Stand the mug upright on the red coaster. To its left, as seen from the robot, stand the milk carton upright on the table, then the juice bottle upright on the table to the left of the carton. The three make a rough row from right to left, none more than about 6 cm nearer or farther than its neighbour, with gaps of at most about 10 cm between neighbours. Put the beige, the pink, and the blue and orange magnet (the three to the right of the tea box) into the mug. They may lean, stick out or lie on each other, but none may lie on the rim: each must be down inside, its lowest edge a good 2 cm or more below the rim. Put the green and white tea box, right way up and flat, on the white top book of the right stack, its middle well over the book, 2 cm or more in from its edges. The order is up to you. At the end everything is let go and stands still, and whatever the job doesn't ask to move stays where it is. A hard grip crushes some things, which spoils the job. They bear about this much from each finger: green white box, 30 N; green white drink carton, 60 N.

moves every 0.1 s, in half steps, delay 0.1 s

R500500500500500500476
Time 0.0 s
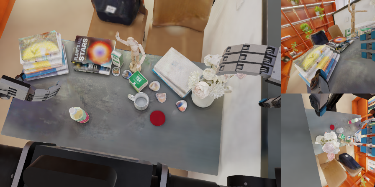C574 R595666302497600502557503418142e649636225 L366745341515539591599500483145e323727279

R500500500500500500476
hold
hold
hold
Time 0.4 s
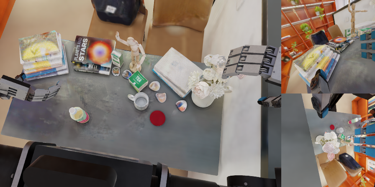C574 R595666302497600502557503418115e650636224 L366745341515539591599500483145e323727279

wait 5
R500494502498502502500e500500498
R505476503498508511500e502500489
R509452507493518521500e504500477
R514430510489524532500e505502469
R522410510489528542500e506506463
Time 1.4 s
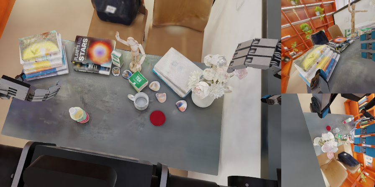C574 R596656304481598497545506411115e650637220 L366745341515539591599500483145e323727279

R532390509485532553500e506508454
R544374507483530566500e506514454
R559366502480526576500e507520456
R575362498478520585500e507526456
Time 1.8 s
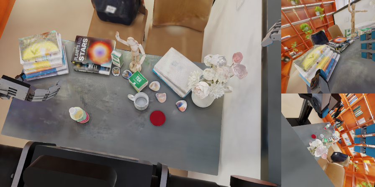C574 R606629305434574493519507402116e652640211 L366745341515539591599500483145e323727279

R590364495477512593500e505530461
R606378492477504601500e505534467
R618398492475496606500e504536473
R621422498475484606500e503538483
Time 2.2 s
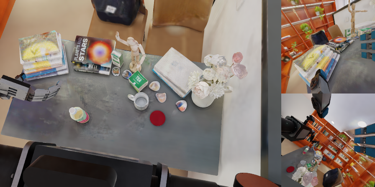C574 R631601305401502487513497401116e653647204 L366745341515539591599500483145e323727279

R613450511477476605500e503536493
R600480526475470602500e502532500
R578504540474460598500e501528506
R550524554473458590500e502522514
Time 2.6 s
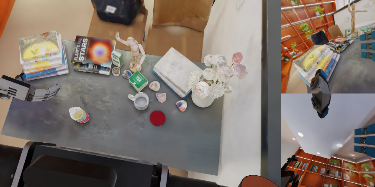C574 R654596311438426475540498408116e653654203 L366745341515539591599500483145e323727279

R519542564471456580500e500516514
R489548567472456572500e501512518
R467552566472458562500e499506518
R451546557474462551500e499502518
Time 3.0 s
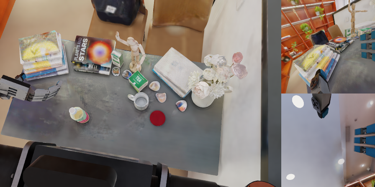C574 R654608326498401485567509426116e653656206 L366745341515539591599500483145e323727279

R445542548474466541500e498498514
R447534535479474530500e498494511
R457522521485482519500e497494509
R471510511493490509500e499498506
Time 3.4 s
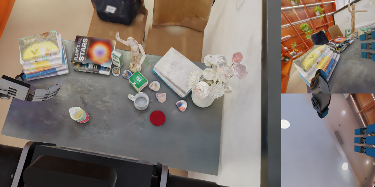C574 R643616334524403504578516440116e653656209 L366745341515539591599500483145e323727279

R489504504e501500504
hold
hold
hold
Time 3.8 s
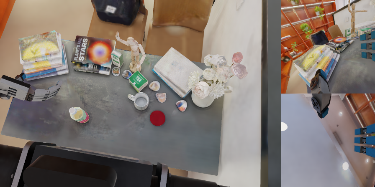C574 R642617335525403505579517441116e653656210 L366745341515539591599500483145e323727279

hold
R497500505499498504500e501500504
R486502514499492518500e499502516
R470508527502484534500e498504535
R452516543500478547500e497504553
R437528557494472560500e491498566
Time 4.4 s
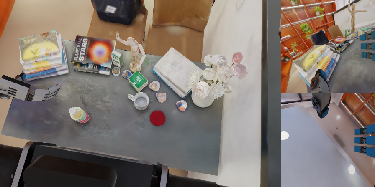C574 R636619341548413510578537450116e652657218 L366745341515539591599500483145e323727279

R416540565490468571500e485494578
R392554569484464576500e478494587
R372574570477462579500e469490592
R350590562469464578500e457482596
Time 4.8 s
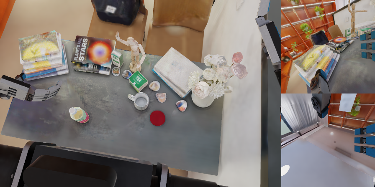C574 R614632356583458537555573460116e647655235 L366745341515539591599500483145e323727279

R332604549462464575500e447476596
R323614530457466570500e438472592
R323622508454474563500e430466587
R327624485452480555500e420462580
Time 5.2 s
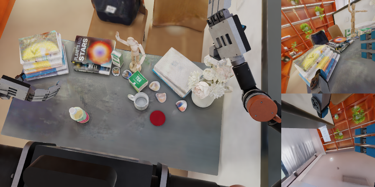C574 R576658363577524559520579442118e634649255 L366745341515539591599500483145e323727279

R342622466451484547500e418462569
R366616452453490536500e416462557
R393604443460496527500e419464546
R417590443467502522500e423468535
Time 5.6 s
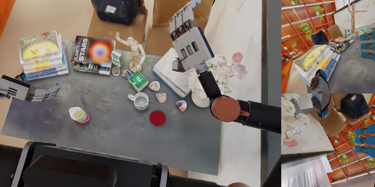C574 R547685353558566547502557418118e617641268 L366745341515539591599500483145e323727279

R440574447472504515500e430472528
R460556456479504508500e444476518
R477538469487504504500e459484511
R489520482492502503500e477490506
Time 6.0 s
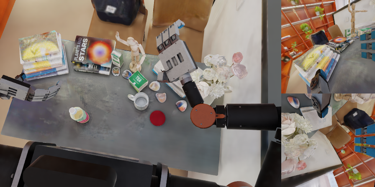C574 R537698343553578533494542409118e605636273 L366745341515539591599500483145e323727279

R497506494e492496501
hold
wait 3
R502510498e496504503
R507536495e491512510
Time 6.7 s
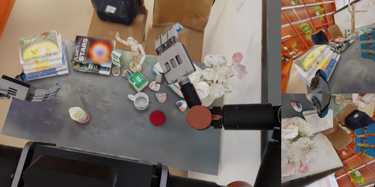C574 R537700343553579532494541409118e602637274 L366745341515539591599500483145e323727279

R510568490498498502500e485524517
R509590482497496505500e479532520
R506602473497490505500e475540522
R497604460497484507500e473544523
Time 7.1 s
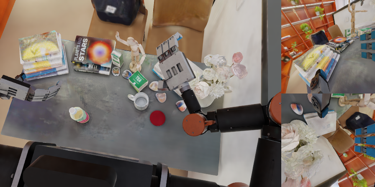C574 R539718339548582533496539408118e599643278 L366745341515539591599500483145e323727279

R487598445494478511500e469544523
R475588435492472513500e469542519
R470572432492472513500e468540517
R470558432490472514500e472534513
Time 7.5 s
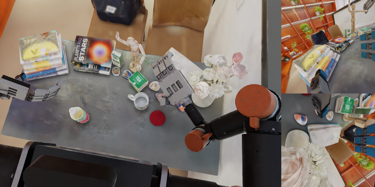C574 R533736326531588536509535407118e593651282 L366745341515539591599500483145e323727279

R476542441491478510500e479524510
R486524464495488505500e489514504
R494508487496494503500e496504501
hold
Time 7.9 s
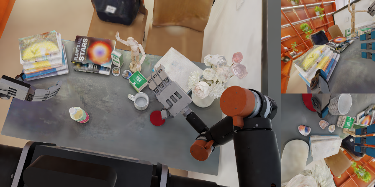C574 R530742317522591534518531407118e589656283 L366745341515539591599500483145e323727279

hold
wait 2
R509516490494504503500e500512502
R526552461478510514500e503540504
R542588426462516527500e505572503
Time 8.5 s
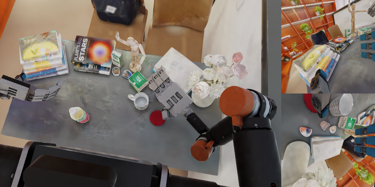C574 R532747313518595526513524404118e589661283 L366745341515539591599500483145e323727279

R551602404456520530500e506592501
R549594396458520529500e505594495
R541570408466518526500e503580491
R524540439478510516500e501548492
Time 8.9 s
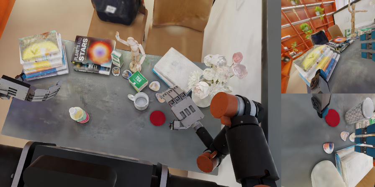C574 R543766293496600495495494400118e590676283 L366745341515539591599500483145e323727279

R508516476490502504500e500516498
R501504496
hold
hold
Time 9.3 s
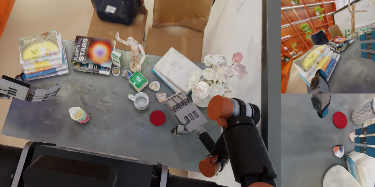C574 R544768290494599491494490401118e590682282 L366745341515539591599500483145e323727279

hold
R508516499e495516497
R521546492e487546492
R520550488e486550490
R509524492e493524495
R502504498
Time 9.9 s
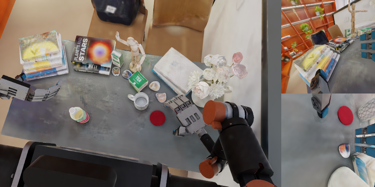C574 R547775289494599491494490401118e588687281 L366745341515539591599500483145e323727279

hold
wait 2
R500504500e502506498
R502512500e501512496
R502514498e501514496
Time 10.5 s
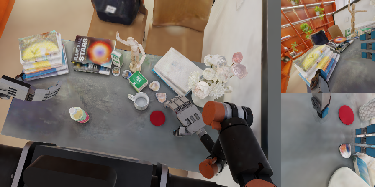C574 R547777289494599491494490401118e588688281 L366745341515539591599500483145e323727279

R500506498e502508498
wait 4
Re502504498
R500502500e502504498
Re500506498
Re500504498
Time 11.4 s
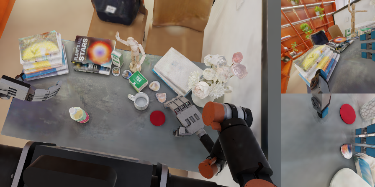C574 R547777289494599491494490401118e589689281 L366745341515539591599500483145e323727279

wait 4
R500502500e502504498
Re502506498
R500502500e500504498
Re500504498
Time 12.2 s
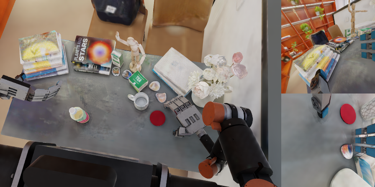C574 R547778288494599491494490401118e589689280 L366745341515539591599500483145e323727279

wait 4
Re502504498
R500502500e502504498
R502502500e500506498
Re500504498
hold
hold
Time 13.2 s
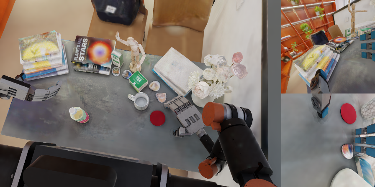C574 R547778288494599491494490401118e589690280 L366745341515539591599500483145e323727279

hold
hold
R500502500e500504498
Re500504498
R500502500e500504498
Re500504498
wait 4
Re500504498
R500502500e500504498
R500504500e500506498
Re502504498
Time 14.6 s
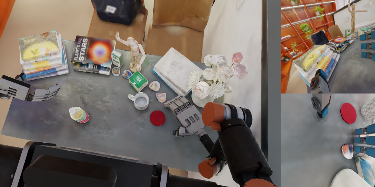C574 R547779289494599491494491401118e589690280 L366745341515539591599500483145e323727279

hold
hold
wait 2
R495502497502508502500e497514494
R488500492502522502500e492530487
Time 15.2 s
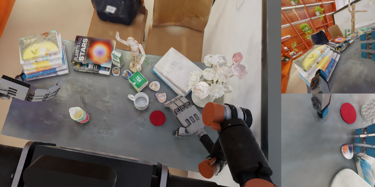C574 R547779289493599492492492401118e588691280 L366745341515539591599500483145e323727279

R488498490500524502500e492528487
R493500493498510502500e495512495
hold
hold
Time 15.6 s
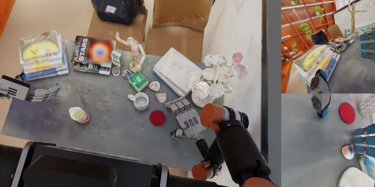C574 R545779287492599492482491402118e587695278 L366745341515539591599500483145e323727279

hold
hold
R496498499500508500500e495508497
R489498494500524498500e486522488
R488500490498524498500e484526487
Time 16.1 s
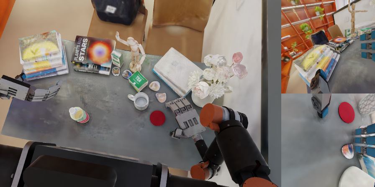C574 R545778287493600494473492404118e586697277 L366745341515539591599500483145e323727279

R492500491498510500500e493512495
hold
hold
hold
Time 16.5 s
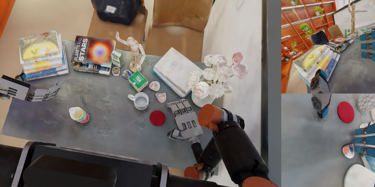C574 R544778286492599493469491405118e585700276 L366745341515539591599500483145e323727279

hold
R498500500500508502500e497508496
R498500500500522502500e489524486
R499502496500524500500e489526486
R499502496500510500500e494514491
hold
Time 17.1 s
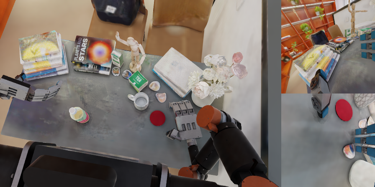C574 R544778286491599495457491410119e583703274 L366745341515539591599500483145e323727279

hold
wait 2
R498500500500508500500e495506495
R498500500498522500500e486518488
R499500496498524500500e486518486
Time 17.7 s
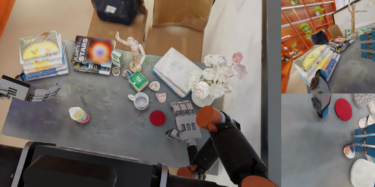C574 R544778286490599495449491414119e582704273 L366745341515539591599500483145e323727279

R497500496500512500500e493510493
hold
hold
hold
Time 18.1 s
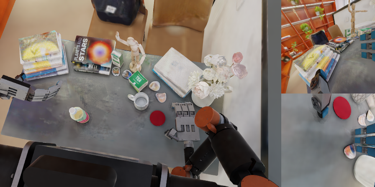C574 R544778286490599496445491417119e580707271 L366745341515539591599500483145e323727279

hold
R498500500500506502500e497506496
R498500500500520502500e486518486
R497502496500524500500e481520485
R495502497500510500500e488512492
hold
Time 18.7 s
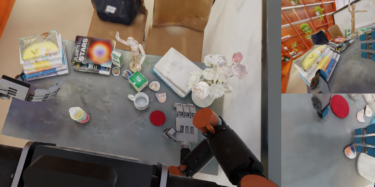C574 R543778285489599497435491424119e578709269 L366745341515539591599500483145e323727279

hold
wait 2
R498500498500508502500e505512491
R496500499498522500500e511532472
R502502498498526498500e511532470
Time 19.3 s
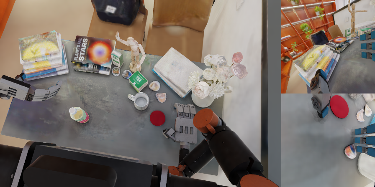C574 R543778285490599498430491429118e579711268 L366745341515539591599500483145e323727279

R504502497498514500500e504516485
hold
hold
hold
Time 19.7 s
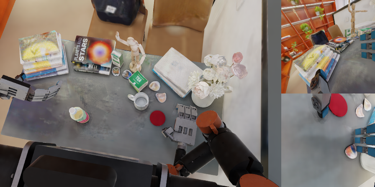C574 R543778285489599498426491434119e580715264 L366745341515539591599500483145e323727279

hold
R498500500500502502500e503506493
R498500500500510502500e507516483
R500502498498512502500e507518481
Re505508491
R502506498e505508493
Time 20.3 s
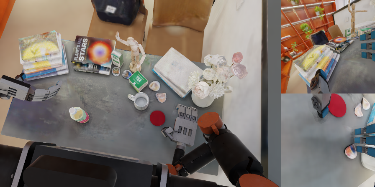C574 R542778286488599499423490437117e581716263 L366745341515539591599500483145e323727279

R504508497
R504510497
R504512497
R504512497
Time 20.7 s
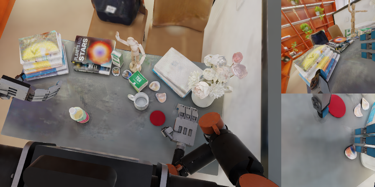C574 R543777285488599499422490438118e581717262 L366745341515539591599500483145e323727279

R504512499e499504496
R502506498
R506516497
R504512497
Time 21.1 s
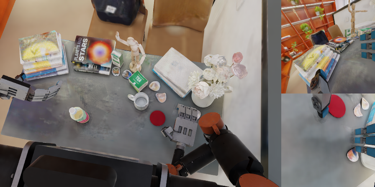C574 R542778286488599499422489438118e581717262 L366745341515539591599500483145e323727279

R504506497
R508518497
R506512497
R502504500
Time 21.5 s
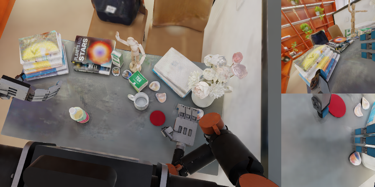C574 R542777285487599499422489438117e582717262 L366745341515539591599500483145e323727279

R506516499
R504504497
R506510499
R502504500
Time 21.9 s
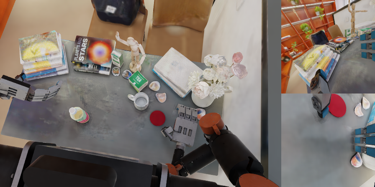C574 R542777285487599498422489438117e582717262 L366745341515539591599500483145e323727279

R506510499
R504506499
R502504500
R502502500
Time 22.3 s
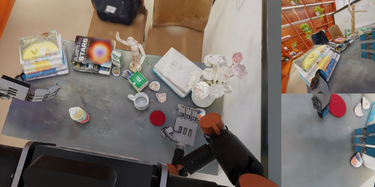C574 R542777285487599499422489438117e582717262 L366745341515539591599500483145e323727279

R502506500
hold
R502506500
R502506500
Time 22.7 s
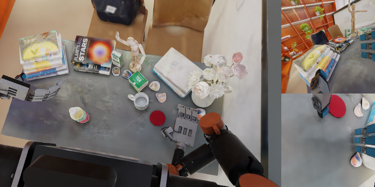C574 R542778285487599498422489438117e582717262 L366745341515539591599500483145e323727279

hold
hold
R502492500
R502484500
R500482502
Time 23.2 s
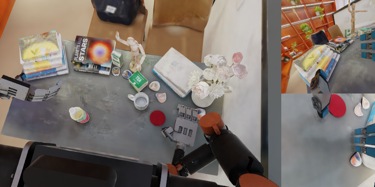C574 R543776285488599498422489438117e582717262 L366745341515539591599500483145e323727279

R498482500e520510488
R500490500e520512485
hold
hold
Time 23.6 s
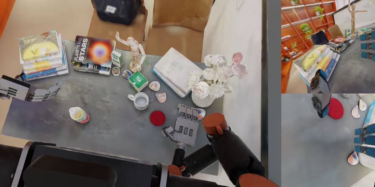C574 R543774285488599498422489438117e585718260 L366745341515539591599500483145e323727279

hold
R507500507500508500500e505508491
R530500519500528500500e517526469
R555500525500542498500e524536451
R554502517499536496500e520528460
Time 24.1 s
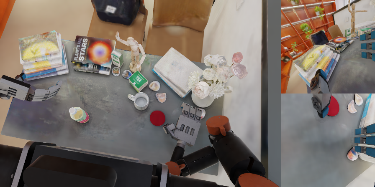C574 R549774289489599501412490454117e586721257 L366745341515539591599500483144e323727279

R525502506500516498500e507512483
R504502499
hold
hold
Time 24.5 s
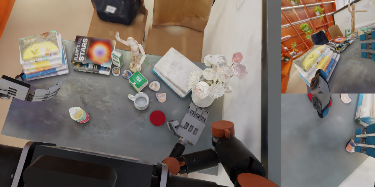C574 R552774289490599501409491460117e588724253 L366745341515539591599500483144e323727279

hold
R500504500e500498502
R500510500e497496507
R500510502e497496507
Re499498504
hold
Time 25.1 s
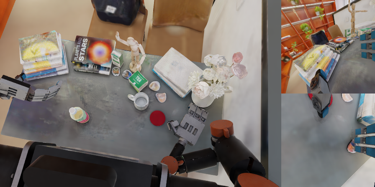C574 R552776290489599501409491460117e587724253 L366745341515539591599500483144e323727279

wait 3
Re502500500
R500502500e500500500
Re500498502
Re500498502
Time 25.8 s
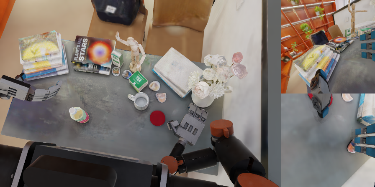C574 R552776290489599501409491460117e587723254 L366745341515539591599500483144e323727279

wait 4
Re502500500
R500502500e500500500
Re500498502
Re500500502
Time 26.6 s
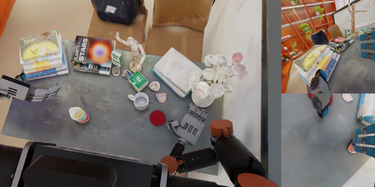C574 R552776290489599501409491460117e587723254 L366745341515539591599500483144e323727279

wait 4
Re502500500
R500502500e500500500
Re500498502
Re500498502
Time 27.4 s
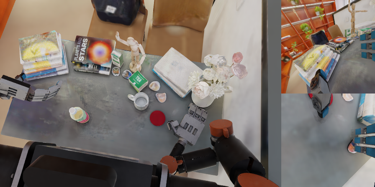C574 R552777290489599501409491460117e587723254 L366745341515539591599500483144e323727279

hold
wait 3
R500502500e502500500
Re500500500
R500502498e500498502
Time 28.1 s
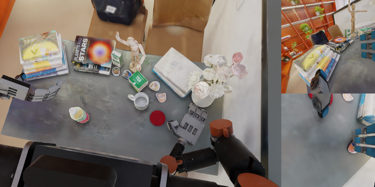C574 R552777290489599501409491460117e587723254 L366745341515539591599500483144e323727279

Re500498502
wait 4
Re502500500
R500502500e502500502
Re500498502
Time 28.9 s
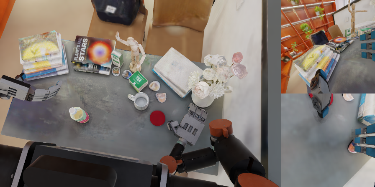C574 R552777289489599501409491460117e587723254 L366745341515539591599500483144e323727279

Re500498502
hold
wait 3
R500502500e502500500
Re500500500
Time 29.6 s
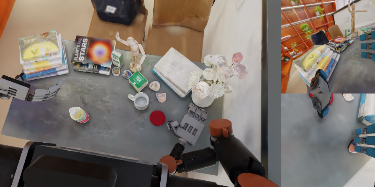C574 R552777290490599501409491460117e587723254 L366745341515539591599500483144e323727279

R500502500e500498502
Re500498502
hold
hold
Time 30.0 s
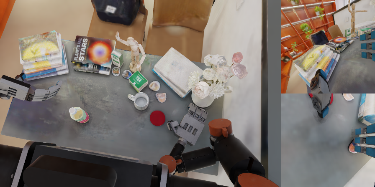C574 R552777290490599501409491460117e586724253 L366745341515539591599500483144e323727279

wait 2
R495502493500500502500e502508489
R488500480503500504500e501522471
R488500476503500504500e499522468
R494502487e500510486
hold
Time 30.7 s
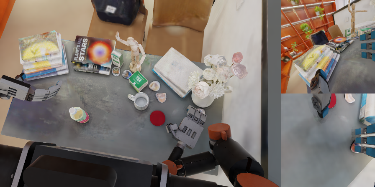C574 R550777286487599503409490460118e586726250 L366745341515539591599500483144e323727279

hold
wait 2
R500500500501500504500e504500497
R500498500503502508500e507502495
R502498500505502505500e507504495
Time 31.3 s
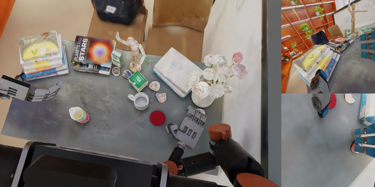C574 R550777286485599505409488461119e587726249 L366745341515539591599500483144e323727279

Re503502495
hold
hold
hold
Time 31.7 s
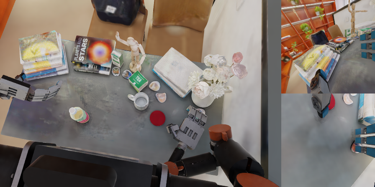C574 R550776286484599506409487461118e587727248 L366745341515539591599500483144e323727279

hold
R497502496e499504496
R492502489e498508486
R491502485e497510484
R497502492e499504492
hold
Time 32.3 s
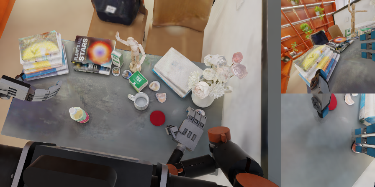C574 R549777285484599506409487461119e586729246 L366745341515539591599500483144e323727279

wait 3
R494502489e498506488
R483502470e488518467
R481502469e486520466
R489502484e495508483
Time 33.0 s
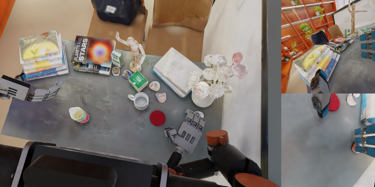C574 R547777280484599506409488461119e585731243 L366745341515539591599500483144e323727279

R497500496
hold
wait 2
R493502495500502500500e495504493
R484500489500506502500e478512479
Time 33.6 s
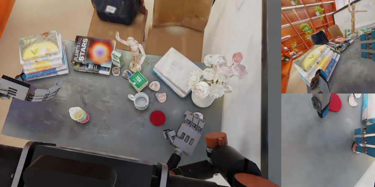C574 R546777280484599506409488461119e583732240 L366745341515539591599500483144e323727279

R482500487500506502500e478512475
R490502491e488506488
R497502496
hold
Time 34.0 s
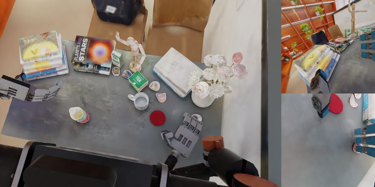C574 R543777278483598507408487464119e580733237 L366745341515539591599500483144e323727279

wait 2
R493502495500502500500e491504493
R484502487498506500500e476508478
R483502485498506500500e475510474
R490502491e488504488
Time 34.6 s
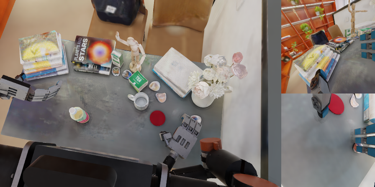C574 R541777276484598507407487467119e578734235 L366745341515539591599500483144e323727279

hold
hold
hold
hold
R500492500e500500498
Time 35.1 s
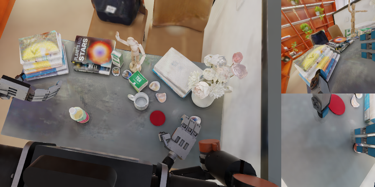C574 R541777276484598507407487467119e577735234 L366745341515539591599500483144e323727279

R500478500e501502494
R500478500e503502491
R500490500e499502496
hold
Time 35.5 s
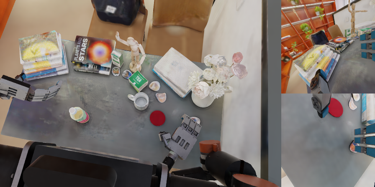C574 R541773276483598506407487467117e577735233 L366745341515539591599500483144e323727279

hold
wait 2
R518502513499504496500e505498507
R553500536500512488500e519492519
R558498541502512488500e522492521
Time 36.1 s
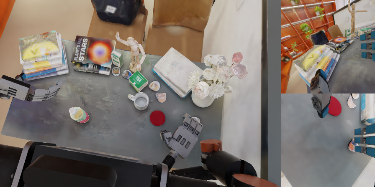C574 R546773279488599507405491471117e579734234 L366745341515539591599500483144e323727279

R528498520501506494500e510496510
R505500503
hold
hold
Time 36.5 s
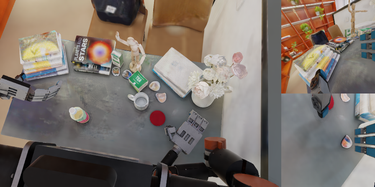C574 R550773282491599508404494473117e581734236 L366745341515539591599500483144e323727279

hold
R509502507498504500500e506498501
R527508518492510503500e515496506
R530508521490512504500e517496507
R514502512496506501500e507498505
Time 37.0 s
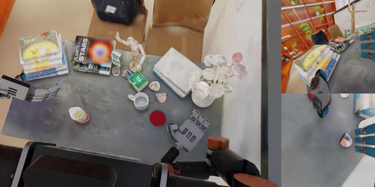C574 R554774285490599503403491479117e582733237 L366745341515539591599500483144e323727279

hold
hold
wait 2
R502502502e503498504
R507506507e506496511
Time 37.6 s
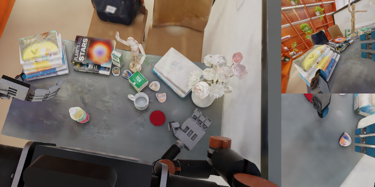C574 R554775285490599503403491480117e583733238 L366745341515539591599500483144e323727279

R508504509e506494511
R503500504e503498506
hold
hold
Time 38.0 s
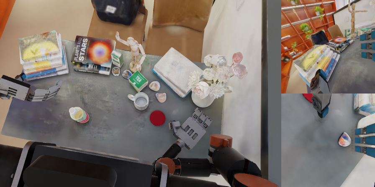C574 R555775286490599503403491480117e584732239 L366745341515539591599500483144e323727279

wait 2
R500508500e500500500
R500520500e498500500
R500520498e498500500
R500508498e498500500
hold
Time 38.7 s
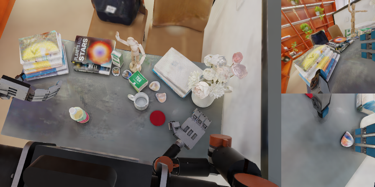C574 R555778286490599503402491480117e583732239 L366745341515539591599500483144e323727279

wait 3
R495500495e495502497
R483502485e485504492
R481502481e482504491
R490500490e493502495
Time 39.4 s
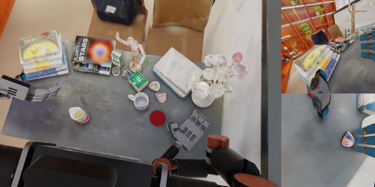C574 R552778284490599503402491480118e581733238 L366745341515539591599500483144e323727279

hold
hold
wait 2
R495502495e497504492
R485502484e486508480
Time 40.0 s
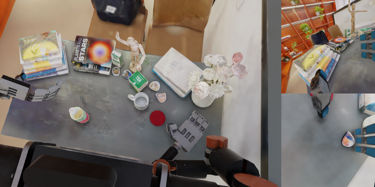C574 R552778283490599504402491480118e580733237 L366745341515539591599500483144e323727279

R483500481e484508478
R490500490e492504489
R498502498
hold
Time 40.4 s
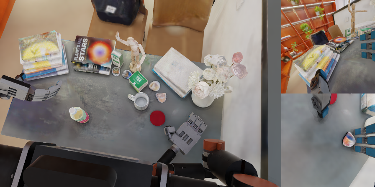C574 R549778281490599503402491480119e578735234 L366745341515539591599500483144e323727279

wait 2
R491500483500494500500e501504492
R472502452500482500500e498508478
R469502446500480502500e498508476
R485500474500492502500e498504488
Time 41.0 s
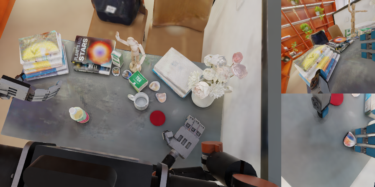C574 R547778276490599503404491474117e578735232 L366745341515539591599500483144e323727279

R483504470500490502500e497506484
R494502491
hold
hold
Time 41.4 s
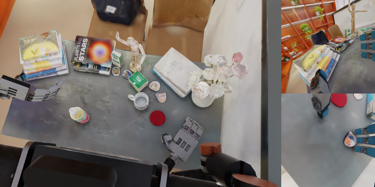C574 R545778273489599503405491470120e578736230 L366745341515539591599500483144e323727279

hold
R489502486500494500500e498504490
R469502459500482500500e497508470
R466500455498480500500e498510466
R500500500500500500500
R500500500500500500500
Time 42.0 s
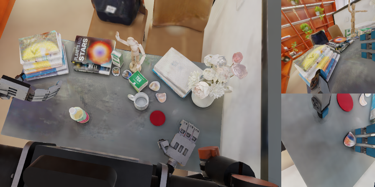C574 R541777268489599502408491462118e578737227 L366745341515539591599500483144e323727279

R503504504
R505498505
R511500514
R508500511
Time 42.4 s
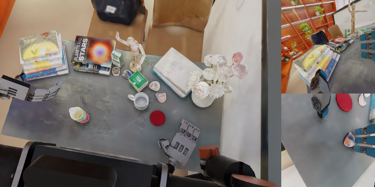C574 R541777269489599502408491461118e578737228 L366745341515539591599500483144e323727279

R503500504
hold
hold
R500498500
R500494500
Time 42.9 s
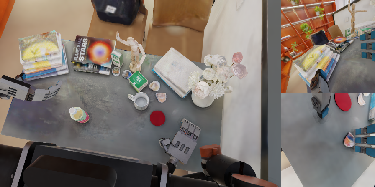C574 R542777269489599502408491461118e579737228 L366745341515539591599500483144e323727279

R500496502e505504481
Re505504481
R501502496
R500500498
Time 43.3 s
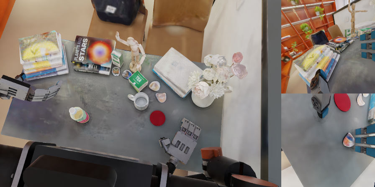C574 R542777269489599502408491461118e580737226 L366745341515539591599500483144e323727279

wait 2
R503502504e502500502
R508508511e507498505
R508510513e507498507
R505506507e503500504
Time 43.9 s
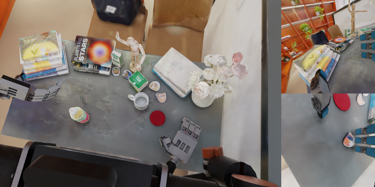C574 R542777270489599502408491461118e581737227 L366745341515539591599500483144e323727279

R508512509
R503512508
R505510505
R507510503
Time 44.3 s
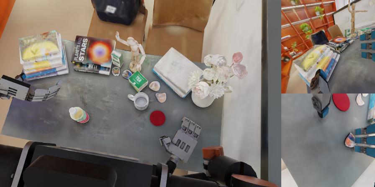C574 R542777271489599503408490461118e581737227 L366745341515539591599500483144e323727279

R504504501
R509516503
R502504500
R506514501
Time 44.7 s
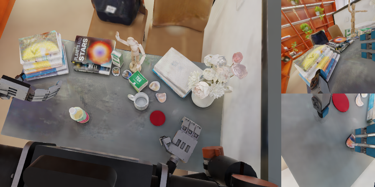C574 R543777272489599503408491461118e581737227 L366745341515539591599500483144e323727279

R502504500
R506512499
R504508497
R502504498
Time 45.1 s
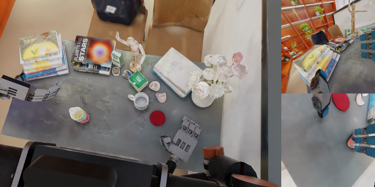C574 R542777272489599503408491461118e581737227 L366745341515539591599500483144e323727279

R506514497
R502504500
R506512497
R502504498
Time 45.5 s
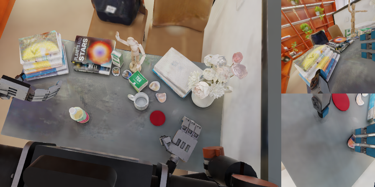C574 R542777272489599503408491461118e581737227 L366745341515539591599500483144e323727279

R506512497
R504508497
R502504498
R506514497
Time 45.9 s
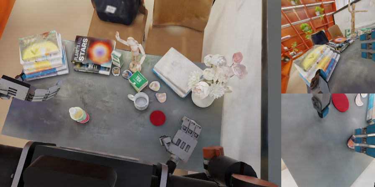C574 R543777272489599503408491461118e581737227 L366745341515539591599500483144e323727279

R502504498
R504512497
R502504498
R504512497
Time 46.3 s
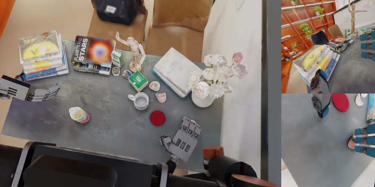C574 R543777272489599503408491461118e581737227 L366745341515539591599500483144e323727279

R504508497
R502504498
R506514497
R504504499
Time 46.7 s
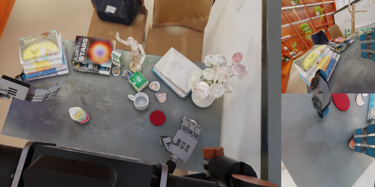C574 R542777272489599503408491461118e581737226 L366745341515539591599500483144e323727279

R506512497
R504508497
R502504500
R504514499
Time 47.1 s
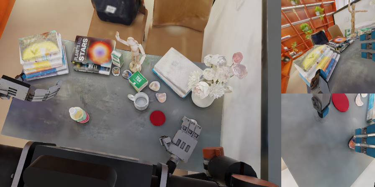C574 R543778272489599503408491461118e581737227 L366745341515539591599500483144e323727279

R502504498
R504512497
R502504498
R504512497
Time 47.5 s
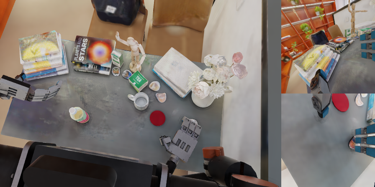C574 R543777271489599503408491461118e581737226 L366745341515539591599500483144e323727279

R504508497
R502504498
R506514497
R502504500
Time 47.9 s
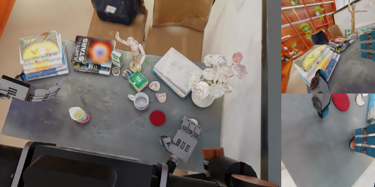C574 R542777272489599503408491461118e581737226 L366745341515539591599500483144e323727279

R504512497
R504508497
R502504498
R506514497
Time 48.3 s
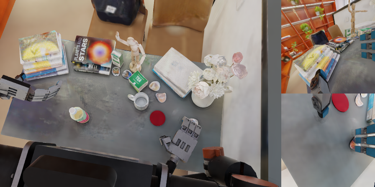C574 R543778272489599503408491461118e581737226 L366745341515539591599500483144e323727279

R504504497
R506512497
hold
R504512497
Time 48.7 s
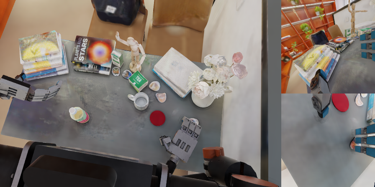C574 R542777272489599503408491461118e581737226 L366745341515539591599500483144e323727279

R504512497
R504508497
R506514497
R502504498
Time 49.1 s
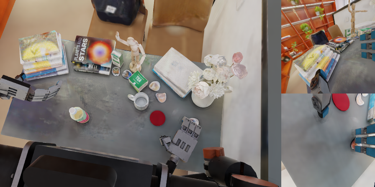C574 R542777272489599503408491461118e581737226 L366745341515539591599500483144e323727279

R506512497
R502504498
R506512497
R502504500
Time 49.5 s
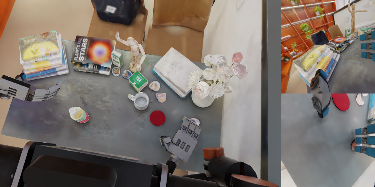C574 R542777272489599503408491461118e581737226 L366745341515539591599500483144e323727279

R506512497
R504508497
R502504498e497498509
R506514497
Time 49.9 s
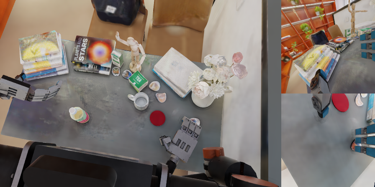C574 R543777271489599503408491461118e581737226 L366745341515539591599500483144e323727279

R502508500
R502504500
R504514497
R502504498
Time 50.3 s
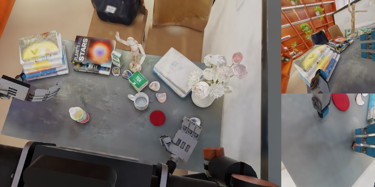C574 R543777272489599503408491461118e581737226 L366745341515539591599500483144e323727279

R504514497
R502504498
R504512497
R502508498
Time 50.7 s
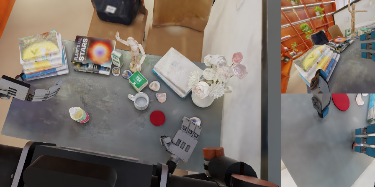C574 R543777272489599503408491461118e581737226 L366745341515539591599500483144e323727279

R502504498
R504514497
R502504500
R504512497
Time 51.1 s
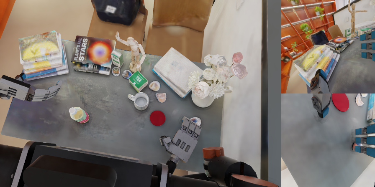C574 R543778272489599503408491461118e581737226 L366745341515539591599500483144e323727279

R502504498
R504512497
hold
R504510497
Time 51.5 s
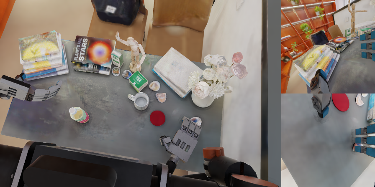C574 R543777272489599503408491461118e581737226 L366745341515539591599500483144e323727279

R504510497
hold
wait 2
R500494500
R500486500
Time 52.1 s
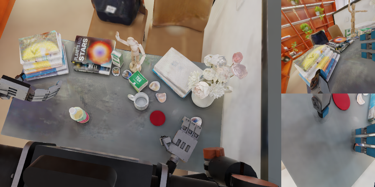C574 R543778271489599502408491461118e582737225 L366745341515539591599500483144e323727279

R500482500e504506473
R500482500e504508463
R502494498
hold
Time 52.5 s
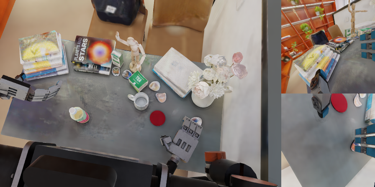C574 R543774271489599502408491461118e582738222 L366745341515539591599500483144e323727279

hold
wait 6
R516498524500506498500e504496522
R546490567503514495500e513484563
R549484575505514495500e516480568
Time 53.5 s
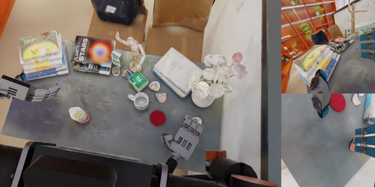C574 R548774278491600503406492466118e583737226 L366745341515539591599500483144e323727279

R522490537504508497500e505490532
R503496508
hold
hold
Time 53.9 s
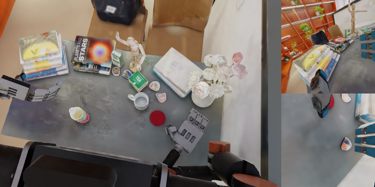C574 R550772283492600505405494469118e584734234 L366745341515539591599500483144e323727279

hold
R511506506498506502500e502496512
R533514515497518505500e506486534
R535510516497520505500e504484538
R516502509498508502500e501492518
R503498504
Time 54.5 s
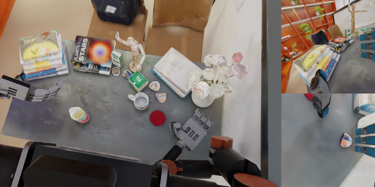C574 R556774285489599504403490480117e585733238 L366745341515539591599500483144e323727279

hold
hold
hold
R502510502e499498506
R509524505e501490520
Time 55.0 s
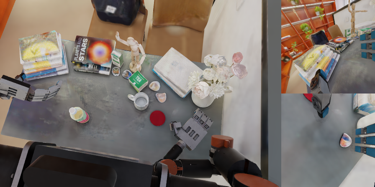C574 R556775285489599504403490480117e585732239 L366745341515539591599500483144e323727279

R511522506e502488524
R507508503e500494510
hold
hold
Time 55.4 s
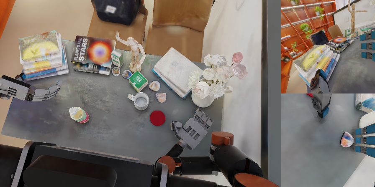C574 R558778286489599504403490479118e585731241 L366745341515539591599500483144e323727279

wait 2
R493500495e493504493
R483500485e483510485
R481502481e481510483
R490502490e490504491
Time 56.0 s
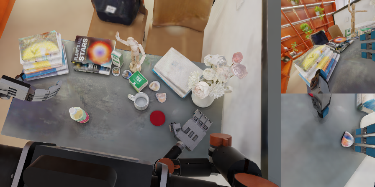C574 R555778284490599504403490479118e584732240 L366745341515539591599500483144e323727279

hold
hold
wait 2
R493500495e493504493
R483500483e483510481
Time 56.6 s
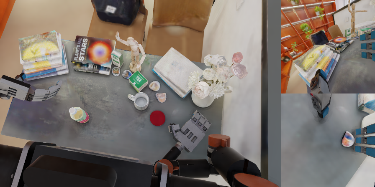C574 R554778283490599504403491479118e582733238 L366745341515539591599500483144e323727279

R481500481e480510479
R490500491e488504490
hold
hold
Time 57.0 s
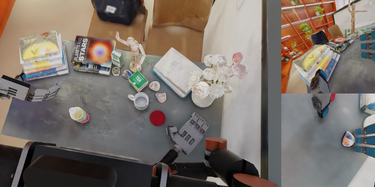C574 R552778280489599504403490479118e580734235 L366745341515539591599500483144e323727279

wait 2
R495500493e495502493
R482500479500496500500e489506484
R480502477e489506484
R490502490e496504490
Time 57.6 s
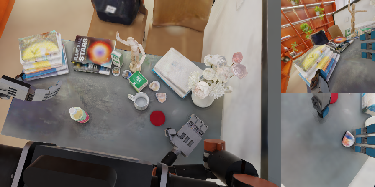C574 R549778277489599504403490478119e579735234 L366745341515539591599500483144e323727279

hold
hold
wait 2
R495500493500496500500e501502494
R484500478e494508479
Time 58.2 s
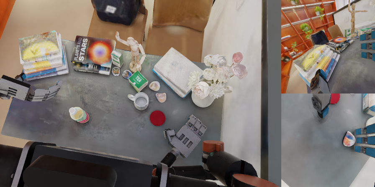C574 R548778277489599503403490477119e578735232 L366745341515539591599500483144e323727279

R484500474500496500500e490508475
R492502487e496504489
hold
hold
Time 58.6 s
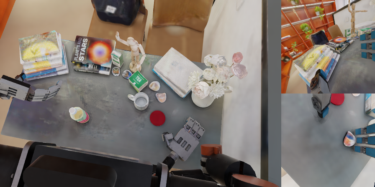C574 R546778274489599503404491475119e577736228 L366745341515539591599500483144e323727279

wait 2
R491500481500494500500e500504488
R471500450500482500500e500510464
R469500446500480500500e499510460
R485502472498492500500e499504482
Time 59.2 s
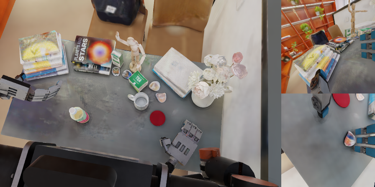C574 R542778266489599503407491465119e577737225 L366745341515539591599500483144e323727279

R497502492
hold
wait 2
R491502483500494500500e499502496
R472502456500482500500e494504487
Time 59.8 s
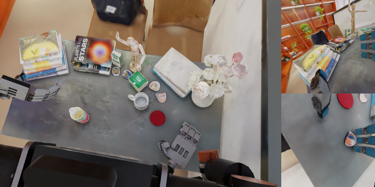C574 R541778264489599502407491463120e577738223 L366745341515539591599500483144e323727279

R468500453500480500500e493504485
R462506446500478500500e491504481
R489502486
hold
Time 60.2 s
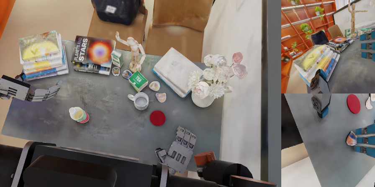C574 R536778258489599501411491456120e576738221 L366745341515539591599500483144e323727279

hold
hold
R495500493500498500500e497500496
R485500480500496500500e492502487
R484502478500496500500e489502486
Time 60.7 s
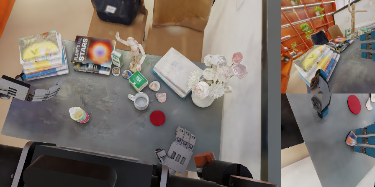C574 R535778256489599501412491454119e575738220 L366745341515539591599500483144e323727279

R492502487e497500492
R497500496
hold
hold
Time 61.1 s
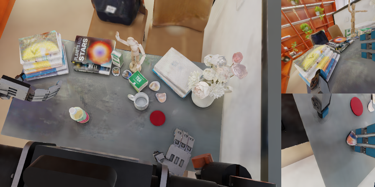C574 R534778255489599501412491453119e574739218 L366745341515539591599500483144e323727279

hold
R495500493498498500500e499500496
R486500478498494500500e494502487
R484502476e491502483
R492502487e494500491
R499500496
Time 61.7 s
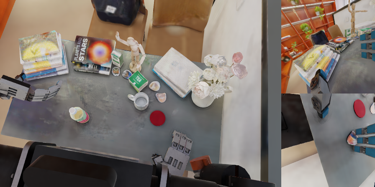C574 R531778251489599500413491451120e573739216 L366745341515539591599500483144e323727279

hold
hold
hold
R495502493500498500500e497500494
R486502480500494500500e491500485
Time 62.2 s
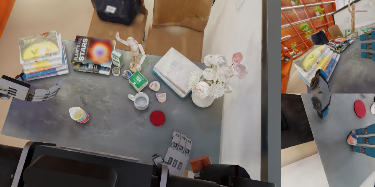C574 R531778250489599500414491451120e572739216 L366745341515539591599500483144e323727279

R484500476e491500485
R487502482e492500487
R497502494
R494506491
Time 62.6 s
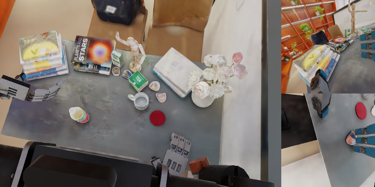C574 R530778248489599500414491449119e572739215 L366745341515539591599500483144e323727279

R497502496
hold
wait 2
R494500491500498500500e500500490
R486502478500494500500e498502474
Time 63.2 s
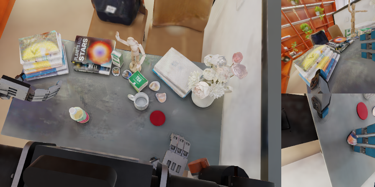C574 R529778247489599500415491448119e571739213 L366745341515539591599500483144e323727279

R488502476e499500472
R496500487e500500486
R499502496
hold
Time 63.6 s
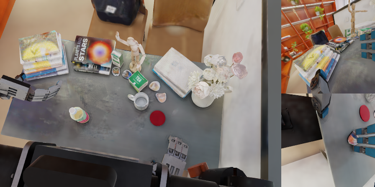C574 R527778244489599500416491447119e571739209 L366745341515539591599500483144e323727279

hold
hold
R494500491500498500500e499500494
R486500478500494500500e493500485
R486500478e493500485
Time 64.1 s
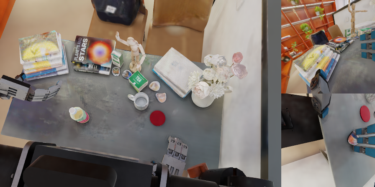C574 R526778242489599500417491445119e570739208 L366745341515539591599500483144e323727279

R494500489e495500493
hold
hold
hold
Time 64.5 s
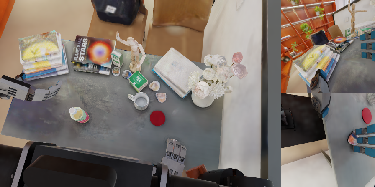C574 R525778240489599500417491444119e569739206 L366745341515539591599500483144e323727279

hold
R497502492500498500500e501500492
R488502478500494500500e500498474
R487500474e499498470
R493500485e498498486
R499502496
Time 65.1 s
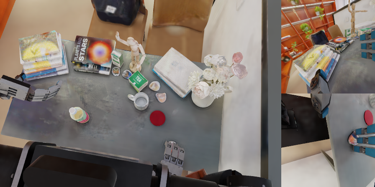C574 R523778237489599500419491442119e569739203 L366745341515539591599500483144e323727279

hold
hold
hold
R498500490500498500500e503500491
R493500473500496500500e504498473
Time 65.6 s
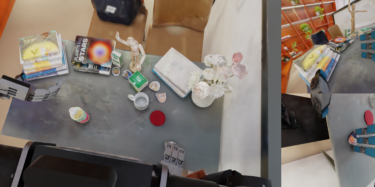C574 R523778236489599500419491442119e569738201 L366745341515539591599500483144e323727279

R493500469498496500500e503496469
R497500484e504498485
hold
hold
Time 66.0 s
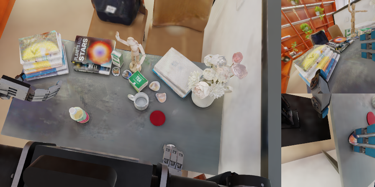C574 R522778232489599499420490440119e570738197 L366745341515539591599500483144e323727279

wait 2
R498502490500498500500e501500494
R495500472500494500500e499498484
R495500468500494498500e499498482
R497500484e498498490
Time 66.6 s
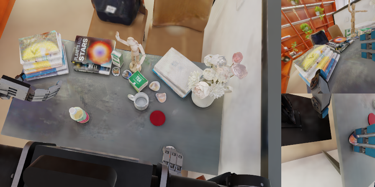C574 R521778228489599499422491438119e570738196 L366745341515539591599500483144e323727279

hold
hold
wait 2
R498500490e501500494
R496500474500496500500e501498484
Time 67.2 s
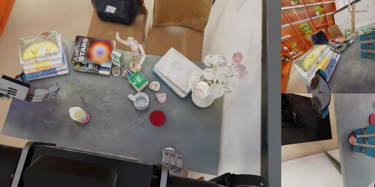C574 R521778226490599499422491438118e569737194 L366745341515539591599500483144e323727279

R495500472500494500500e503498483
R500500486e503498493
hold
hold
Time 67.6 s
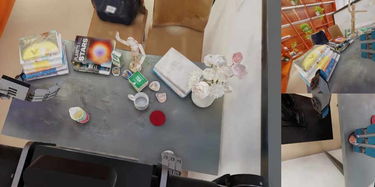C574 R520778223489599498424491436118e569737192 L366745341515539591599500483144e323727279

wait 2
R499500492e501500496
R496500474500496500500e501496484
R495500470500494500500e503496483
R499500484e503498493
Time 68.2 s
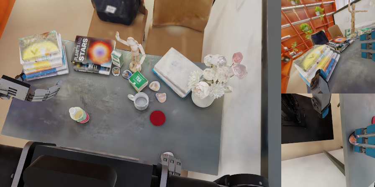C574 R520778219490599498425491434118e569737190 L366745341515539591599500483144e323727279

hold
hold
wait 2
R499500492e503498491
R496498474500496500500e504494475
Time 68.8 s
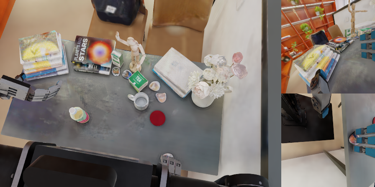C574 R520778218490599498426491434118e569736188 L366745341515539591599500483144e323727279

R497498470e506492473
R500500486e502496488
hold
hold
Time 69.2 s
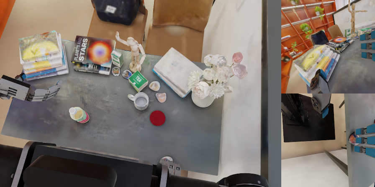C574 R519778214490599498427491433118e569735185 L366745341515539591599500483144e323727279

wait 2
R500500498e500500498
R499500492e499498494
R498500490e499498494
R499500494e500498498
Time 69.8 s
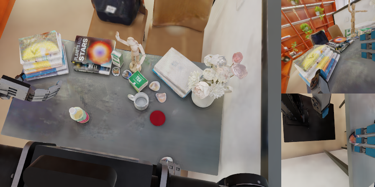C574 R519778213490599498427491433118e569735184 L366745341515539591599500483144e323727279

hold
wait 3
R498490502e506500499
R499470508e511500496
R504468510e513500496
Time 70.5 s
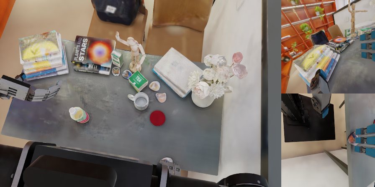C574 R519774214490599498427491433117e570735184 L366745341515539591599500483144e323727279

R503486504e510500498
hold
hold
hold
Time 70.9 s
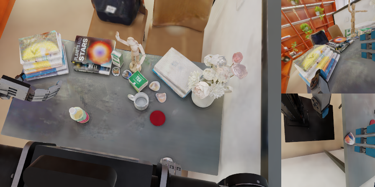C574 R519773214490599498427491433117e571735183 L366745341515539591599500483144e323727279

hold
R500500500500500500460
R500500500500500500460
R500500500500500500478
R500500500500500500475
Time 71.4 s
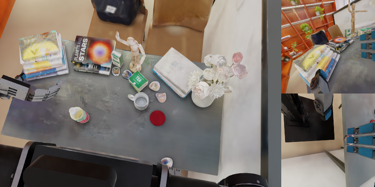C574 R519773214490599498427491433048e571735183 L366745341515539591599500483144e323727279

hold
hold
hold
hold
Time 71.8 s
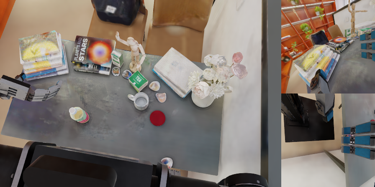C574 R519773214490599498427491433047e571735183 L366745341515539591599500483144e323727279

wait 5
R502502502502498500500e502500502
R505506505507496495500e502502502
R510510509514494487500e498500502
R516514511519490481500e499502504
R519516517525488478500e501502504
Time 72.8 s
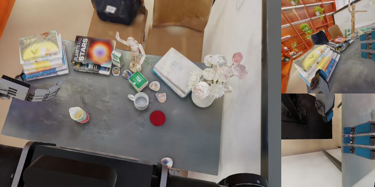C574 R521775216499600508430505429047e571735184 L366745341515539591599500483144e323727279

R522516521528486475500e501502504
R524516520531482470500e501502506
R524514522533480470500e499502506
R524512524533480470500e501502506
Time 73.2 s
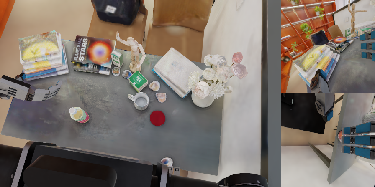C574 R527778220517593532445536425048e571735185 L366745341515539591599500483144e323727279

R522510525531480470500e501502504
R520508523530480471500e501502506
R517506519528480473500e501502506
R513502518525482478500e501502504
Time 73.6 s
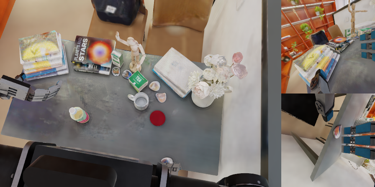C574 R531780225529577556468564430048e571736186 L366745341515539591599500483144e323727279

R511502514519484481500e503502504
R510502510514488486500e503502504
R505500507509494492500e500500502
Re498500500
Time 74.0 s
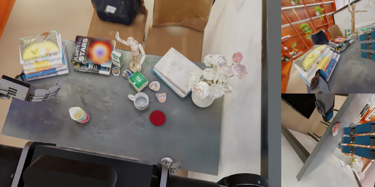C574 R533781228532567567481574435048e571736186 L366745341515539591599500483144e323727279

hold
hold
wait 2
R502500510e508504513
R505502532e520514537
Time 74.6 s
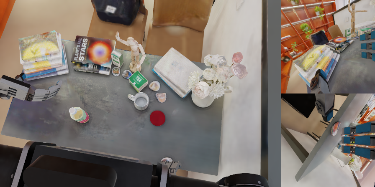C574 R533780229532567567481574436048e572737188 L366745341515539591599500483144e323727279

R507504543e523516553
R505504532e513512542
R500502512e503504518
hold
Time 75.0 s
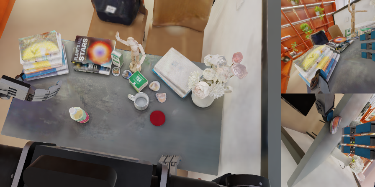C574 R534781235532567567481574436048e575739195 L366745341515539591599500483144e323727279

hold
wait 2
R500496500e505502507
R500490498e509504517
R500492498e507504517
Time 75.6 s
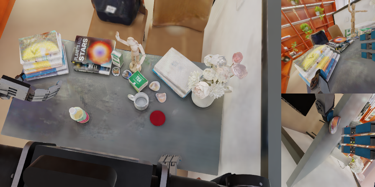C574 R534780235532567567481574436048e575739196 L366745341515539591599500483144e323727279

Re504502510
hold
hold
hold
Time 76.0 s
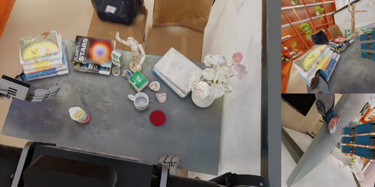C574 R534780234532567567481574435048e576739198 L366745341515539591599500483144e323727279

hold
R500498500500500500460
R500498500500500500460
R500500500500500500494
R500500500500500500492
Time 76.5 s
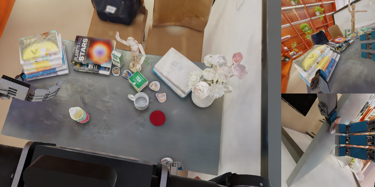C574 R534780235532567568481574436000e576739198 L366745341515539591599500483144e323727279

hold
hold
hold
hold
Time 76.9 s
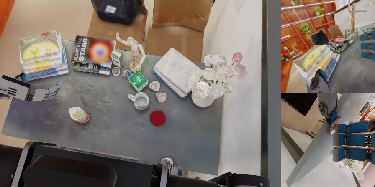C574 R534780235532567567481574436000e576740199 L366745341515539591599500483144e323727279

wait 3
R498496502e503502508
R496484503e509504519
R496472503e515504530
R500468502e518504535
R502470502e516502532
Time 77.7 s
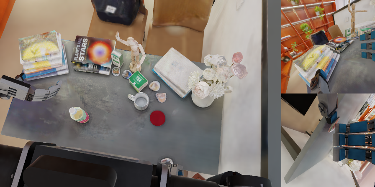C574 R534774235532566567481574436000e578740203 L366745341515539591599500483144e323727279

R502480502e510502521
R500492500e504500510
R500500500
hold
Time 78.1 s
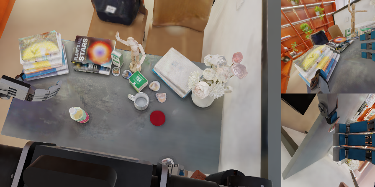C574 R534772235532567567481574436000e580740207 L366745341515539591599500483144e323727279

hold
hold
R498500511e501500508
R497498543502504498500e503500528
R494496586505510495500e502498550
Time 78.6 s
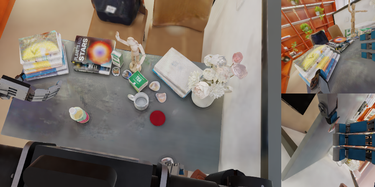C574 R534772239533566567481575436000e580740211 L366745341515539591599500483144e323727279

R490488623509512494500e500492571
R488470654512516498500e501486589
R484448679512518502500e499476602
R482420696515516506500e501466611
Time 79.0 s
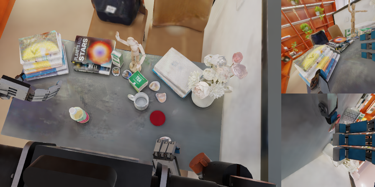C574 R531766272542561568476579444000e580736228 L366745341515539591599500483144e323727279

R479390700518514511500e501454613
R475362691519512515500e496444608
R475338675521506519500e495438602
R475326650522502521500e495434590
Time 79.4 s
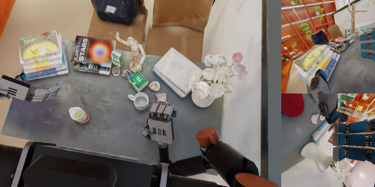C574 R525736314541555573463583458000e579726250 L366745341515539591599500483144e323727279

R475328618521500519500e493436576
R480342587519498517500e492442560
R485376557514498514500e495454541
R491428530509498507500e496472523
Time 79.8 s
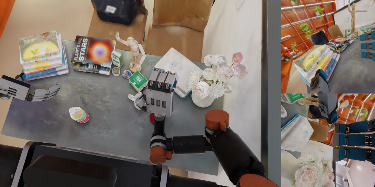C574 R520703334533550580452582469000e579715264 L366745341515539591599500483144e323727279

R498474511e499490508
R500496502
hold
hold
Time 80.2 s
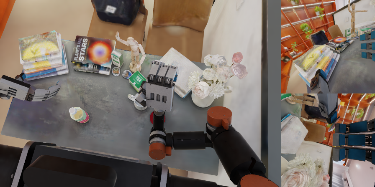C574 R520700335532549581452582470000e578712266 L366745341515539591599500483144e323727279

hold
R500502502498502502500e498500500
R506512509491504506500e494500499
R513528518482506511500e492500499
R516542524474510516500e484498501
R516554522467514520500e476498500
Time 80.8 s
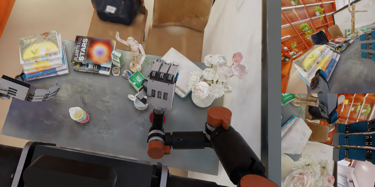C574 R522706339532562572444574462000e576712266 L366745341515539591599500483144e323727279

R511566518461514523500e473498498
R504576510456514526500e471498499
R495582497452512528500e469496499
R485586484452510530500e469496499
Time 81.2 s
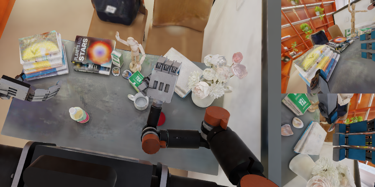C574 R523724341523587543428545448000e570711266 L366745341515539591599500483144e323727279

R473584470450510529500e467494499
R460580456448508529500e467494497
R453568447452504528500e471494499
R447556440454500526500e473494498
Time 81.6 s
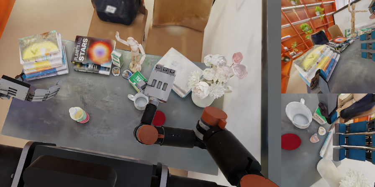C574 R515742331503600505419506442000e564710266 L366745341515539591599500483144e323727279

R445544438459500523500e473494498
R448532442465500520500e475494498
R455520449470498515500e482494499
R465512461478498512500e486496498
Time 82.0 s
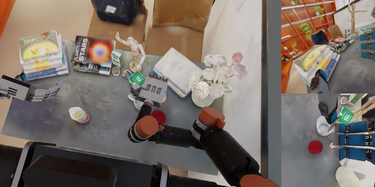C574 R504749319489597477421477444000e559709265 L366745341515539591599500483144e323727279

R480506477487498506500e492498499
R492502491e498498500
hold
hold
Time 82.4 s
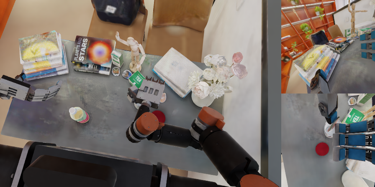C574 R502750316486595471422472444000e558709265 L366745341515539591599500483144e323727279

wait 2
R500512502e501506496
R499534508e502514489
R499540508e502514489
R500520502e501506496
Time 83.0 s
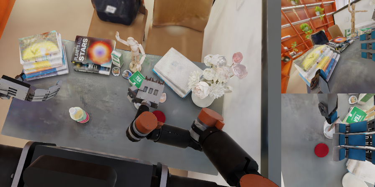C574 R501755317486595471422472444000e558710264 L366745341515539591599500483144e323727279

R500504500
hold
hold
hold
R500500500500500500519
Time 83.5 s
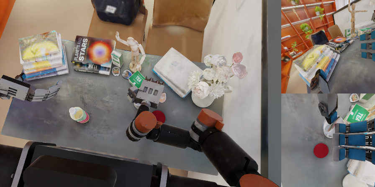C574 R502756317486595471422472444000e558711264 L366745341515539591599500483144e323727279

R500500500500500500519
R500500500500500500510
hold
hold
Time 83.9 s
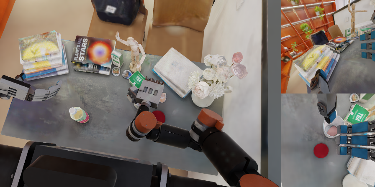C574 R502756317486595471422472444017e558711264 L366745341515539591599500483144e323727279

hold
hold
hold
hold
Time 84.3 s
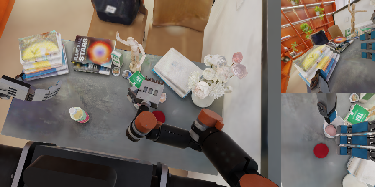C574 R502756317486595471422472444017e558710264 L366745341515539591599500483144e323727279

hold
R500484500e501496504
R500456500e498484512
R500452500e498482514
R500476500e499490506
R500496500
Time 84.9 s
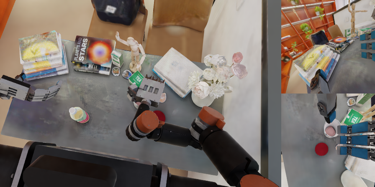C574 R502748317486595471422472444017e557708266 L366745341515539591599500483144e323727279

hold
hold
hold
R500500500500500500540
R500500500500500500540
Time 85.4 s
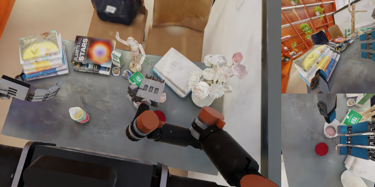C574 R502748317486595471422472444041e557708266 L366745341515539591599500483144e323727279

R500500500500500500540
R500500500500500500540
R500500500500500500540
R500500500500500500528
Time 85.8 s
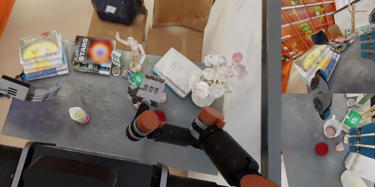C574 R502748317486595471422472444103e557708266 L366745341515539591599500483144e323727279

R500500500500500500513
hold
hold
hold
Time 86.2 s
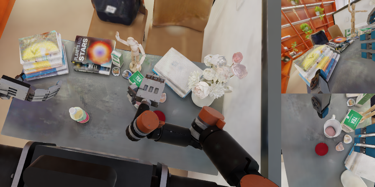C574 R502748317486595471422472444115e559708266 L366745341515539591599500483144e323727279

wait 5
R502500502504498501500e511500502
R509506503514490502500e535498512
R522516496520480501500e564492522
R538528485520474499500e584486526
R551538475514474498500e586478526
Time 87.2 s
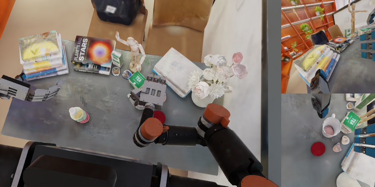C574 R506752316487598482431478431115e569706269 L366745341515539591599500483144e323727279

R555540468507478495500e576476520
R543528477503486495500e549484512
R519512491500494498500e521492505
R506502499
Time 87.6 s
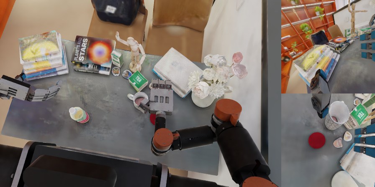C574 R513758311492598483438482424115e580703272 L366745341515539591599500483144e323727279

hold
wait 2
R501506496502498502500e504500501
R503516493506492501500e511496502
R509530490510482500500e519490505
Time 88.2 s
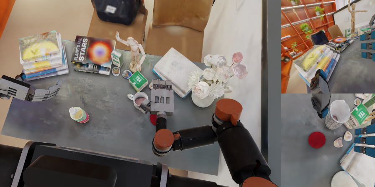C574 R514759311491599485440483421116e582702273 L366745341515539591599500483144e323727279

R517540483512476500500e526484508
R526548475512474500500e526482510
R532550472508472499500e524480510
R536546472504474497500e524480510
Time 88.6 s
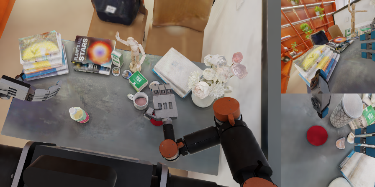C574 R518769306492599492458489410116e586699275 L366745341515539591599500483144e323727279

R532536476502480498500e519484507
R524524484500486498500e511490504
R511508494e505494503
hold
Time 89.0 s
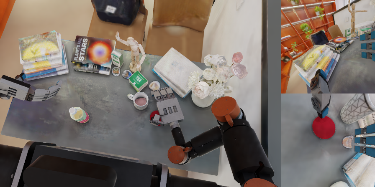C574 R523774302494599492467490406116e589696276 L366745341515539591599500483144e323727279

hold
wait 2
R503506495e496506499
R508518487e491512495
R508518485e489514496
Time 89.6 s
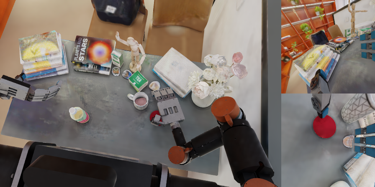C574 R524776301494599492467490406116e589697276 L366745341515539591599500483144e323727279

R503508491e493508497
hold
hold
hold
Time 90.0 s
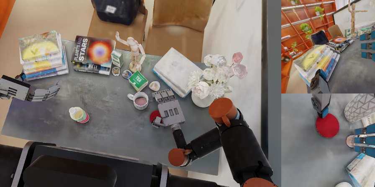C574 R524777300494599491467490406116e588698275 L366745341515539591599500483144e323727279

hold
R505502491e496506499
R512504478500504500500e491510495
R512504476e489512496
R504504487e494506499
hold
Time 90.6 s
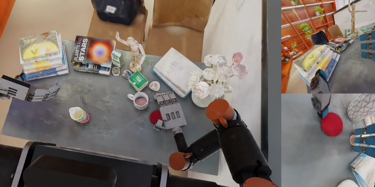C574 R526778296494599492466490407117e587699275 L366745341515539591599500483144e323727279

hold
hold
hold
R504502489500502500500e499510496
R515502471500506500500e498522488
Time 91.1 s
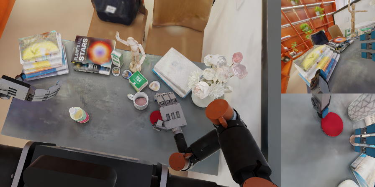C574 R526778295494599492465490407117e587700275 L366745341515539591599500483144e323727279

R517504469500506500500e498522488
R508504485e499512494
R501502496
hold
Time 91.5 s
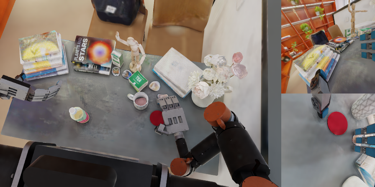C574 R529778292493599492463490408118e587703273 L366745341515539591599500483144e323727279

hold
hold
R509500482500504500500e499512492
R528500451500510500500e499532480
R531502444498510500500e500534478
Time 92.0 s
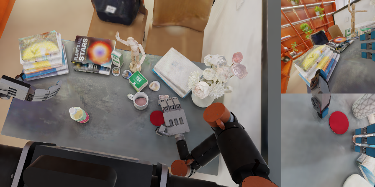C574 R532778287493600493459491409118e587705272 L366745341515539591599500483144e323727279

R513502471e500516490
R501500494
hold
hold
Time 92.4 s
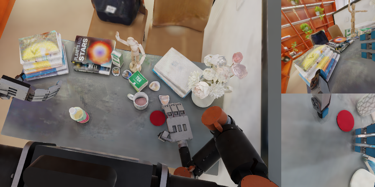C574 R534778283493599492457490410117e587707270 L366745341515539591599500483144e323727279

hold
R500494502e500496502
R501482504e499488508
R499478504e499488508
R498488502e499494504
hold
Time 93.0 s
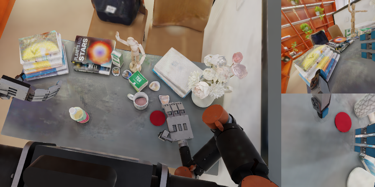C574 R534775284493599492457490410117e587706271 L366745341515539591599500483144e323727279

hold
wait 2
R494502511502498500500e500496502
R480504540502496502500e500484510
R469504568502496502500e501470518
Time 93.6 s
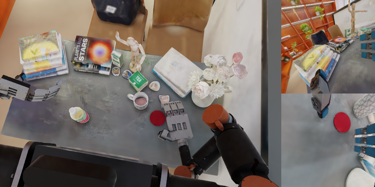C574 R531775287492599492459490409117e586704272 L366745341515539591599500483144e323727279

R467500583504498501500e499466518
R473496578502498502500e501466516
R484496551e502476512
R495496521e501490504
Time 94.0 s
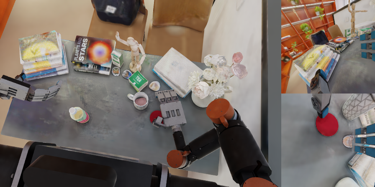C574 R525775302492599494461491409117e586699275 L366745341515539591599500483144e323727279

R499498504
hold
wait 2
R500508502e502504498
R498520502e501512494
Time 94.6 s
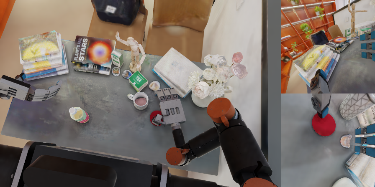C574 R525776303492599494461491409117e586698275 L366745341515539591599500483144e323727279

R500522502e499514494
R500510500e500506498
hold
hold
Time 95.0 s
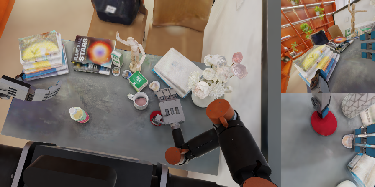C574 R525778303492599494461491409117e587700274 L366745341515539591599500483144e323727279

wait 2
R508500487e503506495
R520500460500502502500e507518491
R521502456500504502500e504520489
R510502478e501510494
R501502494
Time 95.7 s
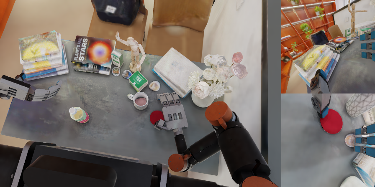C574 R528778297491599494459491409119e587703273 L366745341515539591599500483144e323727279

hold
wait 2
R511502482500502500500e501508496
R529500446500508500500e501528482
R530500440498510498500e501532480
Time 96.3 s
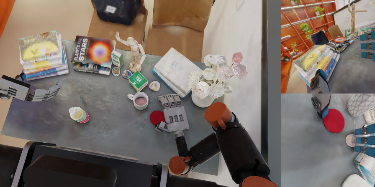C574 R532778291491599495456492411118e587705272 L366745341515539591599500483144e323727279

R511504472e500516490
R501502494
hold
hold
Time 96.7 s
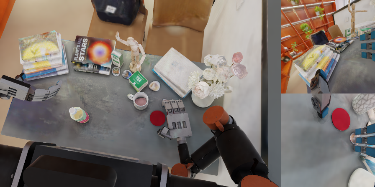C574 R533778288491599494454491412119e587707270 L366745341515539591599500483144e323727279

hold
R500496502e502496502
R499486506e503488508
R499484508e501488508
R501492504e501494504
hold
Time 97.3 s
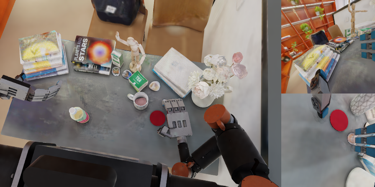C574 R533776289491599494454491412118e587705271 L366745341515539591599500483144e323727279

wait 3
R491500518498502498500e495490507
R472498549495504493500e485474517
R469492554495504493500e483470519
R484492525e491484510
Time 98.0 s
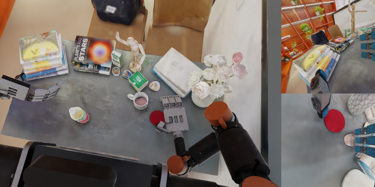C574 R529776296495599491452489413118e586703273 L366745341515539591599500483144e323727279

R497496505
hold
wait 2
R498506502500502500500e497506496
R497518507500506500500e492514491
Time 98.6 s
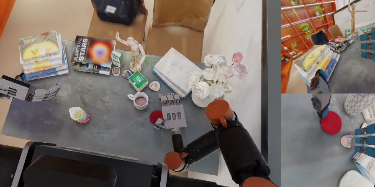C574 R528776297495599491451490413118e584702273 L366745341515539591599500483144e323727279

R497520507500508500500e490516491
R498510500e495508495
hold
hold
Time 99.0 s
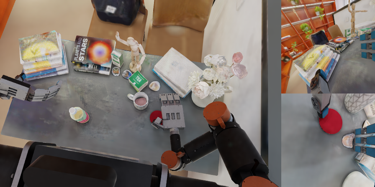C574 R528778298494599491448490415118e583705272 L366745341515539591599500483144e323727279

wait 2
R504500485e500504498
R513500457500502500500e496518489
R514500453e496522487
R504502475e499510494
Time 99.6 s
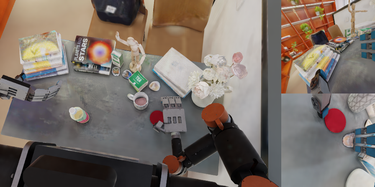C574 R530778291494599491447490416118e583706271 L366745341515539591599500483144e323727279

R501500494
R500500500
hold
hold
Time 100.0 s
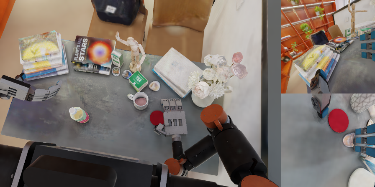C574 R530778290494599491447490416118e583708270 L366745341515539591599500483144e323727279

hold
R511500480e501508494
R529500444e503524483
R532502438e503526481
R515502469e501512492
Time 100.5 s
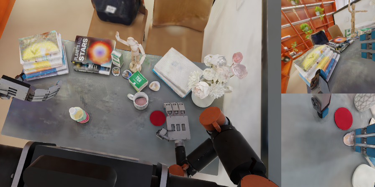C574 R535778282494599492447490416118e583710269 L366745341515539591599500483144e323727279

R501502494
hold
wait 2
R498500486500504500500e498516486
R497500456500514500500e491548457
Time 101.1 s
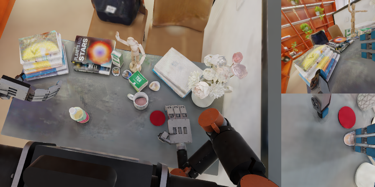C574 R535778280495600492446490416119e583714265 L366745341515539591599500483144e323727279

R499502433498520502500e485566436
R500502441496518503500e489552445
R500502474498508500500e494522475
R499502494
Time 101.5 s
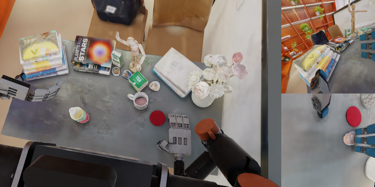C574 R535778270493599492437489423119e581722257 L366745341515539591599500483144e323727279

hold
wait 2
R492500491500504502500e499514484
R483500472500510502500e498536450
R484502468498512502500e497538446
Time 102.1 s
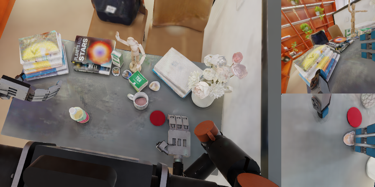C574 R533778267492599493434490425118e580725253 L366745341515539591599500483144e323727279

R493502483498506502500e500516474
R499502496
hold
hold
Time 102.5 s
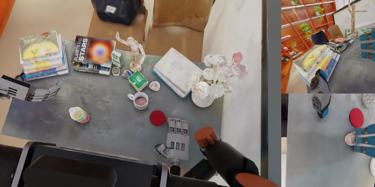C574 R533778265491599493432489427120e580729246 L366745341515539591599500483144e323727279

hold
R494502489500504500500e495512481
R485502472500512498500e483530446
R486502468497514496500e482530440
R495502481498508498500e491514471
R499502494
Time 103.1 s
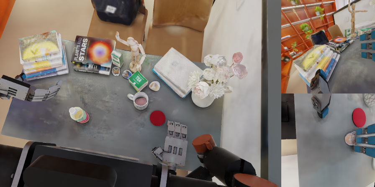C574 R530778261492599493427489433120e578733239 L366745341515539591599500483144e323727279

hold
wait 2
R496500490e496506487
R485500472500506500500e485516460
R484502468500508502500e482516454
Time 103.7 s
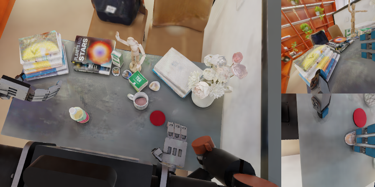C574 R529778258492600494425490434119e576734236 L366745341515539591599500483144e323727279

R493502481e492506479
R499500494
hold
hold
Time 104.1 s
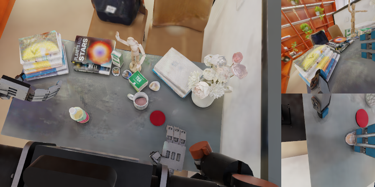C574 R528778256491599494425489435120e574736231 L366745341515539591599500483144e323727279

hold
R496502490e494504487
R487502472500506498500e483510460
R486500466498508498500e480512453
R493502481e492504477
R499502496
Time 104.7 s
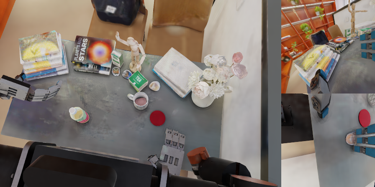C574 R526778251492599493422489438120e572737225 L366745341515539591599500483144e323727279

hold
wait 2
R496502489e498502486
R488502466e492506463
R487500462e489506459
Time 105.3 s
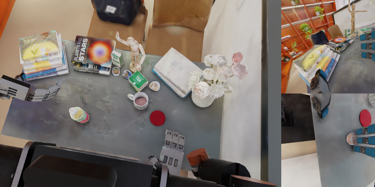C574 R525778249491599493422489438119e571738223 L366745341515539591599500483144e323727279

R490500475e493504471
R496502490
hold
hold
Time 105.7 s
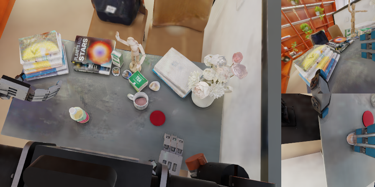C574 R524778246492599493422489438119e570738217 L366745341515539591599500483144e323727279

hold
R496502489e498502486
R488502466e492504463
R487502460e489502459
R494502479e497500480
R499502496
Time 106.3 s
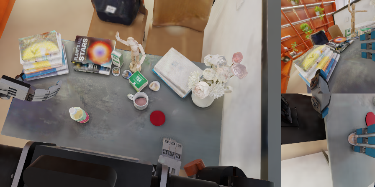C574 R522778240491599493422489438120e568739213 L366745341515539591599500483144e323727279

hold
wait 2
R502496500e502500502
R503486504e501500508
R503484506e502500510
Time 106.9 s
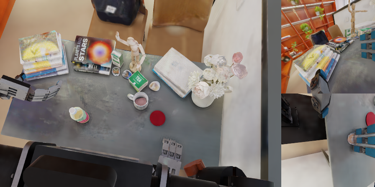C574 R522777240492599493422489438117e568739213 L366745341515539591599500483144e323727279

R501492504e501500504
hold
hold
hold
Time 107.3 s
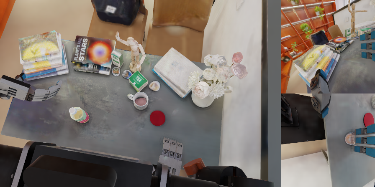C574 R522776241492599493422489438117e568739214 L366745341515539591599500483144e323727279

hold
R496500515e497498509
R493500540500506500500e492496522
R491500544500508500500e490496524
R495498521e496498511
hold
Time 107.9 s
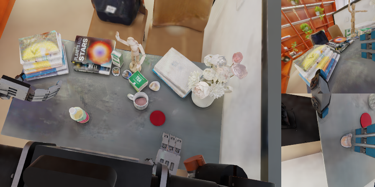C574 R521776247492599493420489441117e567738217 L366745341515539591599500483144e323727279

hold
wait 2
R500506498e501500496
R501516492e503502491
R501518492e503502491
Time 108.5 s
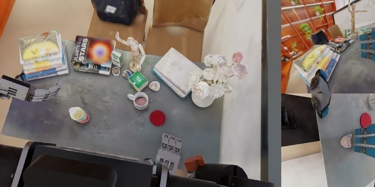C574 R521777247491599493420489441117e567738217 L366745341515539591599500483144e323727279

R501508496e501500496
hold
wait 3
R496502489e495500495
R491502469500496500500e486500488
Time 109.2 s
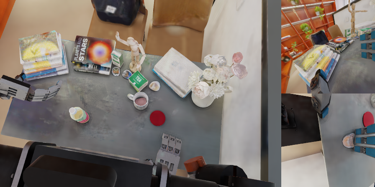C574 R521778245492599493420489441119e567738215 L366745341515539591599500483144e323727279

R490500465e488500488
R495498485e493500493
hold
hold
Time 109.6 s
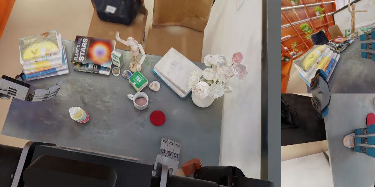C574 R519778241492599493421489439119e565738213 L366745341515539591599500483144e323727279

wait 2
R498500488e500500488
R492502467500496500500e498502466
R492502463e500502464
R497500482e499500482
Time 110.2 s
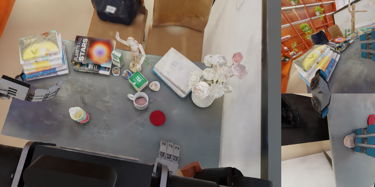C574 R518778236492599493422489438119e565738210 L366745341515539591599500483144e323727279

hold
hold
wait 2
R498502486e503500481
R494502465500498500500e506498450
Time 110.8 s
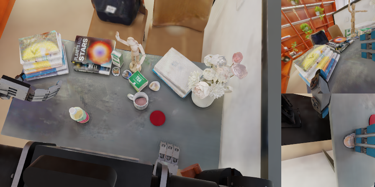C574 R518778235491599493422489438119e565738206 L366745341515539591599500483144e323727279

R495500460e506498450
R498500478e502498477
R499502494
hold
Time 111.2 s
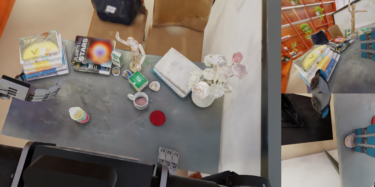C574 R517778230492599493423489437120e566738200 L366745341515539591599500483144e323727279

hold
hold
R500500486500498500500e501500492
R496500462500494500500e498496476
R495502456e497496470
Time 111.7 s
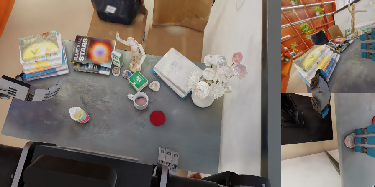C574 R517778226492599494424489436121e565738198 L366745341515539591599500483144e323727279

R496502478e497496482
R499502494
R499508492
hold
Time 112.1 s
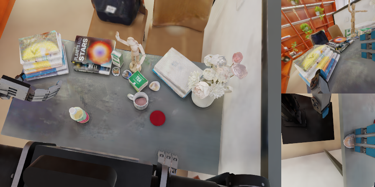C574 R516778224492599493425489435119e565737196 L366745341515539591599500483144e323727279

hold
hold
R503500491500496500500e506500497
R507502479500490500500e515502493
R506502477500490500500e517502491
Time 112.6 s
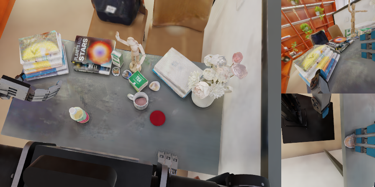C574 R517778222492599493427489432120e566737195 L366745341515539591599500483144e323727279

R504500487e507500495
R501500496
hold
hold
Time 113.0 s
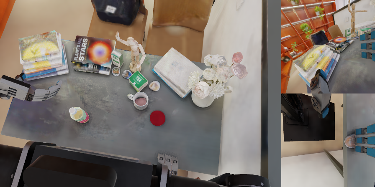C574 R517778220492599493428489431120e568738194 L366745341515539591599500483144e323727279

hold
R502492498e501500496
R504472497e506498489
R504468499e508498488
R500486500e503500495
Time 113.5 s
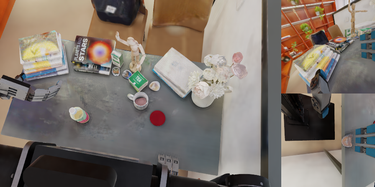C574 R518773220492599493428490431117e569737193 L366745341515539591599500483144e323727279

hold
hold
hold
hold
R500500500500500500460
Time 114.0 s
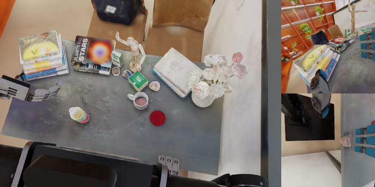C574 R518773220492599493428489431117e569737193 L366745341515539591599500483144e323727279

R500500500500500500460
R500500500500500500478
R500500500500500500474
hold
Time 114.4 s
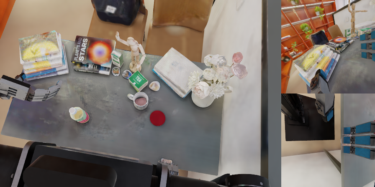C574 R518773220492599493428489431045e569737193 L366745341515539591599500483144e323727279

hold
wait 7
R504502499505494495500e503502504
R510508498520478486500e511506516
R517516503537462480500e519510529
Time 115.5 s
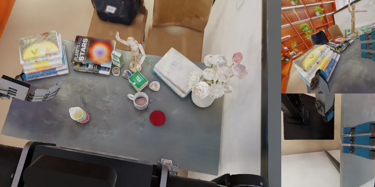C574 R519774219497600500434498425047e570738195 L366745341515539591599500483144e323727279

R524516512551454475500e525512538
R526510522555454475500e525510540
R520506525547462480500e520508537
R511502518531476491500e512504524
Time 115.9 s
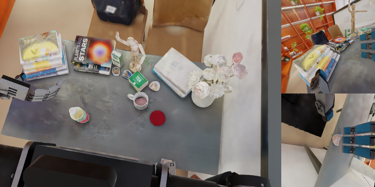C574 R524777223509592538464539415047e574740201 L366745341515539591599500483144e323727279

R503500508512490498500e506502509
hold
hold
hold
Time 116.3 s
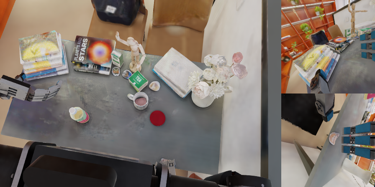C574 R524777224508590543468544416047e576741204 L366745341515539591599500483144e323727279

hold
R511508502509494490500e505502505
R535522512530478473500e515504516
R547526527545470464500e520506525
R533514527536478476500e514504520
R512504512515492491500e505502507
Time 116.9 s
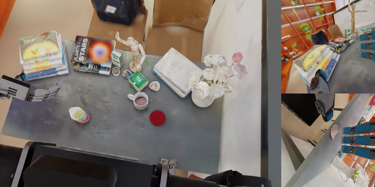C574 R532781229516573567493568427047e578741207 L366745341515539591599500483144e323727279

hold
hold
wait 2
R502500514e499500516
R505504542e495500543
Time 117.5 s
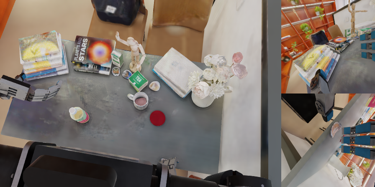C574 R533781230517572567494569428047e579741209 L366745341515539591599500483144e323727279

R506504548e494498548
R504500524e498500525
R501498504
R500500500
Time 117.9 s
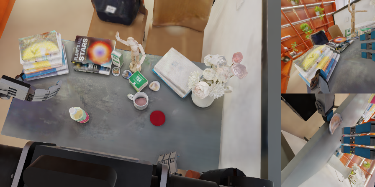C574 R534782236517572567494569428047e578741215 L366745341515539591599500483144e323727279

hold
hold
hold
R500496500e504500501
R500490498e515498504
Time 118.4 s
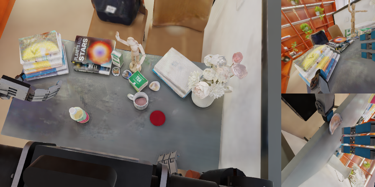C574 R533781236516572568494569428047e578741215 L366745341515539591599500483144e323727279

R500492500e516498501
Re507500503
hold
hold
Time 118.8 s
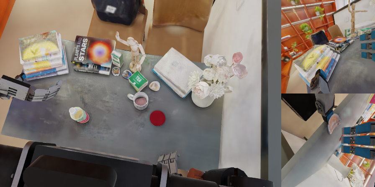C574 R533780236517572568494569428047e580741215 L366745341515539591599500483144e323727279

hold
hold
R500500500500500500460
R500500500500500500460
R500500500500500500496
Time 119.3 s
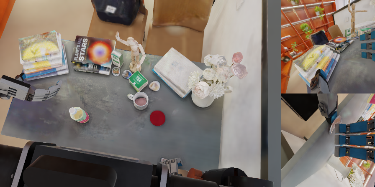C574 R533780236517572568494569428006e580741215 L366745341515539591599500483144e323727279

R500500500500500500493
hold
hold
hold
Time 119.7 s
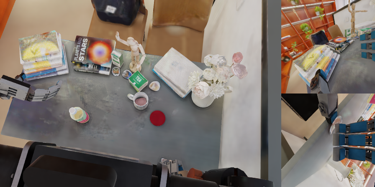C574 R533780236517572568494569428000e580741215 L366745341515539591599500483144e323727279

hold
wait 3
R496484501502502500500e503500506
R489454504506508499500e506498511
R489448506506510499500e508498511
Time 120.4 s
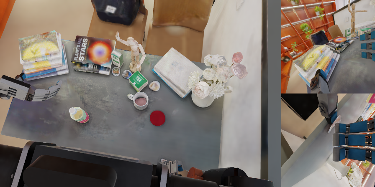C574 R532775236519570569493571430000e581741216 L366745341515539591599500483144e323727279

R495476505e505498505
hold
hold
hold
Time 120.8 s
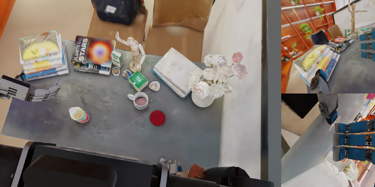C574 R532772237521569569491572431000e581740218 L366745341515539591599500483144e323727279

hold
R500500510e501500506
R500498536505502495500e504496524
R500492573510506490500e504492548
R498484606512508490500e506484570
R496472633516510489500e508474586
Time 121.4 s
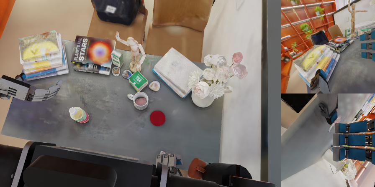C574 R531770252527564572493576436000e583738228 L366745341515539591599500483144e323727279

R493454653520512486500e508464596
R489432664520512488500e509452604
R486408669521512492500e508440606
R481388665524512496500e505430603
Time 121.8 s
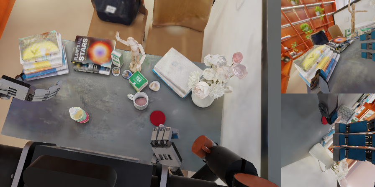C574 R529756287539549578495586448000e584728249 L366745341515539591599500483144e323727279

R477370652524508498500e504422593
R474358632522506500500e504416584
R472356610523504502500e502418571
R472362586520500501500e502422559
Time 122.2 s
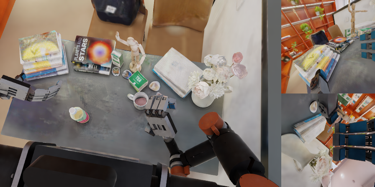C574 R523726316543535583493593464000e585711267 L366745341515539591599500483144e323727279

R474380561516498501500e501432544
R480408540512498502500e499450531
R489446520506500501500e499470516
R495480507e499490506
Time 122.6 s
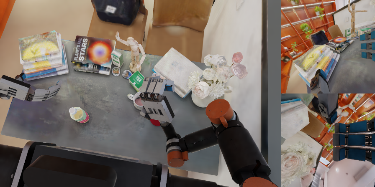C574 R518707326542528586493596473000e585700274 L366745341515539591599500483144e323727279

R498496502
hold
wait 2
R503502504498500502500e498502498
R506510513491504508500e493504497
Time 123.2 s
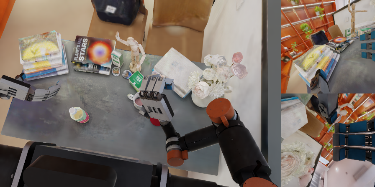C574 R518706326542528586492596472000e584700275 L366745341515539591599500483144e323727279

R510522525480510515500e487508496
R513534530471514523500e481510495
R514544532466516528500e479512493
R513556528459518535500e474514492
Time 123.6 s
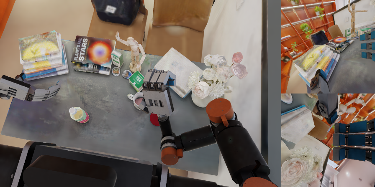C574 R521714333543552574473585455000e581701274 L366745341515539591599500483144e323727279

R510566521454520540500e470514491
R502574510450522543500e468512491
R491580495449522547500e466512490
R479578481449520549500e466510490
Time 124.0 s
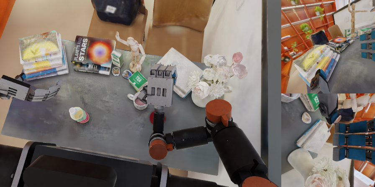C574 R522731335528588540440548436000e575704272 L366745341515539591599500483144e323727279

R468574467449518547500e468508491
R458564456451518547500e468508491
R449552452455518546500e470506491
R447540450458514542500e472506493
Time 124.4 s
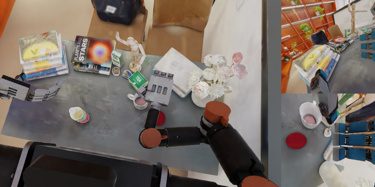C574 R513746326495600501423497437000e568705270 L366745341515539591599500483144e323727279

R449528452463512535500e479504493
R455518459470510529500e481502495
R464510468479506522500e487502496
R481504481488504512500e493502497
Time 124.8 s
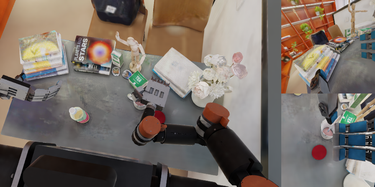C574 R503750317472594480423465447000e564706269 L366745341515539591599500483144e323727279

R493500493495502505500e498500498
hold
hold
hold
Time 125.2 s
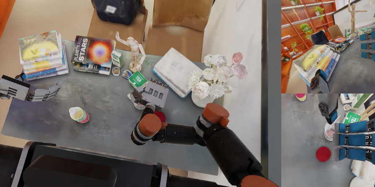C574 R502750316470593478423462448000e563707268 L366745341515539591599500483144e323727279

hold
R500512502e499504496
R501532508e503514491
R501536506e500514490
R500518502e499506494
R500504500
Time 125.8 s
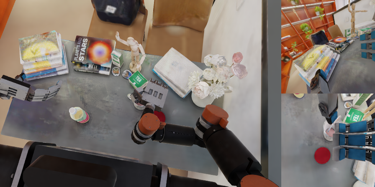C574 R502756317469593478423462448000e563708267 L366745341515539591599500483144e323727279

hold
hold
hold
R500500500502500500519
R500500500502500500519
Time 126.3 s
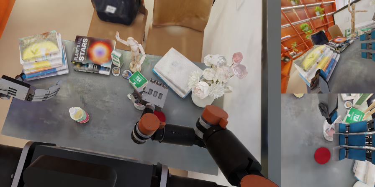C574 R502756317470593479423463448008e563708267 L366745341515539591599500483144e323727279

R500500500500500500510
hold
hold
hold
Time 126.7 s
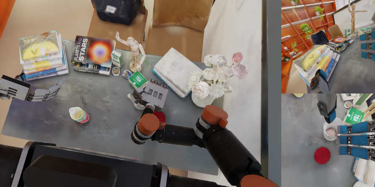C574 R502756317470593478423463448017e563708267 L366745341515539591599500483144e323727279

hold
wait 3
R500484500e499492506
R500456500e498480514
R500452500e496478515
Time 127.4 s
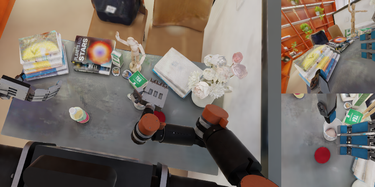C574 R502751317470593478423463448017e563707268 L366745341515539591599500483144e323727279

R498476502e499490506
R498496502
R500500500
hold
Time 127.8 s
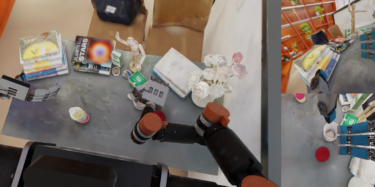C574 R502748317469593479423463448017e563705269 L366745341515539591599500483144e323727279

hold
R500500500500500498540
R500500500500500500540
R500500500500500500540
R502500500500500498540
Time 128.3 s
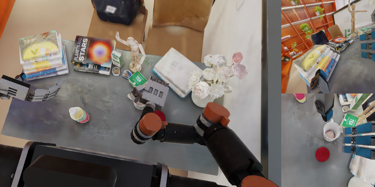C574 R502748317470593479423463448070e563705269 L366745341515539591599500483144e323727279

R500500500500500500540
R500500500500500500540
R500500498500500500537
R500500500500500500520
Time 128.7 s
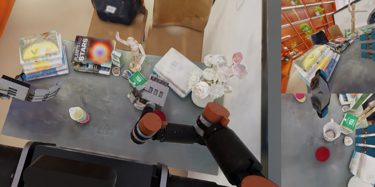C574 R502748317470593479423463448134e563705269 L366745341515539591599500483144e323727279

R500500500500500500506
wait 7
R500500502e502500502
R499500506508496501500e509498505
R498498511517492503500e517494507
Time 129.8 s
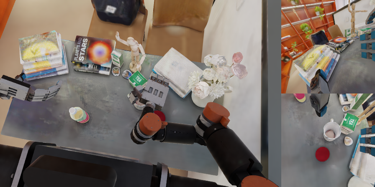C574 R502748318470593481424464446138e564705270 L366745341515539591599500483144e323727279

R500498512521490503500e524492510
R500498512525486502500e526488512
R499500508527480504500e533486515
R502506502527476506500e539482516
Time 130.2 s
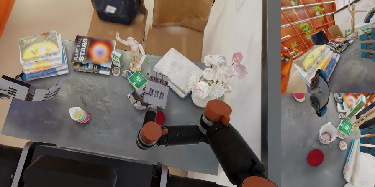C574 R501748320467594495432473432139e570702272 L366745341515539591599500483144e323727279

R507512495525472506500e541478517
R512518486523470504500e541474517
R521524478517468503500e541470517
R530530471511466502500e543466517
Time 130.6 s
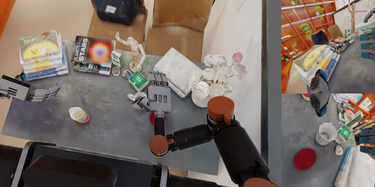C574 R503751317461592503452482414139e579697276 L366745341515539591599500483144e323727279

R541534467506468501500e541466515
R551536463502470500500e539466514
R556536462496474501500e535466512
R559536464494478499500e530468509
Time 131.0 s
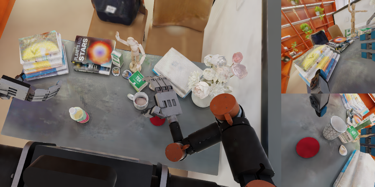C574 R512759308459591494473482405139e587690279 L366745341515539591599500483144e323727279

R558530470493482497500e526472508
R551524475491486497500e521474507
R541516481493490497500e515480504
R525508490497496496500e509490503
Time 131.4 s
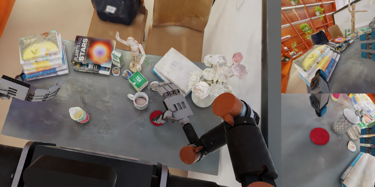C574 R523764302461591484484476404139e592685280 L366745341515539591599500483144e323727279

R508504497e502498500
hold
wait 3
R501504506502492498500e500494502
R501514518509476490500e497480507
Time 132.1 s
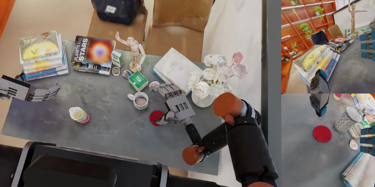C574 R524765302463591483486477404139e592682281 L366745341515539591599500483144e323727279

R508526533514462477500e490466512
R523536541517452467500e486456514
R541538548518452462500e486456513
R549532549514460463500e488462510
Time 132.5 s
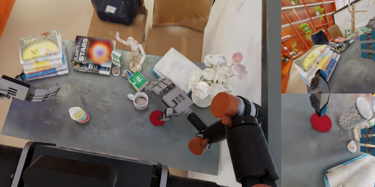C574 R529773310490599486516488402139e590675283 L366745341515539591599500483144e323727279

R536518534508476474500e491472506
R515504516504492489500e496490503
hold
hold
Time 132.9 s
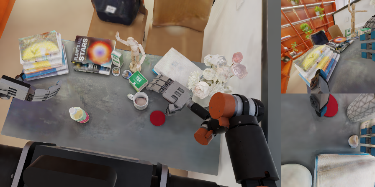C574 R533775315503599489525489404140e589672284 L366745341515539591599500483144e323727279

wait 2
R496508503e498508500
R491522508500498500500e494520499
R489524508498496498500e492520499
R494512503e496508499
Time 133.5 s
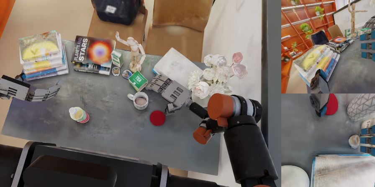C574 R532778316504599489527488404140e588674284 L366745341515539591599500483144e323727279

hold
hold
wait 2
R506500487500502502500e502504500
R516502465500508502500e504504499
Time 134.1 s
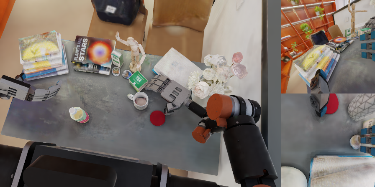C574 R532778315503599489526489404140e588674284 L366745341515539591599500483144e323727279

R518504462500510498500e502504500
R509502482e500500500
hold
hold
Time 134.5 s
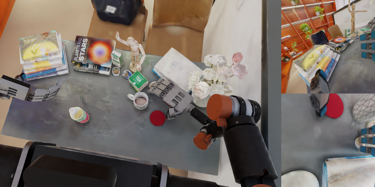C574 R535779310504599489522488403141e588674284 L366745341515539591599500483144e323727279

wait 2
R501494506500498502500e502498500
R503486516500494502500e502490502
R503486518502494500500e502486502
R502494510e502494500
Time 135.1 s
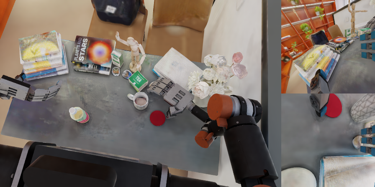C574 R535777313503599489525489404141e589673284 L366745341515539591599500483144e323727279

hold
hold
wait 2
R493502507e496504501
R479508520500498500500e486508500
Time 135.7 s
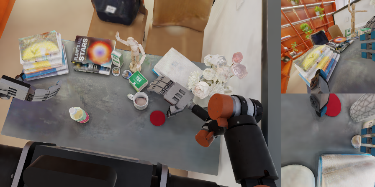C574 R535777314503599489525489404141e588673284 L366745341515539591599500483144e323727279

R475508520500496500500e484510501
R488502510e492504501
hold
hold
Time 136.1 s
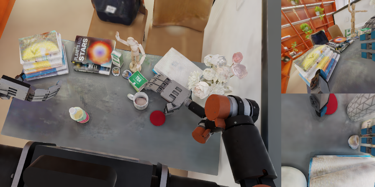C574 R531778316503599489527489404141e586674284 L366745341515539591599500483144e323727279

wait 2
R500504500e502506500
R500512500e502512498
R500512500e500514498
R500506498e500506500
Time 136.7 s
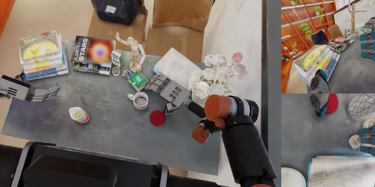C574 R531779316503599490527489404141e587675284 L366745341515539591599500483144e323727279

hold
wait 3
R502500500e502502500
R502502498e502504500
R502504498e502504500
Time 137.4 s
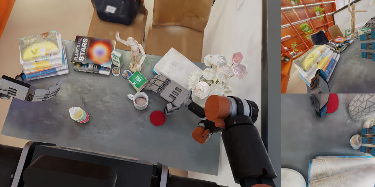C574 R532780316504599490527489404141e587676284 L366745341515539591599500483144e323727279

Re502504500
hold
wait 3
R506500487500504502500e502502500
R516500461500512502500e504504499
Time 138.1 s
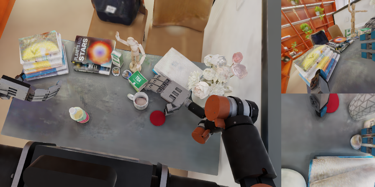C574 R532780315503599490526490404142e587676284 L366745341515539591599500483144e323727279

R521502458498512498500e504502499
R511502480e502500500
R501500496
hold
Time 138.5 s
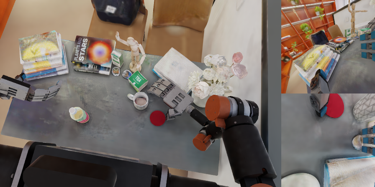C574 R535780310503599489520489403142e588677284 L366745341515539591599500483144e323727279

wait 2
R500500490500506502500e504508497
R500500465500518502500e507518495
R505500448500526500500e507526493
R507500456498522500500e505522493
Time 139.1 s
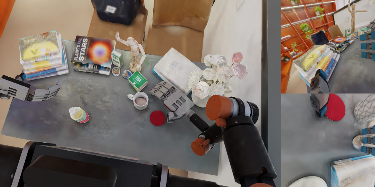C574 R535780303501599490508490401142e588679283 L366745341515539591599500483144e323727279

R503502479498508500500e504510497
R501500496
hold
hold
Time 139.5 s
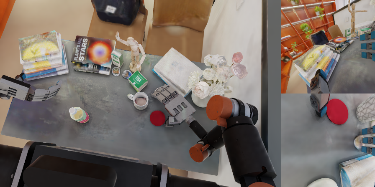C574 R536780301501599489505489401142e588682282 L366745341515539591599500483144e323727279

hold
R498500490500506502500e496510499
R497500470500516502500e487528494
R498502464500516502500e487530494
R497502480498506502500e493516497
R497502496
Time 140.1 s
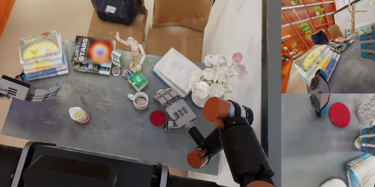C574 R536780296499599490496490401142e587685282 L366745341515539591599500483144e323727279

hold
hold
hold
R498500490500506500500e497510496
R499500472500518498500e494528491
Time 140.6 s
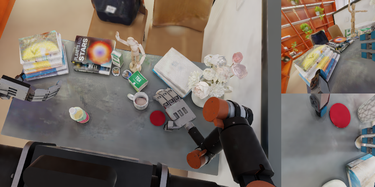C574 R536780295499599490494490401142e587687281 L366745341515539591599500483144e323727279

R500500465498518498500e494530489
R499500482498508500500e497514494
R499500496
hold
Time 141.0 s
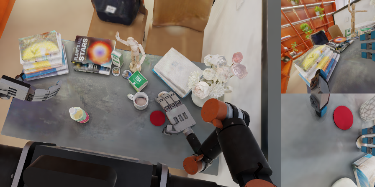C574 R536780291499599489486489402142e586690280 L366745341515539591599500483144e323727279

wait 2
R498490502
R497478505
R497484505
R496490513500498500490e530490499
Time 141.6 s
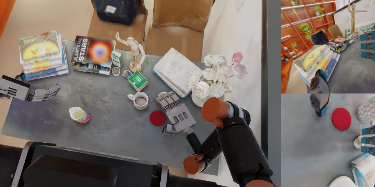C574 R535777291499599489486489402142e587688281 L366745341515539591599500483144e323727279

R493490519500496500490e536486498
R495490521500496502500
R495492519
R497494517502496500500
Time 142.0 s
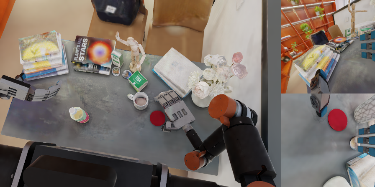C574 R534775295499599489489489401130e591685281 L366745341515539591599500483144e323727279

R496494515e518490499
R498494511e522494496
R498496511500500500486
R498500511500498500486
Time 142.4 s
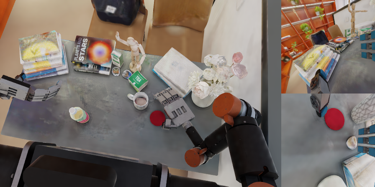C574 R533775298499599489491489401117e593683281 L366745341515539591599500483144e323727279

R498500511
R498498511
R496498511e513502496
R495500509e515504495
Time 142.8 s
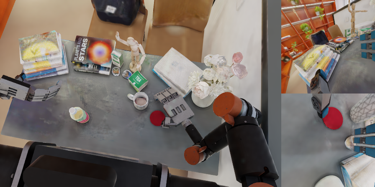C574 R532775300499599489492489401115e593682281 L366745341515539591599500483144e323727279

R499500508
R499500506
R499500506
R499498506
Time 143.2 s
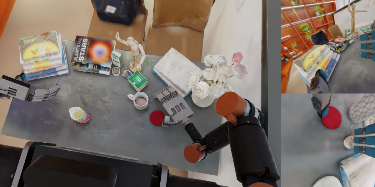C574 R532775301499599489491489401115e594682281 L366745341515539591599500483144e323727279

R497498505
R497500505
R499500506e511504496
R499500506e511504496
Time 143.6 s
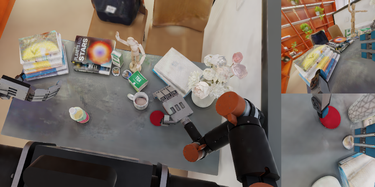C574 R531775302499599489492489401115e595682281 L366745341515539591599500483144e323727279

R499500504
R499498504
R499498504
R499500504
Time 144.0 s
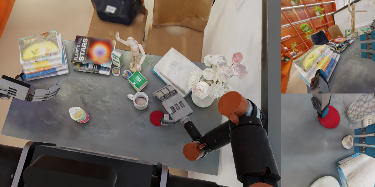C574 R531775303499599489491489401115e596682280 L366745341515539591599500483144e323727279

R499500504
R499500504
hold
hold
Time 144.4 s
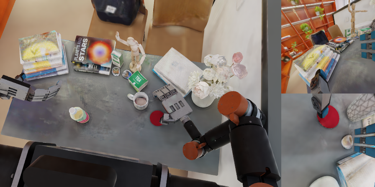C574 R531775304499599489491489401115e594682281 L366745341515539591599500483144e323727279

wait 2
R498510500500502500500e477502506
R497524507500504500500e435502513
R494520511e431500512
R498518511e449500509
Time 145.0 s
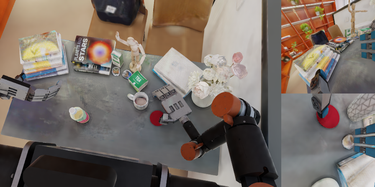C574 R530775304498599489490489401115e590682282 L366745341515539591599500483144e323727279

R498524511e448504507
R497516505e468506503
R501520508e472512501
R496512499e486508500
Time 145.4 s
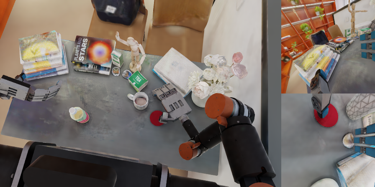C574 R530777306498599490489490401115e586681282 L366745341515539591599500483144e323727279

R498506498
R503512495e493512497
R503506495e496510499
R500504498
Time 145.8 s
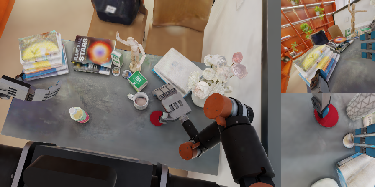C574 R530776305498599490489489401116e585681283 L366745341515539591599500483144e323727279

R502510500e497514496
hold
R502510500e497514496
R502510500e497514496
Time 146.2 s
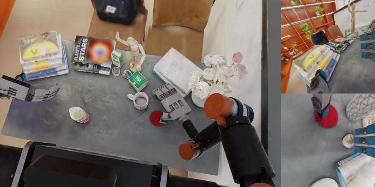C574 R530777305499599490489489401116e585681283 L366745341515539591599500483144e323727279

hold
hold
hold
R502504488500504500500e499512496
R508506464500514500500e498534490
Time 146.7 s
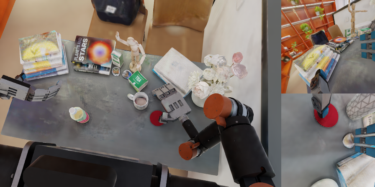C574 R530777304498599490488490401117e585682282 L366745341515539591599500483144e323727279

R513508447498520500500e496548487
R512508453498516500500e496540489
R505504479498506500500e499518494
R507508479498506498500e499522492
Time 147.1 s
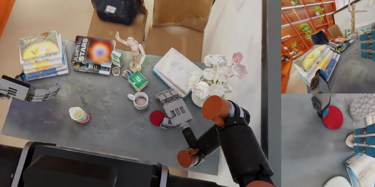C574 R533777298497599490478490403117e584687281 L366745341515539591599500483144e323727279

R503504491
R504510487e499514496
R501504494
R500504498
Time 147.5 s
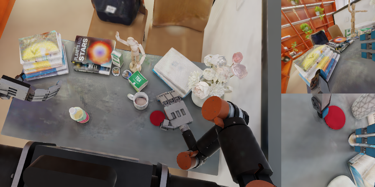C574 R533777297498599490477489403119e584688280 L366745341515539591599500483144e323727279

hold
R500504498
R502504498
R502504498
R500504498
hold
R500504498
R500502500
R502500500
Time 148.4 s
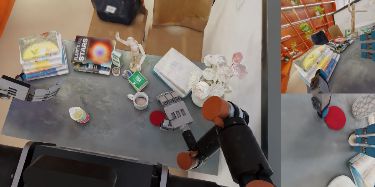C574 R533777296498599489477489403118e584688280 L366745341515539591599500483144e323727279

R502498498
Re497510496
Re497510496
Re497510496
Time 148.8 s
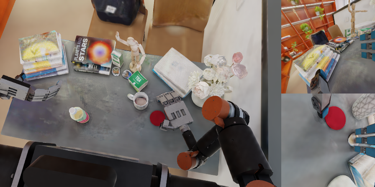C574 R533777296498599489477489403118e585688281 L366745341515539591599500483144e323727279

R500488500
R500478500
R500486500e516498499
Re515506495
hold
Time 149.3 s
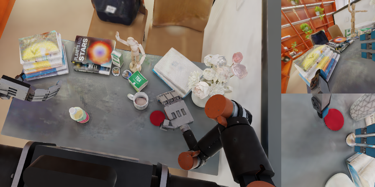C574 R533774296498599489477489403117e586686281 L366745341515539591599500483144e323727279

hold
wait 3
R492504513502496502500e500494502
R480510540502486500500e499480506
R483510543500484498500e501472508
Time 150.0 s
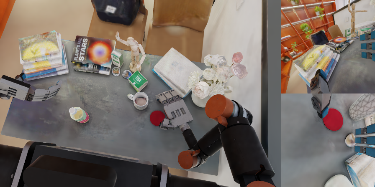C574 R531776300498599489483489402117e587686281 L366745341515539591599500483144e323727279

R496502523500494500500e501486504
R501500506
hold
hold
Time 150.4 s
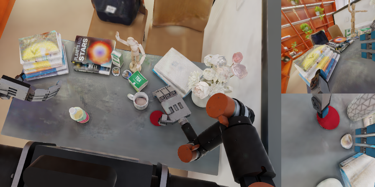C574 R530776303498599489485489402117e587683282 L366745341515539591599500483144e323727279

hold
R502504500e500504500
R504512499e502510498
R502514498e501512496
R502506498e500506498
hold
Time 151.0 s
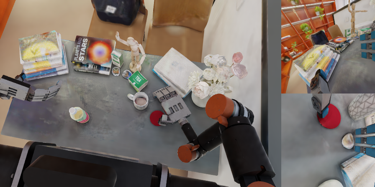C574 R530778302498599489485489402117e587685281 L366745341515539591599500483144e323727279

hold
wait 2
R500500490500504500500e497512496
R504502465502514502500e494536489
R511502443500522500500e491554481
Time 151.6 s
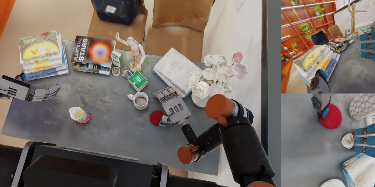C574 R531778299498600491480491402117e586687280 L366745341515539591599500483144e323727279

R512504449496518499500e493542485
R504502477498508500500e497518492
R499502494
hold
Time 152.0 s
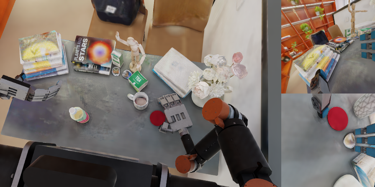C574 R533778293497599490472490405119e585694278 L366745341515539591599500483144e323727279

hold
hold
R500500488500506502500e497514494
R502500463500518502500e485544480
R506504442498528500500e474562468
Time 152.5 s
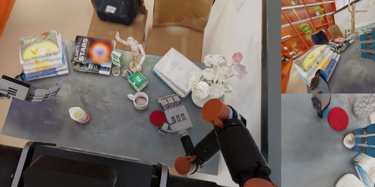C574 R533778290496600491465491407118e584697277 L366745341515539591599500483144e323727279

R508504450496524501500e477552471
R502502475498508500500e492522487
R499502494
R502508489e499510494
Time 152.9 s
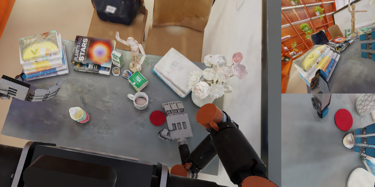C574 R534778284495599491456490411118e581703273 L366745341515539591599500483144e323727279

R499504494
hold
hold
hold
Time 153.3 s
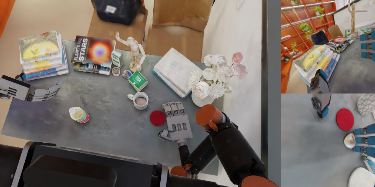C574 R534778284496600491456490411119e580707271 L366745341515539591599500483144e323727279

R498500488500506500500e494514491
R494500463500520502500e478548467
R494502440498528502500e469566448
R497504446496522501500e474552456
R498504474496510501500e488522480
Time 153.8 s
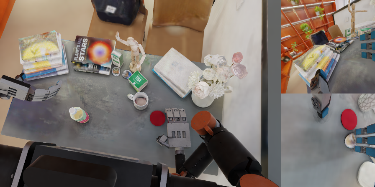C574 R534777277493599492444490417116e576713266 L366745341515539591599500483144e323727279

R502508477498508498500e490522479
R502508486e494514489
R499504492
R502514486e496514487
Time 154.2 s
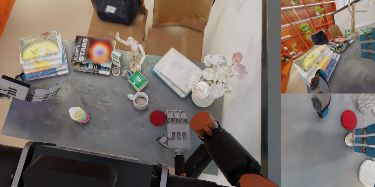C574 R534777275493599492442490419118e575714265 L366745341515539591599500483144e323727279

R500508490e499508492
R503510491e501508494
R502506498
R503516493e503510491
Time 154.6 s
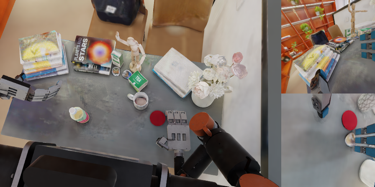C574 R533777274493599492442490419117e575715265 L366745341515539591599500483144e323727279

R503510495e501506494
R502506498
R506516497e503508493
R505510495e503504495
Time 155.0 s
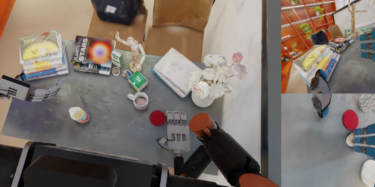C574 R533776274493599492442490420117e575715264 L366745341515539591599500483144e323727279

R506518497e505508493
R504512497e503504495
R504506499
R508518497
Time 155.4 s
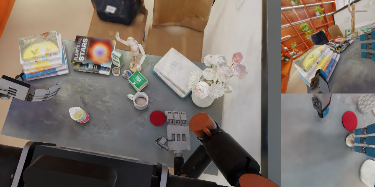C574 R533777274493599492441490420117e575715264 L366745341515539591599500483144e323727279

R506512497e503504495
R506512497e503504495
R510520498e507506495
R508512499e504504497
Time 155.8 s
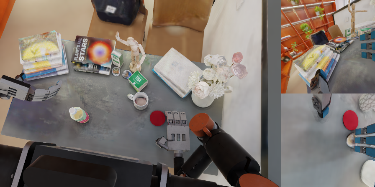C574 R533776274492599492442489419117e575715264 L366745341515539591599500483144e323727279

R510520498e507506495
R508512497e503504495
R510520498e507506495
R508512499e505504495
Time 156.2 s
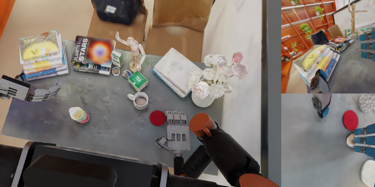C574 R533777274493599492442489419116e575715264 L366745341515539591599500483144e323727279

R508514499e505506495
R506506499
R512522500e507508493
R508512499e503506495
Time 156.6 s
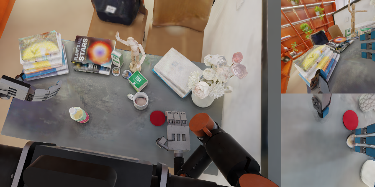C574 R533777274493599492442489419116e575715264 L366745341515539591599500483144e323727279

R508514499e505506495
R512522498e509508492
R510514498e505506495
R512522498e509508492
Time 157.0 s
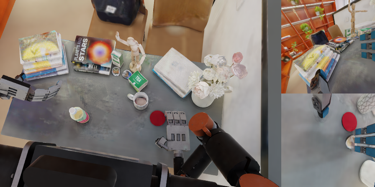C574 R533777274493599492442489420116e574715265 L366745341515539591599500483144e323727279

R508512497e503506495
R512522498e507508493
R504506499
R510518498e507508495
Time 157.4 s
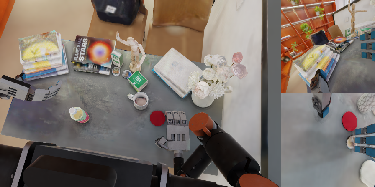C574 R533776274493599492442489420116e574715265 L366745341515539591599500483144e323727279

R506512497e503506495
R508512497e503506495
R506506499
R510518498e507506495
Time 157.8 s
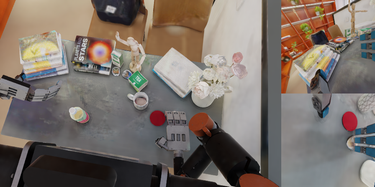C574 R533777274493599492442489420116e574715265 L366745341515539591599500483144e323727279

R508512499e503504495
R508512499e505506495
R506508499
R510520498e507508493
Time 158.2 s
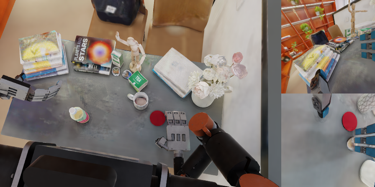C574 R533777274493599492442489420117e574715265 L366745341515539591599500483144e323727279

R508512497e503504495
R510522498e507508493
R506512497e505506495
R508514499e505506495
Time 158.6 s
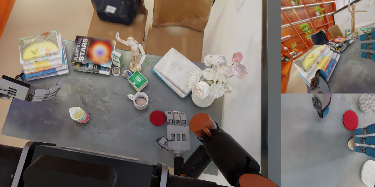C574 R533777274493599492442489419116e575715264 L366745341515539591599500483144e323727279

R506506499
R510520498e507506495
R508512499e504504497
R508514499e505506495
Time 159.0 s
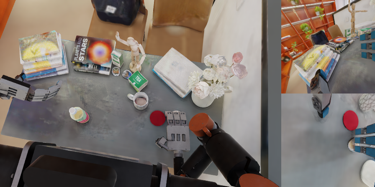C574 R533777274493599492442489419116e575715264 L366745341515539591599500483144e323727279

R506508499
R510520498e507508493
R508514497e505506495
R510522498e507508493
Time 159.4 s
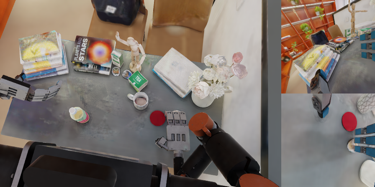C574 R533777274493599492442490419116e574715265 L366745341515539591599500483144e323727279

R508512497e504504497
R510522498e507508495
R508512499e505504495
R510522498e509508494
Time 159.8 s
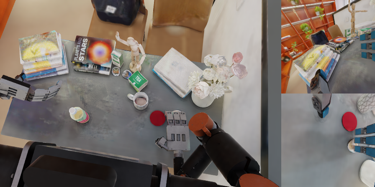C574 R533777274493599492442489420116e574715265 L366745341515539591599500483144e323727279

R508512497e503504495
R508514499e505504495
R506508499
R508522501e509508494
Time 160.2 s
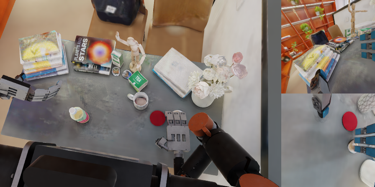C574 R533777274493599492442489420116e574715265 L366745341515539591599500483144e323727279

R506512499e505504495
R508522501e509508494
R508512499e505504495
R508514501e505506495
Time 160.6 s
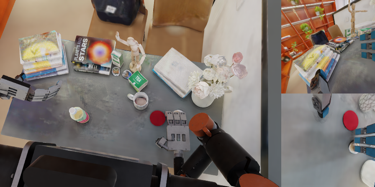C574 R533777274493599492442489419116e575715264 L366745341515539591599500483144e323727279

R506508499
R510514500e515508493
R508496499e517506495
R504496499
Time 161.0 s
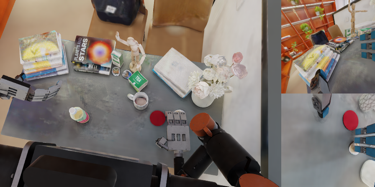C574 R534776274494599492442490419116e576715264 L366745341515539591599500483144e323727279

hold
hold
hold
R500488500
R500476500
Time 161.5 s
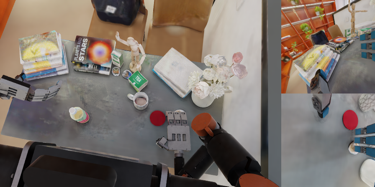C574 R534775274494599491441489420116e577716264 L366745341515539591599500483144e323727279

R498478500
R500492500e515506493
Re511506494
hold
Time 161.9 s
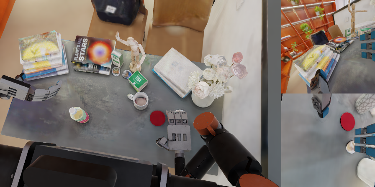C574 R534772274494599491442489420116e579716264 L366745341515539591599500483144e323727279

hold
hold
R510508525500512500500e510498500
R530520572500530500500e529494503
R540520578500532500500e531490505
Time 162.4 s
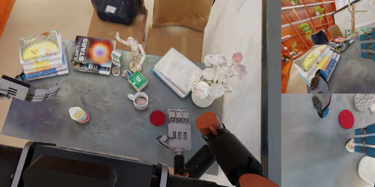C574 R536775281493599492433489427116e581716264 L366745341515539591599500483144e323727279

R523508539500516500500e514496502
R505502507
hold
hold
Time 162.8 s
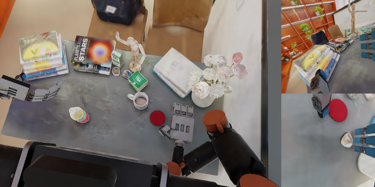C574 R539776286492599492428489431116e584715264 L366745341515539591599500483144e323727279

hold
R500504502e500502498
R498512502e501506496
R500514502e499506494
R498512500e499504496
R500504498
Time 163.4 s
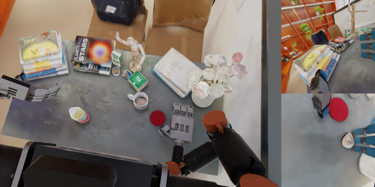C574 R539778286492599492428489431117e584716263 L366745341515539591599500483144e323727279

hold
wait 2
R496500487e494512489
R483502458502504500500e482536465
R477502437500510500500e470552444
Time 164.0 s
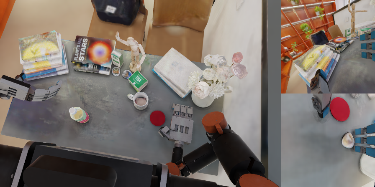C574 R538778282493600494427490432118e582718260 L366745341515539591599500483144e323727279

R482502444498508500500e476540453
R490502475e490516479
R497502494
hold
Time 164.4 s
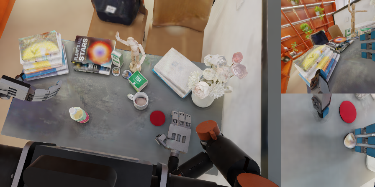C574 R536778276492599493425490435119e579725253 L366745341515539591599500483144e323727279

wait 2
R494500487e499512484
R484500464500504502500e494530454
R483502460e491532449
R492504479e496514476
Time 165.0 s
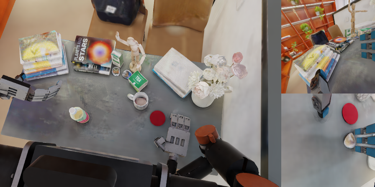C574 R533778270492599494424490436120e578728248 L366745341515539591599500483144e323727279

R499502494
hold
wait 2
R494502487498502500500e493510483
R483502462498506498500e485526450
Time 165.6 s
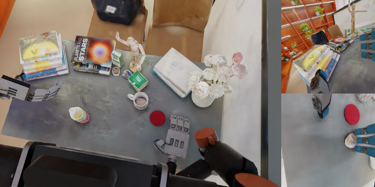C574 R532778269491599494423490437120e577730244 L366745341515539591599500483144e323727279

R483504458498506498500e482528442
R492504477e493512473
R499502494
R499508494e498504490
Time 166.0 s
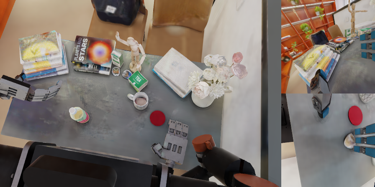C574 R531776264492599493422489439116e575733239 L366745341515539591599500483144e323727279

R499510494e500504488
R501508494e499504492
R502504498
R501514496
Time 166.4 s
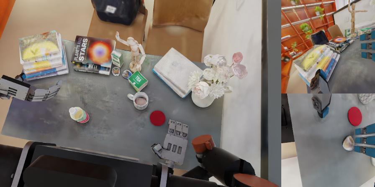C574 R530777264492599494422489439116e575733239 L366745341515539591599500483144e323727279

R502504498
R504514497
R502508498
R504510497
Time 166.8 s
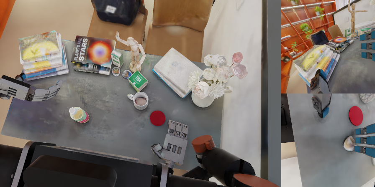C574 R530777264491599494422489439116e575733238 L366745341515539591599500483144e323727279

R504506499
R504514499
R502510500
R504504497
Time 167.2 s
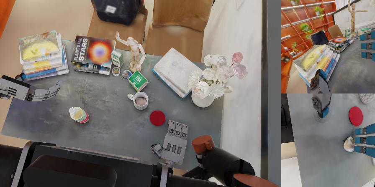C574 R530776264491599493422489439116e575733238 L366745341515539591599500483144e323727279

R506514499
R504510499
R502506500
R504516499
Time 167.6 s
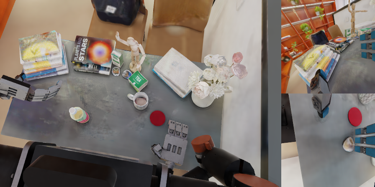C574 R530777264492599494422490439116e575733238 L366745341515539591599500483144e323727279

R504510499
R504518499
R506510497
R504506499
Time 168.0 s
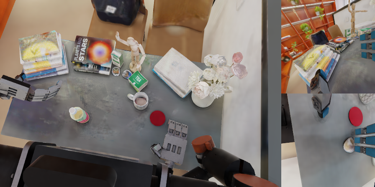C574 R530775264492599493422490439116e575733238 L366745341515539591599500483144e323727279

R504518501
R504510497
R504520499
R504512499
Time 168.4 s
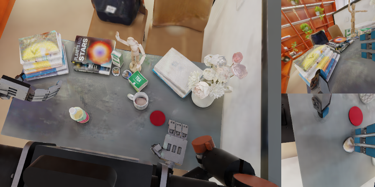C574 R530777264491599494422489439116e575733238 L366745341515539591599500483144e323727279

R504506499
R506516499
R506510497
R506518499
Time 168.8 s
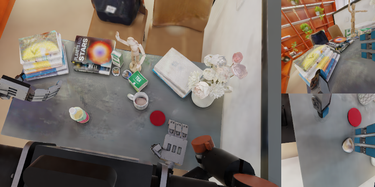C574 R530777264492599494422489439116e575733238 L366745341515539591599500483144e323727279

R504510497
R504506499
R508518499
R506510499
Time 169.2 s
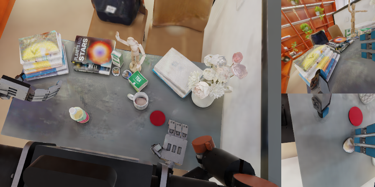C574 R530777264491599493422489439116e575733238 L366745341515539591599500483144e323727279

R504506499
R506516501
R506510499
R504506499
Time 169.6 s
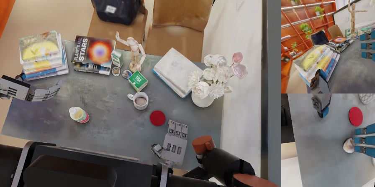C574 R529775264491599494422489439116e575733238 L366745341515539591599500483144e323727279

R508518501
R508510499
R504506499
R508516499
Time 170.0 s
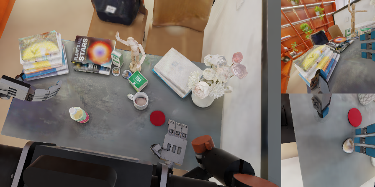C574 R530777264492599494422489439116e575733238 L366745341515539591599500483144e323727279

R506510497
R504506499
R508518499
R508510499
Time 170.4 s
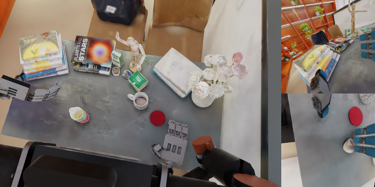C574 R530777264491599494422489439116e576733238 L366745341515539591599500483144e323727279

R504504499
R508516499
R506510499
R504504499
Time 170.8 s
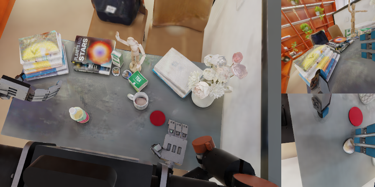C574 R530776264491599494422489439116e576734237 L366745341515539591599500483144e323727279

R506516501
R506510499
R506510499
R504506499
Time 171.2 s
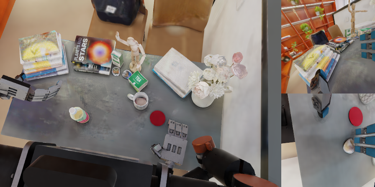C574 R530775263491599493422489439116e576733238 L366745341515539591599500483144e323727279

R506518501
R504510499
R504504499
R506516499
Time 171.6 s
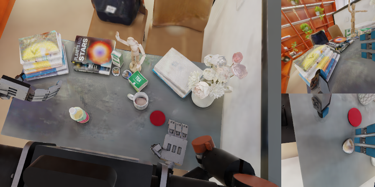C574 R530777264492599493422489439116e575733238 L366745341515539591599500483144e323727279

R506510499
R504504499
R506516499
R506510499
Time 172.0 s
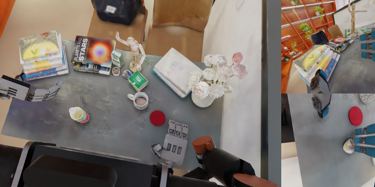C574 R530777264492599493422489439116e576734237 L366745341515539591599500483144e323727279

R506510499
R504506499
R506516499
R506510497
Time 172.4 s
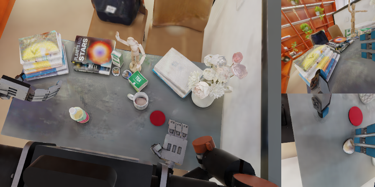C574 R530777264491599493422489439116e576734237 L366745341515539591599500483144e323727279

R504506499
R504514499
R504510497
R504506499
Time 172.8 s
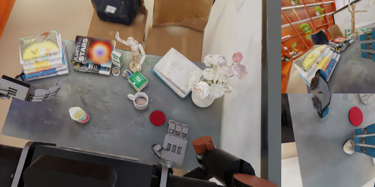C574 R530775264491599494422489439117e576734237 L366745341515539591599500483144e323727279

R508518499
R506510499
R504504499
R506516499
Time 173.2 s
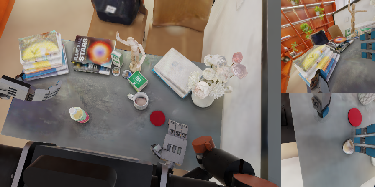C574 R530777264491599493422489439117e575734237 L366745341515539591599500483144e323727279

R506510499
R506500499
R504484499
R500500500500500500500
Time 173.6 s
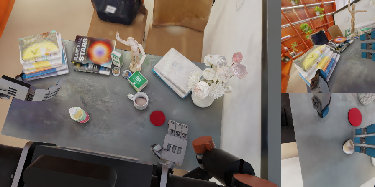C574 R530775263492599493422489439117e575734237 L366745341515539591599500483144e323727279

R500500500500500500500
R506498497
hold
hold
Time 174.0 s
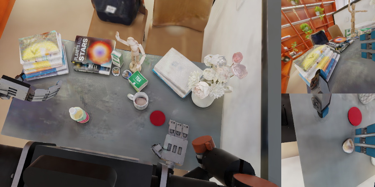C574 R530775263492599493422489439117e575733238 L366745341515539591599500483144e323727279

hold
R500488500
R500478500
R498486502e506506489
Re508506488
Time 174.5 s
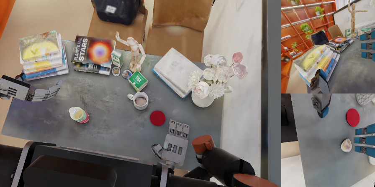C574 R530772264492599493422490439117e575733238 L366745341515539591599500483144e323727279

hold
hold
hold
R500500500500500500505
R500500500500500500505
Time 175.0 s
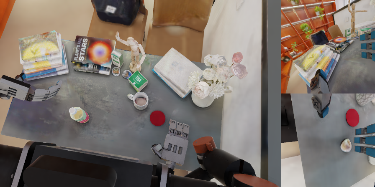C574 R530772264492599493422489439118e576734237 L366745341515539591599500483144e323727279

hold
hold
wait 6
R510508500500504500500e508502497
R533522505500510500500e523504492
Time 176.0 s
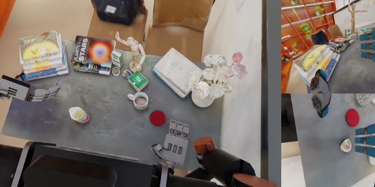C574 R531773264492599493421489440119e577734236 L366745341515539591599500483144e323727279

R537524506500510500500e527502493
R518512501e512500498
R504502499
hold
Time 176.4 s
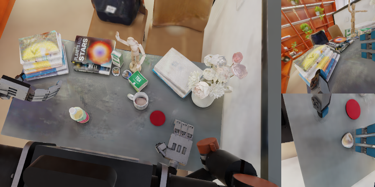C574 R536776264491599494418489443119e580734235 L366745341515539591599500483144e323727279

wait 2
R500504500e502500498
R502512502e503502495
R502514500e505502495
R502506500e502502498
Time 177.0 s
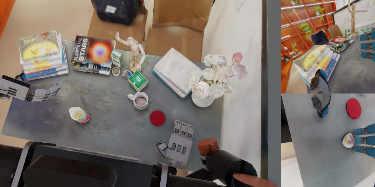C574 R536778264491599494418489443120e580735235 L366745341515539591599500483144e323727279

hold
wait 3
R494500489e492504489
R483500470500502500500e477510473
R481500469e475510470
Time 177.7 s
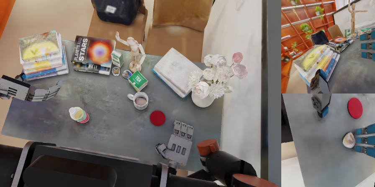C574 R535778261492599494418490444121e579735233 L366745341515539591599500483144e323727279

R489500484e487504486
R499502496
hold
hold
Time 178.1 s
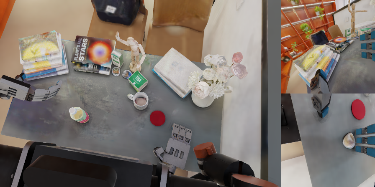C574 R534778259491599494418489444121e577736229 L366745341515539591599500483144e323727279

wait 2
R494500489500502500500e491504485
R483500470500504500500e479510461
R482500467e479510457
R491500483e490504479
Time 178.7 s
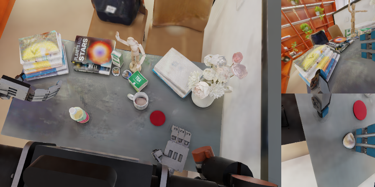C574 R531778255491599494417489446121e575737226 L366745341515539591599500483144e323727279

R497500496
hold
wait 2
R494500491e494502487
R485500474e486506466
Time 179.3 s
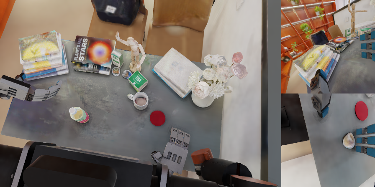C574 R530778254491599494417489446121e574738223 L366745341515539591599500483144e323727279

R483500470e484504464
R491502483e491502483
R497502496
hold
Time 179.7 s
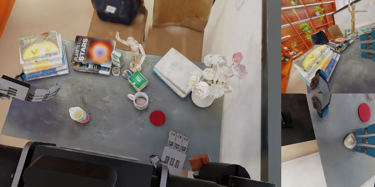C574 R528778250491599494417489446122e571738218 L366745341515539591599500483144e323727279

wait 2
R494500489e492500491
R485500472e482502475
R484500468e479500473
R493500483e488500488
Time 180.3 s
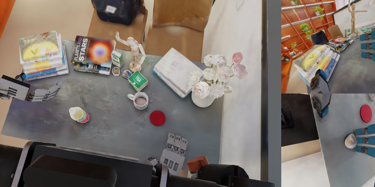C574 R526778246491599494417489446124e570739216 L366745341515539591599500483144e323727279

hold
hold
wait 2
R494502487e493500485
R482502465500498500500e489500461
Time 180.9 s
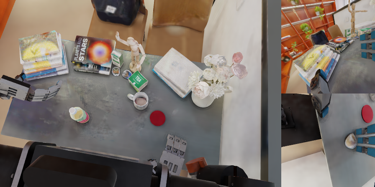C574 R525778244491599494417490446124e569739213 L366745341515539591599500483144e323727279

R481500461500496500500e491500459
R492500479e497500480
R499500494
hold
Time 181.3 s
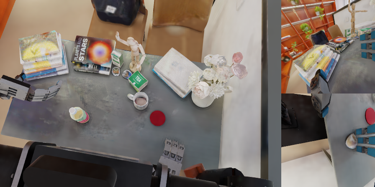C574 R523778239491599494418490444124e567738207 L366745341515539591599500483144e323727279

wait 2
R494502487e498500486
R483502462500496500500e492498463
R481500457500494500500e493496459
R490500479e497498480
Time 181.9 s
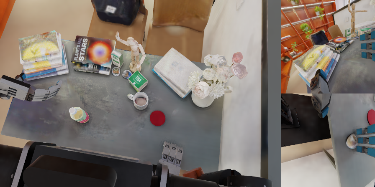C574 R520778234492599495419490442123e566738204 L366745341515539591599500483144e323727279

R499502494
hold
hold
hold
R495502483498496500500e502500488
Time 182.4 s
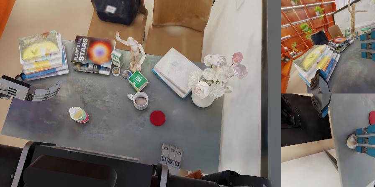C574 R520778233491599494419490442123e566738201 L366745341515539591599500483144e323727279

R487502447498488500500e505496459
R483504436498486500500e506494450
R492502467498494500500e502496475
R491508457498492500500e503496467
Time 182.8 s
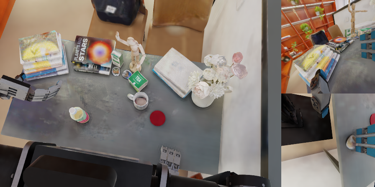C574 R518778226491599494423489437124e566738198 L366745341515539591599500483144e323727279

R500504486
R500508488
R501504496
hold
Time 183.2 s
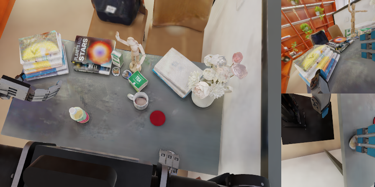C574 R517778225491599494423489437124e566737195 L366745341515539591599500483144e323727279

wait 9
R502498502e500500502
R503486508e503502506
R503482508e503502508
R501492504e501500504
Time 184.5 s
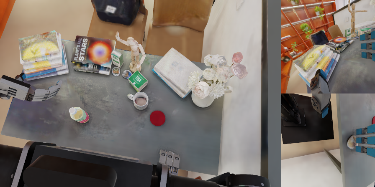C574 R518775225492599493423489437121e567737196 L366745341515539591599500483144e323727279

hold
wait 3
R508502513e504502513
R522504533500502500500e515508538
R522504537e513506540
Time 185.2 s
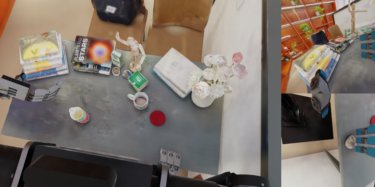C574 R520776229491599493423489437121e568738198 L366745341515539591599500483144e323727279

R509502519e505502519
hold
hold
hold
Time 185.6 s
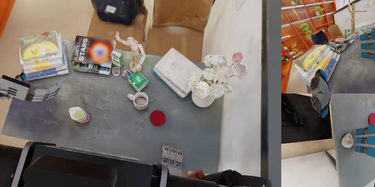C574 R521776231491599493423489437121e569739202 L366745341515539591599500483144e323727279

hold
R502504500e498500498
R502512500e500500498
R502512500e499500496
R502506500e498500498
hold
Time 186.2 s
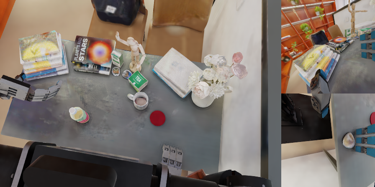C574 R522778231491599493423489437121e570739202 L366745341515539591599500483144e323727279

hold
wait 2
R493500483e495498483
R484500454500496500500e490494455
R483500450500494498500e494492452
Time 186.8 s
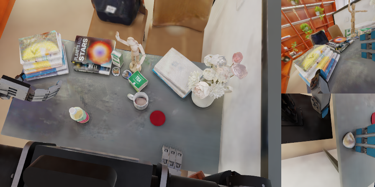C574 R520778227491599493424489436121e569738199 L366745341515539591599500483144e323727279

R494500475e496496478
R499500494
hold
hold
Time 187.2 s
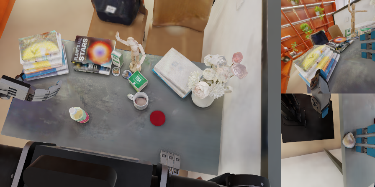C574 R519778224492599493424490435121e568738195 L366745341515539591599500483144e323727279

hold
R499500496500498500500e504500499
R498500486500494500500e507500495
R497500484500492500500e509500494
R499500492e506500499
hold
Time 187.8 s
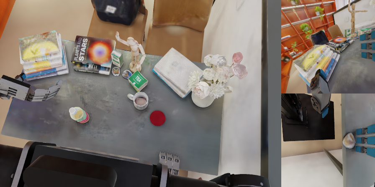C574 R519778221492599493427490432121e569738194 L366745341515539591599500483144e323727279

hold
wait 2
R500490502e500500502
R499470506e501502504
R499466508e499502504
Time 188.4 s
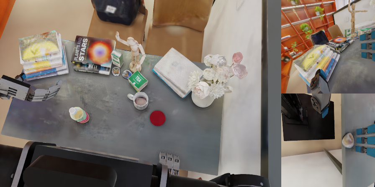C574 R519775222493599493427490432121e569738194 L366745341515539591599500483144e323727279

R499484504e500500502
hold
hold
hold
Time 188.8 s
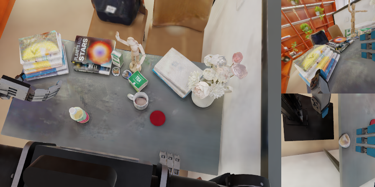C574 R519773222493599493427490432121e569738195 L366745341515539591599500483144e323727279

hold
R500500500500500500460
R500500500500500500460
R500500500500500500474
R500500500500500500470
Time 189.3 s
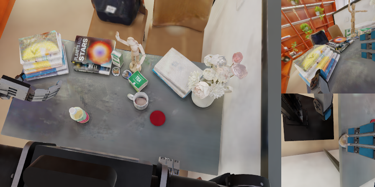C574 R519773222493599493427490432047e569738195 L366745341515539591599500483144e323727279

hold
hold
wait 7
R504504497506494497500e503502504
R513512494518480485500e510504512
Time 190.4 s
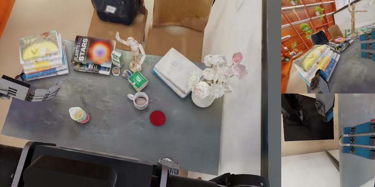C574 R519773222494600495428492431046e570738196 L366745341515539591599500483144e323727279

R524520498534464474500e518508523
R530522507546456470500e524510532
R534516519552456469500e522510535
R528508524547464476500e519508531
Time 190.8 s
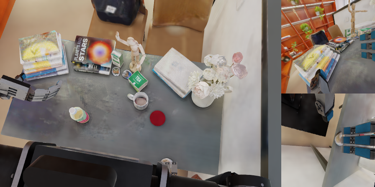C574 R525777223513595528455531416047e573740200 L366745341515539591599500483144e323727279

R515502518528478487500e512504520
R505500507511492496500e504502510
hold
hold
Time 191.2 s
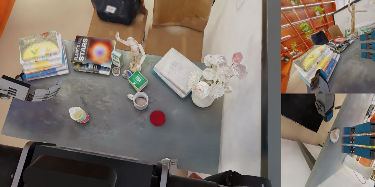C574 R527778226515590542465544417047e575740204 L366745341515539591599500483144e323727279

hold
hold
R504504501504496497500e503500504
R514510502514484487500e510502509
R523516506527474479500e516504513
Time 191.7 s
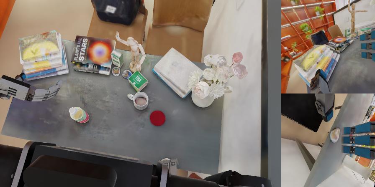C574 R529779226516587547472550418047e576741205 L366745341515539591599500483144e323727279

R525514514533470478500e519504515
R521508517532474483500e517504515
R514504512521484490500e510502509
R505502503508494497500e503500504
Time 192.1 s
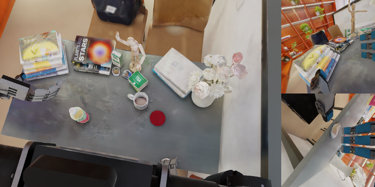C574 R533781229516572567494569427047e579741207 L366745341515539591599500483144e323727279

hold
hold
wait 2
R503500516e499500516
R507504543e497500543
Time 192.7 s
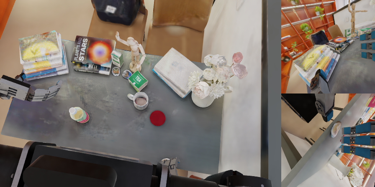C574 R534781230516572567494569428047e579741209 L366745341515539591599500483144e323727279

R508504547e496498545
R502500522e497500521
R499498504
hold
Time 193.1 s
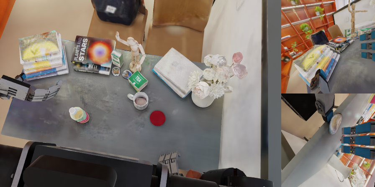C574 R535782236516572568494569428047e579741215 L366745341515539591599500483144e323727279

hold
hold
R500498500e502500500
R500492498e509500503
R500490498e509498503
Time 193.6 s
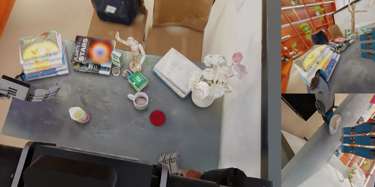C574 R534781236516572568494569428047e579741215 L366745341515539591599500483144e323727279

R502496500e505500503
hold
hold
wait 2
R500500500500500500460
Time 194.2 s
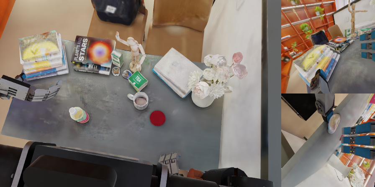C574 R535780236516572568494569428047e580741215 L366745341515539591599500483144e323727279

R500500500500500500460
R500500500500500500496
R500500500500500500493
hold
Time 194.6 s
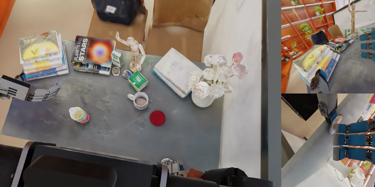C574 R535780236516572568494569428000e580741215 L366745341515539591599500483144e323727279

hold
hold
hold
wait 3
R492486501502502500500e501500504
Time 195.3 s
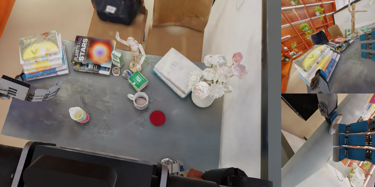C574 R535780236516572568494569428000e580741216 L366745341515539591599500483144e323727279

R481454505506508497500e502498512
R483448507506510499500e502496514
R493476505502506502500e501498504
R498496502
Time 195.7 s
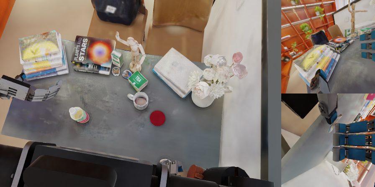C574 R532772237520569569491572431000e581741217 L366745341515539591599500483144e323727279

hold
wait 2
R500500510e501498508
R495498543503502495500e507494529
R490492585506508489500e511488555
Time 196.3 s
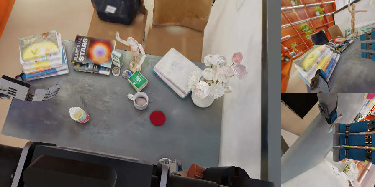C574 R531772241522568570492572432000e582739222 L366745341515539591599500483144e323727279

R486480624508512488500e515480577
R482460655510512490500e518468594
R475432677513512494500e518456605
R469400686518512501500e516444605
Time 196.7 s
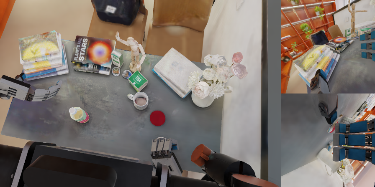C574 R526763273533561572492578438000e585732240 L366745341515539591599500483144e323727279

R464368683521510505500e513436599
R461342667522506508500e512428593
R463330640522502512500e509428580
R469338607522500512500e507436564
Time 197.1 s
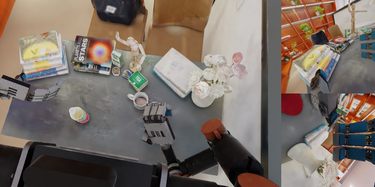C574 R517730309533551580485586451000e587719259 L366745341515539591599500483144e323727279

R477368571518500509500e504448546
R486418537511498504500e502468526
R496470513e504488510
R501496504
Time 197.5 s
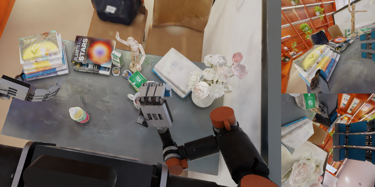C574 R514712319530545584481589459000e588711266 L366745341515539591599500483144e323727279

hold
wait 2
R501502504496502503500e498500500
R504508513491506506500e492500501
R511518527486508511500e488500502
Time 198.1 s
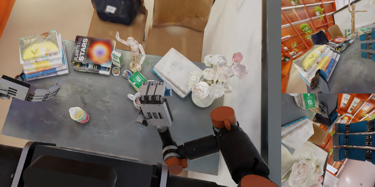C574 R514713320531548582479587456000e587711267 L366745341515539591599500483144e323727279

R514526536478512516500e484498503
R515534542471516521500e478498504
R513544540466516526500e474498504
R512552534460518529500e470496505
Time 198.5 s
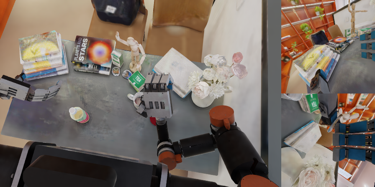C574 R518721329529570565460571442000e582710267 L366745341515539591599500483144e323727279

R509556527457520534500e466494504
R501560516457522536500e464494504
R492562501456522538500e462494504
R482560487454518538500e466492504
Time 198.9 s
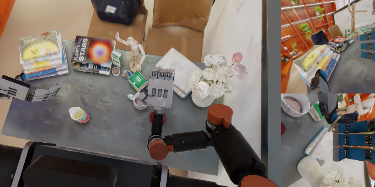C574 R518736333514594532434533432000e575709268 L366745341515539591599500483144e323727279

R472554476456518538500e466490504
R464546466458518538500e464490502
R458538458459514533500e468490503
R456528457463512531500e472490503
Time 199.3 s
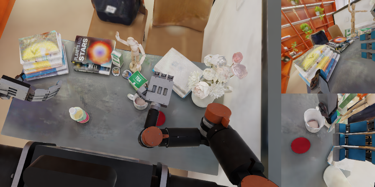C574 R511747325488599498423489438000e568707269 L366745341515539591599500483144e323727279

R458520458470510525500e476492500
R463512462475508520500e480492501
R471506470480506515500e484494501
R483502485489502508500e492498499
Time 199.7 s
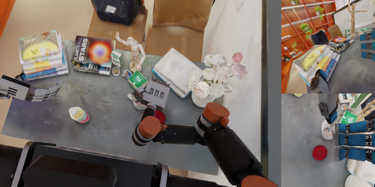C574 R503750317471593479423464447000e564706269 L366745341515539591599500483144e323727279

R495500495e498500500
hold
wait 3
R501512504e499504496
R500532510e501512492
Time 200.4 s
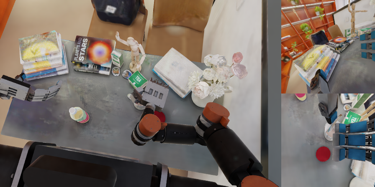C574 R502751317470593478423463448000e563706269 L366745341515539591599500483144e323727279

R500536510e500514490
R501518504e499508494
hold
hold
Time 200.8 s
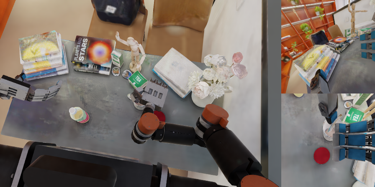C574 R502756318470593478423463448000e563708268 L366745341515539591599500483144e323727279

hold
hold
R500500500500500500519
R500500500500500500519
R500500500500500500510
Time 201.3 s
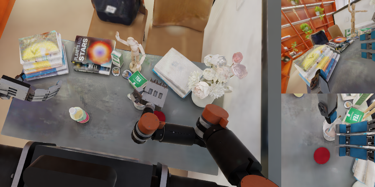C574 R502756318470593478423463448017e563708268 L366745341515539591599500483144e323727279

hold
hold
hold
hold
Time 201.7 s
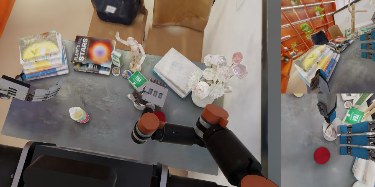C574 R502756318470593478423463448017e563707268 L366745341515539591599500483144e323727279

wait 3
R500484500e499494504
R500456500e498480512
R500450500e496478515
R500476502e497488507
R498496500
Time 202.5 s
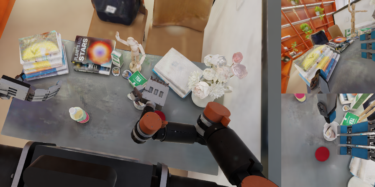C574 R502748318470593478423463448017e563705270 L366745341515539591599500483144e323727279

hold
hold
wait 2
R500500500500500500540
R500500500500500500540
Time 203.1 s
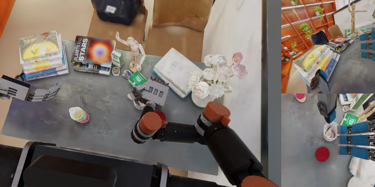C574 R502748318470593478423463448041e563704270 L366745341515539591599500483144e323727279

R500500500500500500540
R500500500500500500532
R500500500500500500515
hold
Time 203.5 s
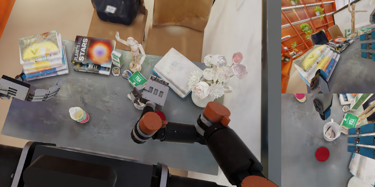C574 R502748318470593478423463448084e564705270 L366745341515539591599500483144e323727279

hold
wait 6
R505506505509494503500e517520491
R510520510523480504500e555560466
R515526495529472505500e579584442
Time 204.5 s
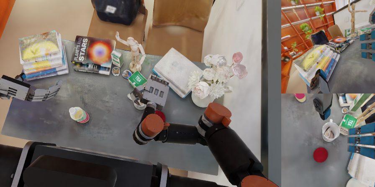C574 R502749320470594485428467439085e568709267 L366745341515539591599500483144e323727279

R513520480521478505500e566564448
R508512485506490501500e529524477
R503504495
hold
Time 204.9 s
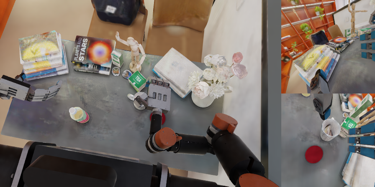C574 R504752317469595490436472429085e577719260 L366745341515539591599500483144e323727279

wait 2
R500504500506498497500e501504496
R502514498514492489500e508514485
R499524492523482480500e512522476
R493526483527476477500e516524473
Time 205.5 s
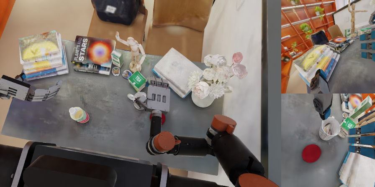C574 R504754317478597499439486422086e578721257 L366745341515539591599500483144e323727279

R490522475523478480500e514520475
R492516479516484487500e509514482
R496508490505494495500e505506493
hold
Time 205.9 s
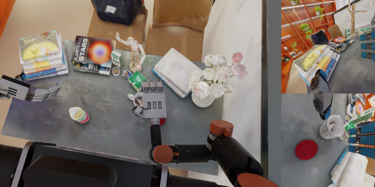C574 R502757313487599509448501414086e581724253 L366745341515539591599500483144e323727279

hold
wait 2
R502510498
R503520495
R502522498
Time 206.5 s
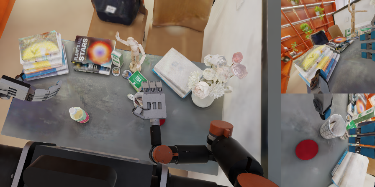C574 R503760312487599509448501415086e580725253 L366745341515539591599500483144e323727279

R500520500
R500518500
R500518498
R500512498
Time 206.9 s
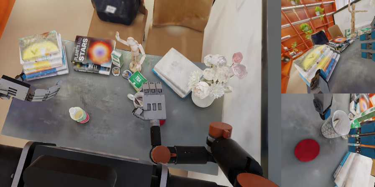C574 R503764312487599509448501415086e580726251 L366745341515539591599500483144e323727279

R500510500
R500512500
R500512500
R499506504500500500488
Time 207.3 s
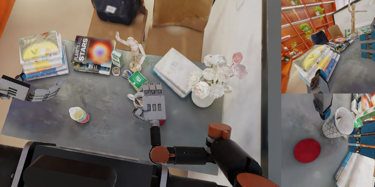C574 R503766312487599509448501415086e580726250 L366745341515539591599500483144e323727279

R499502506500500500488
R501500504500500500471e503506491
R500500502500500500472e503506491
hold
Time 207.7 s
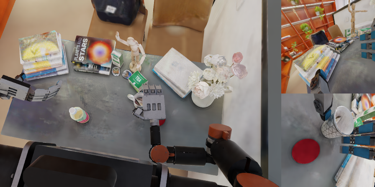C574 R503766313487599509448501415049e580727250 L366745341515539591599500483144e323727279

hold
hold
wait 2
R500490500
R500480500
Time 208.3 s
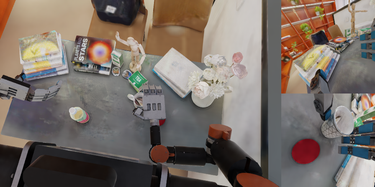C574 R503766313487599509448501415051e580727250 L366745341515539591599500483144e323727279

R500476500
R500476500
R500486502
hold
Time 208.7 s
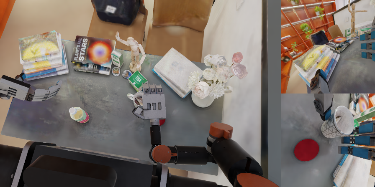C574 R503761313487599509448501415051e581726251 L366745341515539591599500483144e323727279

hold
hold
R503500495e500500500
R517500479502504500500e504502499
R536498461502510500500e508502497
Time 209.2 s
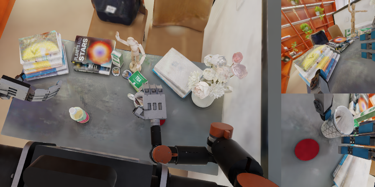C574 R505761311487599510447502415051e582726251 L366745341515539591599500483144e323727279

R548500447502512500500e511502496
R556502438502512500500e514502498
R560502435500512500500e514502498
R557502442498512500500e512502498
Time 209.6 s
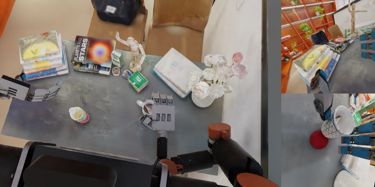C574 R517761298489599512438502422050e584726250 L366745341515539591599500483144e323727279

R545504454498510500500e508500499
R526502473e504500499
R509500490e502500500
hold
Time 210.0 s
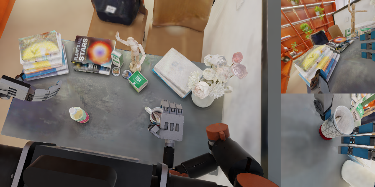C574 R524762292489599512435502424050e586726250 L366745341515539591599500483144e323727279

hold
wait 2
R500512500
R500522502
R500514500
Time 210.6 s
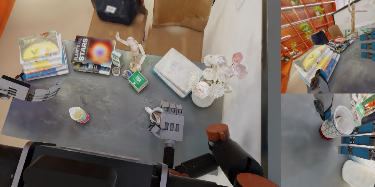C574 R524764292489599512435502424050e586727250 L366745341515539591599500483144e323727279

R500508500
R500508500
R502506500
hold
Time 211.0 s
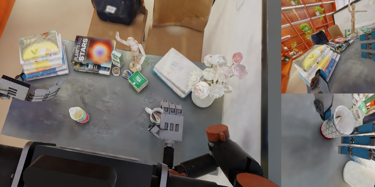C574 R524766292489599512435502424050e586727249 L366745341515539591599500483144e323727279

R500500500498502500540
R500500498498502500540
R500500498500500500532
R500500500500500500521
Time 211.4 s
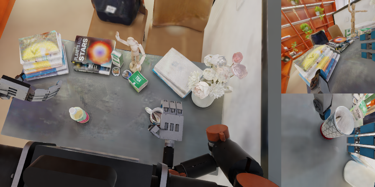C574 R524766292489599511434501425093e586727249 L366745341515539591599500483144e323727279

R500500500500500500508
hold
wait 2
R500490500
R500480500
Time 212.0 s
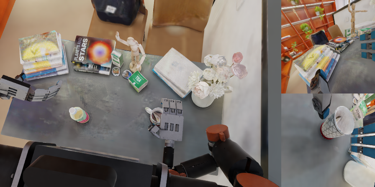C574 R524765292489599511434501425100e586727249 L366745341515539591599500483144e323727279

R498476500
R498476500
R498476502
R500476502
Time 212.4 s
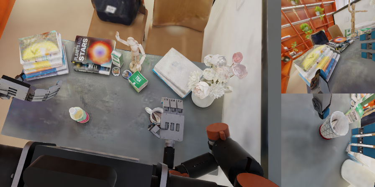C574 R524760292489599511434501425100e585726251 L366745341515539591599500483144e323727279

R500476500
R498476500
R498486500
hold
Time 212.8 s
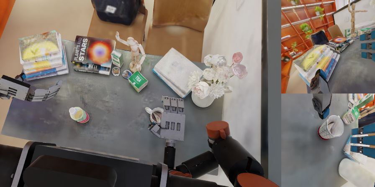C574 R524755292489599511434501425100e585725252 L366745341515539591599500483144e323727279

hold
hold
R496498503502498500500e500498502
R486494511504492497500e497494509
R469488521509486494500e497486519
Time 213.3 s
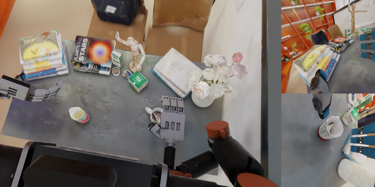C574 R522755293489599512437503423100e585723254 L366745341515539591599500483144e323727279

R456484530513478492500e492480526
R443482534516472487500e495474533
R435480537519468483500e490468536
R427482537519462481500e491460542
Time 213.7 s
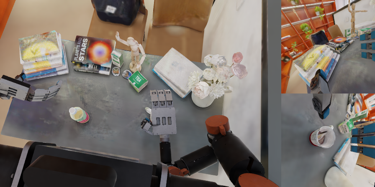C574 R510751300495597523455518412101e583718260 L366745341515539591599500483144e323727279

R425484537521460478500e489454544
R425490535520460474500e487448545
R429498534519458470500e485442545
R437504535519458468500e487436545
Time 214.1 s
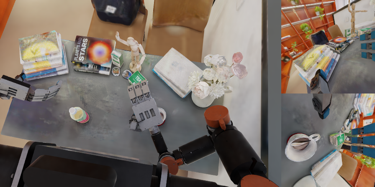C574 R493749308504593537491537408101e581707270 L366745341515539591599500483144e323727279

R445512536517460467500e485434541
R458518538514462463500e482432538
R472520541514466461500e483430533
R485520545512470462500e480430528
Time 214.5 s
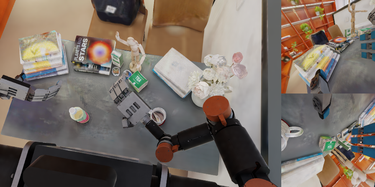C574 R483754315517585550530544415101e577692278 L366745341515539591599500483144e323727279

R496518547510474462500e482430523
R506514550508478464500e483434517
R517510550506482466500e484436513
R523504551505486469500e483442509
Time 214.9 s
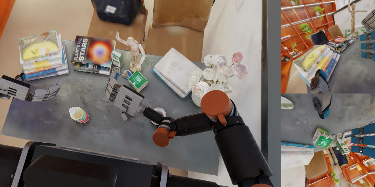C574 R484758326530575558556535425101e573678282 L366745341515539591599500483144e323727279

R524500547503490471500e485448507
R523496541504492477500e487456504
R520494533503494481500e490466502
R516494526502496486500e494476501
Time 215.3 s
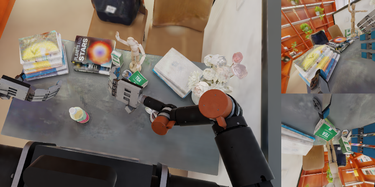C574 R489758334540567562567525430101e571668283 L366745341515539591599500483144e323727279

R509494515501498494500e496486501
R503498506e498496500
hold
hold
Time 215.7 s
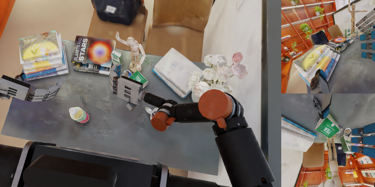C574 R490757336541566563568523431101e571666284 L366745341515539591599500483144e323727279

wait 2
R509506503
R517512505
R518516509
R516516513e538540498
R516516513500500500495e544544497
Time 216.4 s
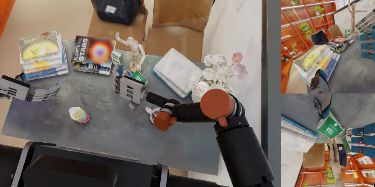C574 R493760338541565564569523432102e574670284 L366745341515539591599500483144e323727279

R518514513498502502495
R512510508
R509508507
R510510509e523530494
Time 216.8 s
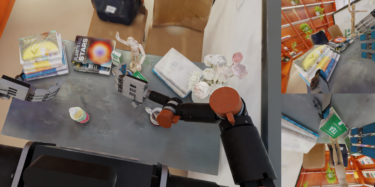C574 R496763340541566563568524431097e580676283 L366745341515539591599500483144e323727279

R510510509e525534492
R512510508
R510508509
R507508507
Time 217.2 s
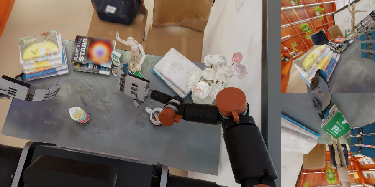C574 R498765342541566563568524431098e583681282 L366745341515539591599500483144e323727279

R507508505
R505504503e513518494
Re513516494
R500500500500502500469
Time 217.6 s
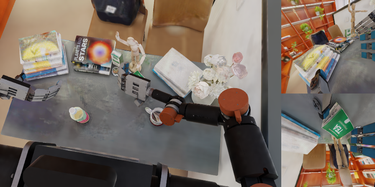C574 R499766343541566563568524431098e585683281 L366745341515539591599500483144e323727279

R500500500500502500469
hold
hold
hold
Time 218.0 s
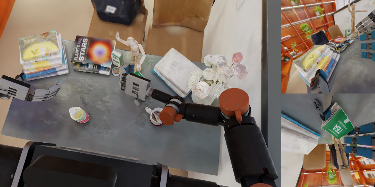C574 R499766343541566563568524431069e585683281 L366745341515539591599500483144e323727279

hold
hold
hold
R495492495
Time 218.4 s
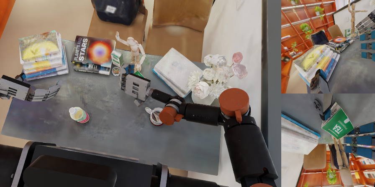C574 R499766343541566563568523430069e584682281 L366745341515539591599500483144e323727279

R488484490
R486480488
R486480488
R491490493e502496500
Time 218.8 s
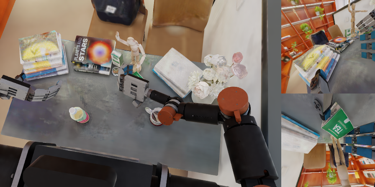C574 R496762340541566563568523430069e583679282 L366745341515539591599500483144e323727279

Re508508497
hold
hold
hold
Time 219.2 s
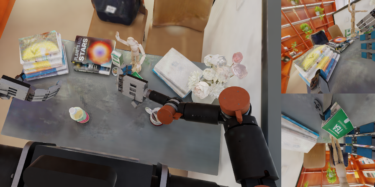C574 R496762340541566563568524430069e583676282 L366745341515539591599500483144e323727279

R499492496502498500500e502488502
R497468482503492495500e501458508
R505448467507486491500e498418511
R529440457509486484500e495388507
R567446452510490474500e491368497
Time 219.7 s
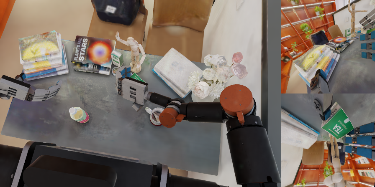C574 R499752333540560569575521437069e583662283 L366745341515539591599500483144e323727279

R607454460510496466500e487360482
R641458470512502462500e485366470
R653458480510508462500e485382462
R634460489509510468500e486410464
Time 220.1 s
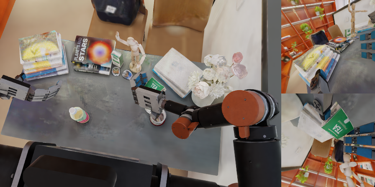C574 R527743325556542572578504437069e580637279 L366745341515539591599500483144e323727279

R584472496507508481500e490448475
R531488501503502493500e496482490
R504498501
hold
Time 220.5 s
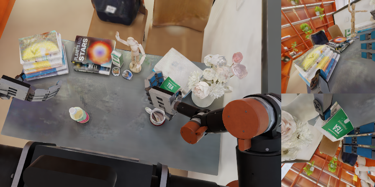C574 R538740325561535571576500435069e579627275 L366745341515539591599500483144e323727279

hold
hold
R500498512503508504500e494504501
R504496546504526511500e493516507
R507496580504546524500e494530515
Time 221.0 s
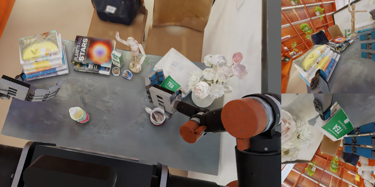C574 R539739330566537565569504428069e578630276 L366745341515539591599500483144e323727279

R517496599506562534500e493542519
R531500600506570537500e492550522
R541508586507570539500e491552520
R546514565506566535500e491548516
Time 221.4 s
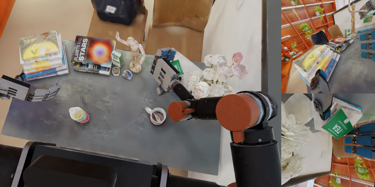C574 R545739351578556528519521404068e576638280 L366745341515539591599500483144e323727279

R540514544502552526500e494538511
R522512523501530516500e497522507
R507506507501510506500e498508502
hold
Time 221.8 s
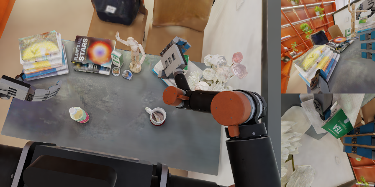C574 R551741357575566509491524403068e575644282 L366745341515539591599500483144e323727279

hold
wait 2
R502506498
R504512497
R504516497
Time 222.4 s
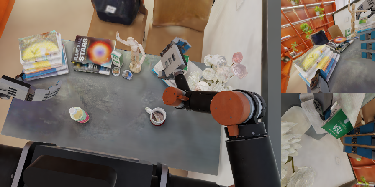C574 R551743357575566509491524403068e577646282 L366745341515539591599500483144e323727279

R504516499e537532506
R502512500e545534504
R502512498
R500506500
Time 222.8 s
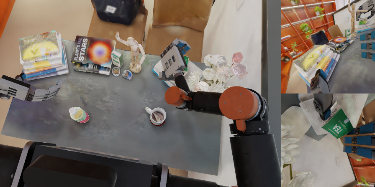C574 R552745357575566509491524403068e581651283 L366745341515539591599500483144e323727279

hold
R500500500500500500535e522514500
R500500500500500500535e522514500
R500502498498502502513
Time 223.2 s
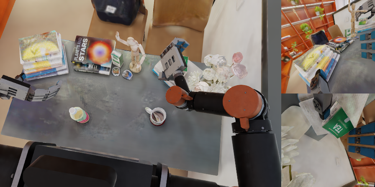C574 R552745357575566509491523403098e583652283 L366745341515539591599500483144e323727279

hold
hold
hold
R500488500
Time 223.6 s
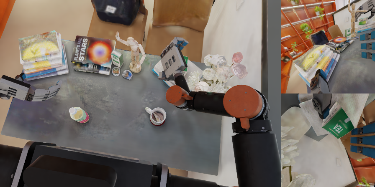C574 R552745357575566509491523403099e584652283 L366745341515539591599500483144e323727279

R500478500
R500474502
R500474500e526496496
R500472500e530498495
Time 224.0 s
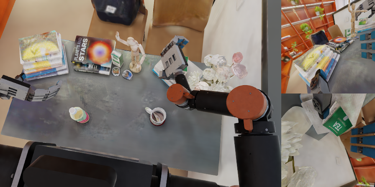C574 R552740357575565509491524403099e585649282 L366745341515539591599500483144e323727279

R500476500
R500474502
R500472502
R500484500
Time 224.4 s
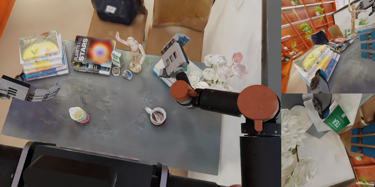C574 R552735357575566509491523403099e588647281 L366745341515539591599500483144e323727279

R500496500e512508500
Re512510500
hold
hold
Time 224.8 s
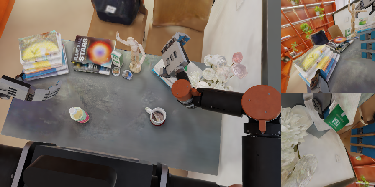C574 R552734357575566509491523403099e589647281 L366745341515539591599500483144e323727279

hold
R499498496502498498500e500500500
R495496485509492494500e498498500
R487492472515484493500e494496501
R477490457519474493500e492492499
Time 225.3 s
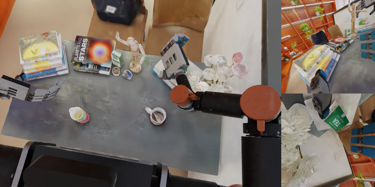C574 R551733353576563518498530405099e588646281 L366745341515539591599500483144e323727279

R466486445520468499500e490490500
R456486432517466503500e490490500
R455486428512468508500e490492500
R461490436506474509500e492492499
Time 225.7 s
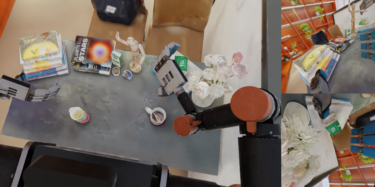C574 R541730339566561544519542412099e587644281 L366745341515539591599500483144e323727279

R477494459503484506500e496496501
R493498485500494502500e500498500
hold
hold
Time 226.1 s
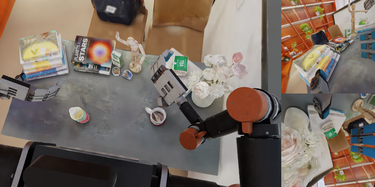C574 R539729334561562549525544414099e586644281 L366745341515539591599500483144e323727279

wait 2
R495504497501500504500e500508502
R484514489500500510500e501528508
R471528474499500518500e500554512
R461536462499504529500e498580514
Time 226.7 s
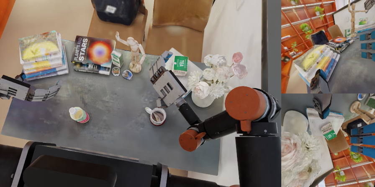C574 R535732332556567550521547414099e586652282 L366745341515539591599500483144e323727279

R455544447496506537500e496602511
R454546435493508544500e492616503
R461544425492514548500e491626493
R470542420491520552500e488632480
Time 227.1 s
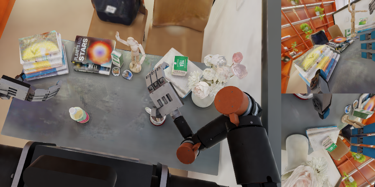C574 R526740319534583544498547412100e584674282 L366745341515539591599500483144e323727279

R479540414487524553500e486630468
R492538414482528552500e485620458
R502536416482528548500e485606450
R509532423483528541500e485592448
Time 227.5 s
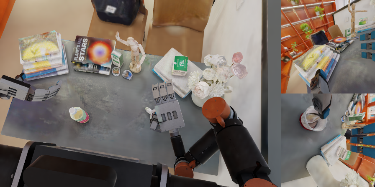C574 R524747301505595530463530412100e581700275 L366745341515539591599500483144e323727279

R513528433484526535500e486574452
R511522447488520524500e487554462
R505514469492512513500e492530475
R500506490497504505500e496510490
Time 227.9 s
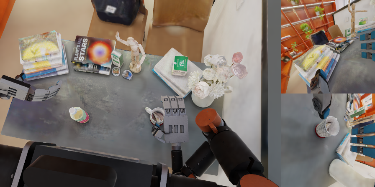C574 R526752290490597522445513417100e579712267 L366745341515539591599500483144e323727279

hold
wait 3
R508510497498500498500e504500499
R529538491493498497500e516500501
R553564487487498496500e531498501
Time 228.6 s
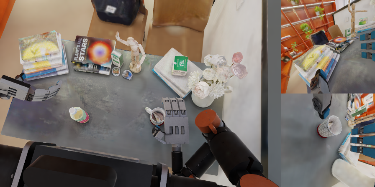C574 R529756288490598519446510417100e581713266 L366745341515539591599500483144e323727279

R570572484485500494500e535496502
R570562484489502496500e531496501
R549538490493502497500e520498501
R520516497e510498500
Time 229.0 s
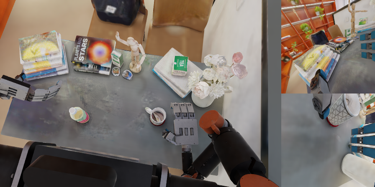C574 R542768285492599510445504417100e586712266 L366745341515539591599500483144e323727279

R504502501
hold
hold
hold
L500500500500500500460
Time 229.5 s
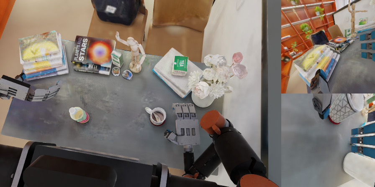C574 R542769285492599510445504416100e587712266 L366745341515539591599500483144e323727279

L500500500500500500460
L500500500500500500469
L500500500500500500465
L500500500500500500506
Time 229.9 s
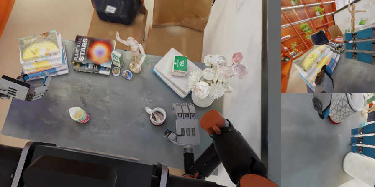C574 R542769285492599510445504417100e587712266 L366745341515539591599500483062e323727279

hold
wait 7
L509502505499498496500e506504499
L535504516496488487500e524514496
L566508529492478475500e547526492
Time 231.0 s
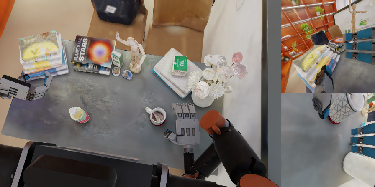C574 R542769285492599510445504417100e587712266 L369745343513539591599495488063e327729279

L592508541488472464500e569532490
L614506548481466457500e587532489
L626502550474464452500e601530487
L632498549469464448500e609522484
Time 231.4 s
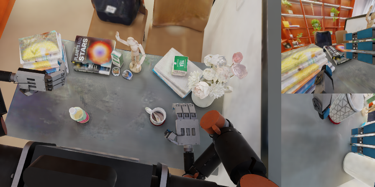C574 R542769285492599510445504417100e587712266 L393747354504550586592464517064e344735276

L631494545465466451500e613514483
L626490538464470453500e608504482
L616486529467474459500e598498481
L599486520470480467500e582492482
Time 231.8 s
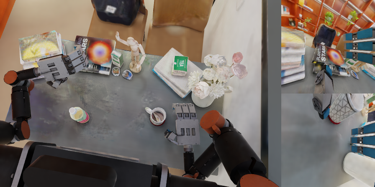C574 R542769285492599510445504417100e587712266 L420745363505571571567445550064e366737273

L575488514475486474500e561490488
L544492507485492484500e535494492
L516496501495498495500e513498496
hold
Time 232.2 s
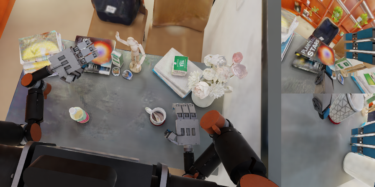C574 R542769285492599510445504417100e587712266 L431743364510578562556444561064e376736271

hold
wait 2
L502500502e500500500
L511500506494498499500e502498502
L522500512488494498500e505496505
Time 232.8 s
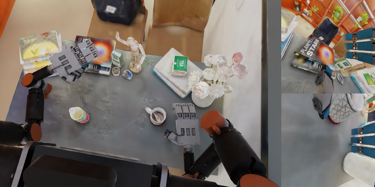C574 R542769285492599510445504417100e587712266 L432744365510579560555445563064e377735271

L534502519483494497500e508494509
L542502519479492495500e508492513
L548500520475490494500e510490512
L554502519473490494500e511488516
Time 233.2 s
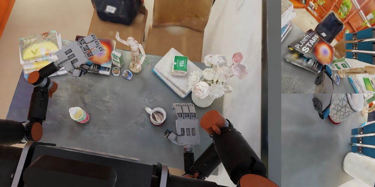C574 R542769285492599510445504417100e587712266 L441744369510588546548455575064e378734273

L556502521473488496500e511488516
L558504517473488494500e511486516
L555502513473486494500e511486516
L553502511473486496500e509486517
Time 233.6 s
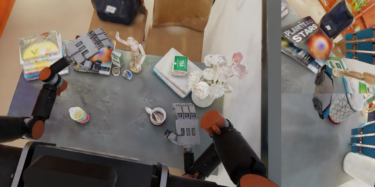C574 R542769285492599510445504417100e587712266 L453745373509596526538473588064e381731277

L548502508477486498500e509486517
L542502507480486499500e508488513
L536502506484486499500e506488513
L527500506488486498500e506490509
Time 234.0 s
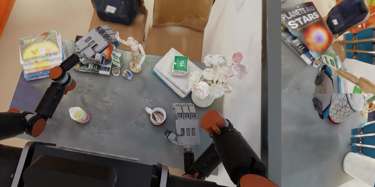C574 R542769285492599510445504417100e587712266 L462746376509599511526487596064e382728280

L522500500489490498500e505492507
L514500502494492499500e503494508
L508500501e501496506
L504500499e501498504
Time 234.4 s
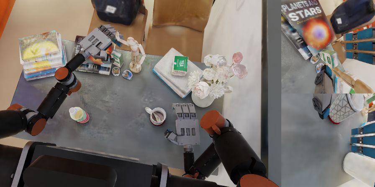C574 R542769285492599510445504417100e587712266 L465746376510599506520492598064e383727281

hold
hold
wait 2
L503510504
L503520506
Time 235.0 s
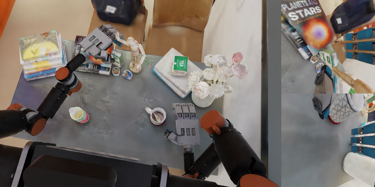C574 R542769285492599510445504417100e587712266 L465747376509599507520492598064e384727281

L502522502
L502522500e506498499
L502514498e496500503
L502510498
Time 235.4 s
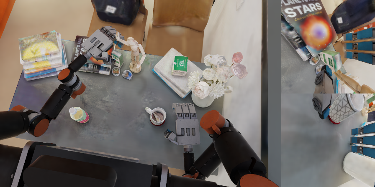C574 R542769285492599510445504417100e587712266 L466751376510599506520492598064e387726279

L500514500
L500514500
L500514500
L500512500
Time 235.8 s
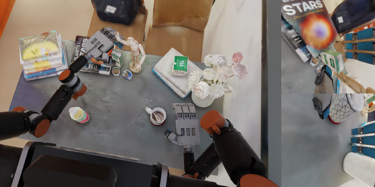C574 R542769285492599510445504417100e587712266 L466754377510599506520492598065e388726279

L502512498
L502510498e493500505
L500506500e487502508
hold
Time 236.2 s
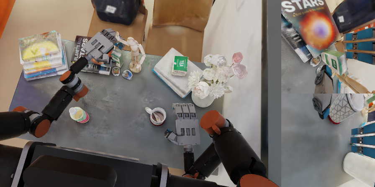C574 R542769285492599510445504417100e587712266 L466756376510599506520492598064e388726279

hold
L500500500498500500460
L500500500498500500460
hold
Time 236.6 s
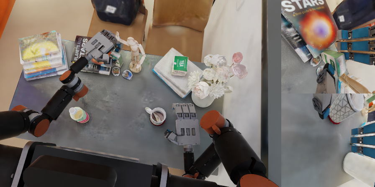C574 R542769285492599510445504417100e587712266 L466756377510599505520493598026e388726280

L500500500500500500495
hold
hold
hold
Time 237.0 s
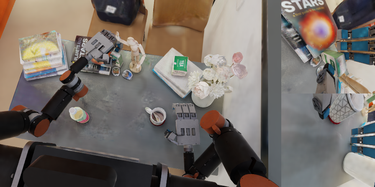C574 R542769285492599510445504417100e587712266 L466756377510599505520493598021e387726280

hold
hold
L500492500
L500482500
L500478500
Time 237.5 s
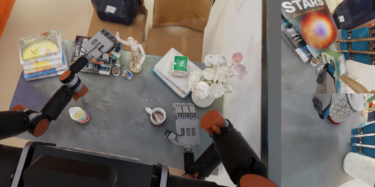C574 R542769285492599510445504417100e587712266 L466754376510599505520493598021e386726280

L500480500
L500490500
hold
hold
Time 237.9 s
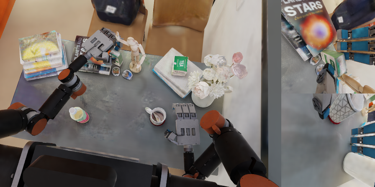C574 R542769285492599510445504417100e587712266 L466752376510599505520493598021e384727281

hold
L504498485e491506495
L512490453500500502500e474520480
L520484426e466526469
L516486437e471520474
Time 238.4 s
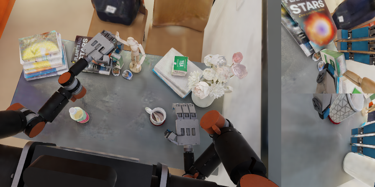C574 R542769285492599510445504417100e587712266 L468749367509599505520493598021e381729278

L506496473e488508488
hold
hold
hold
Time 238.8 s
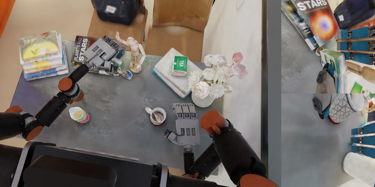C574 R542769285492599510445504417100e587712266 L469749364509599505520493598021e376731276

hold
L501500492497504494500e497504494
L496504466492516487500e466508502
L487508435485528482500e425512513
L475508415481536481500e402508519
L462508407477536482500e397500517
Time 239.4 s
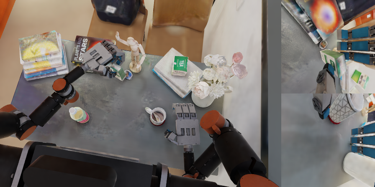C574 R542769285492599510445504417100e587712266 L467749350522597491539500592021e365732277

L459504416477530486500e411494513
L471502446485518492500e444494507
L487502482494506499500e480498503
hold
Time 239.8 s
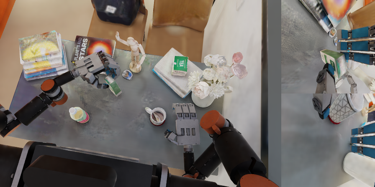C574 R542769285492599510445504417100e587712266 L461750338526593475553508585021e352732279

hold
hold
hold
L511502492502506500500e511500502
L540504471504518499500e527494516
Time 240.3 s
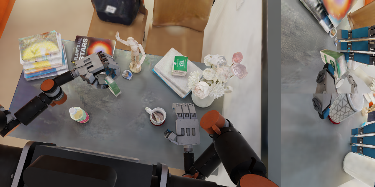C574 R542769285492599510445504417100e587712266 L462750337526593476554507584021e354731281

L572504447508532501500e546482533
L593502425512544502500e562470544
L595500413519550503500e571460549
L586500410523552504500e573454548
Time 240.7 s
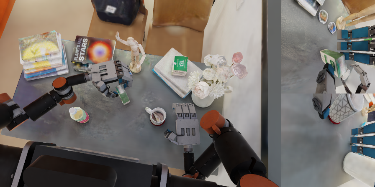C574 R542769285492599510445504417100e587712266 L480751321517596479578500563021e365726288

L567500418525548504500e570448543
L548502435525542502500e559450535
L531502454521532503500e547458527
L516500477512518502500e527474514
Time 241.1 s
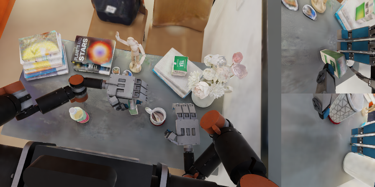C574 R542769285492599510445504417100e587712266 L491752307510599493594493534022e377717296

L507500493504506499500e511490504
hold
hold
hold
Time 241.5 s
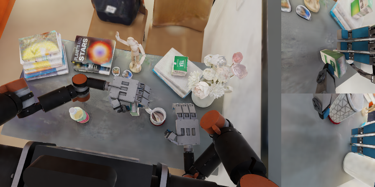C574 R542769285492599510445504417100e587712266 L492752306510599494595493532021e380714297

hold
L500506500
L500512500
L500512500
L500512500
L500512498
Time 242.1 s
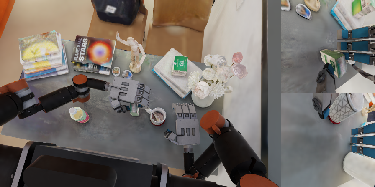C574 R542769285492599510445504417100e587712266 L492755306510599495595493531021e380715296

L500510498
L500506500
hold
L500500500500500500540
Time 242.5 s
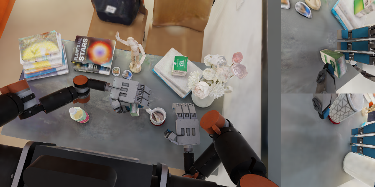C574 R542769285492599510445504417100e587712266 L492756306510599494595493532021e381715296

L500500500500500500540
L500500500500500500523
L500500500500500500511
L500500500500500500505
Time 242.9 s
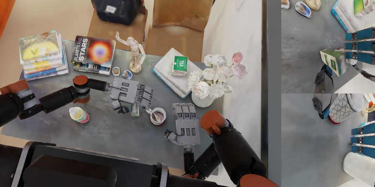C574 R542769285492599510445504417100e587712266 L492756306510599494595493532063e381715296

hold
hold
hold
L500490500
L500480500
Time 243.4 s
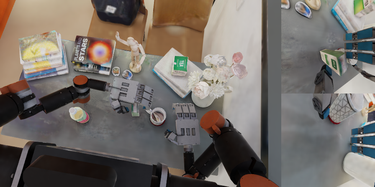C574 R542769285492599510445504417100e587712266 L492755306510599494595493532064e381715296

L500478500
L500478500
L500478500
L498478500
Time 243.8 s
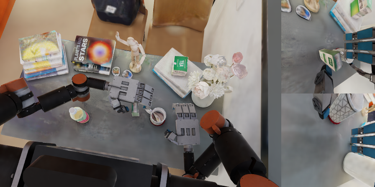C574 R542769285492599510445504417100e587712266 L492750306510599494595493532064e379714298

L498478502
L500478502
L500488500
hold
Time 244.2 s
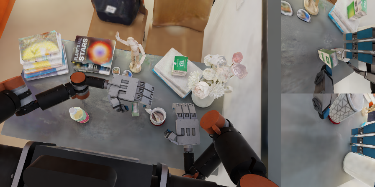C574 R542769285492599510445504417100e587712266 L492746306510599494595492532064e377713299

hold
hold
L500500500500500502523
L500500500500500502523
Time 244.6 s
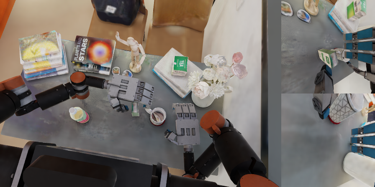C574 R542769285492599510445504417100e587712266 L492746306509599494595493532077e377713299

L500500500500500500510
hold
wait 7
L500494498500502498500e500502498
L500474490495504493500e499506494
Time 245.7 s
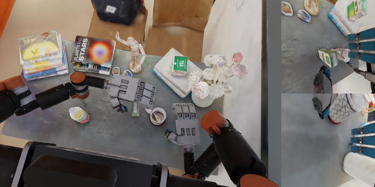C574 R542769285492599510445504417100e587712266 L492745305510599494595493531086e377713299

L499450480489506486500e494514491
L492430475488508480500e491520485
L480414477487510474500e489524482
L466406481487510472500e486528480
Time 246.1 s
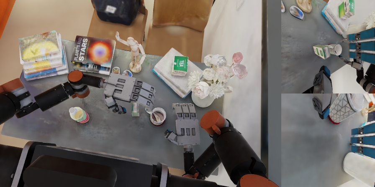C574 R542769285492599510445504417100e587712266 L490730300524596484595480525086e376717296

L449406488491510473500e486530476
L432414495496510474500e483532472
L417428502500508478500e481532471
L404450506505506483500e479532469
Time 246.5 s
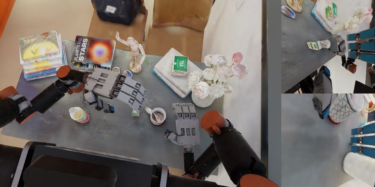C574 R542769285492599510445504417100e587712266 L475710298540589478591463518086e372723291

L395474506508502488500e476532468
L391496504514500498500e474532468
L391520502515498508500e475528470
L395538502514494514500e474526468
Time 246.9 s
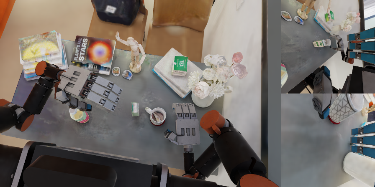C574 R542769285492599510445504417100e587712266 L450709298542590485591460513087e367730284

L400550499514492520500e473524470
L406556496511492527500e473520474
L414556492509492529500e476518476
L426552492506490525500e478514477
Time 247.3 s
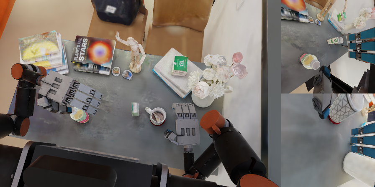C574 R542769285492599510445504417100e587712266 L429721296524597495596477515087e362734278

L440544494504490524500e483512481
L457534495503494518500e488508488
L475520496502496510500e493504493
L489506498e497502496
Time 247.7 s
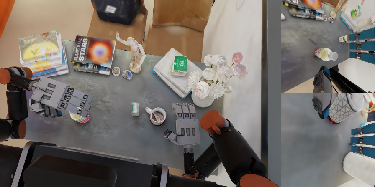C574 R542769285492599510445504417100e587712266 L419728295510599498598490519087e359736275

hold
hold
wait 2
L505510503
L509520507
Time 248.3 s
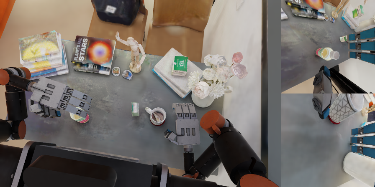C574 R542769285492599510445504417100e587712266 L419729296510599498598490520087e359737274

L504522501
L500524498
L500526500
L500524500
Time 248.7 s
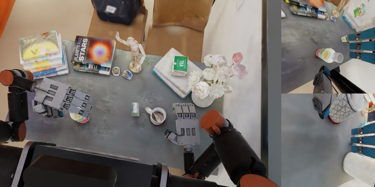C574 R542769285492599510445504417100e587712266 L420734296510599498598490520087e358738272

L500524498
L500524498
L500524498
L500524498
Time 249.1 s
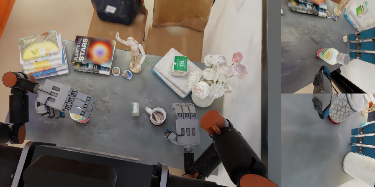C574 R542769285492599510445504417100e587712266 L420740296510599498598490520087e358738270

L500524500
L500522500
L500514498
L500512498
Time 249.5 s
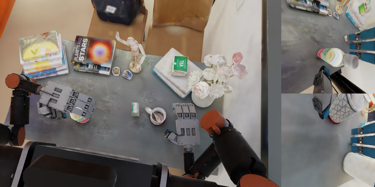C574 R542769285492599510445504417100e587712266 L420744296510599498598490520087e357739268

L500516500
L500516500
L500508498
L500508498
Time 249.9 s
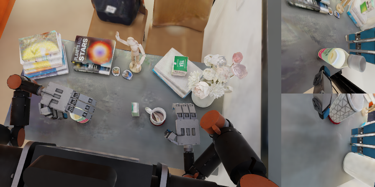C574 R542769285492599510445504417100e587712266 L420747296510599498598490520087e357739267

L500512500
L500512500
L500510500
L500506500
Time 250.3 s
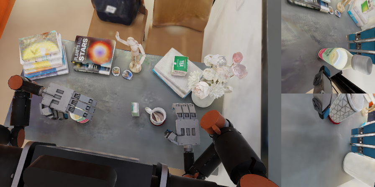C574 R542769285492599510445504417100e587712266 L420749296510599498598490520087e357739266

hold
hold
L500500500500502500460
L500500500500502500460
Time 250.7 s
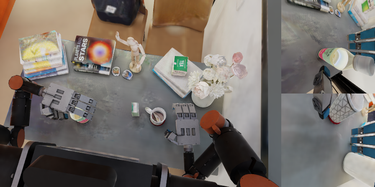C574 R542769285492599510445504417100e587712266 L420749296510599498598490519044e357739266

hold
L500500500500500500494
L500500500500500500493
hold
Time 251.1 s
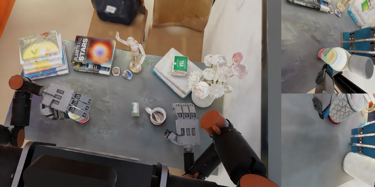C574 R542769285492599510445504417100e587712266 L420749296510599498598490519041e357739267

hold
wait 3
L500492500
L500482500
L500480500
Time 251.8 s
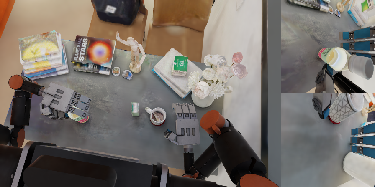C574 R542769285492599510445504417100e587712266 L420748296510599498598491519041e357739267

L500480500
L500488500
hold
hold
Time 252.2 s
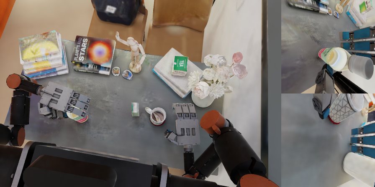C574 R542769285492599510445504417100e587712266 L420745296510599498598490519041e359739268

hold
L526502512500496498500e516500501
L590504538495486497500e554494505
L651502554495478497500e591486509
L677498551500480498500e607476508
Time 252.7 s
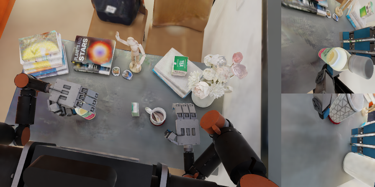C574 R542769285492599510445504417100e587712266 L439746303512599498595490530041e368737269

L662494535502486502500e599470510
L604492517503494504500e564476505
L539494504e523490502
L506498501
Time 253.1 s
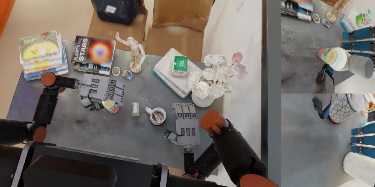C574 R542769285492599510445504417100e587712266 L462745308510599500593491536041e382733270

hold
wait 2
L502506500500500502500
L504512499501500506500
L504512499501500508500
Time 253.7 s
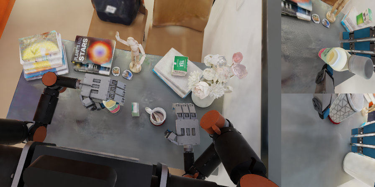C574 R542769285492599510445504417100e587712266 L463747309508600500593493536041e382733271

L504512499503500508500e477504510
L502510498e471504509
L498512498
L500506500
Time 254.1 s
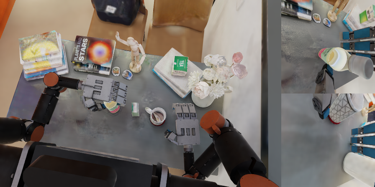C574 R542769285492599510445504417100e587712266 L463749308504600501593495535041e379733272

hold
L500500500498500500540
L500500500498500500540
L500500500500500500524
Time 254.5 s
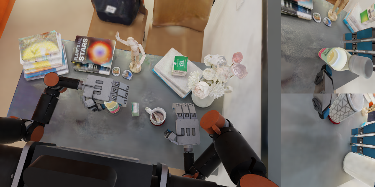C574 R542769285492599510445504417100e587712266 L463749308504600501593496536075e379733272

L500500500500500500512
L500500500500500500505
hold
hold
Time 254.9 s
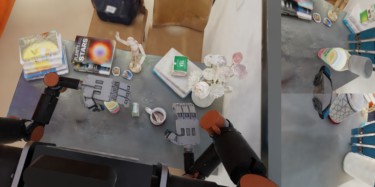C574 R542769285492599510445504417100e587712266 L463749308504600501593496535085e379733272

hold
L500488500
L500478500
L500474500
L500474500e482498515
L500474502e481498517
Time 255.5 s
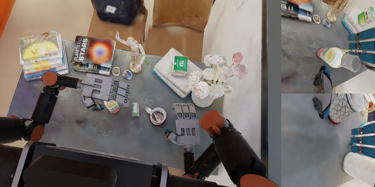C574 R542769285492599510445504417100e587712266 L463744308505600500593496536085e379733273

L498476500
L500474500
L500474500
L500474502
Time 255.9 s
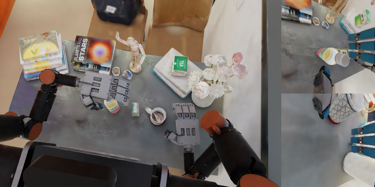C574 R542769285492599510445504417100e587712266 L463738308504600501593496536085e377732276

L500474502e489496516
L500474500e485496517
L500476500
L500476502
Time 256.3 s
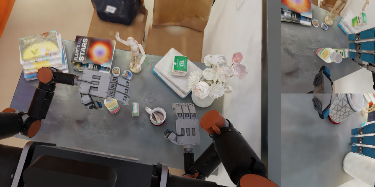C574 R542769285492599510445504417100e587712266 L463732308504600501593496536085e376731279

L500474502
L500474500
L500474500
L500484502e490496512
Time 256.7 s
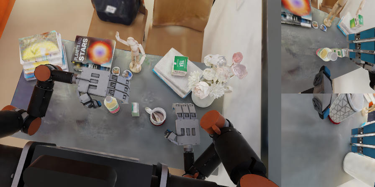C574 R542769285492599510445504417100e587712266 L463727308504600501593496536085e376729282

Le487498508
hold
hold
hold
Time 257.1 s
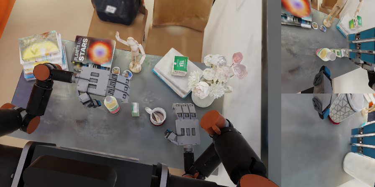C574 R542769285492599510445504417100e587712266 L463726308504600501593496536086e374728285

L477488520e489494518
L435460558e470476552
L429450563e467472558
L467474532e484486527
L493496507
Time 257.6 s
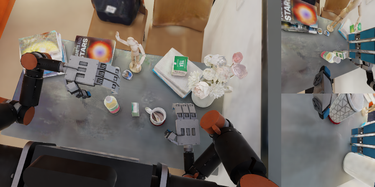C574 R542769285492599510445504417100e587712266 L452719318504600501593496535086e371725292

hold
hold
hold
hold
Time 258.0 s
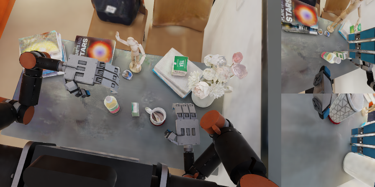C574 R542769285492599510445504417100e587712266 L452719318504600501593496535086e370724292

hold
hold
hold
hold
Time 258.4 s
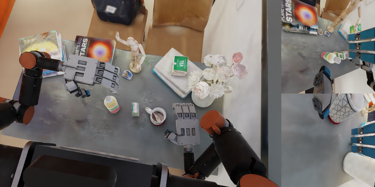C574 R542769285492599510445504417100e587712266 L452719318504600501593496535086e370724292

hold
hold
hold
hold
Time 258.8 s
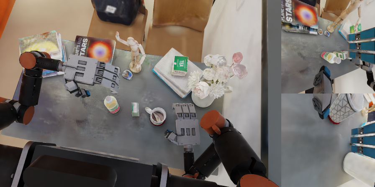C574 R542769285492599510445504417100e587712266 L452719318504600501593496535086e370724292

done
